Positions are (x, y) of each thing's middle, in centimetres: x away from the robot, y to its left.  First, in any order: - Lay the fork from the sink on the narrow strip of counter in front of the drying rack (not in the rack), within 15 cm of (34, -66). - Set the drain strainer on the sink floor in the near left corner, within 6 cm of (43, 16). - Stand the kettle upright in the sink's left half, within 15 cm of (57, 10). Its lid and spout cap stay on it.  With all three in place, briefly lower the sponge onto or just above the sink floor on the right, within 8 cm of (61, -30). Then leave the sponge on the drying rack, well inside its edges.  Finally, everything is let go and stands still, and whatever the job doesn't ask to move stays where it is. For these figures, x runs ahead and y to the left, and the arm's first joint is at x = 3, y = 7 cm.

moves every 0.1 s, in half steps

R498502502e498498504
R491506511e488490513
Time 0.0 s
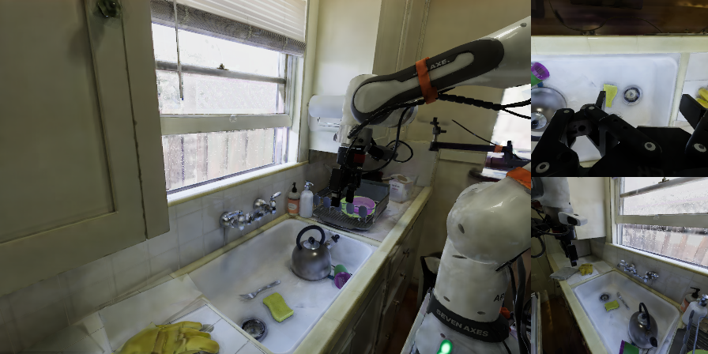C516 R557568420490599489433485427088e639475339

R479512522502502498500e472480527
R461522537504502497500e452468548
R443532553505502493500e429456570
R425546565505504491500e404446593
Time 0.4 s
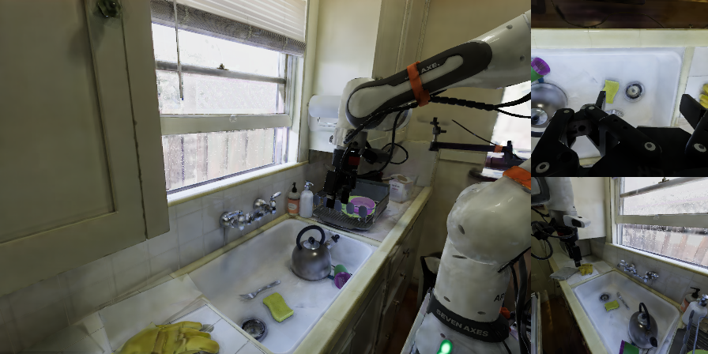C516 R553571423490599491433487427088e635472343

R410560575505504489500e379444612
R397578580506504487500e355448627
R385596582506502487500e337460639
R375616579506502487500e320476645
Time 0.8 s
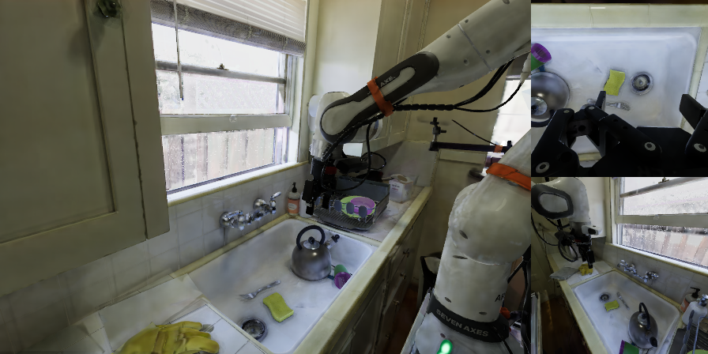C516 R540581433494600495432492427088e620466357

R368636572506500487500e308496647
R365656563505500489500e300518646
R364672551505498491500e299542642
R368688538503498492500e302564634
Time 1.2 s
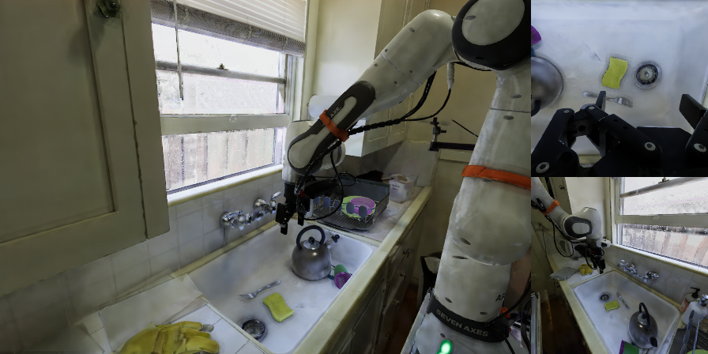C516 R523601439499600499433498426088e595467375

R376698525503498494500e307586625
R386704512e315604610
R397706499502498498500e329616593
R409702486e347624579
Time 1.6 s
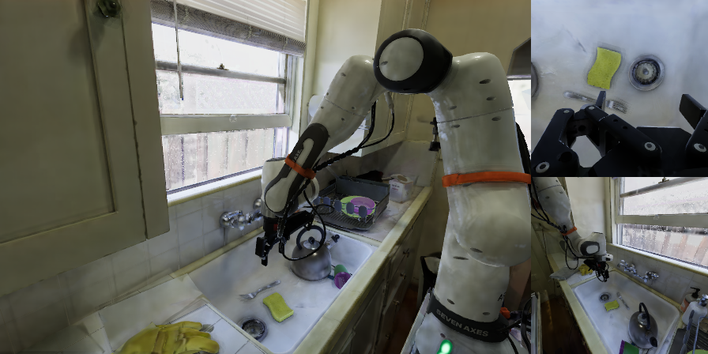C516 R509630439501600500435501424088e571479390

R422692476e365628563
R435676470500500502500e385624552
R445654469e404614538
R455630472e426600529
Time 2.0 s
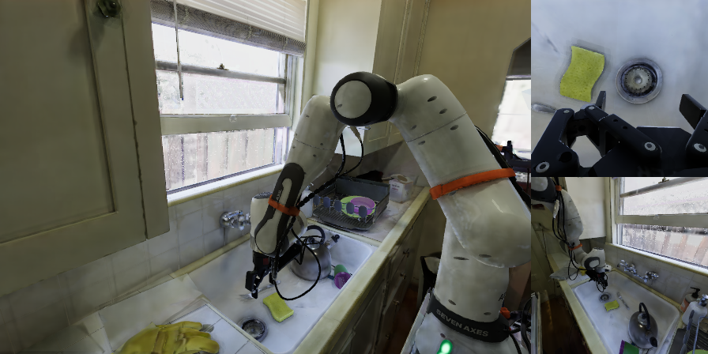C516 R503656432502600499436501423088e554495397

R464600479e445580519
R471566488e464556514
R476536499e479534507
R479514505
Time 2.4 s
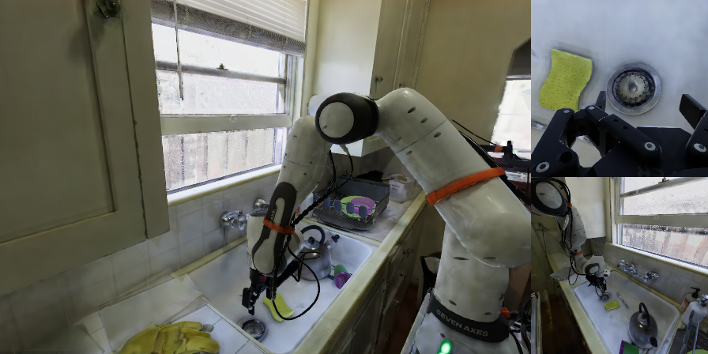C516 R501666429502600499436500423088e548504399

R481502506
R485498506
R488500502
R490500501
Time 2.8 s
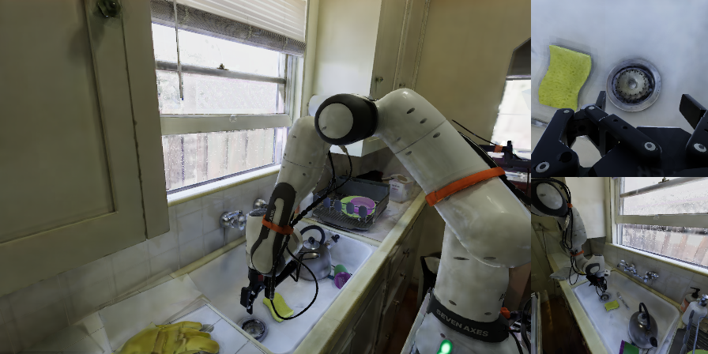C516 R499666430501600499435500424088e548504399

R494502499
R496502499
hold
hold
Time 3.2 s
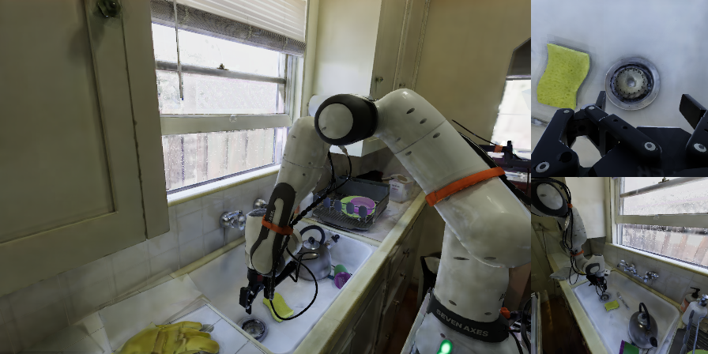C516 R499666430500600500435500424088e548505399

hold
hold
hold
hold
R499514504500500500460
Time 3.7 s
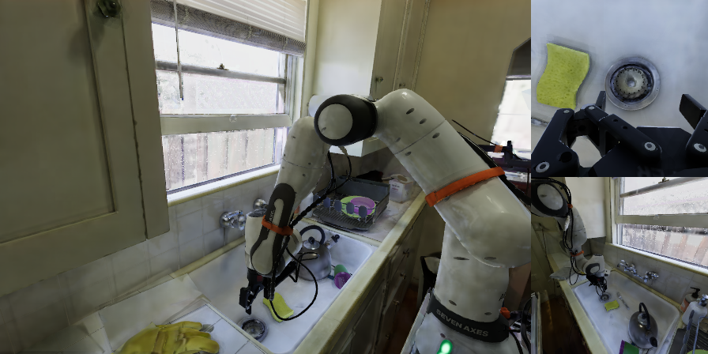C516 R498666430500600500435500424087e547505400

R497526506500500500460
R495538509500500500460
R493546511500500500460
R490550513500500500466
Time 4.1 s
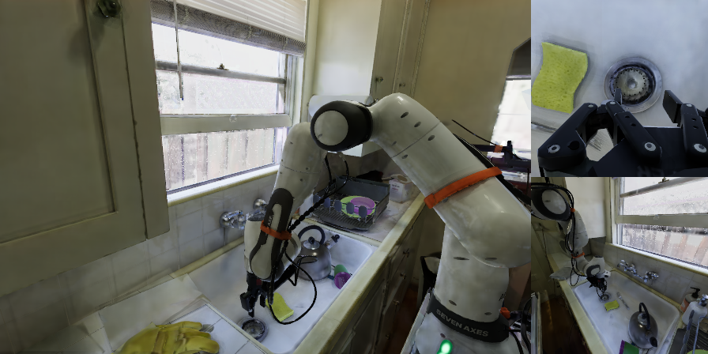C516 R498671430501600500435500424050e546509400

R490550513500500502476
R490550515500500502486
R490550515
R490548515
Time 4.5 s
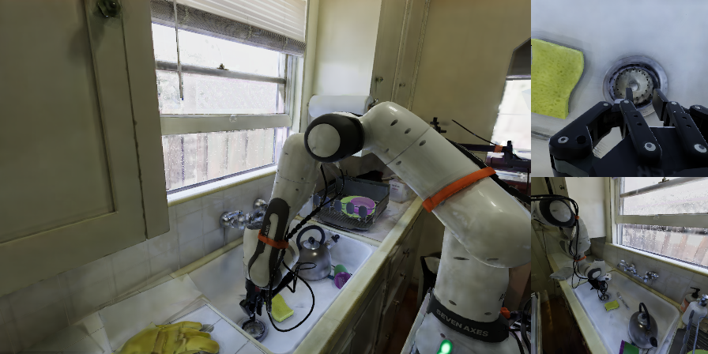C516 R497678432500600500435500424031e543515402

R488548515
R488548515
R488548515
R490548513
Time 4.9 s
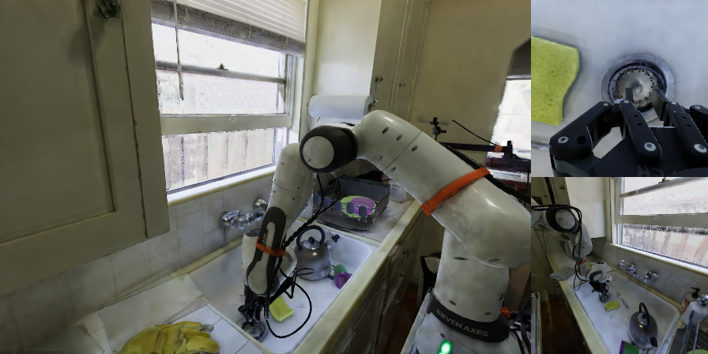C516 R496685433501600500435500424031e541522404

R491548511
R493534509
R493532509
R495528507
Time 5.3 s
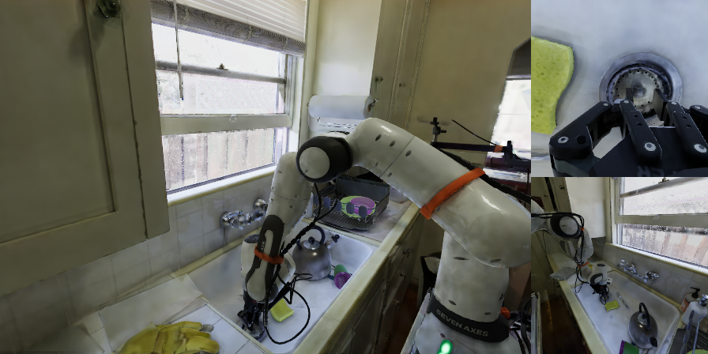C516 R495690433501600500435501424031e540527404

R495526507
R497520506
R497518506
R497518506
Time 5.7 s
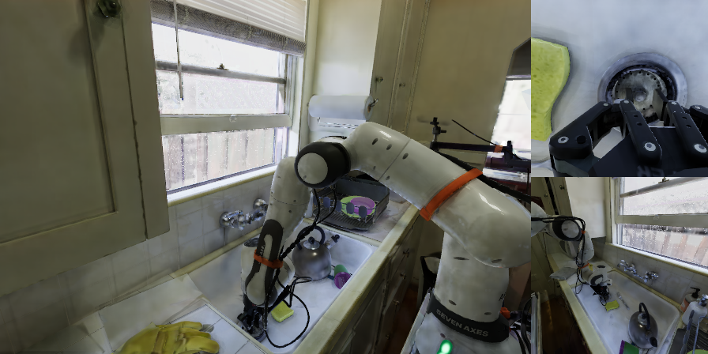C516 R495693434501600500435501424031e540530405

R497516506
R497514506
R498512504
R498510504
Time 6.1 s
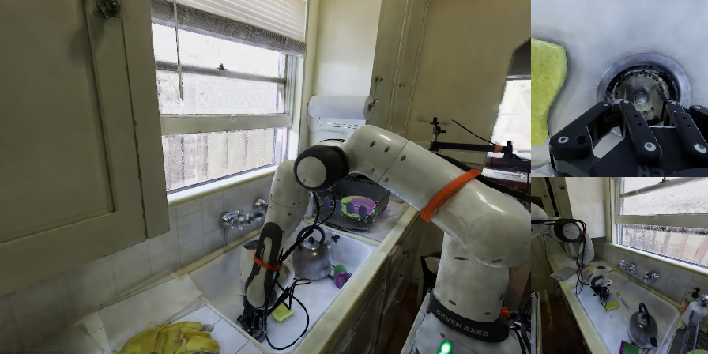C516 R495695434501600500435501424031e539532405

R498508504
R499506504
R499504504
R499502504
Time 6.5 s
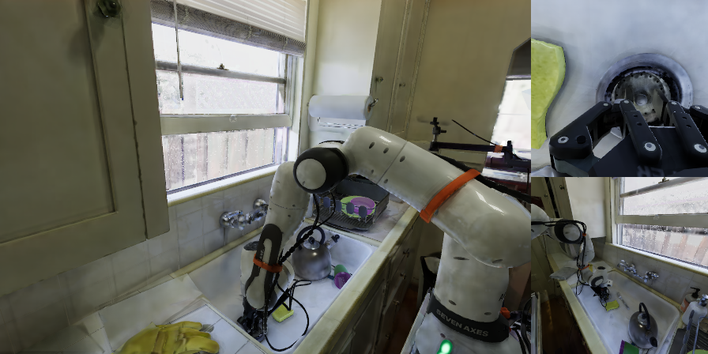C516 R495696434500600500435501424031e539533405

R499500504
R499498504
hold
hold
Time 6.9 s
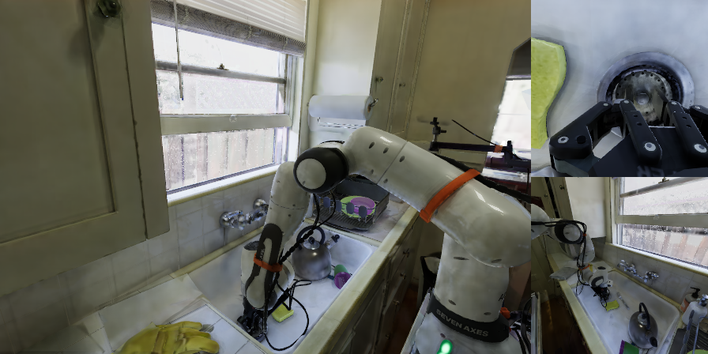C516 R495696434500600500435500424031e540533406

hold
hold
R498500498500496500469
R500500498500498500469
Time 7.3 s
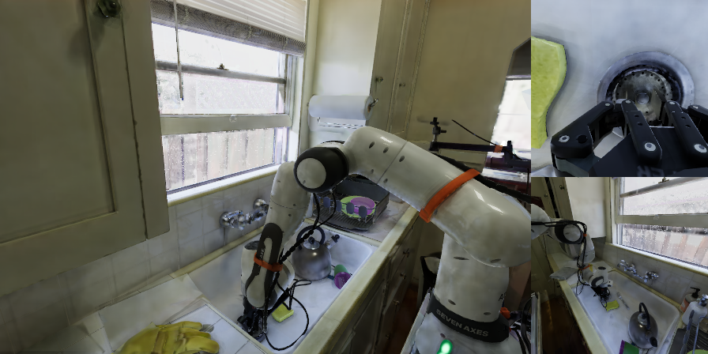C516 R495696434500600500435500424023e540533406

R500500500500498500473
R500500500500500498482
R500500500500500498485
R500500500500500498485
R500482500500500498485
R500464500
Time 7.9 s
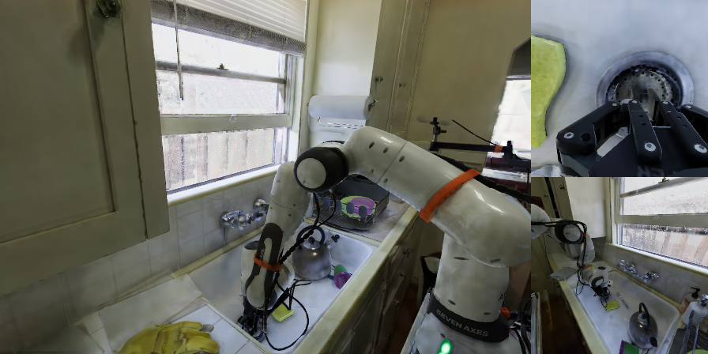C516 R494696434500600500436500423015e540532406

R502434500
R502404498
R509392495
R515388490
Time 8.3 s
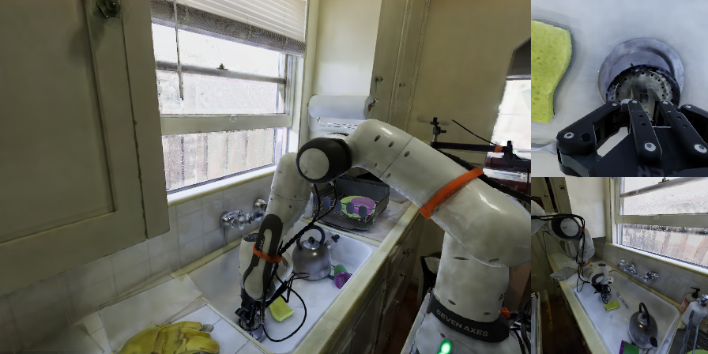C516 R492688436498600501436499424015e541527405

R522414487
R524442485
R526466483
R524482485
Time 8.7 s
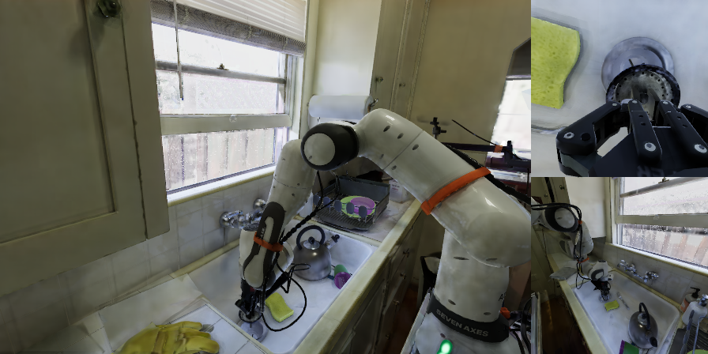C516 R492681436498600501436499424015e543520404

R522486487
R518486488
R513484492
R509484495
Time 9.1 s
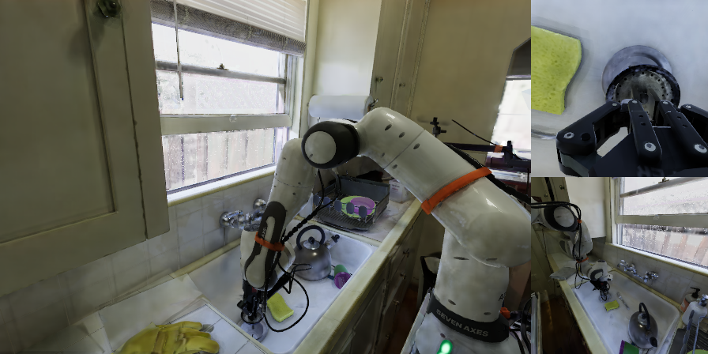C516 R494680434500600500436500423015e543518404

R504488499
R504494502
hold
R502504502
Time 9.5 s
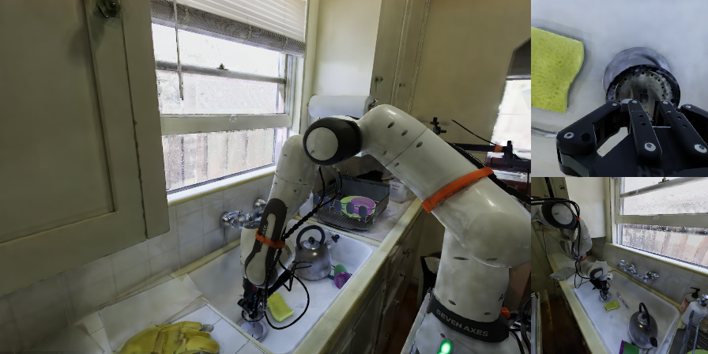C516 R495678434501600500436500423015e543516403

R500506502
R498506502
R496506501
R496506501
R496506501
R496506501
R496506501
R507468489495502495490
R517432478487504488490
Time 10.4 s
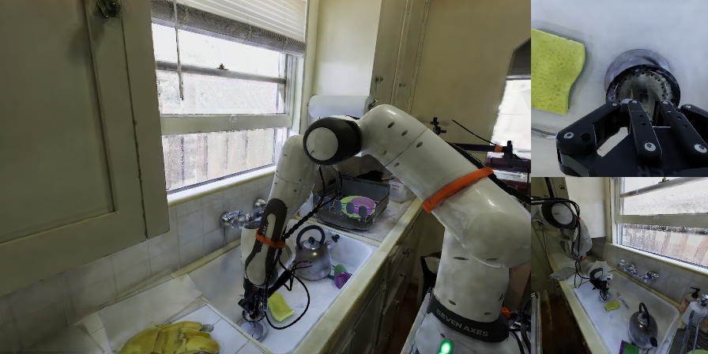C516 R496678434502600499436501423015e544516403

R536428456482504482490
R550430438478506481490
R557446431480506483490
R566472422476506479490
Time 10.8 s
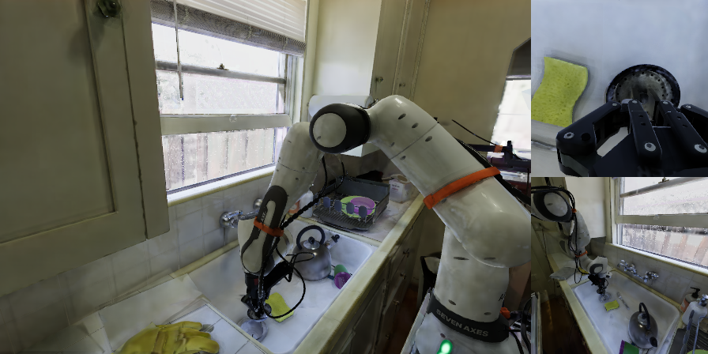C516 R502671427513599490435501424015e546509401

R573492419473506472490
R554496438478506479490
R541506449479506477490
R536516454475508475490
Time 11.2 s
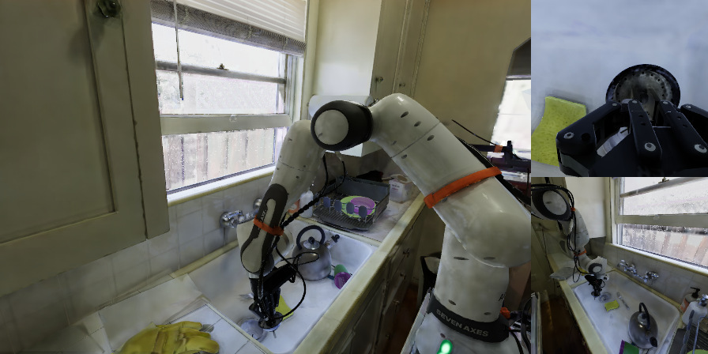C516 R511671418526594479434502425015e546509401

R522516467480506479490
R511530475480506479490
R507536479482506480490
R505540478482506480490
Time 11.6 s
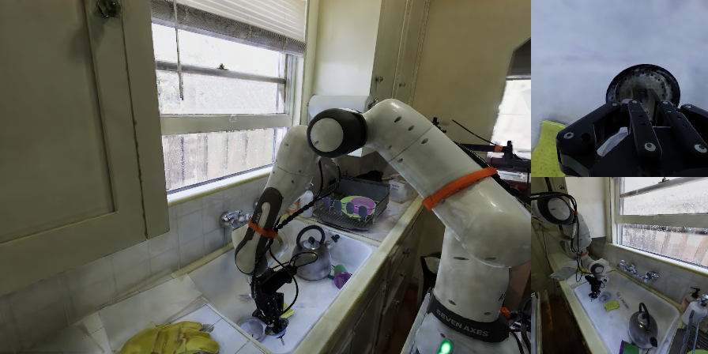C516 R516673414537588471433504426015e544513402

R500536484486506486490
R495534489489506491490
R491528493491506495490
R491524495493506495490
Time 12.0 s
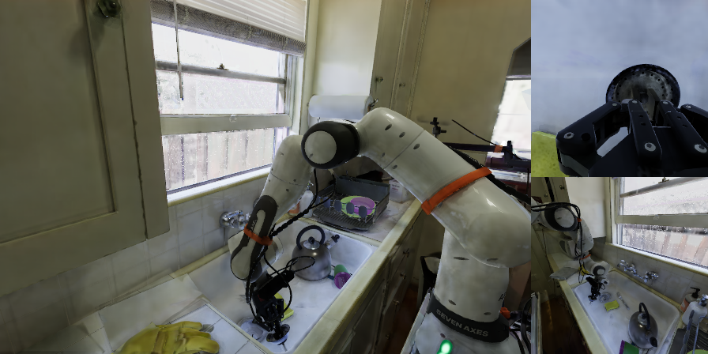C516 R517677412541585468433505426015e542519403

R490522497492506497490
R490522497494506497490
R490522497494504499490
R491518495496504499490
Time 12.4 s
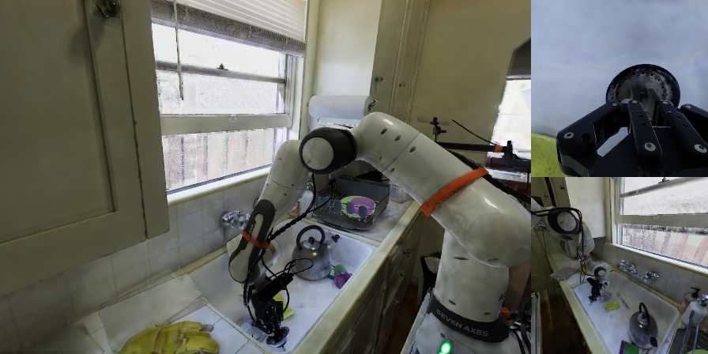C516 R517681413543584467433505426015e541522404

R491512495496504501490
R491508495496504501490
R490504497496504501514
R490502497496504501514
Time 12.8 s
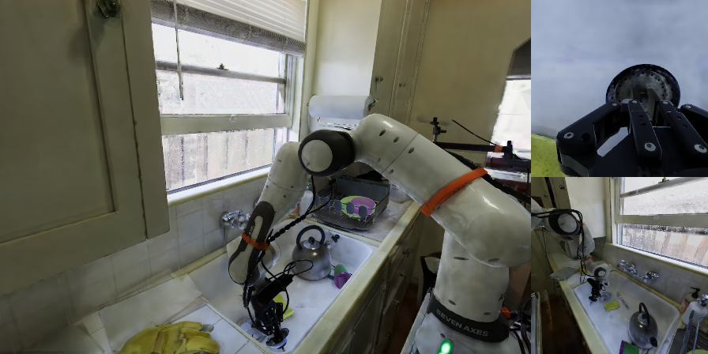C516 R516681412543584466433505426019e541524404

R493502495496504501514
R495502495496504501506
R498502498
hold
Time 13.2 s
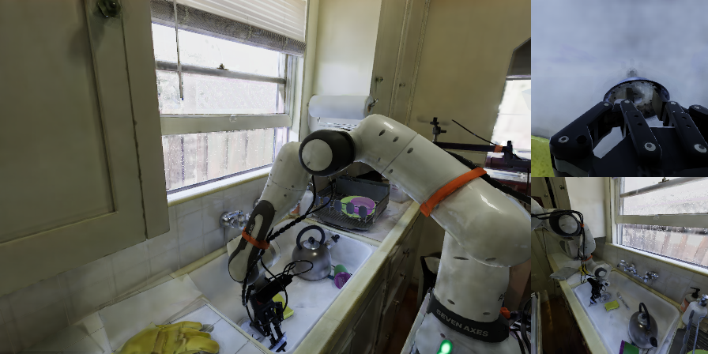C516 R516682412542584464431503427030e542524406

hold
hold
hold
hold
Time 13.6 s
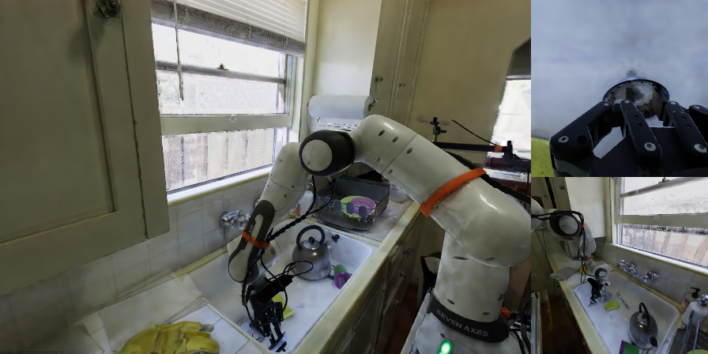C516 R515682412541583464431502427030e542524406

hold
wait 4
R486470514506504499500
R470440528508508499500
R470428543518520498500
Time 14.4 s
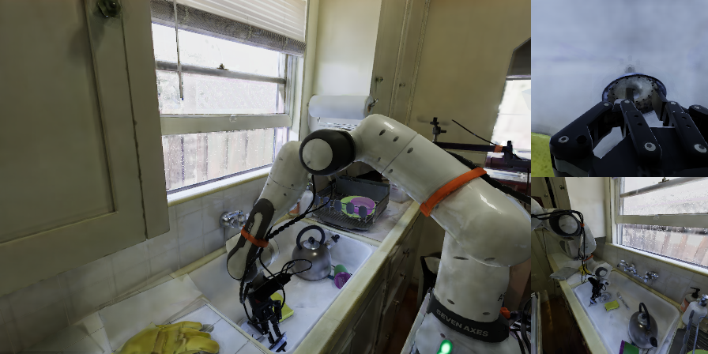C516 R513680414540584464429504430030e542523406

R475424551528528500500
R491432557534536500500
R505442555536540503500
R515454556538542505500
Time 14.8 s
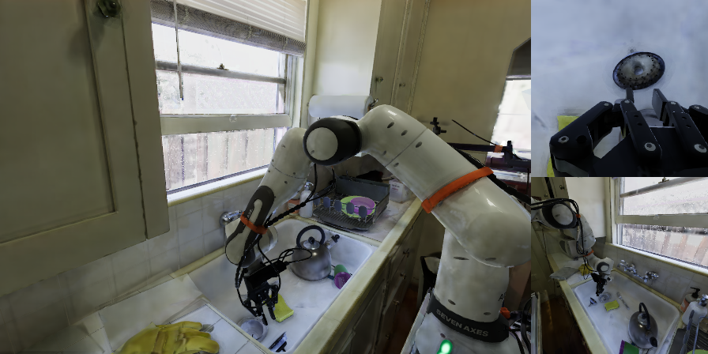C516 R509671423535589471418514445030e544516404

R521462557538542505500
R525468558536544505500
R525472558535546507500
R525476558533546508495
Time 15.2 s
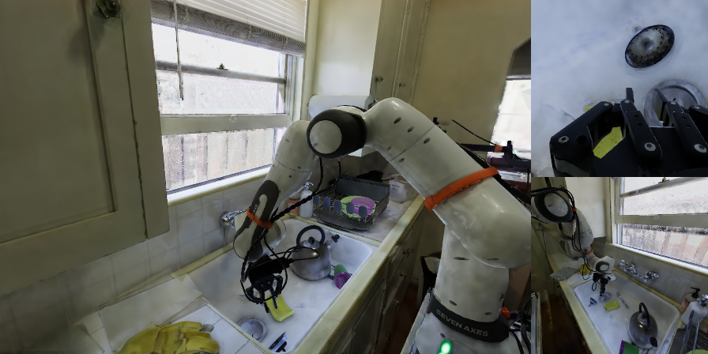C516 R511669433528594479408520467029e545511402

R523478557531546508495
R521482559529548510500
R517484561529548512500
R512486562527550513500
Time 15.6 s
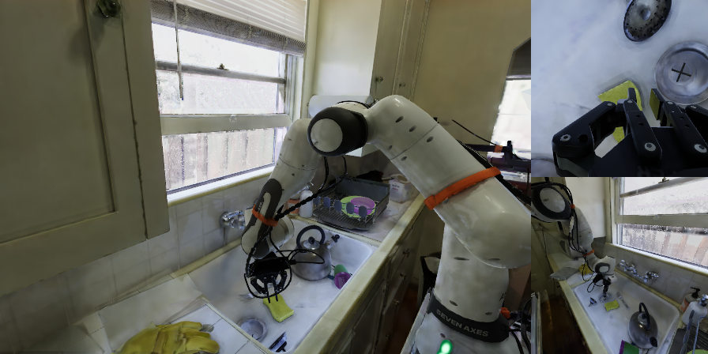C516 R512668443520597487402519494024e546509402

R510486564527550513500
R504486567525550513500
R499486570522550515500
R492488576520550517500
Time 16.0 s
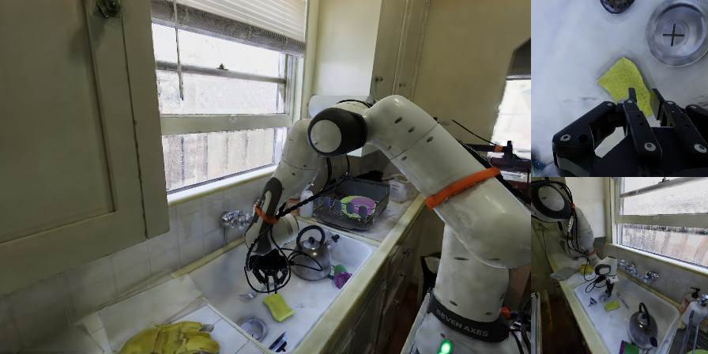C516 R512667453511599494403512521024e547509402

R490492579520550519500
R485498583518550518500
R481504586518550520500
R475514584518550520500
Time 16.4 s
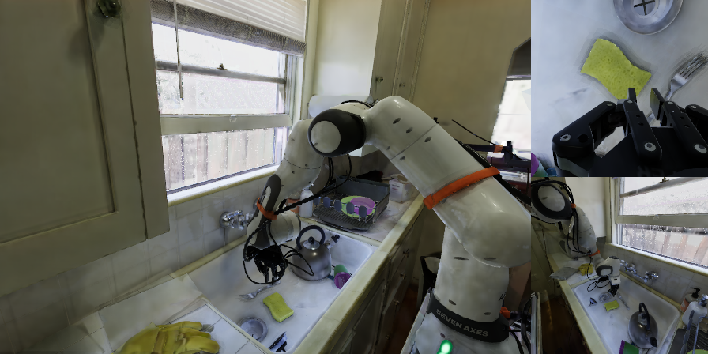C516 R510666462503600499410503543024e548510405

R472522579515548522500
R479522556512534516500
R480528548510532515500
R480528544510532515500
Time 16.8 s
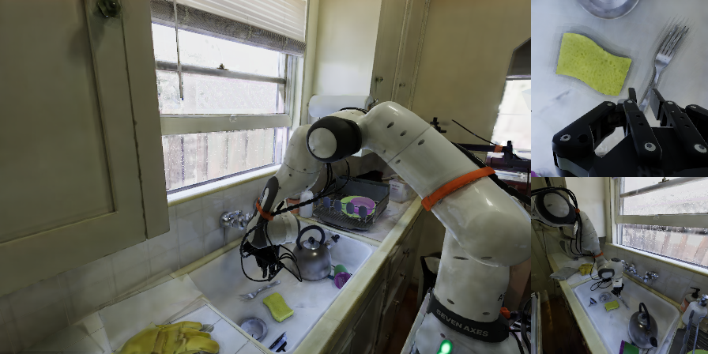C516 R507668471495600505422493562024e548514408

R479528542510532517500
R486522534508522513500
R490522529509518511500
R493520525507516511500
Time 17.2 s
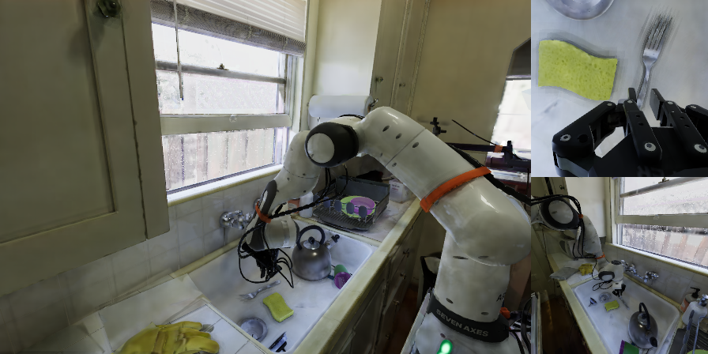C516 R505671475490599508430487570024e548518411

R491520521507518511500
R493520521507516509500
R495520522507516509500
R493520521507516509500
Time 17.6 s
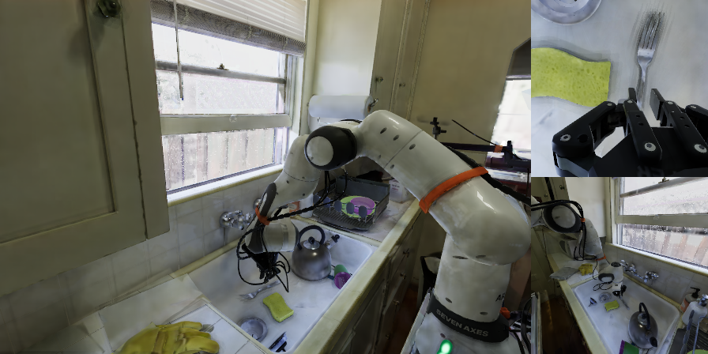C516 R504674476487599510436484575024e549521413

R495518520507514509500
R498512518507510507500
R500508516505506505500
R500502514506504503500
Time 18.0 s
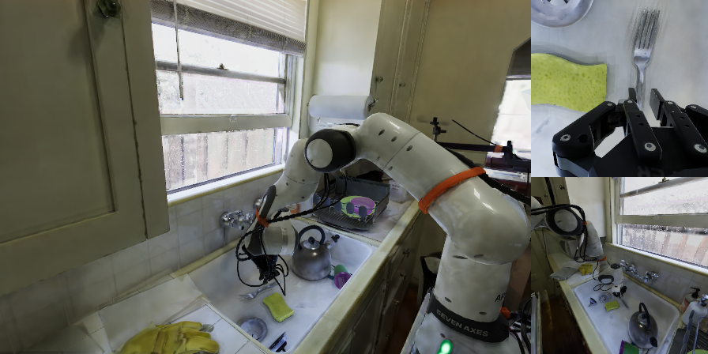C516 R503676477485598512440482578024e549523414

R500500512506502503500
R500500512506502503500
R501500510506502503500
R503500508
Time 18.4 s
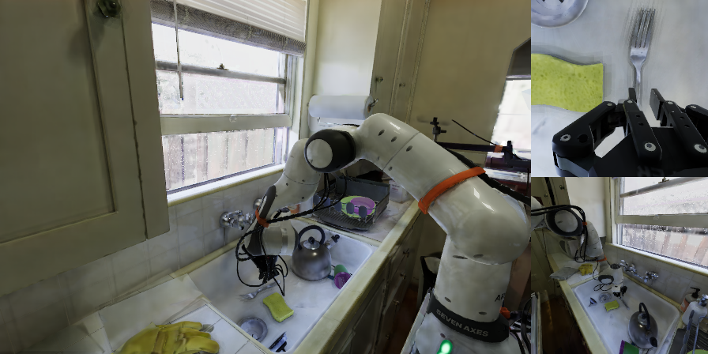C516 R503676478484598513441480578024e549523415

R503502504
R504500502
hold
hold
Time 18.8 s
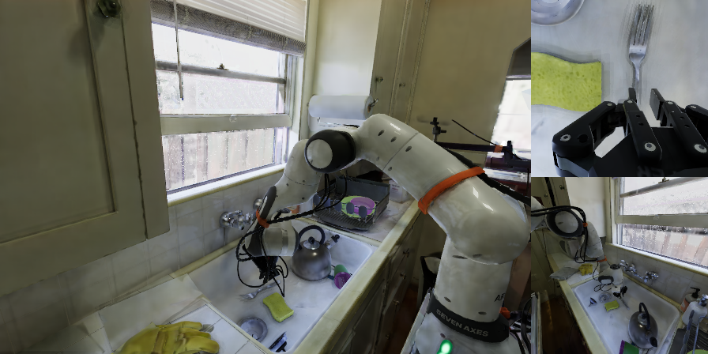C516 R503676479484598514442479579024e549524415

hold
hold
hold
hold
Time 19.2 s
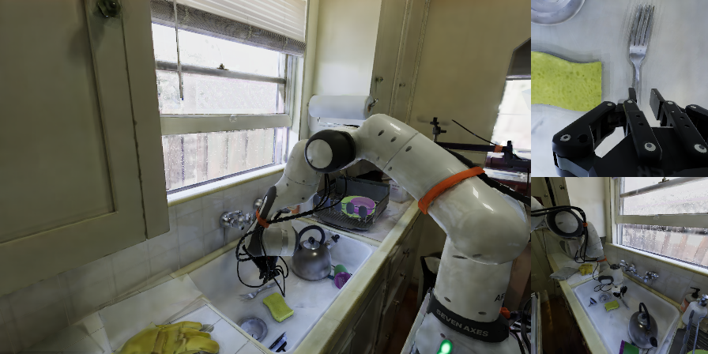C516 R503676479484598514441479578024e549524415

hold
R496522503
R491540505
R489554509500502500500
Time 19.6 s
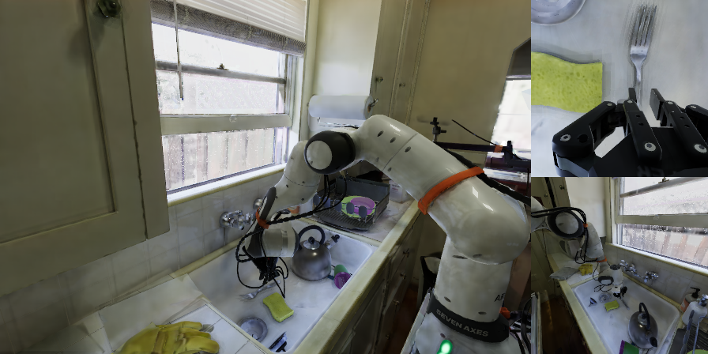C516 R503677478484598514441479578024e549525415

R487560510
R486556514
R484548514
R484538514
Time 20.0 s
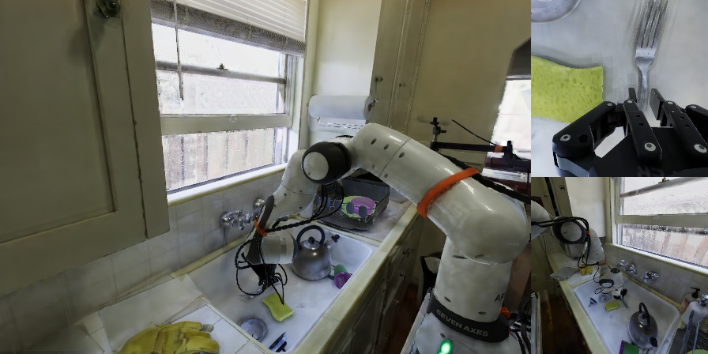C516 R502685479484598514441480578024e548532416

R486530514
R486526512
R489520511
R491518509
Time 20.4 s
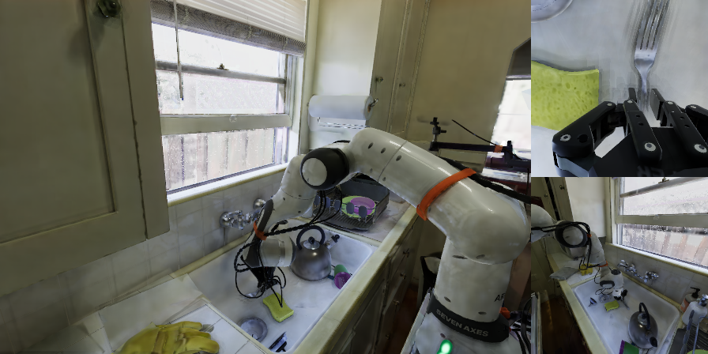C516 R501688479484598514441479578024e548535417

R493516507
R493514507
R493514507
R493514507
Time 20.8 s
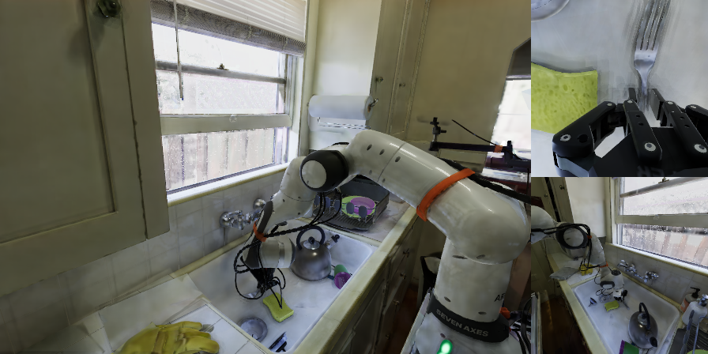C516 R501689480484598514441479578024e547537417

R493514507
R495512505
R495510505
R495508505
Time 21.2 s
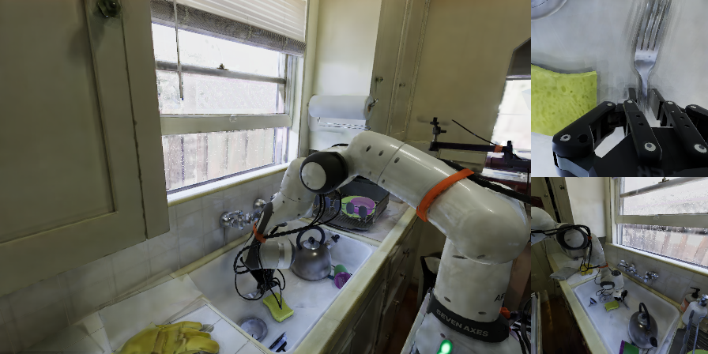C516 R501690480484598514441479578024e547538417

R495506505
R495506505
R498504504
R498504502
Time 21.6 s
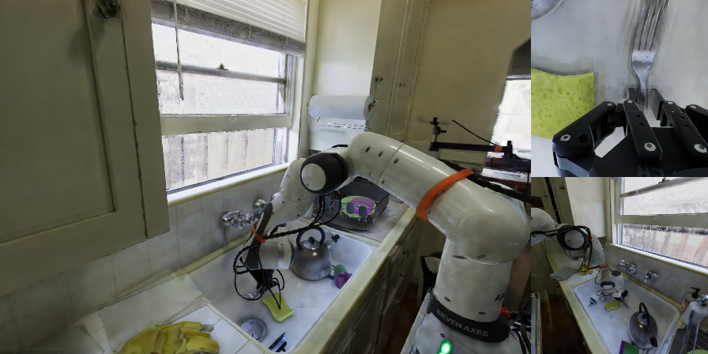C516 R500690481484598515442479578024e547538417

hold
hold
hold
hold
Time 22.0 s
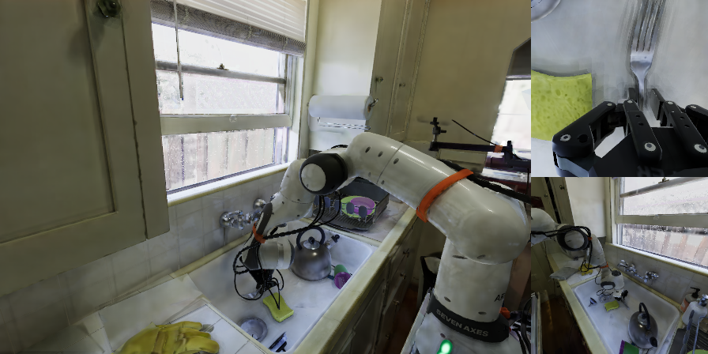C516 R500690481483598515442478579024e547539417

hold
R502502498498500498476
R502502498498500498476
R502502498498500498479
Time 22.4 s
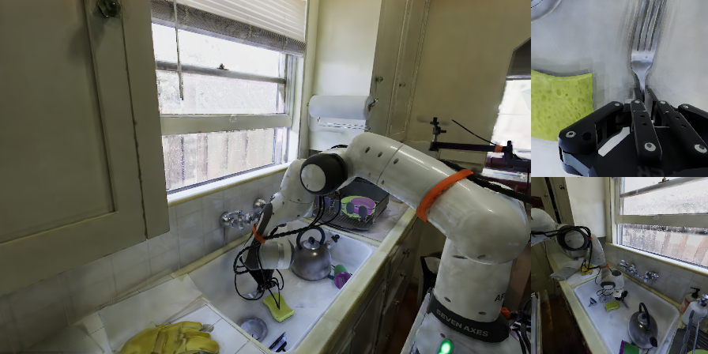C516 R500691481484598514442479579011e547539417

R500500500500500498489
R502482498500500498492
R502464496500500500492
R505438495500500500492
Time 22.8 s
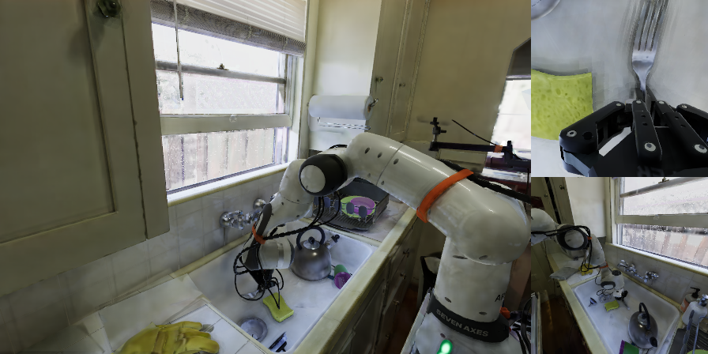C516 R500690481485598515442479579008e547539416

R507412491
R509418489
R512432483
R515454480
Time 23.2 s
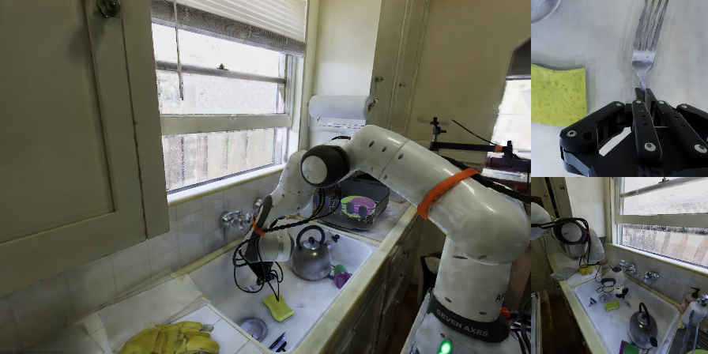C516 R499683482484597516442478578008e547532415

R517470480
R514478482
R512480485
R507480489
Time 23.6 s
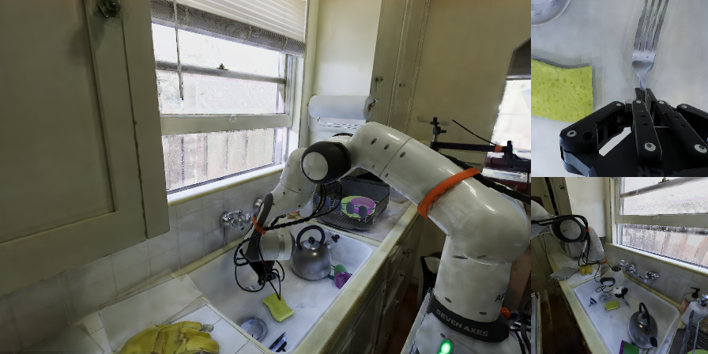C516 R501682481485598515442479579008e547530415

R505482493
R503488494
R501496496
hold
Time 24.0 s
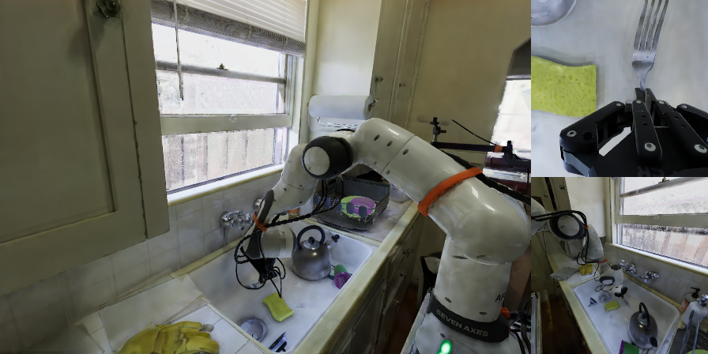C516 R501679480485598514442479579008e548527415

R498504500
R498506502
R496504501
R496504503
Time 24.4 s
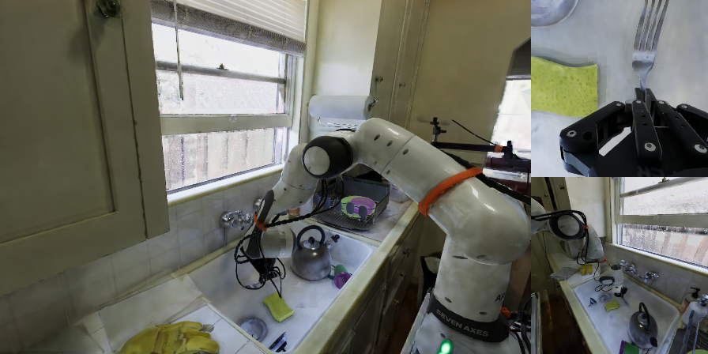C516 R502679479485598514442480579008e548527415

R496504503
R496504503
R498504504
R496504503
R531474510502494502492
R564442516502490502492
R598412523504490502492
R620388521504492502492
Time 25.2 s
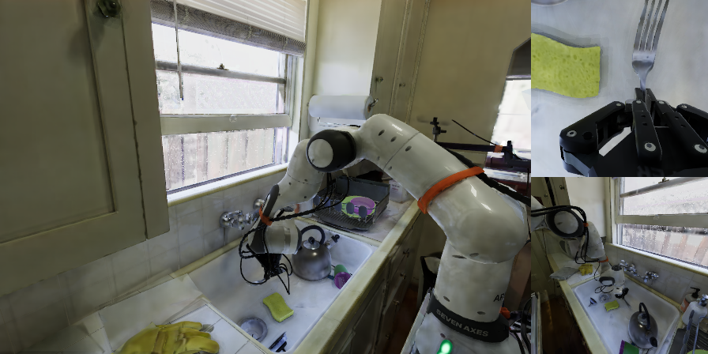C516 R509674483484598515440478577008e553522418

R627374514502494502492
R628370506502494502492
R627372498502492502492
R628378494504492501492
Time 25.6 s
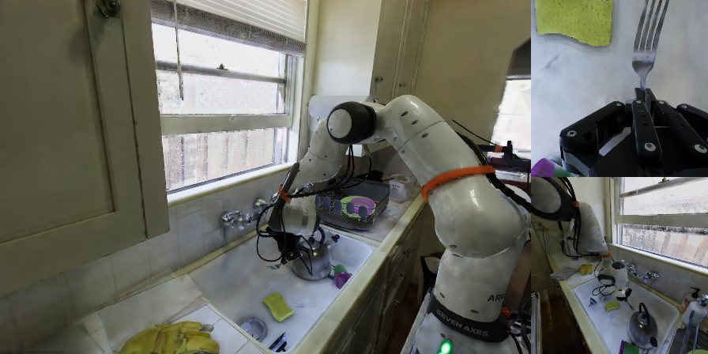C516 R527659488482597515439477575008e567507421

R630382494504492501492
R629386496502492500492
R629390496502492500492
R629392496502492500492
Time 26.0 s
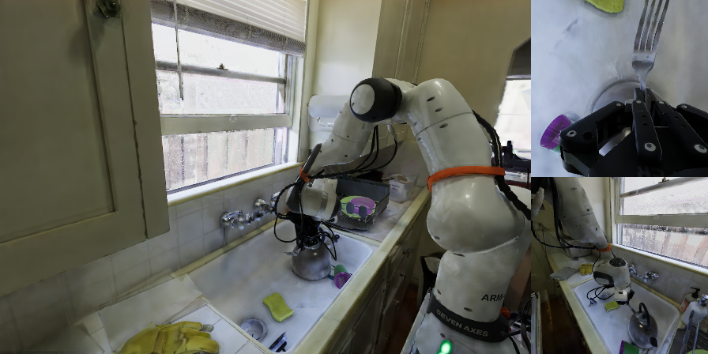C516 R545644492481597517437475574008e580493418

R629394496500492500492
R631396497500492500492
R620410495500494498492
R607422495502494498492
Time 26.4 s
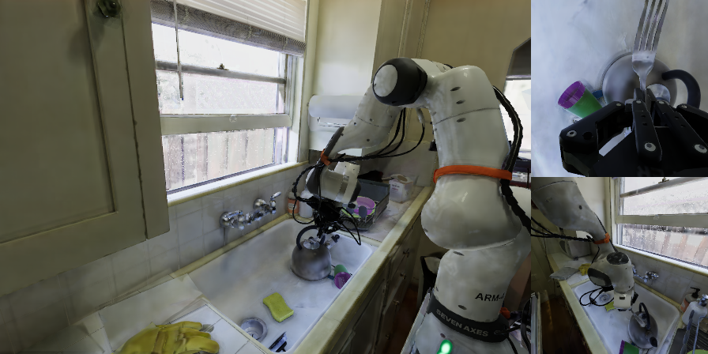C516 R564631495480596517436474573008e592484412

R598434492500494498492
R570456489500494498492
R571462493
R579464496
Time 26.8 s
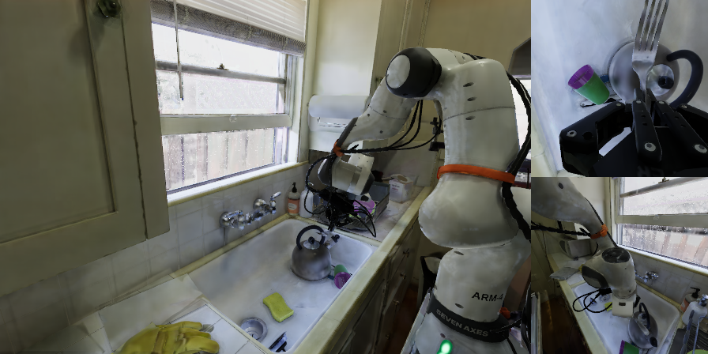C516 R574624495479596517436473572008e597479408

R591462499
R577468500
R581470500
R585474501501496496492
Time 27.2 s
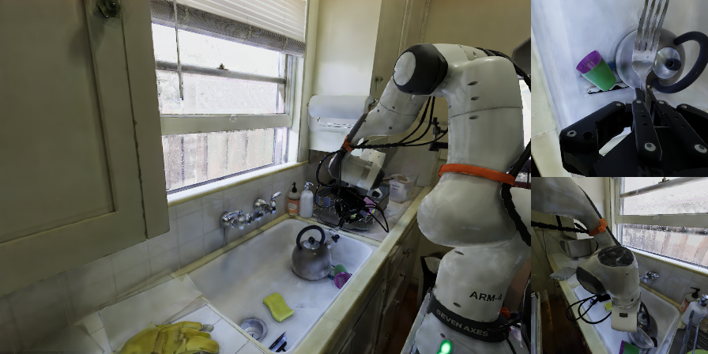C516 R585620497479596518436473572008e601477406

R594476504501494496492
R576480502
R580488508
R583496515
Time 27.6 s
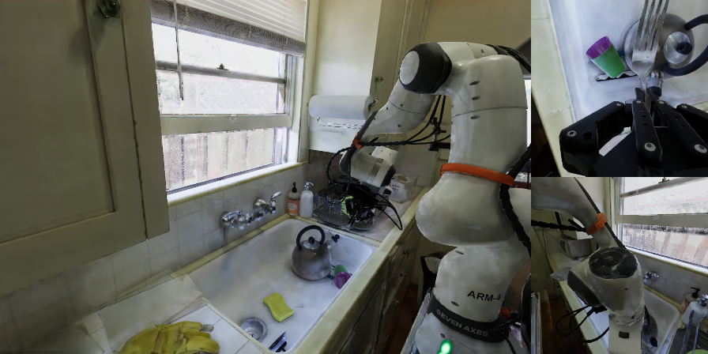C516 R595619498479596518435473571008e604476405

R592502522
R576504518
R577514526
R579526532
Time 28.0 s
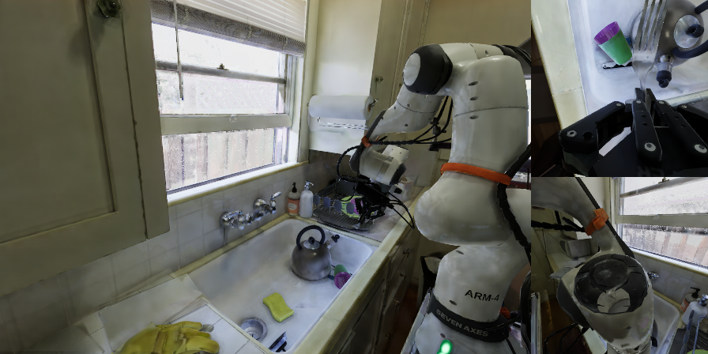C516 R607618500479596518434473570008e608477406

R588534539498496498492
R572532535
R573534542
R575532548498496500492
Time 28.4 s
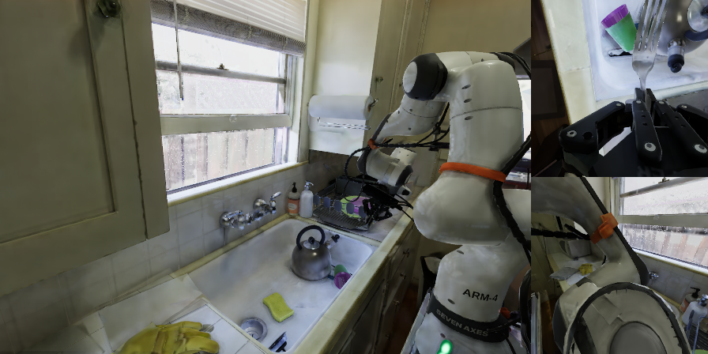C516 R617621505479596517434473570008e611480411

R582534557
R569528547
R572528551498496498492
R574528556
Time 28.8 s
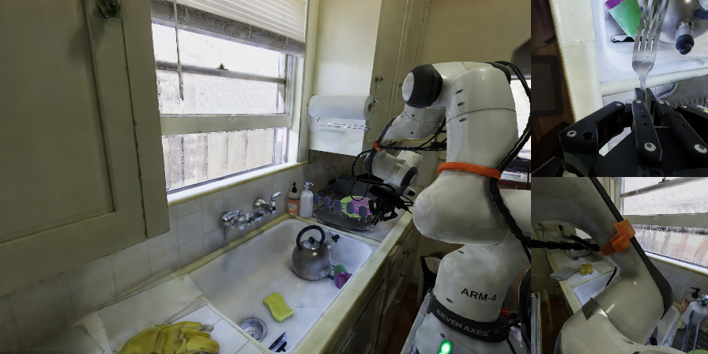C516 R626624511478596517433472569008e614485416

R581528563498494498492
R568526551498494498492
R574530554498494498492
R576532556496494498492
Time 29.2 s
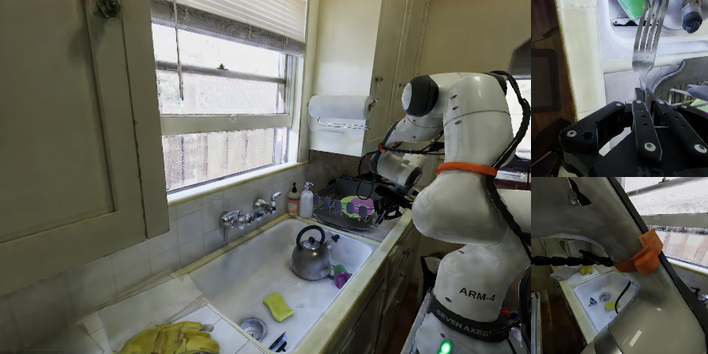C516 R634626518477596517432471568008e618490421

R582532565497494496492
R570528553497494496492
R570538555499494496492
R568544555498492498492
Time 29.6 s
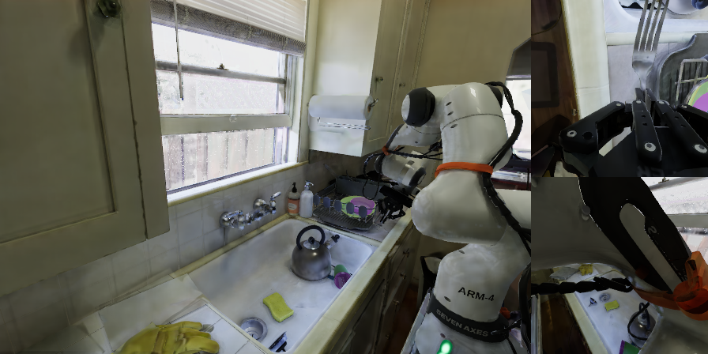C516 R642629526476596517431471566008e622497426

R568548555496492498492
R566546551497492496492
R554550539499494496492
R541550527499494496492
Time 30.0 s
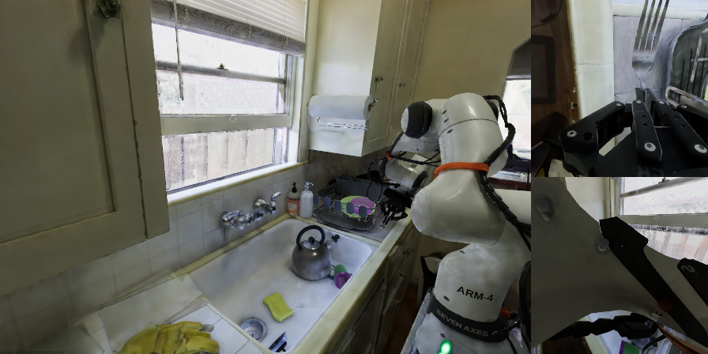C516 R649634532475596516429471564008e625505431

R530546518499496496492
R525540513
R523532511
R521528509
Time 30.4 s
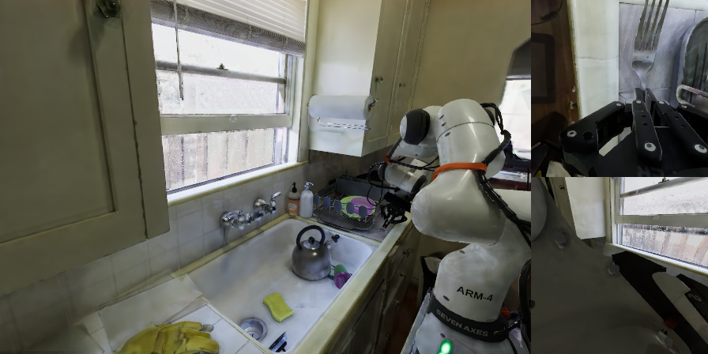C516 R650639533475596515428471564008e627510433

R521526507
R520528505
R520526505
R518520504
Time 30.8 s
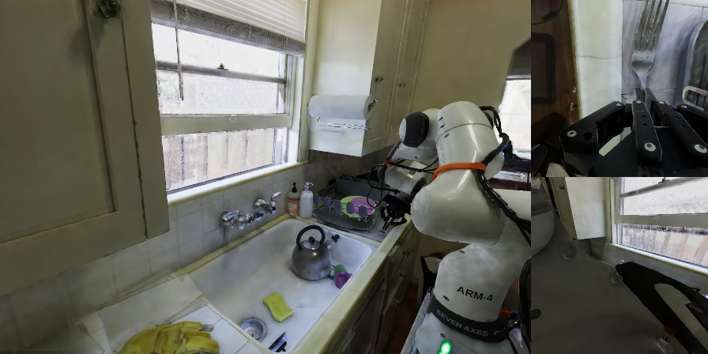C516 R650641533475596515428471564008e627512434

R518514504
R518510504501498496514
R518508504501498496513
R518508504501498496513
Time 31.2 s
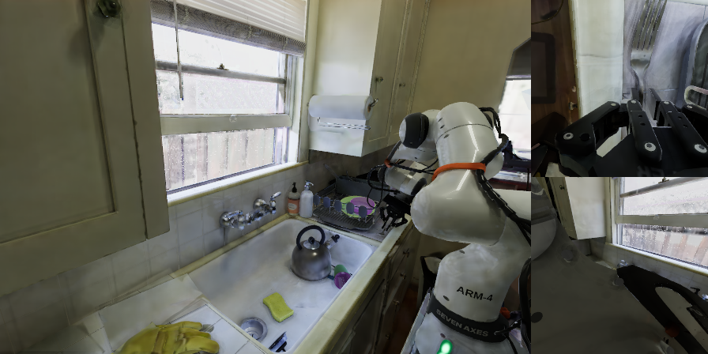C516 R651642534475596515428472563020e627513435

R516510502
R510510501
R506508503
R502504502
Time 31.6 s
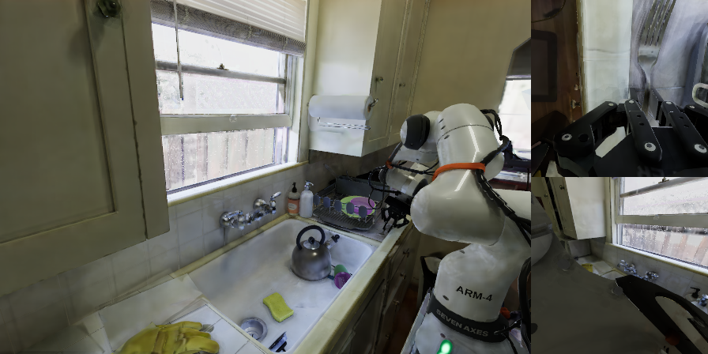C516 R653643534476596515427472562022e628514435

hold
hold
hold
hold
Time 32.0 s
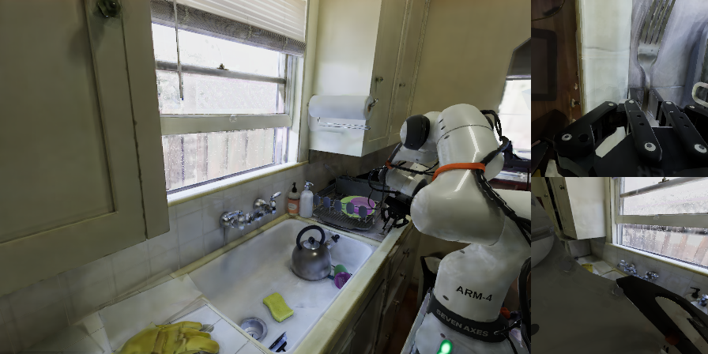C516 R653643534476596515427472562022e628514435

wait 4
R496458485498506500500
R492416471498510500500
R475414446498514498508
R456424420496516498508
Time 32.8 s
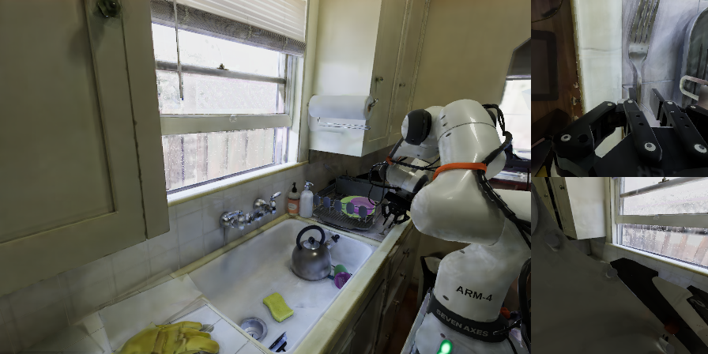C516 R652637534477596517430472566027e627509432

R440446400496518498505
R447468411496514498500
R445470410496516498507
R445466410499520496508
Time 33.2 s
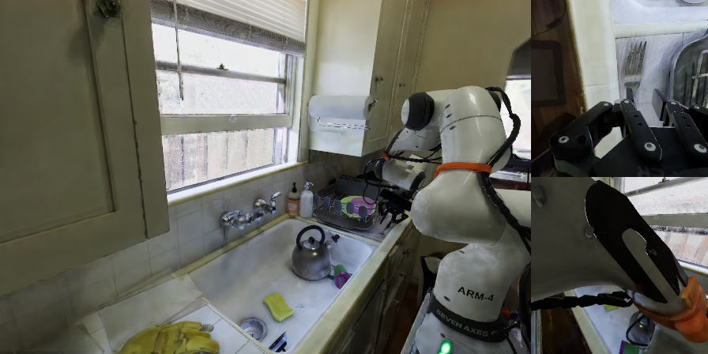C516 R644633524480597517434474570034e622498427

R441458406499526496507
R454460422498520498500
R441436422497528496507
R431412423497536494507
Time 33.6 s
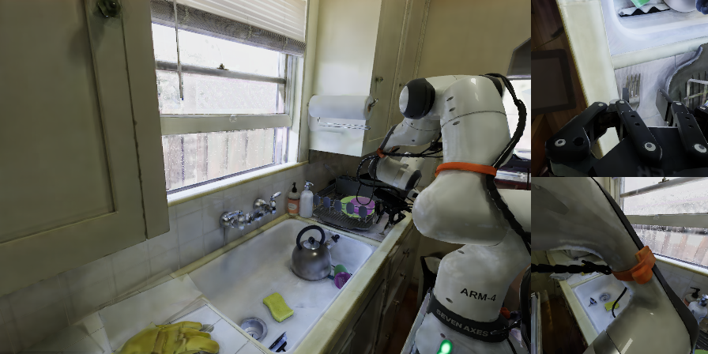C516 R637628516485597518442477578042e615490421

R406400432495538491509
R383394437495538489500
R382412449495530491505
R392436458497526494500
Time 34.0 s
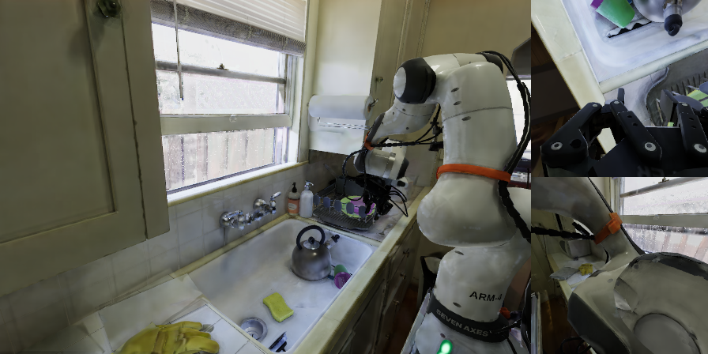C516 R619615512493598518454481587049e605480411

R408456464497522496500
R447476471498516498500
R448484477498512498500
R444488483496512498500
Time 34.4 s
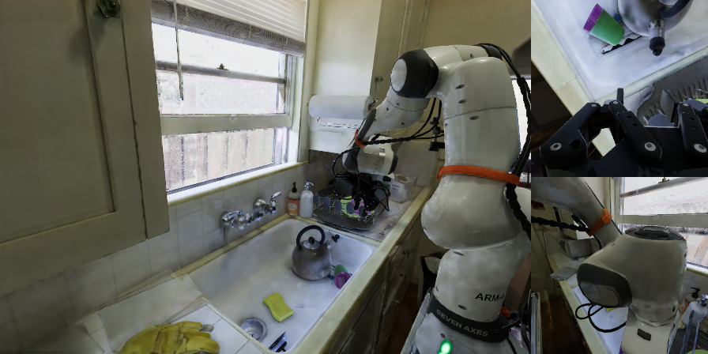C516 R607611510496598517460483590050e600478406

R429488487496512498500
R441490486496508498500
R435490490496508499500
R434492496496508498500
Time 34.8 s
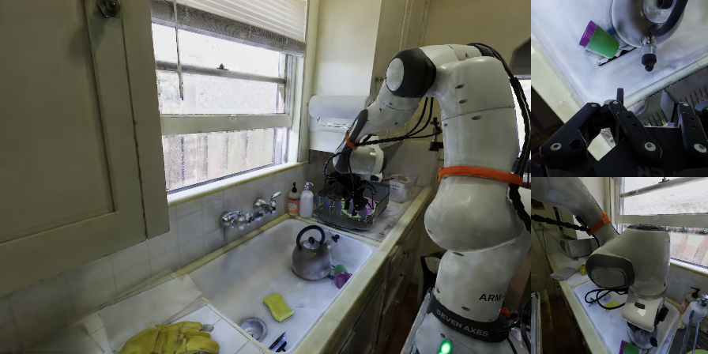C516 R595611510498599517463484592050e596478405

R426494499496510498500
R442496499496508498500
R439504500494506499500
R439510504492508497500
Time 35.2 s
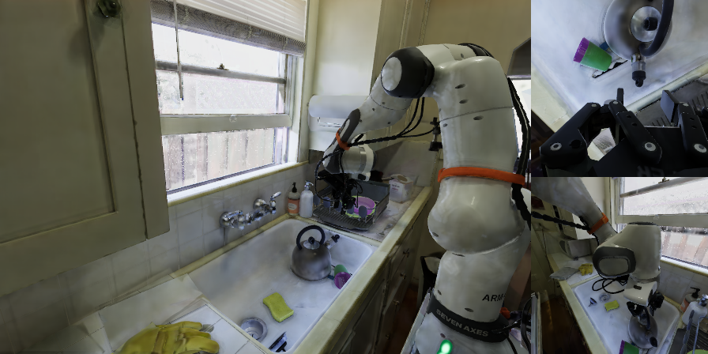C516 R584610510498598517466483592050e593478405

R429514507492508497500
R445514507492506497500
R440520509492506497500
R440526511493506495500
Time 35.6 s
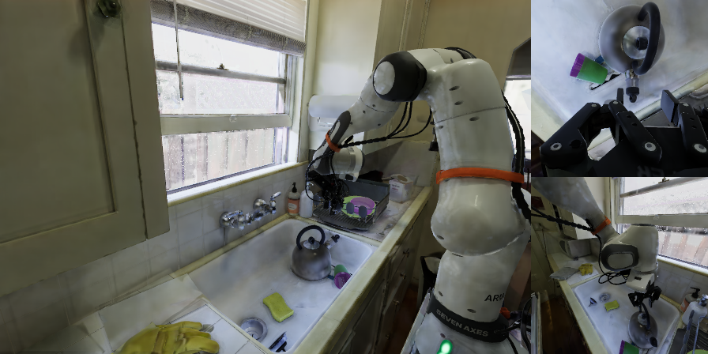C516 R573611511499599516468484593050e588480406

R434528512493508495500
R444526511495506495500
R456532511495506495500
R470534510495506495500
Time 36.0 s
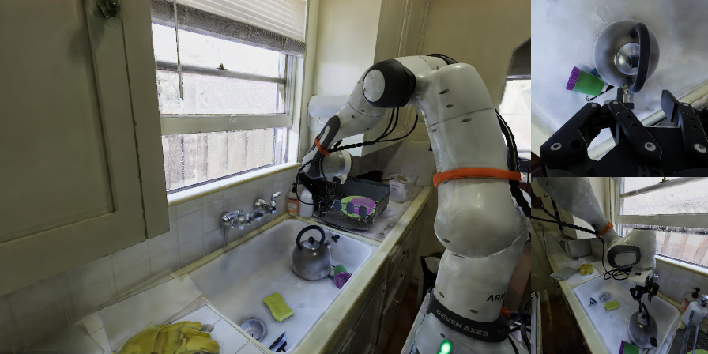C516 R563615513500599516470485594050e583484409

R479534509495506495500
R483530510494506497500
R485526508494504497500
R485522506494504497500
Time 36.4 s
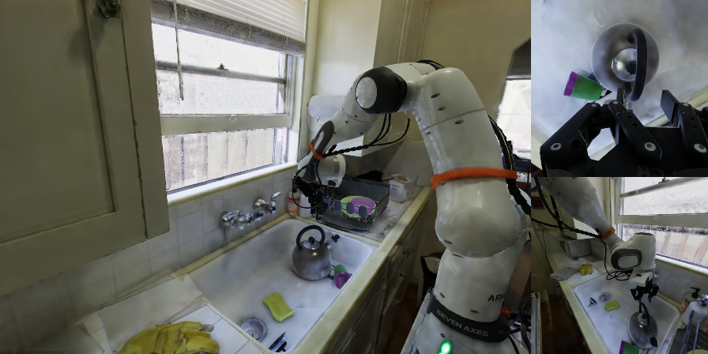C516 R560619514502599515471486595050e580487411

R485518504494504497500
R486516502494504499500
R486516502494504499500
R488516500494504499500
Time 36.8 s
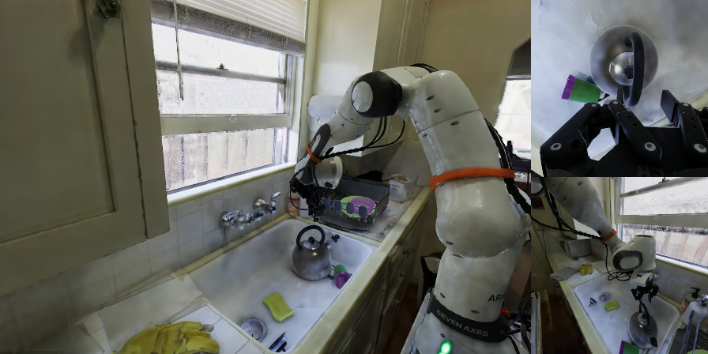C516 R558621515502599515472486595050e579489413

R490512499494504499500
R494508497
R497504496
R499502496
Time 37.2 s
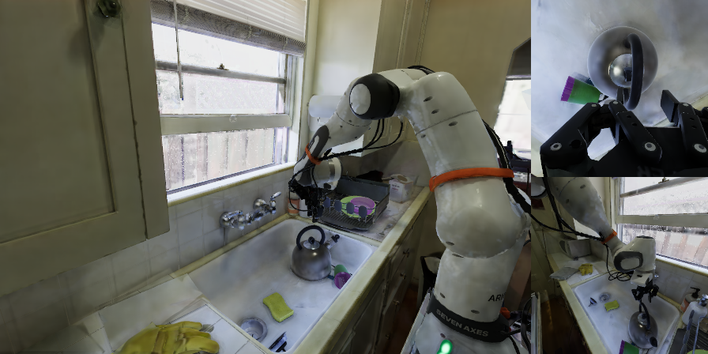C516 R557622515503599515472486595050e578490413

R499502496
R499502494
R499502496
hold
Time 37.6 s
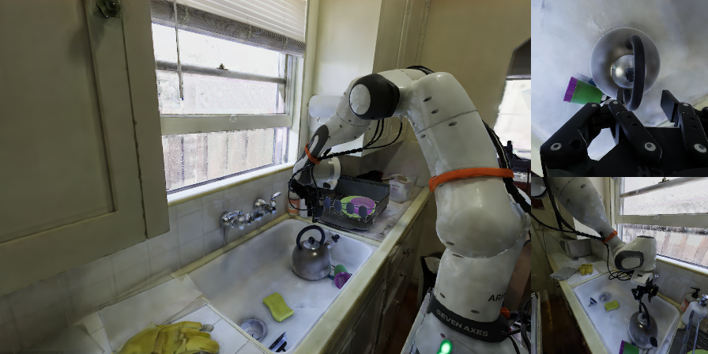C516 R556622515503599513473488596050e578490413

hold
hold
hold
hold
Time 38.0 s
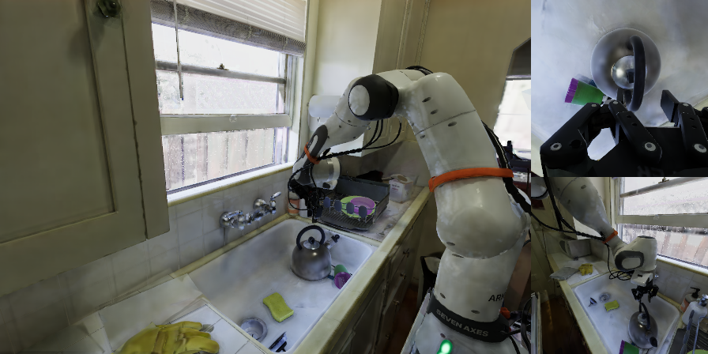C516 R556623515503599512474489596050e577490414

hold
hold
R501528504
R503558508
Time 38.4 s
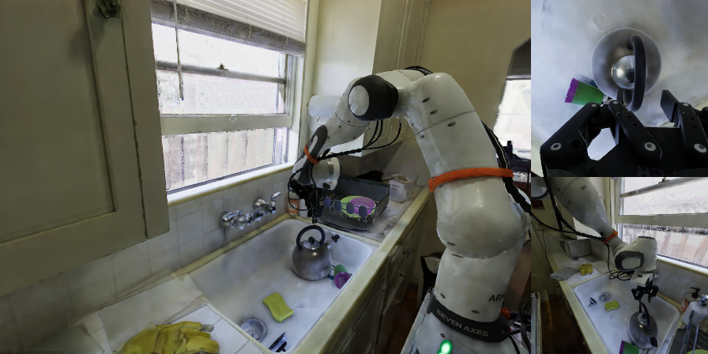C516 R557624514503599512474489596050e577491414

R502580512502500498500
R502580518
R497572520
R494546517504498502460
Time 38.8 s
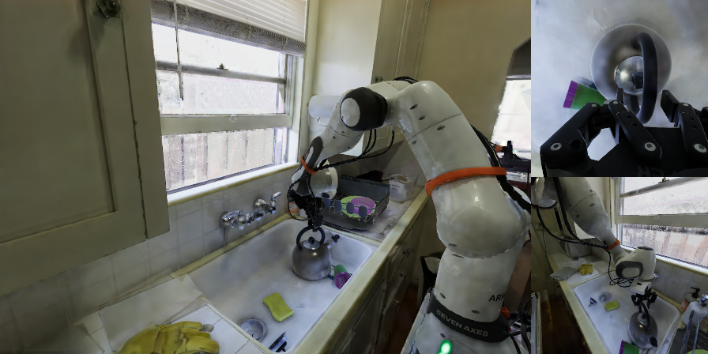C516 R558635515505599511475490596049e574497418

R492522515503496504460
R492506513503496504460
R495498511503496504463
R495498507503496504473
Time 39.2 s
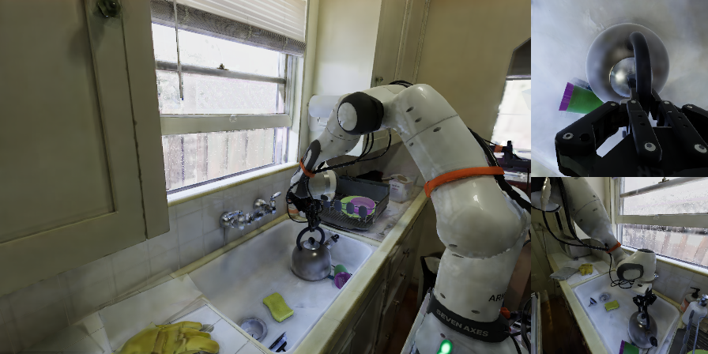C516 R557636516505599512475490596018e573499419

R498502504503496504482
R499500504503498504482
R498500502502498502482
R498490500
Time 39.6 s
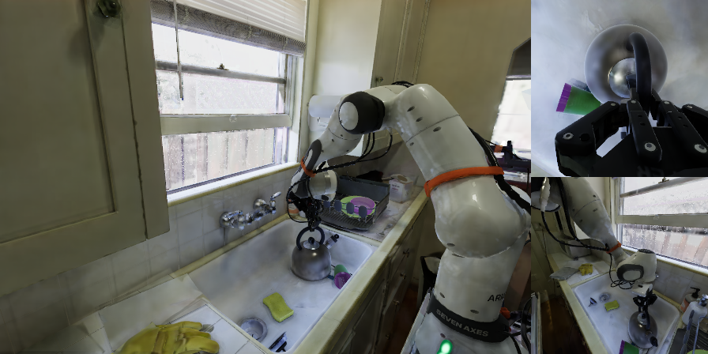C516 R557636517504599512474489596018e574499420

R498482498
R495462495
R493442495
R491426495
R489412493
R493418491
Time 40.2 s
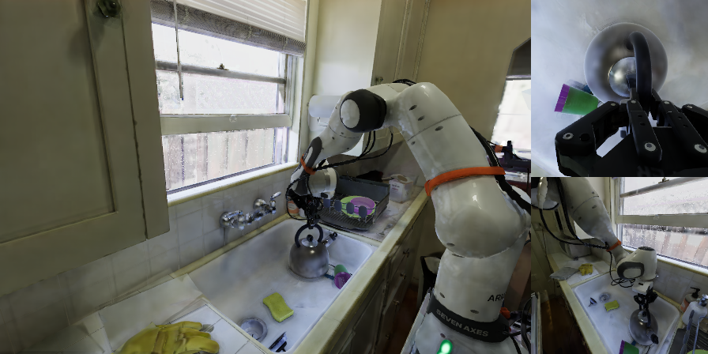C516 R555633518502599513474488596018e574497419

R500432488
R506446487
R510458485
R510462487
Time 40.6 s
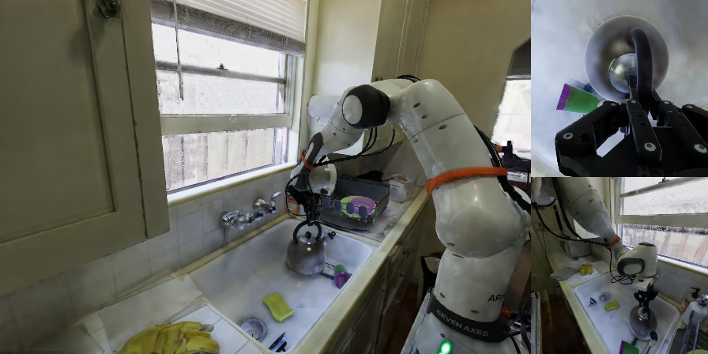C516 R555629517502599513473488596018e575495417

R507464489
R503472492
R501482496
R500494498
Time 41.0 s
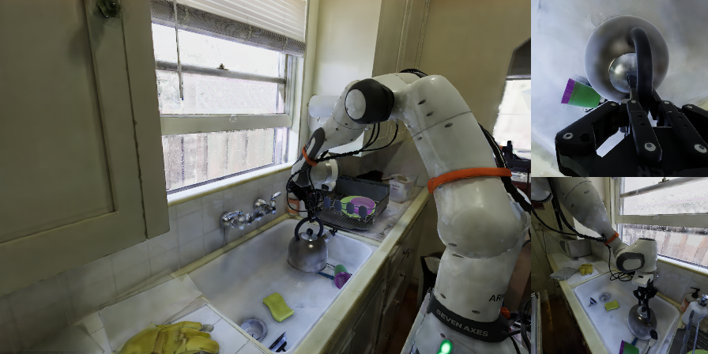C516 R556624516503599513473489596018e576492415

R500504502
R499508504
R499508504
R497506506
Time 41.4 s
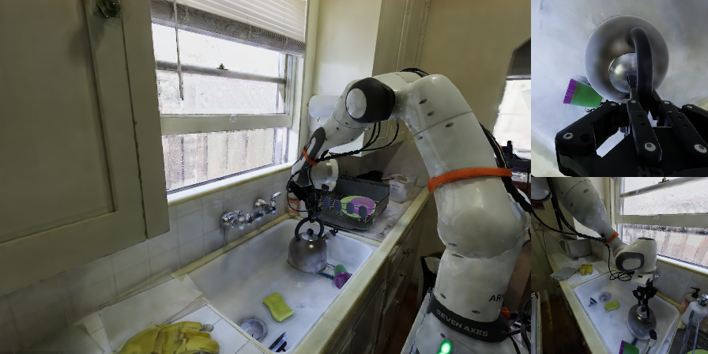C516 R556624515504599512474489596018e576492414

R497506508
R497506508
R497506508
R497506508
R497504508
R497502510
R497500508
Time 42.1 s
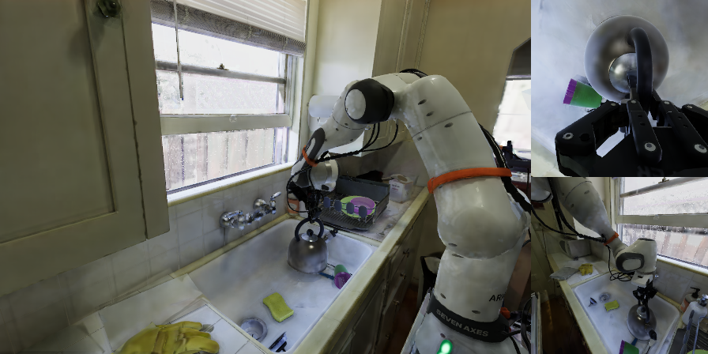C516 R556625515504599512474489596018e575492415

R497500506
R499500504
hold
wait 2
R491456491500492500490
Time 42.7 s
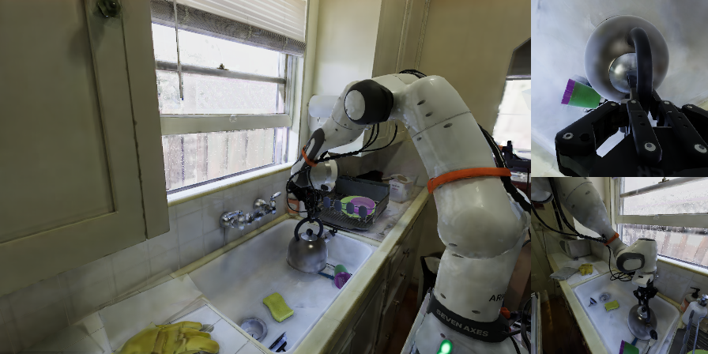C516 R555625516504599513474489596018e575492415

R480414481498486500490
R457386456496478499490
R439370428492472499490
R433388409490472499490
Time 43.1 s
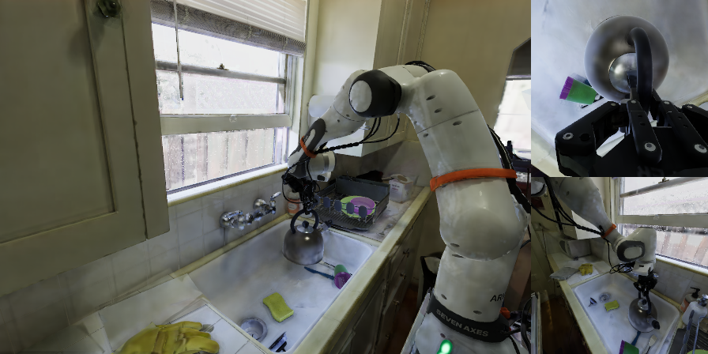C516 R548612515504599514465488593018e576487409

R437418395490474499490
R447446392490476497490
R473470414492484497490
R474480416492486497490
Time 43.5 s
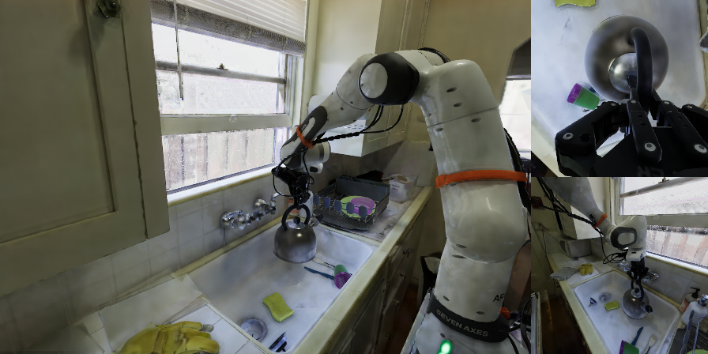C516 R537605504503599512455490589018e577481402

R470482416494486497490
R459480408494484497490
R468480421494488497490
R462482415494486499490
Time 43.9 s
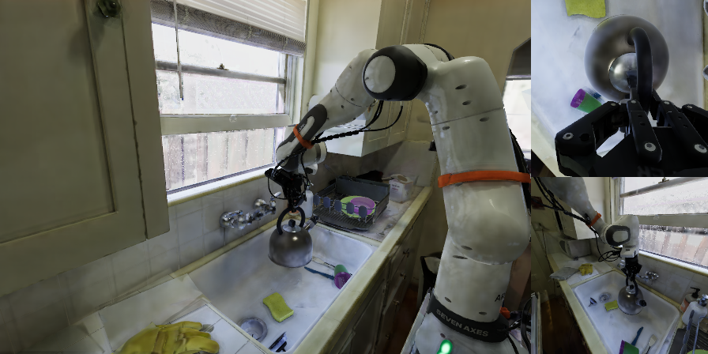C516 R531604495503599512449492585018e577479398

R463484411494486499490
R460486402494484499490
R472486418494488499490
R470490416494486499490
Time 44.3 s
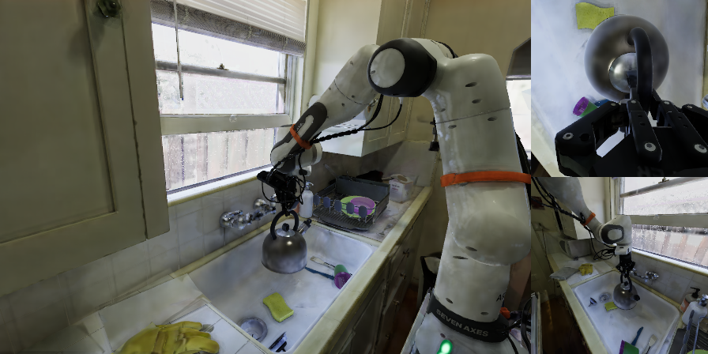C516 R523604486503599511443493582018e577477394

R471494412494484499490
R466496405494482499490
R476494418496486499490
R472498418496486499490
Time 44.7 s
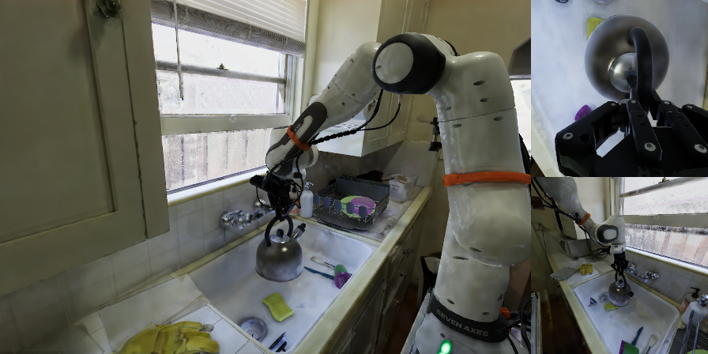C516 R517605476503600509437495578018e577476391

R470500416498484500490
R465506409498482502490
R473502424498486502490
R471508424498484502490
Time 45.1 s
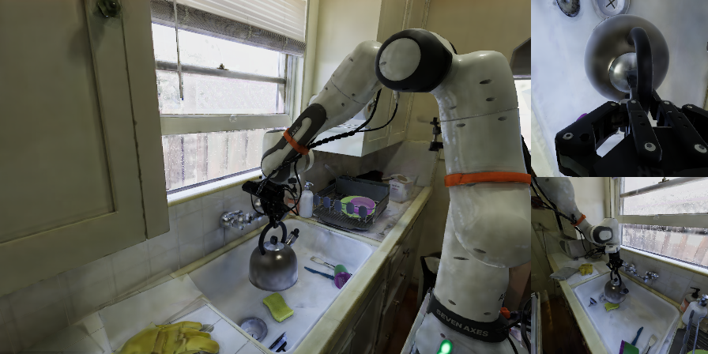C516 R511608466503600508431496573018e576476389

R467512425498480502490
R460516420498478502490
R470512436498482502490
R463520441496478503490
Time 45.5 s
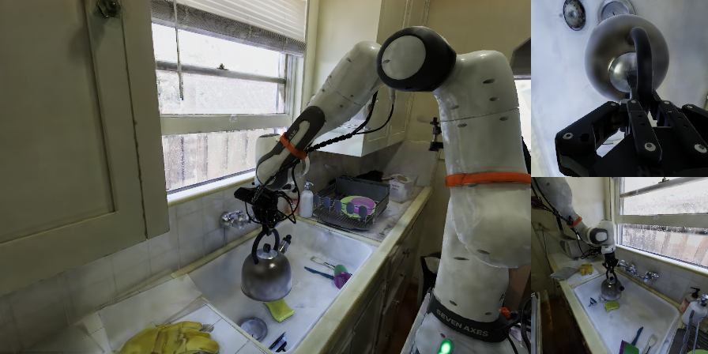C516 R504610457501600508426496567018e574476387

R456530448496474503490
R446542449496468503490
R457536458496474503490
R447542469494472503490
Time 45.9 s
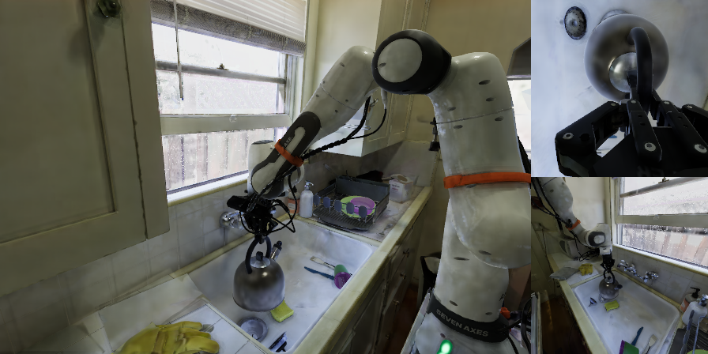C516 R499614451500600508419495559018e571477387

R436546480491468505490
R425548486491464505490
R418558494491458507490
R419564502491456507490
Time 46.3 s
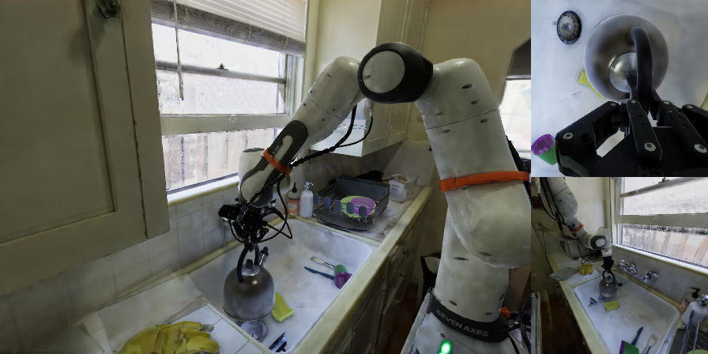C516 R490620448497600505411495546018e565482390

R433558506491462507490
R446558509491464507490
R461554507493466507490
R469548504493470505490
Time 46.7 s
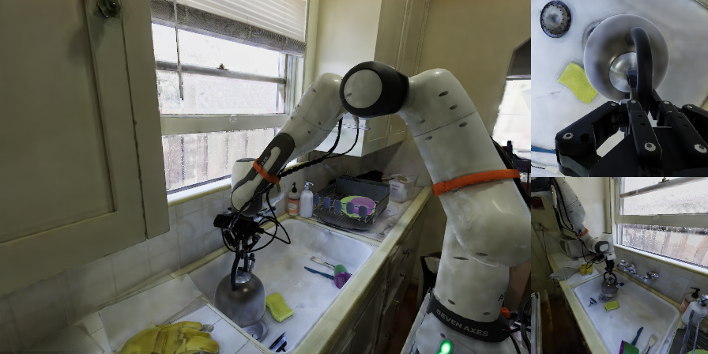C516 R482629449495600503404494529018e559490396

R478538499493476505490
R482530496494484503490
R487524494494490503490
R489522493496492503490
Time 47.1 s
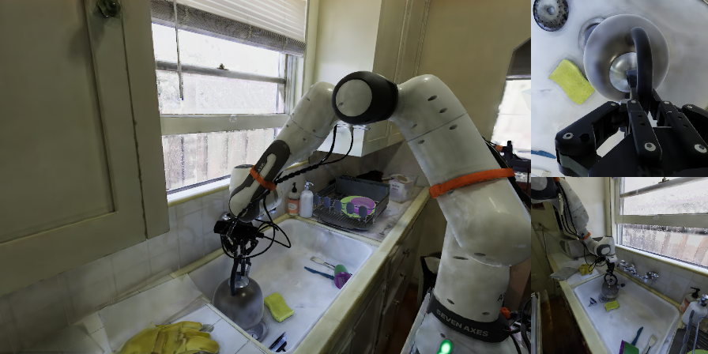C516 R480635450494600501402494521018e556494399

R491520491496494503490
R493516491496494503490
R495516489494496503490
R495518491494496503490
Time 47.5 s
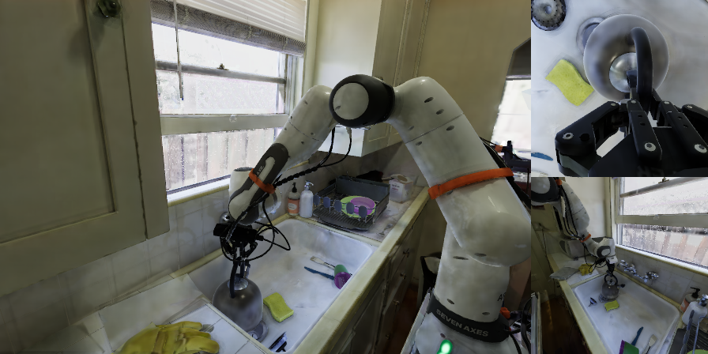C516 R479637450494600501402494521018e556495400

R497518492494496503490
R499518492496496503490
R499518490496496503490
R501518490496496503527
R501518490494496501527
R503516490494496501527
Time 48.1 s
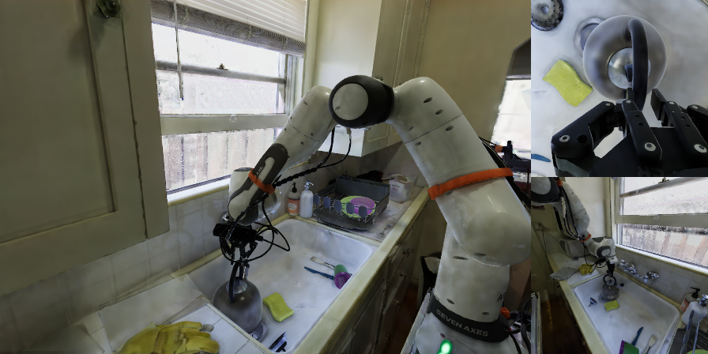C516 R479638450493600501402493520031e555496400

R503516490496496501517
R501512492496498501508
R501508490
R501506492
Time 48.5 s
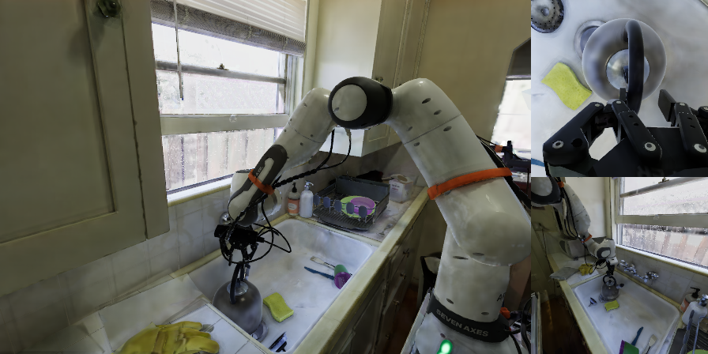C516 R479639450492600499402492519045e555496401

R502504496
hold
hold
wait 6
R506470501502492500500
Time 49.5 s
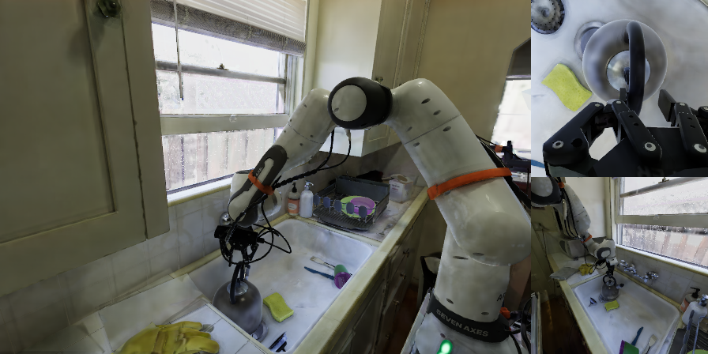C516 R479639449492600499402492519045e556496401

R512442500504486501500
R533438496510472501506
R558440487514462504506
R589458479516456502515
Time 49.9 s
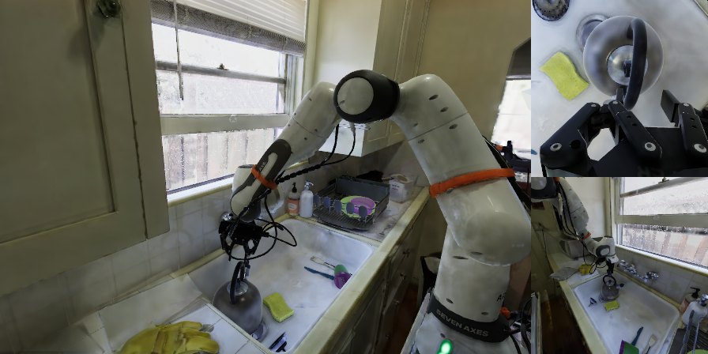C516 R480634450490599502401490506052e559493400

R610474476518454502510
R598482476514464502508
R593502480514468502516
R586518487512470502516
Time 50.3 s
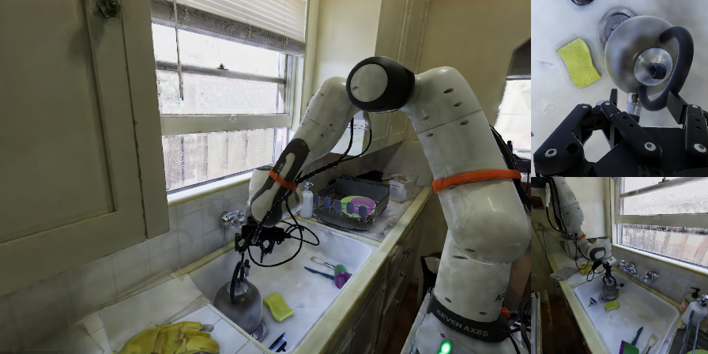C516 R492634449488599506401489489064e564487398

R584532490512470502513
R584546492510472501511
R579554494510472501508
R573562493508472501506
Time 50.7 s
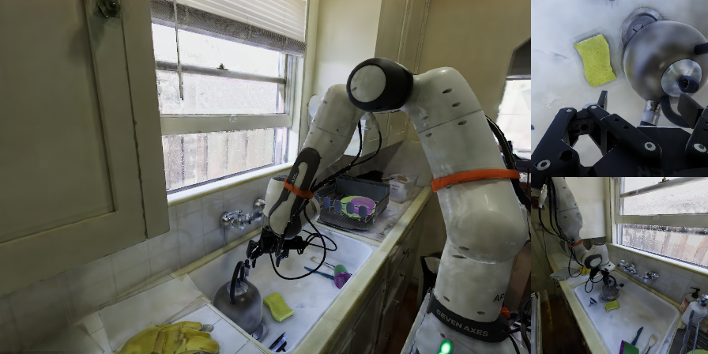C516 R505641449486599509404489474085e566488402

R572568491508472499500
R570570489508470499500
R570570491508470499500
R562576492510470499500
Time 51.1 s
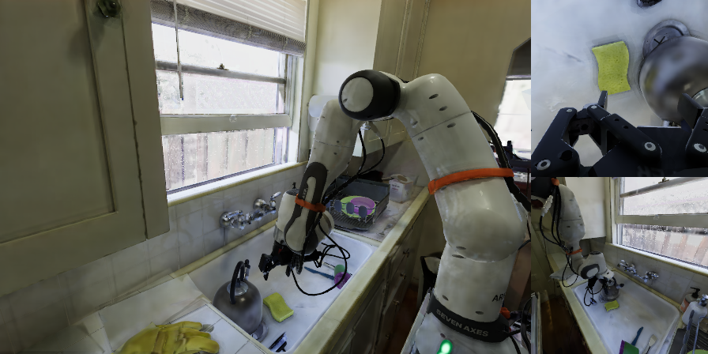C516 R515652448486598511408491461085e565493407

R555582497510470499500
R545582498510470499500
R531564498508476499500
R516556500506480499500
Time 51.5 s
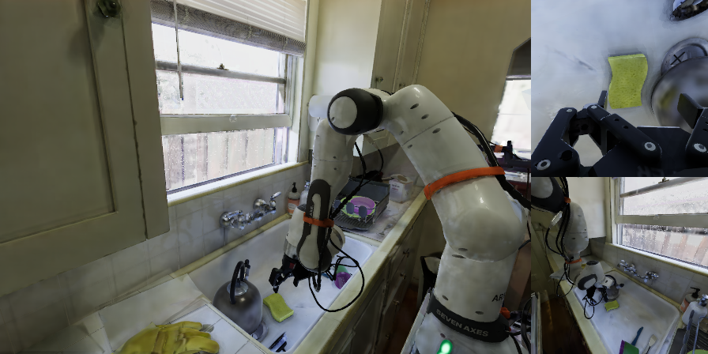C516 R523663447485598512413493450085e561501412

R501548504506482499500
R493544509508484499500
R493540509508486499500
R493536507506486501500
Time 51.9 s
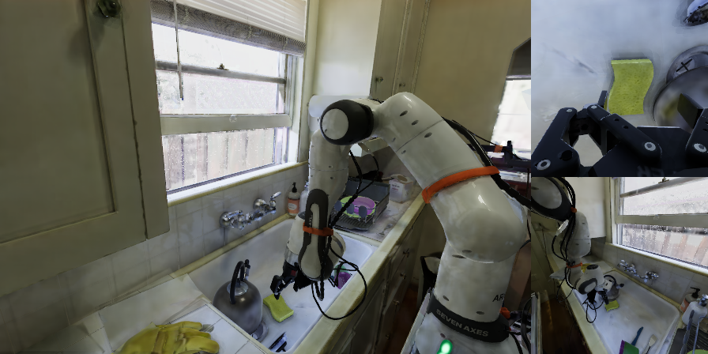C516 R524668448485598513416494446085e558507414

R495530505504488501500
R497526508504490501500
R499522510504490501500
R499522508504490501500
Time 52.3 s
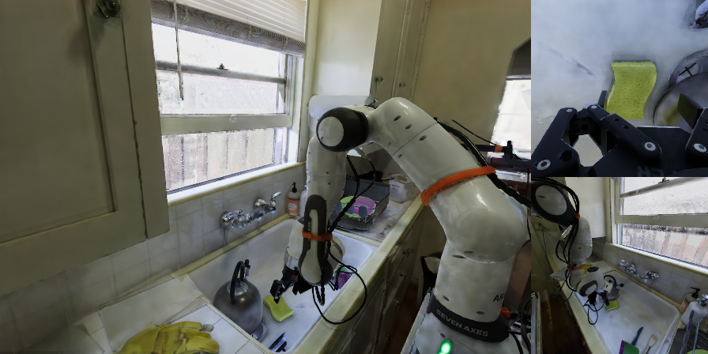C516 R523672448484598514418495443085e556511415

R497520506504490501500
R497516506504492501500
R498510504504494501500
R498504504504494501500
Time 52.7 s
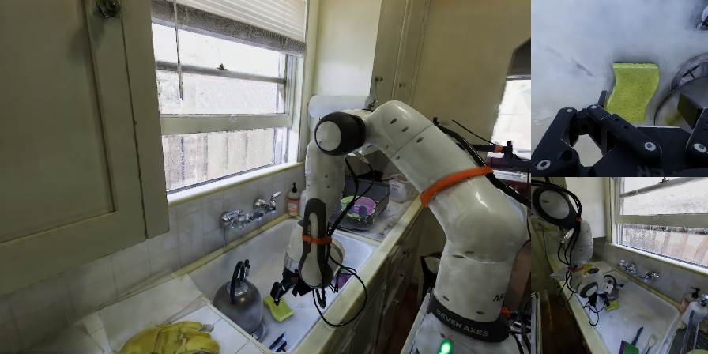C516 R523675448484598514419495442085e555513416

R498502504504494501500
R498500502
hold
hold
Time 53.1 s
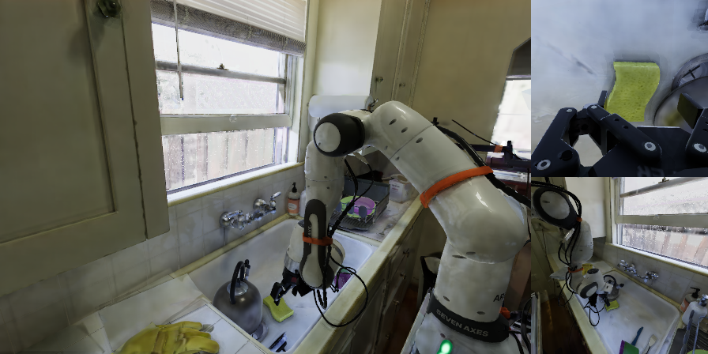C516 R523675449484598515420496440085e555514416

hold
hold
hold
hold
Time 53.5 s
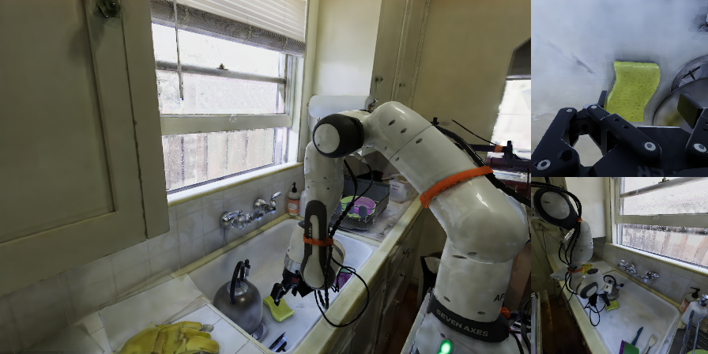C516 R523675449484597515421496439085e554514415

hold
R495526505498506500500
R493548509498506500500
R493554509
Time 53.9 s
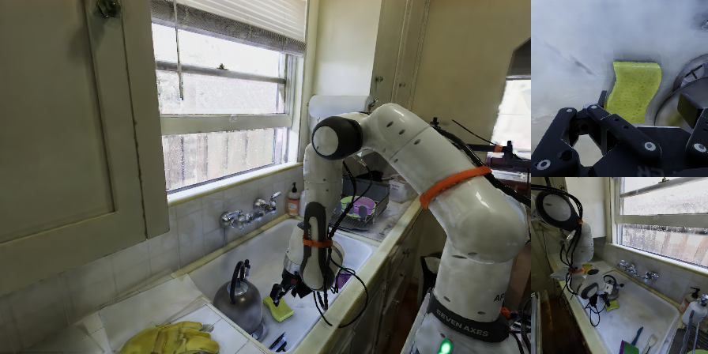C516 R523677449484598515420496440085e554516416

R493560509
R491556509
R489550509
R489542509
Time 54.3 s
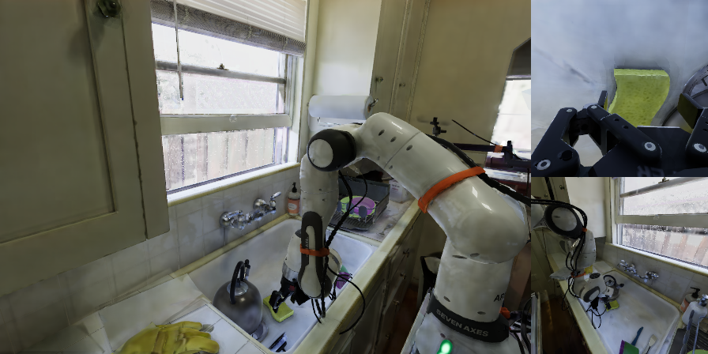C516 R523684450485598515420496440085e552523417

R489534507
R491524505
R491520505
R491518505
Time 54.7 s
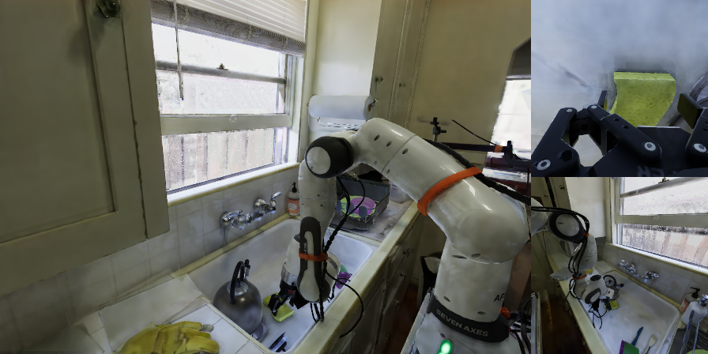C516 R522689451485598515420496440085e551527418

R491518505
R494516503
R494514501
R494512501
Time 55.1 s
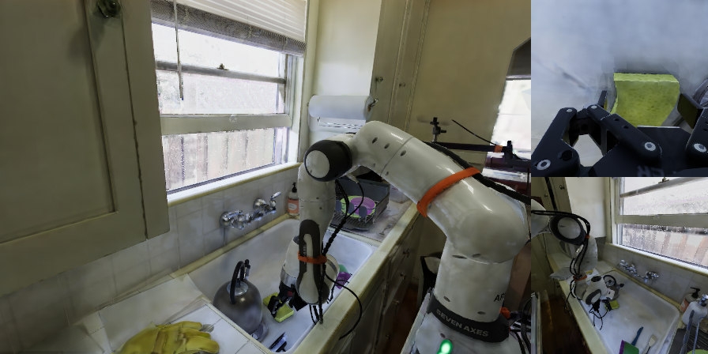C516 R521691451485598515420497440085e550530419

R494508501
R494504499
R496502499
R496502499
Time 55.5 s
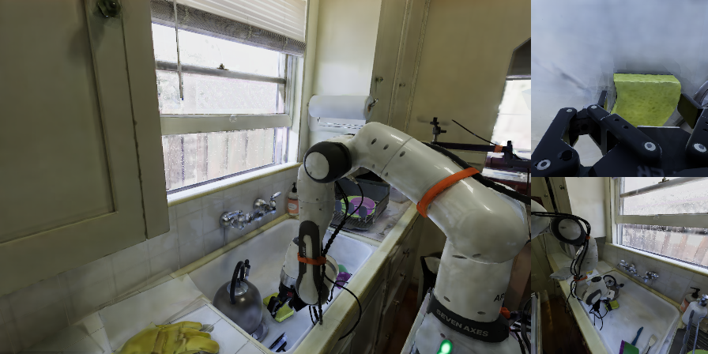C516 R521692452484598515420496440085e550530419

hold
hold
hold
hold
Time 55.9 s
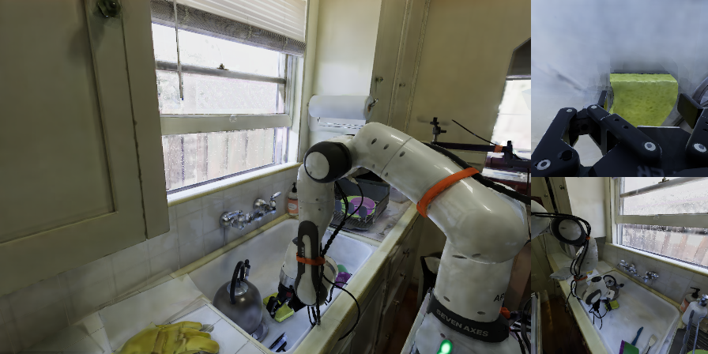C516 R520692451484598515419496442085e550531419

hold
hold
hold
hold
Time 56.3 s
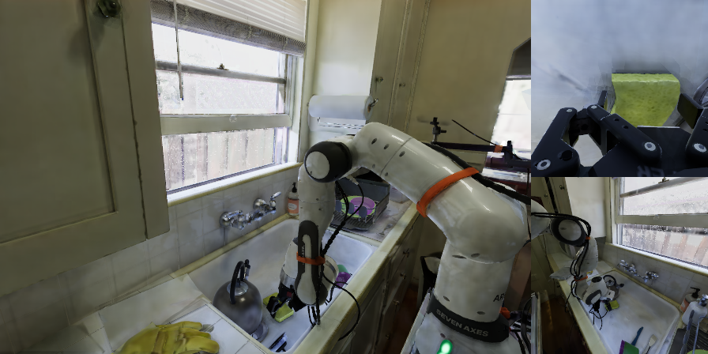C516 R521692452484598515419495442085e551531419

hold
hold
R500500498500502498460
R500500500500502498460
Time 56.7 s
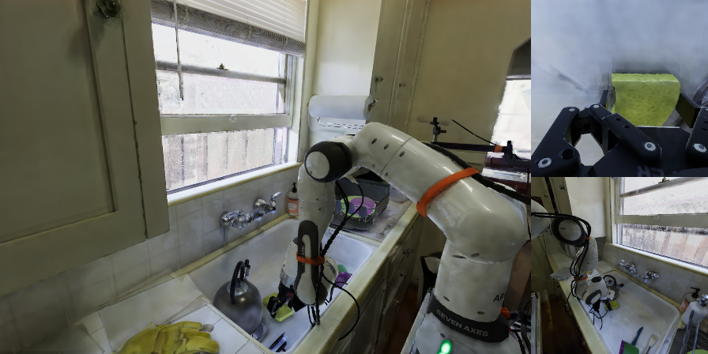C516 R521692452484598515419496441077e551531419

R500500498500500498460
R500500498500500498460
R500500498500500498460
R500500498500500498460
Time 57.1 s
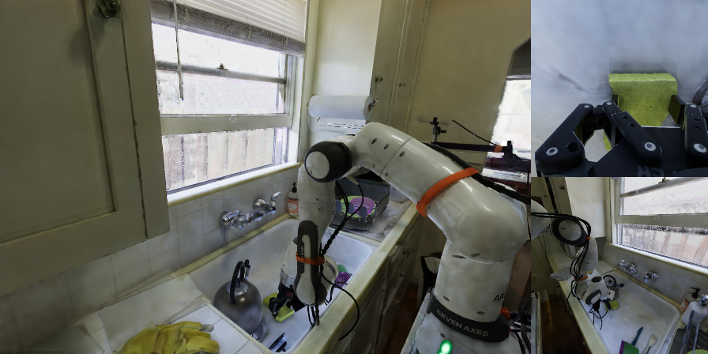C516 R521692452484598515419496442061e551531419

R500500498500500498460
hold
R504482499
R506464499
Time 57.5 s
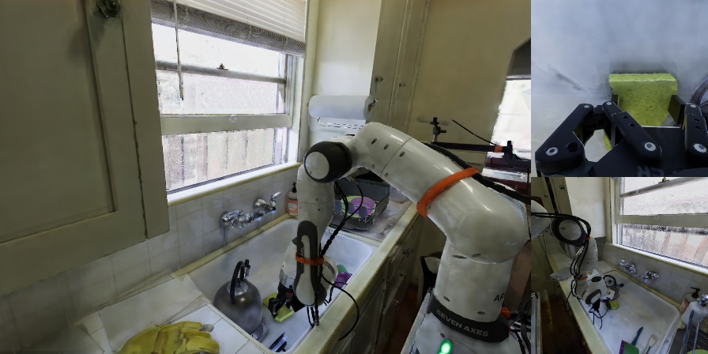C516 R520692451484598515419496441061e550531419

R509436495
R513412494
R515418494
R517436494
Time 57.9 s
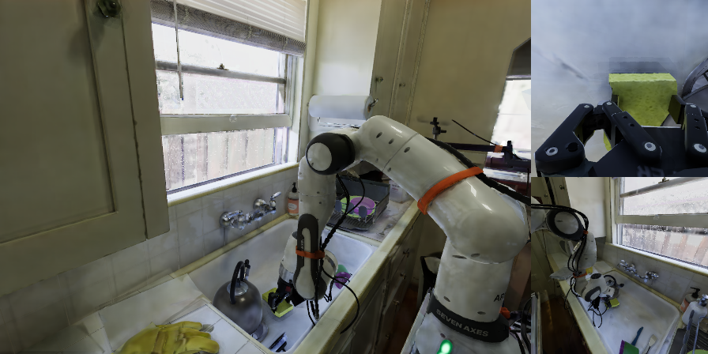C516 R520685451484597516419496441061e551525417

R517456492
R515472492
R515480494
R513482496
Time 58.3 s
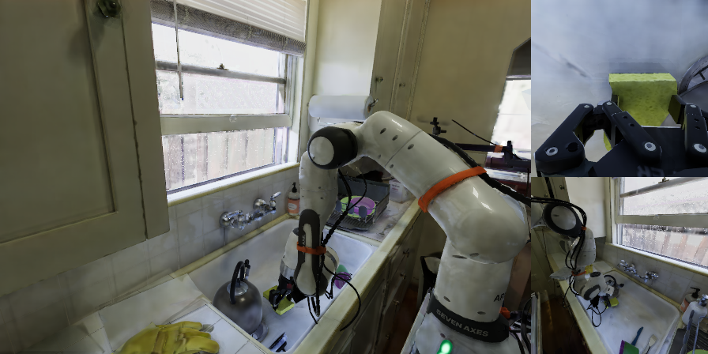C516 R521683451485598515419496442061e552521417

R508484499
R504486501
R502490500
R500496500
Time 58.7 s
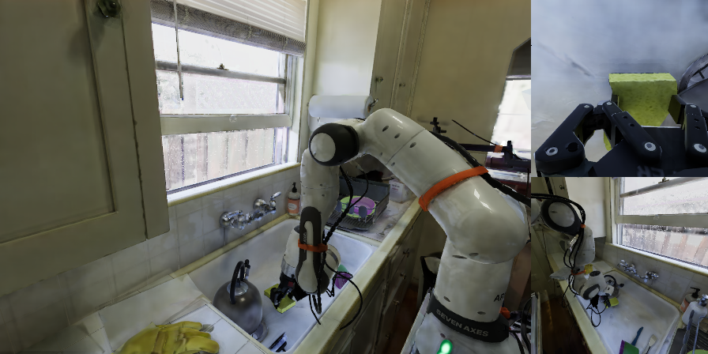C516 R522681451485598515419496442061e552519416

hold
hold
R498504500
R498504500
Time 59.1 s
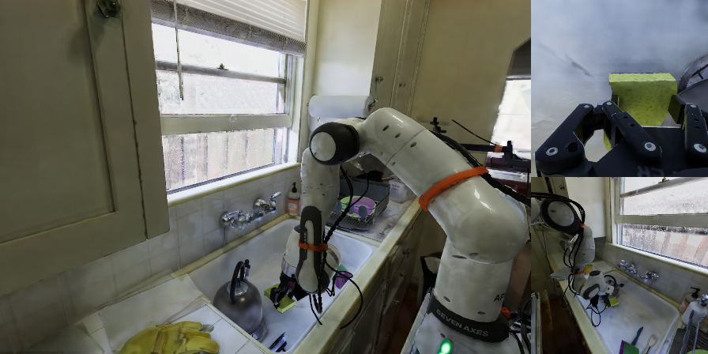C516 R522680450485598515419497441061e553518416

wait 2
R500504502
R500504502
R500504502
R504464519498512500490
R508424535498524500490
R512414562498532500490
R520414577496534499490
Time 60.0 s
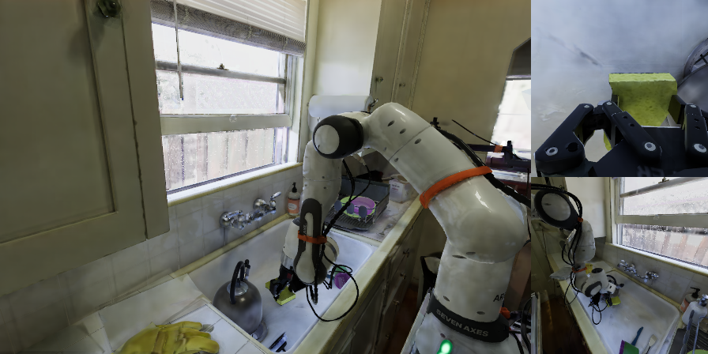C516 R522674457487598516414497449061e556514417

R526428582496534499490
R528456582496532499490
R522478581496530501490
R515496585496528503490
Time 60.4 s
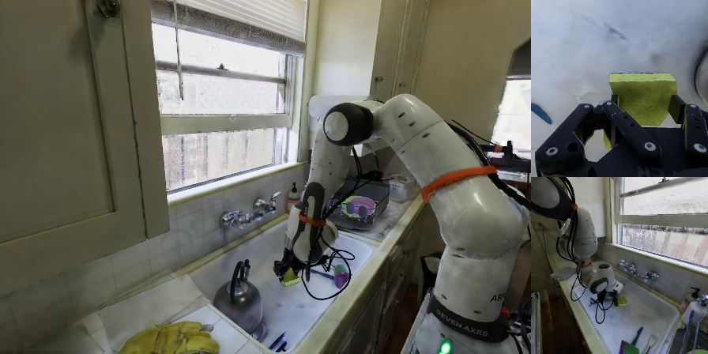C516 R528667470491598517408498461061e563508419

R503502559498522504490
R500512563498520504490
R500522566498520504490
R502530579498522504490
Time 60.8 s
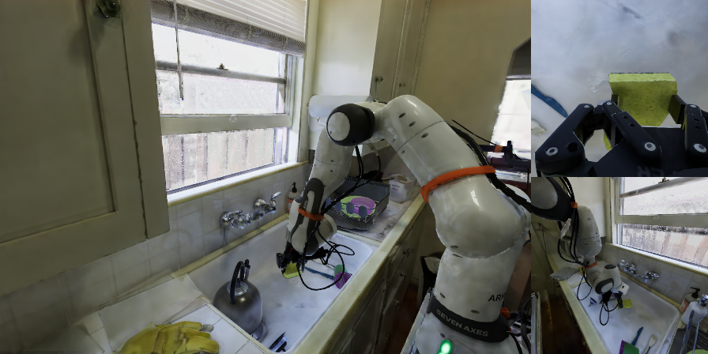C516 R531666480493598518405499469061e566509422

R498528564498518504490
R499532570497520506490
R501536575497520506490
R501538585497522506490
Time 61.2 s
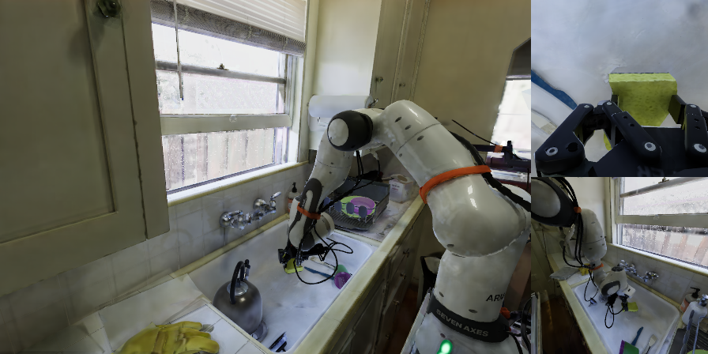C516 R534668491495598518403499476061e568513426

R498534566497518506490
R497536570499522506490
R497538574499526506490
R498538582499530504490
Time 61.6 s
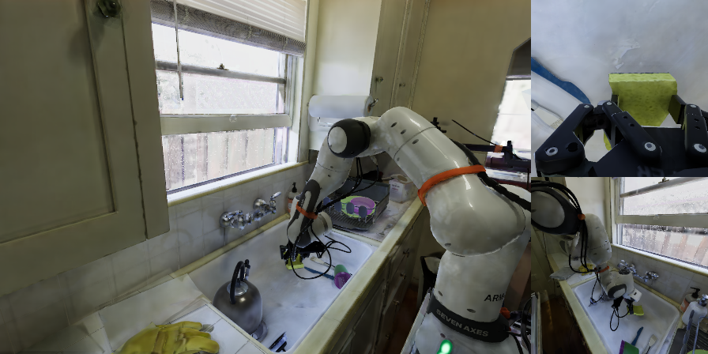C516 R537671501496598518401499485061e570519430

R501542589499538504490
R504546593501548504490
R505552591501550504490
R503556585503548504490
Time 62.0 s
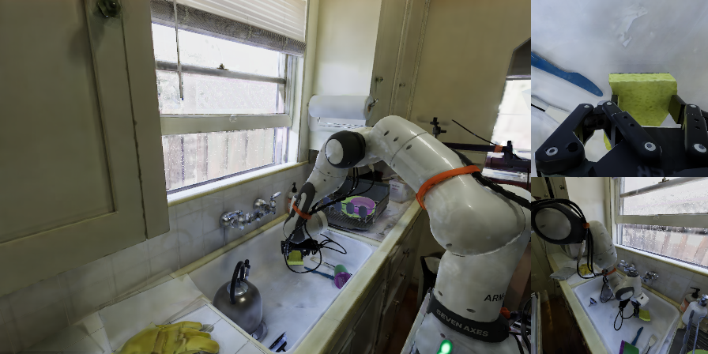C516 R540675513500598519400498506061e570527432

R499556574503540504490
R492558560504536502490
R490556545504534502490
R488550535504530502490
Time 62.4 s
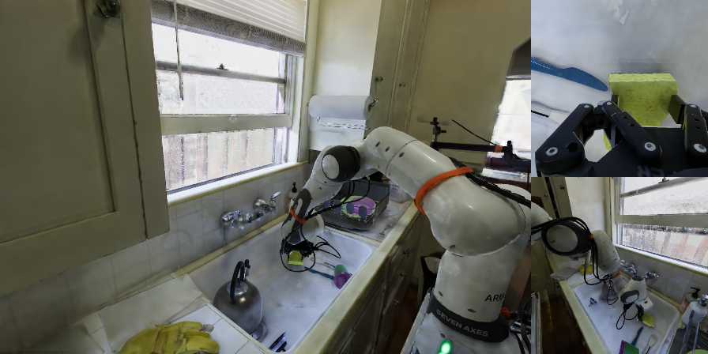C516 R542681521503598520403498523061e568536433

R486544529504526502490
R487538523503522504490
R488530519501516504490
R488528513502510502490
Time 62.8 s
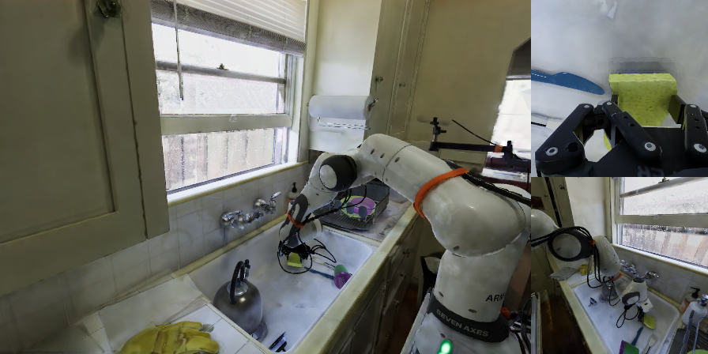C516 R541685523504598521405497531061e567541433

R491528509500506502490
R489530507500506502490
R489532505500506502490
R489526505501506504490
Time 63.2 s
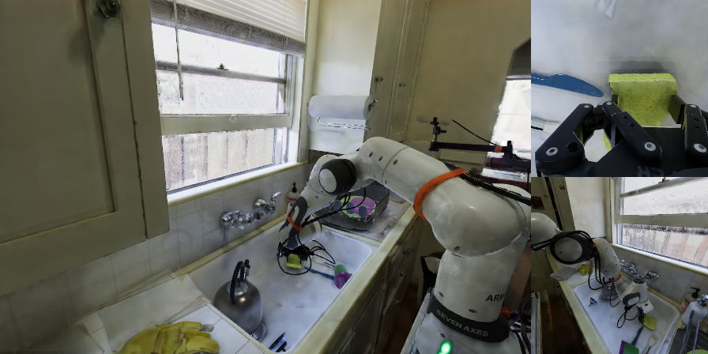C516 R541687524505598521405498532061e567544433

R492522503
R492516503
R489512505
R489510505
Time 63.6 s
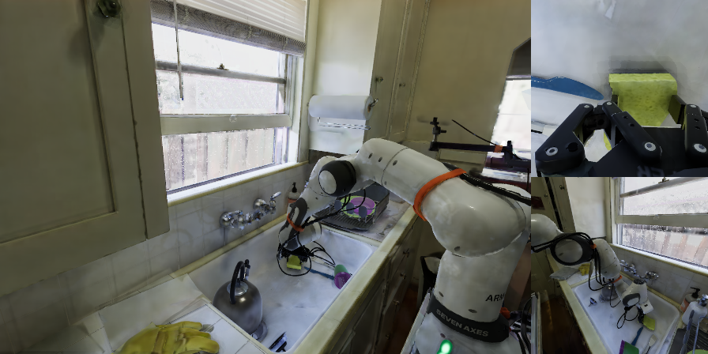C516 R541688524505598520405498532061e567545433

R489512505
R492512503
R494510503
R496506503
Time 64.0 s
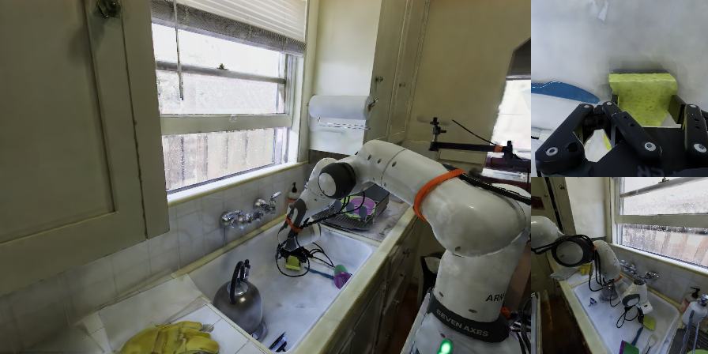C516 R540689524504598521406496534061e566547433

R498502504
hold
hold
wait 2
R506452499502504498490
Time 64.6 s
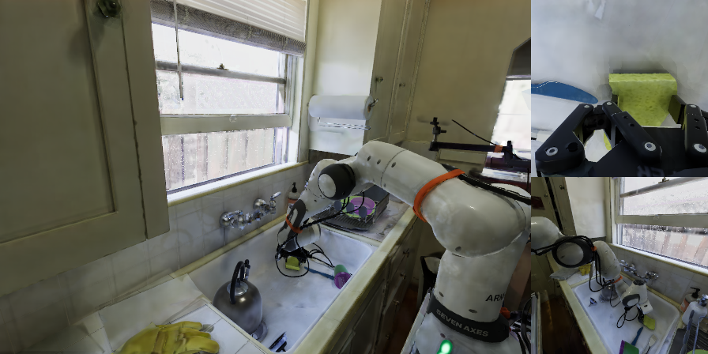C516 R540689525503598522406496534061e566546433

R510406499506508497490
R521364495506512497490
R528334483506516497490
R542322473504516497490
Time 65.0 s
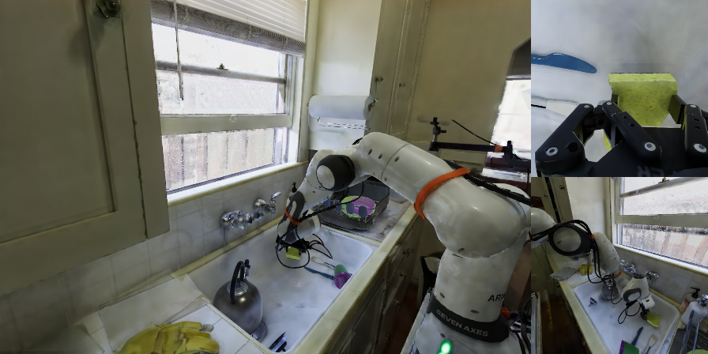C516 R541674530506596528408494538061e564537431

R539366463500512498490
R546370457500512498490
R552372458500514498490
R559360463502514496490
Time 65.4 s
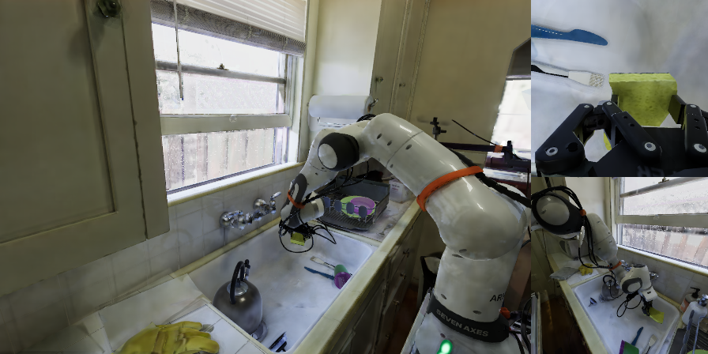C516 R546655531509594532410494543061e563521426

R562348470502514496490
R564342472502514498490
R570346477500514498490
R573350479498514498490
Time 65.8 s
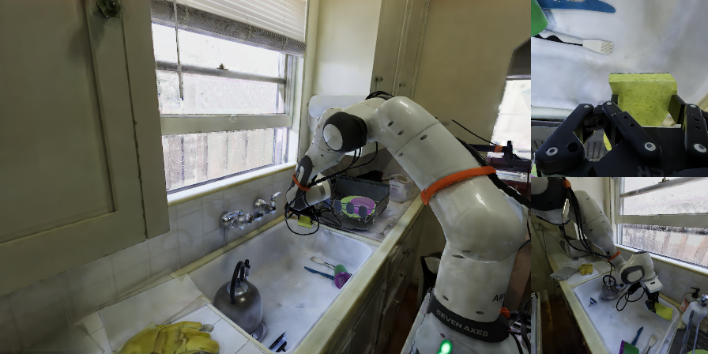C516 R554633534512592537413492548061e564507420

R576360489498514498490
R575366499498514498490
R576378518498512498490
R577388532498510498490
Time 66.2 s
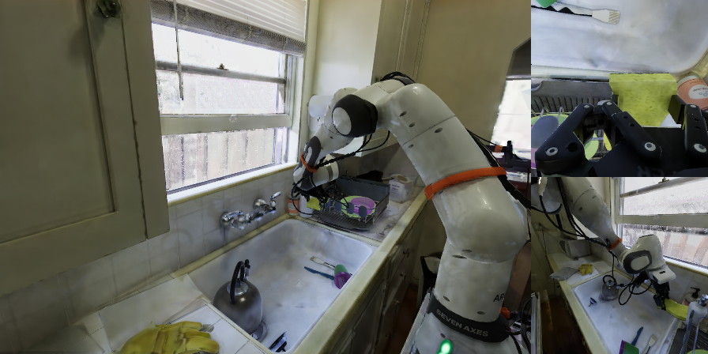C516 R565613540515590540416490554061e569498415

R576400552498510498490
R576410570498508498490
R571432576
R565450575496502498490
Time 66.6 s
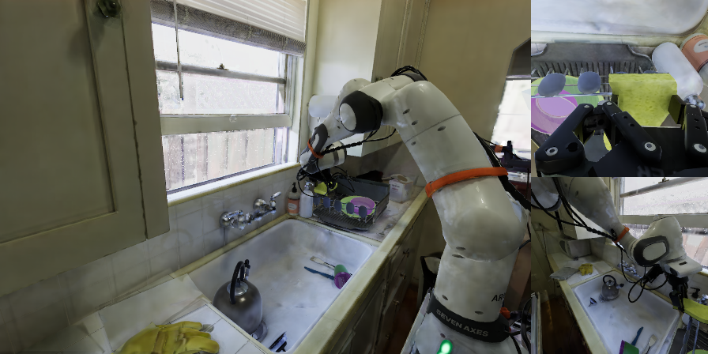C516 R575598551517589541420488559061e574496417

R557466576
R535488555496498498490
R531504558496498499490
R532514565
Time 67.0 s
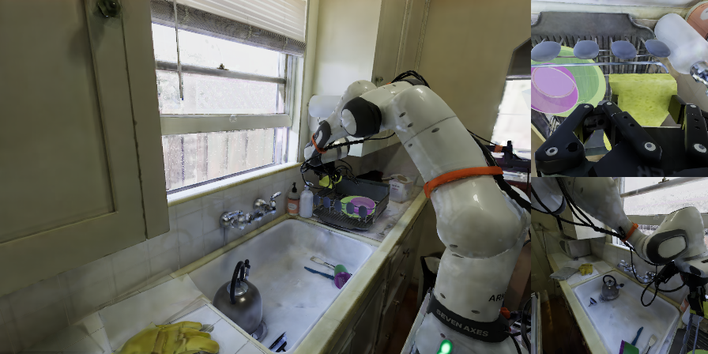C516 R581594561519589543421488560061e577499422

R541516578496500503490
R536512563
R539530561
R535546559496498503490
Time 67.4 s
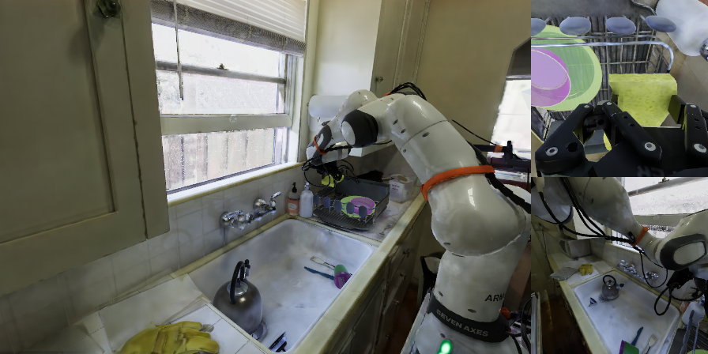C516 R587596570519588543422487561061e580507429

R536562563497498506490
R530550548497496506490
R527562540497496506490
R524570535497496506490
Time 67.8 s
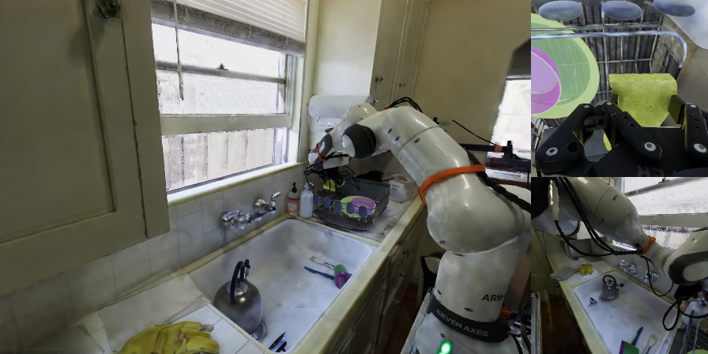C516 R591604576517589543423485562061e583516435

R520576535497496506490
R516564530
R515558528
R511550526
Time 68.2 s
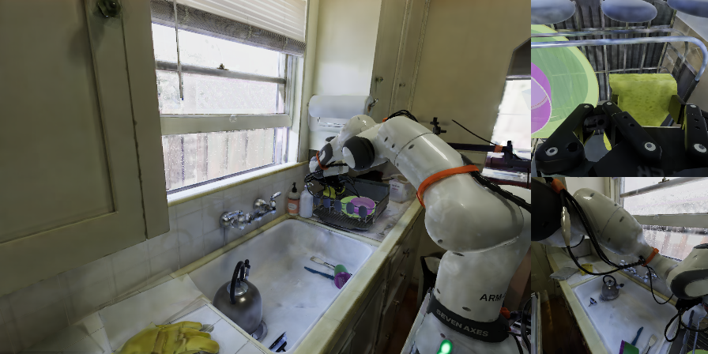C516 R593615579516589542423485562061e585525438

R509542523
R510536519
R512530518
R512524516501498504490
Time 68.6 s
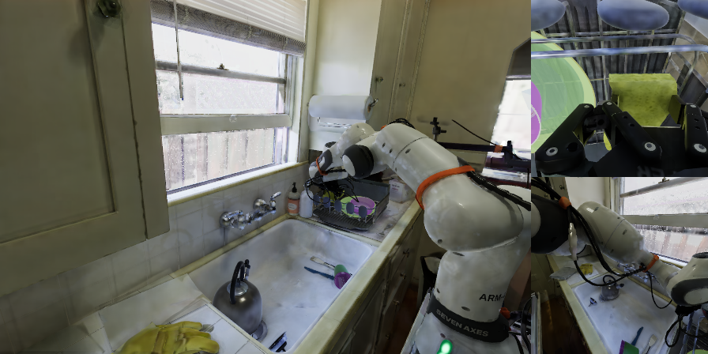C516 R593621581516589542422485561061e587531440

R510520515
R510518513
R511516511
R511516511
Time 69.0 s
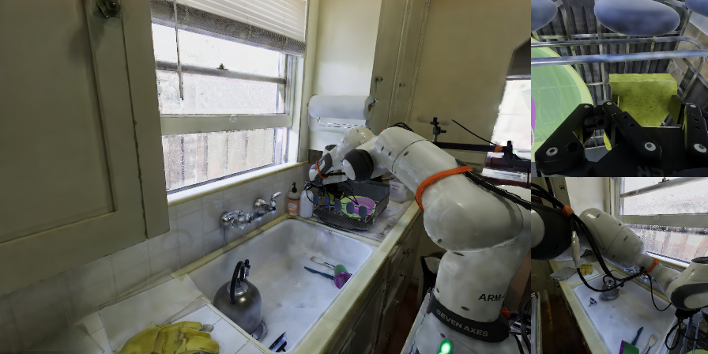C516 R593624582516589542422485561061e587534441

R511512511
R511506509
R511502507
R511500507499500504514
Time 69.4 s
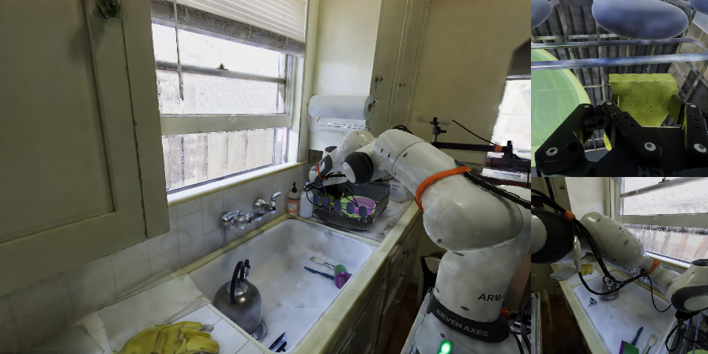C516 R593625582516589543422485561061e588536441

R509498505499500504510
R509498505499500504510
R510498503
R508500501
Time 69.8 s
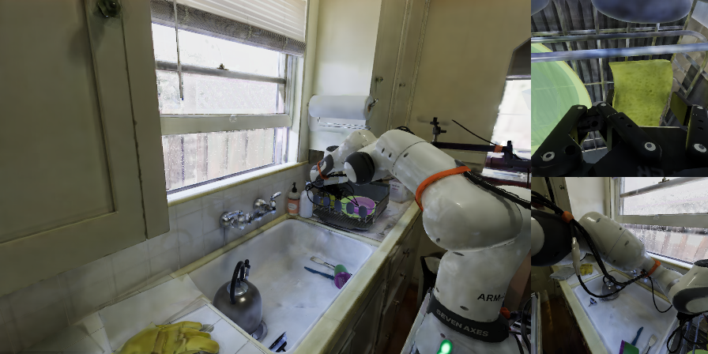C516 R594625583515589543423483561071e589536442

R504502499
R499502496
R497502496
R499502496
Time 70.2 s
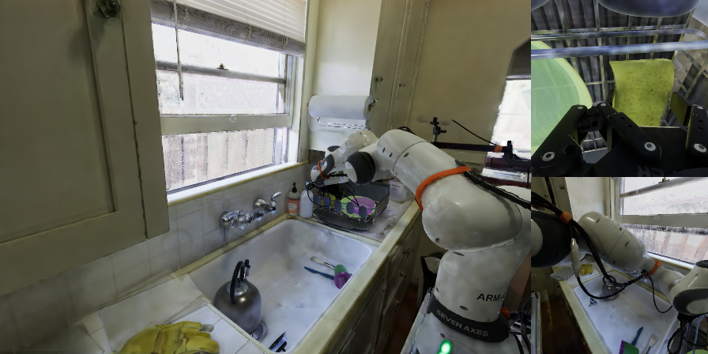C516 R594625583514589543423483561071e590536442

hold
hold
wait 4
R498456486
R495412475
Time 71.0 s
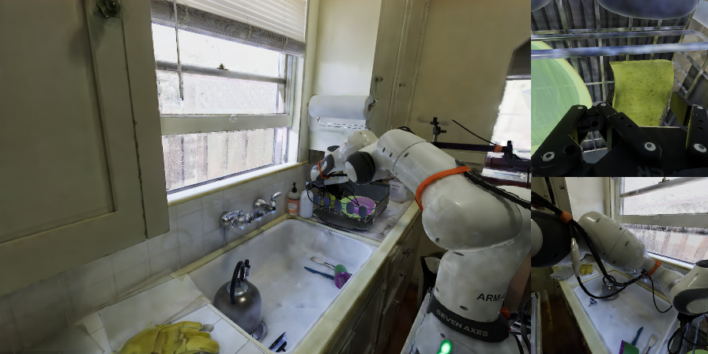C516 R594624583514589543422483560071e589534441

R496374453500500498507
R499352427498500500507
R505352400496502501515
R507364378496502501510
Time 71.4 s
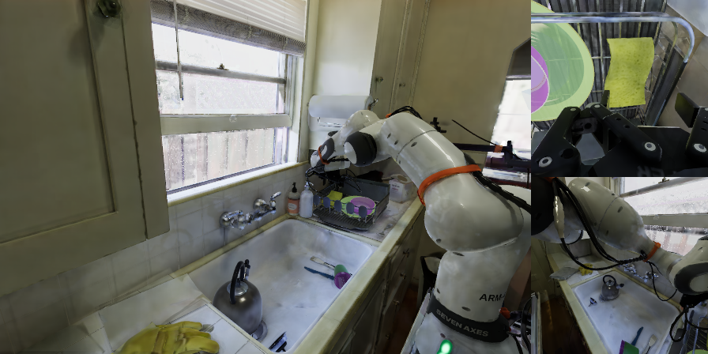C516 R593604579515588544422483560084e586519436

R510410392496502501508
R507454414
R506488440
R509504463
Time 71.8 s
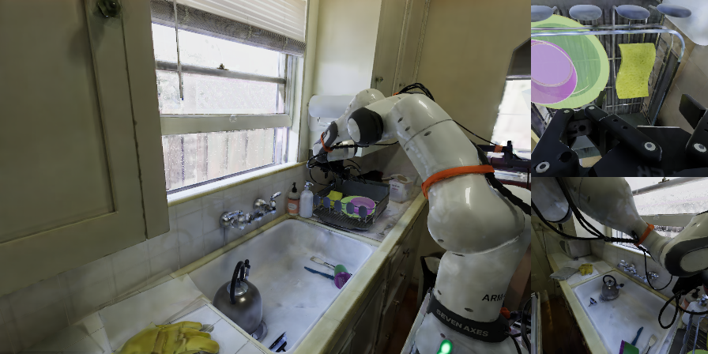C516 R593595570514589542422484561088e585505429

R509504477
R508502481
R506500485
R505500491
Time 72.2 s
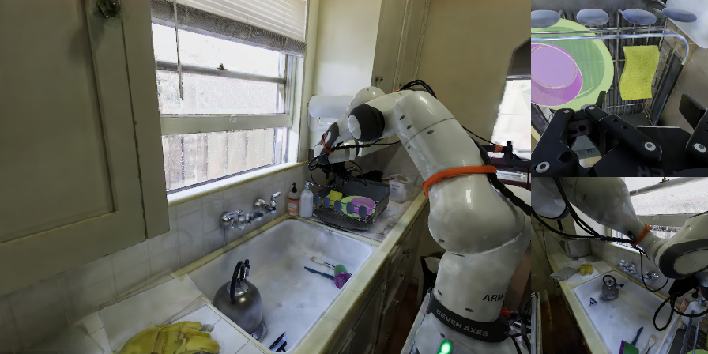C516 R594596568515589543422483561088e584503428

R502498496
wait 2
R499502504
R499502504
R499502504
R499502504
R499502504
R499502504
R499502504
R499502504
R499502504
R499502504
R499502504
R499502504
R499502504
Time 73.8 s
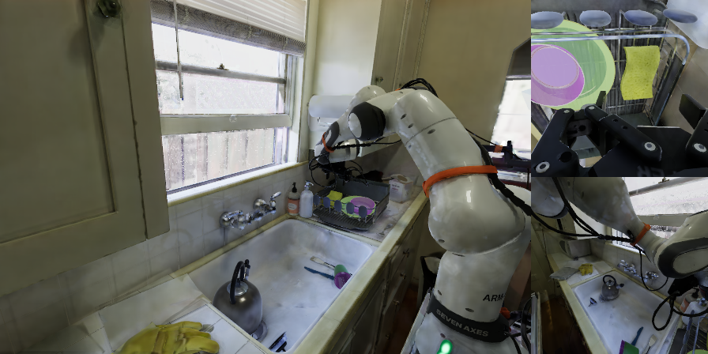C516 R594595567515589543422483561088e584502427

R499502504
hold
hold
hold
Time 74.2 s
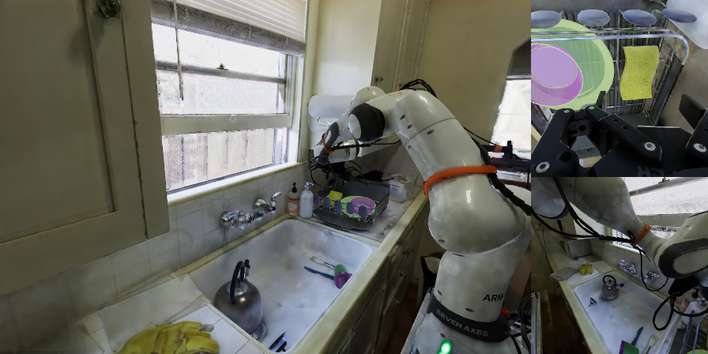C516 R594595567515589543422483560088e584503428

done
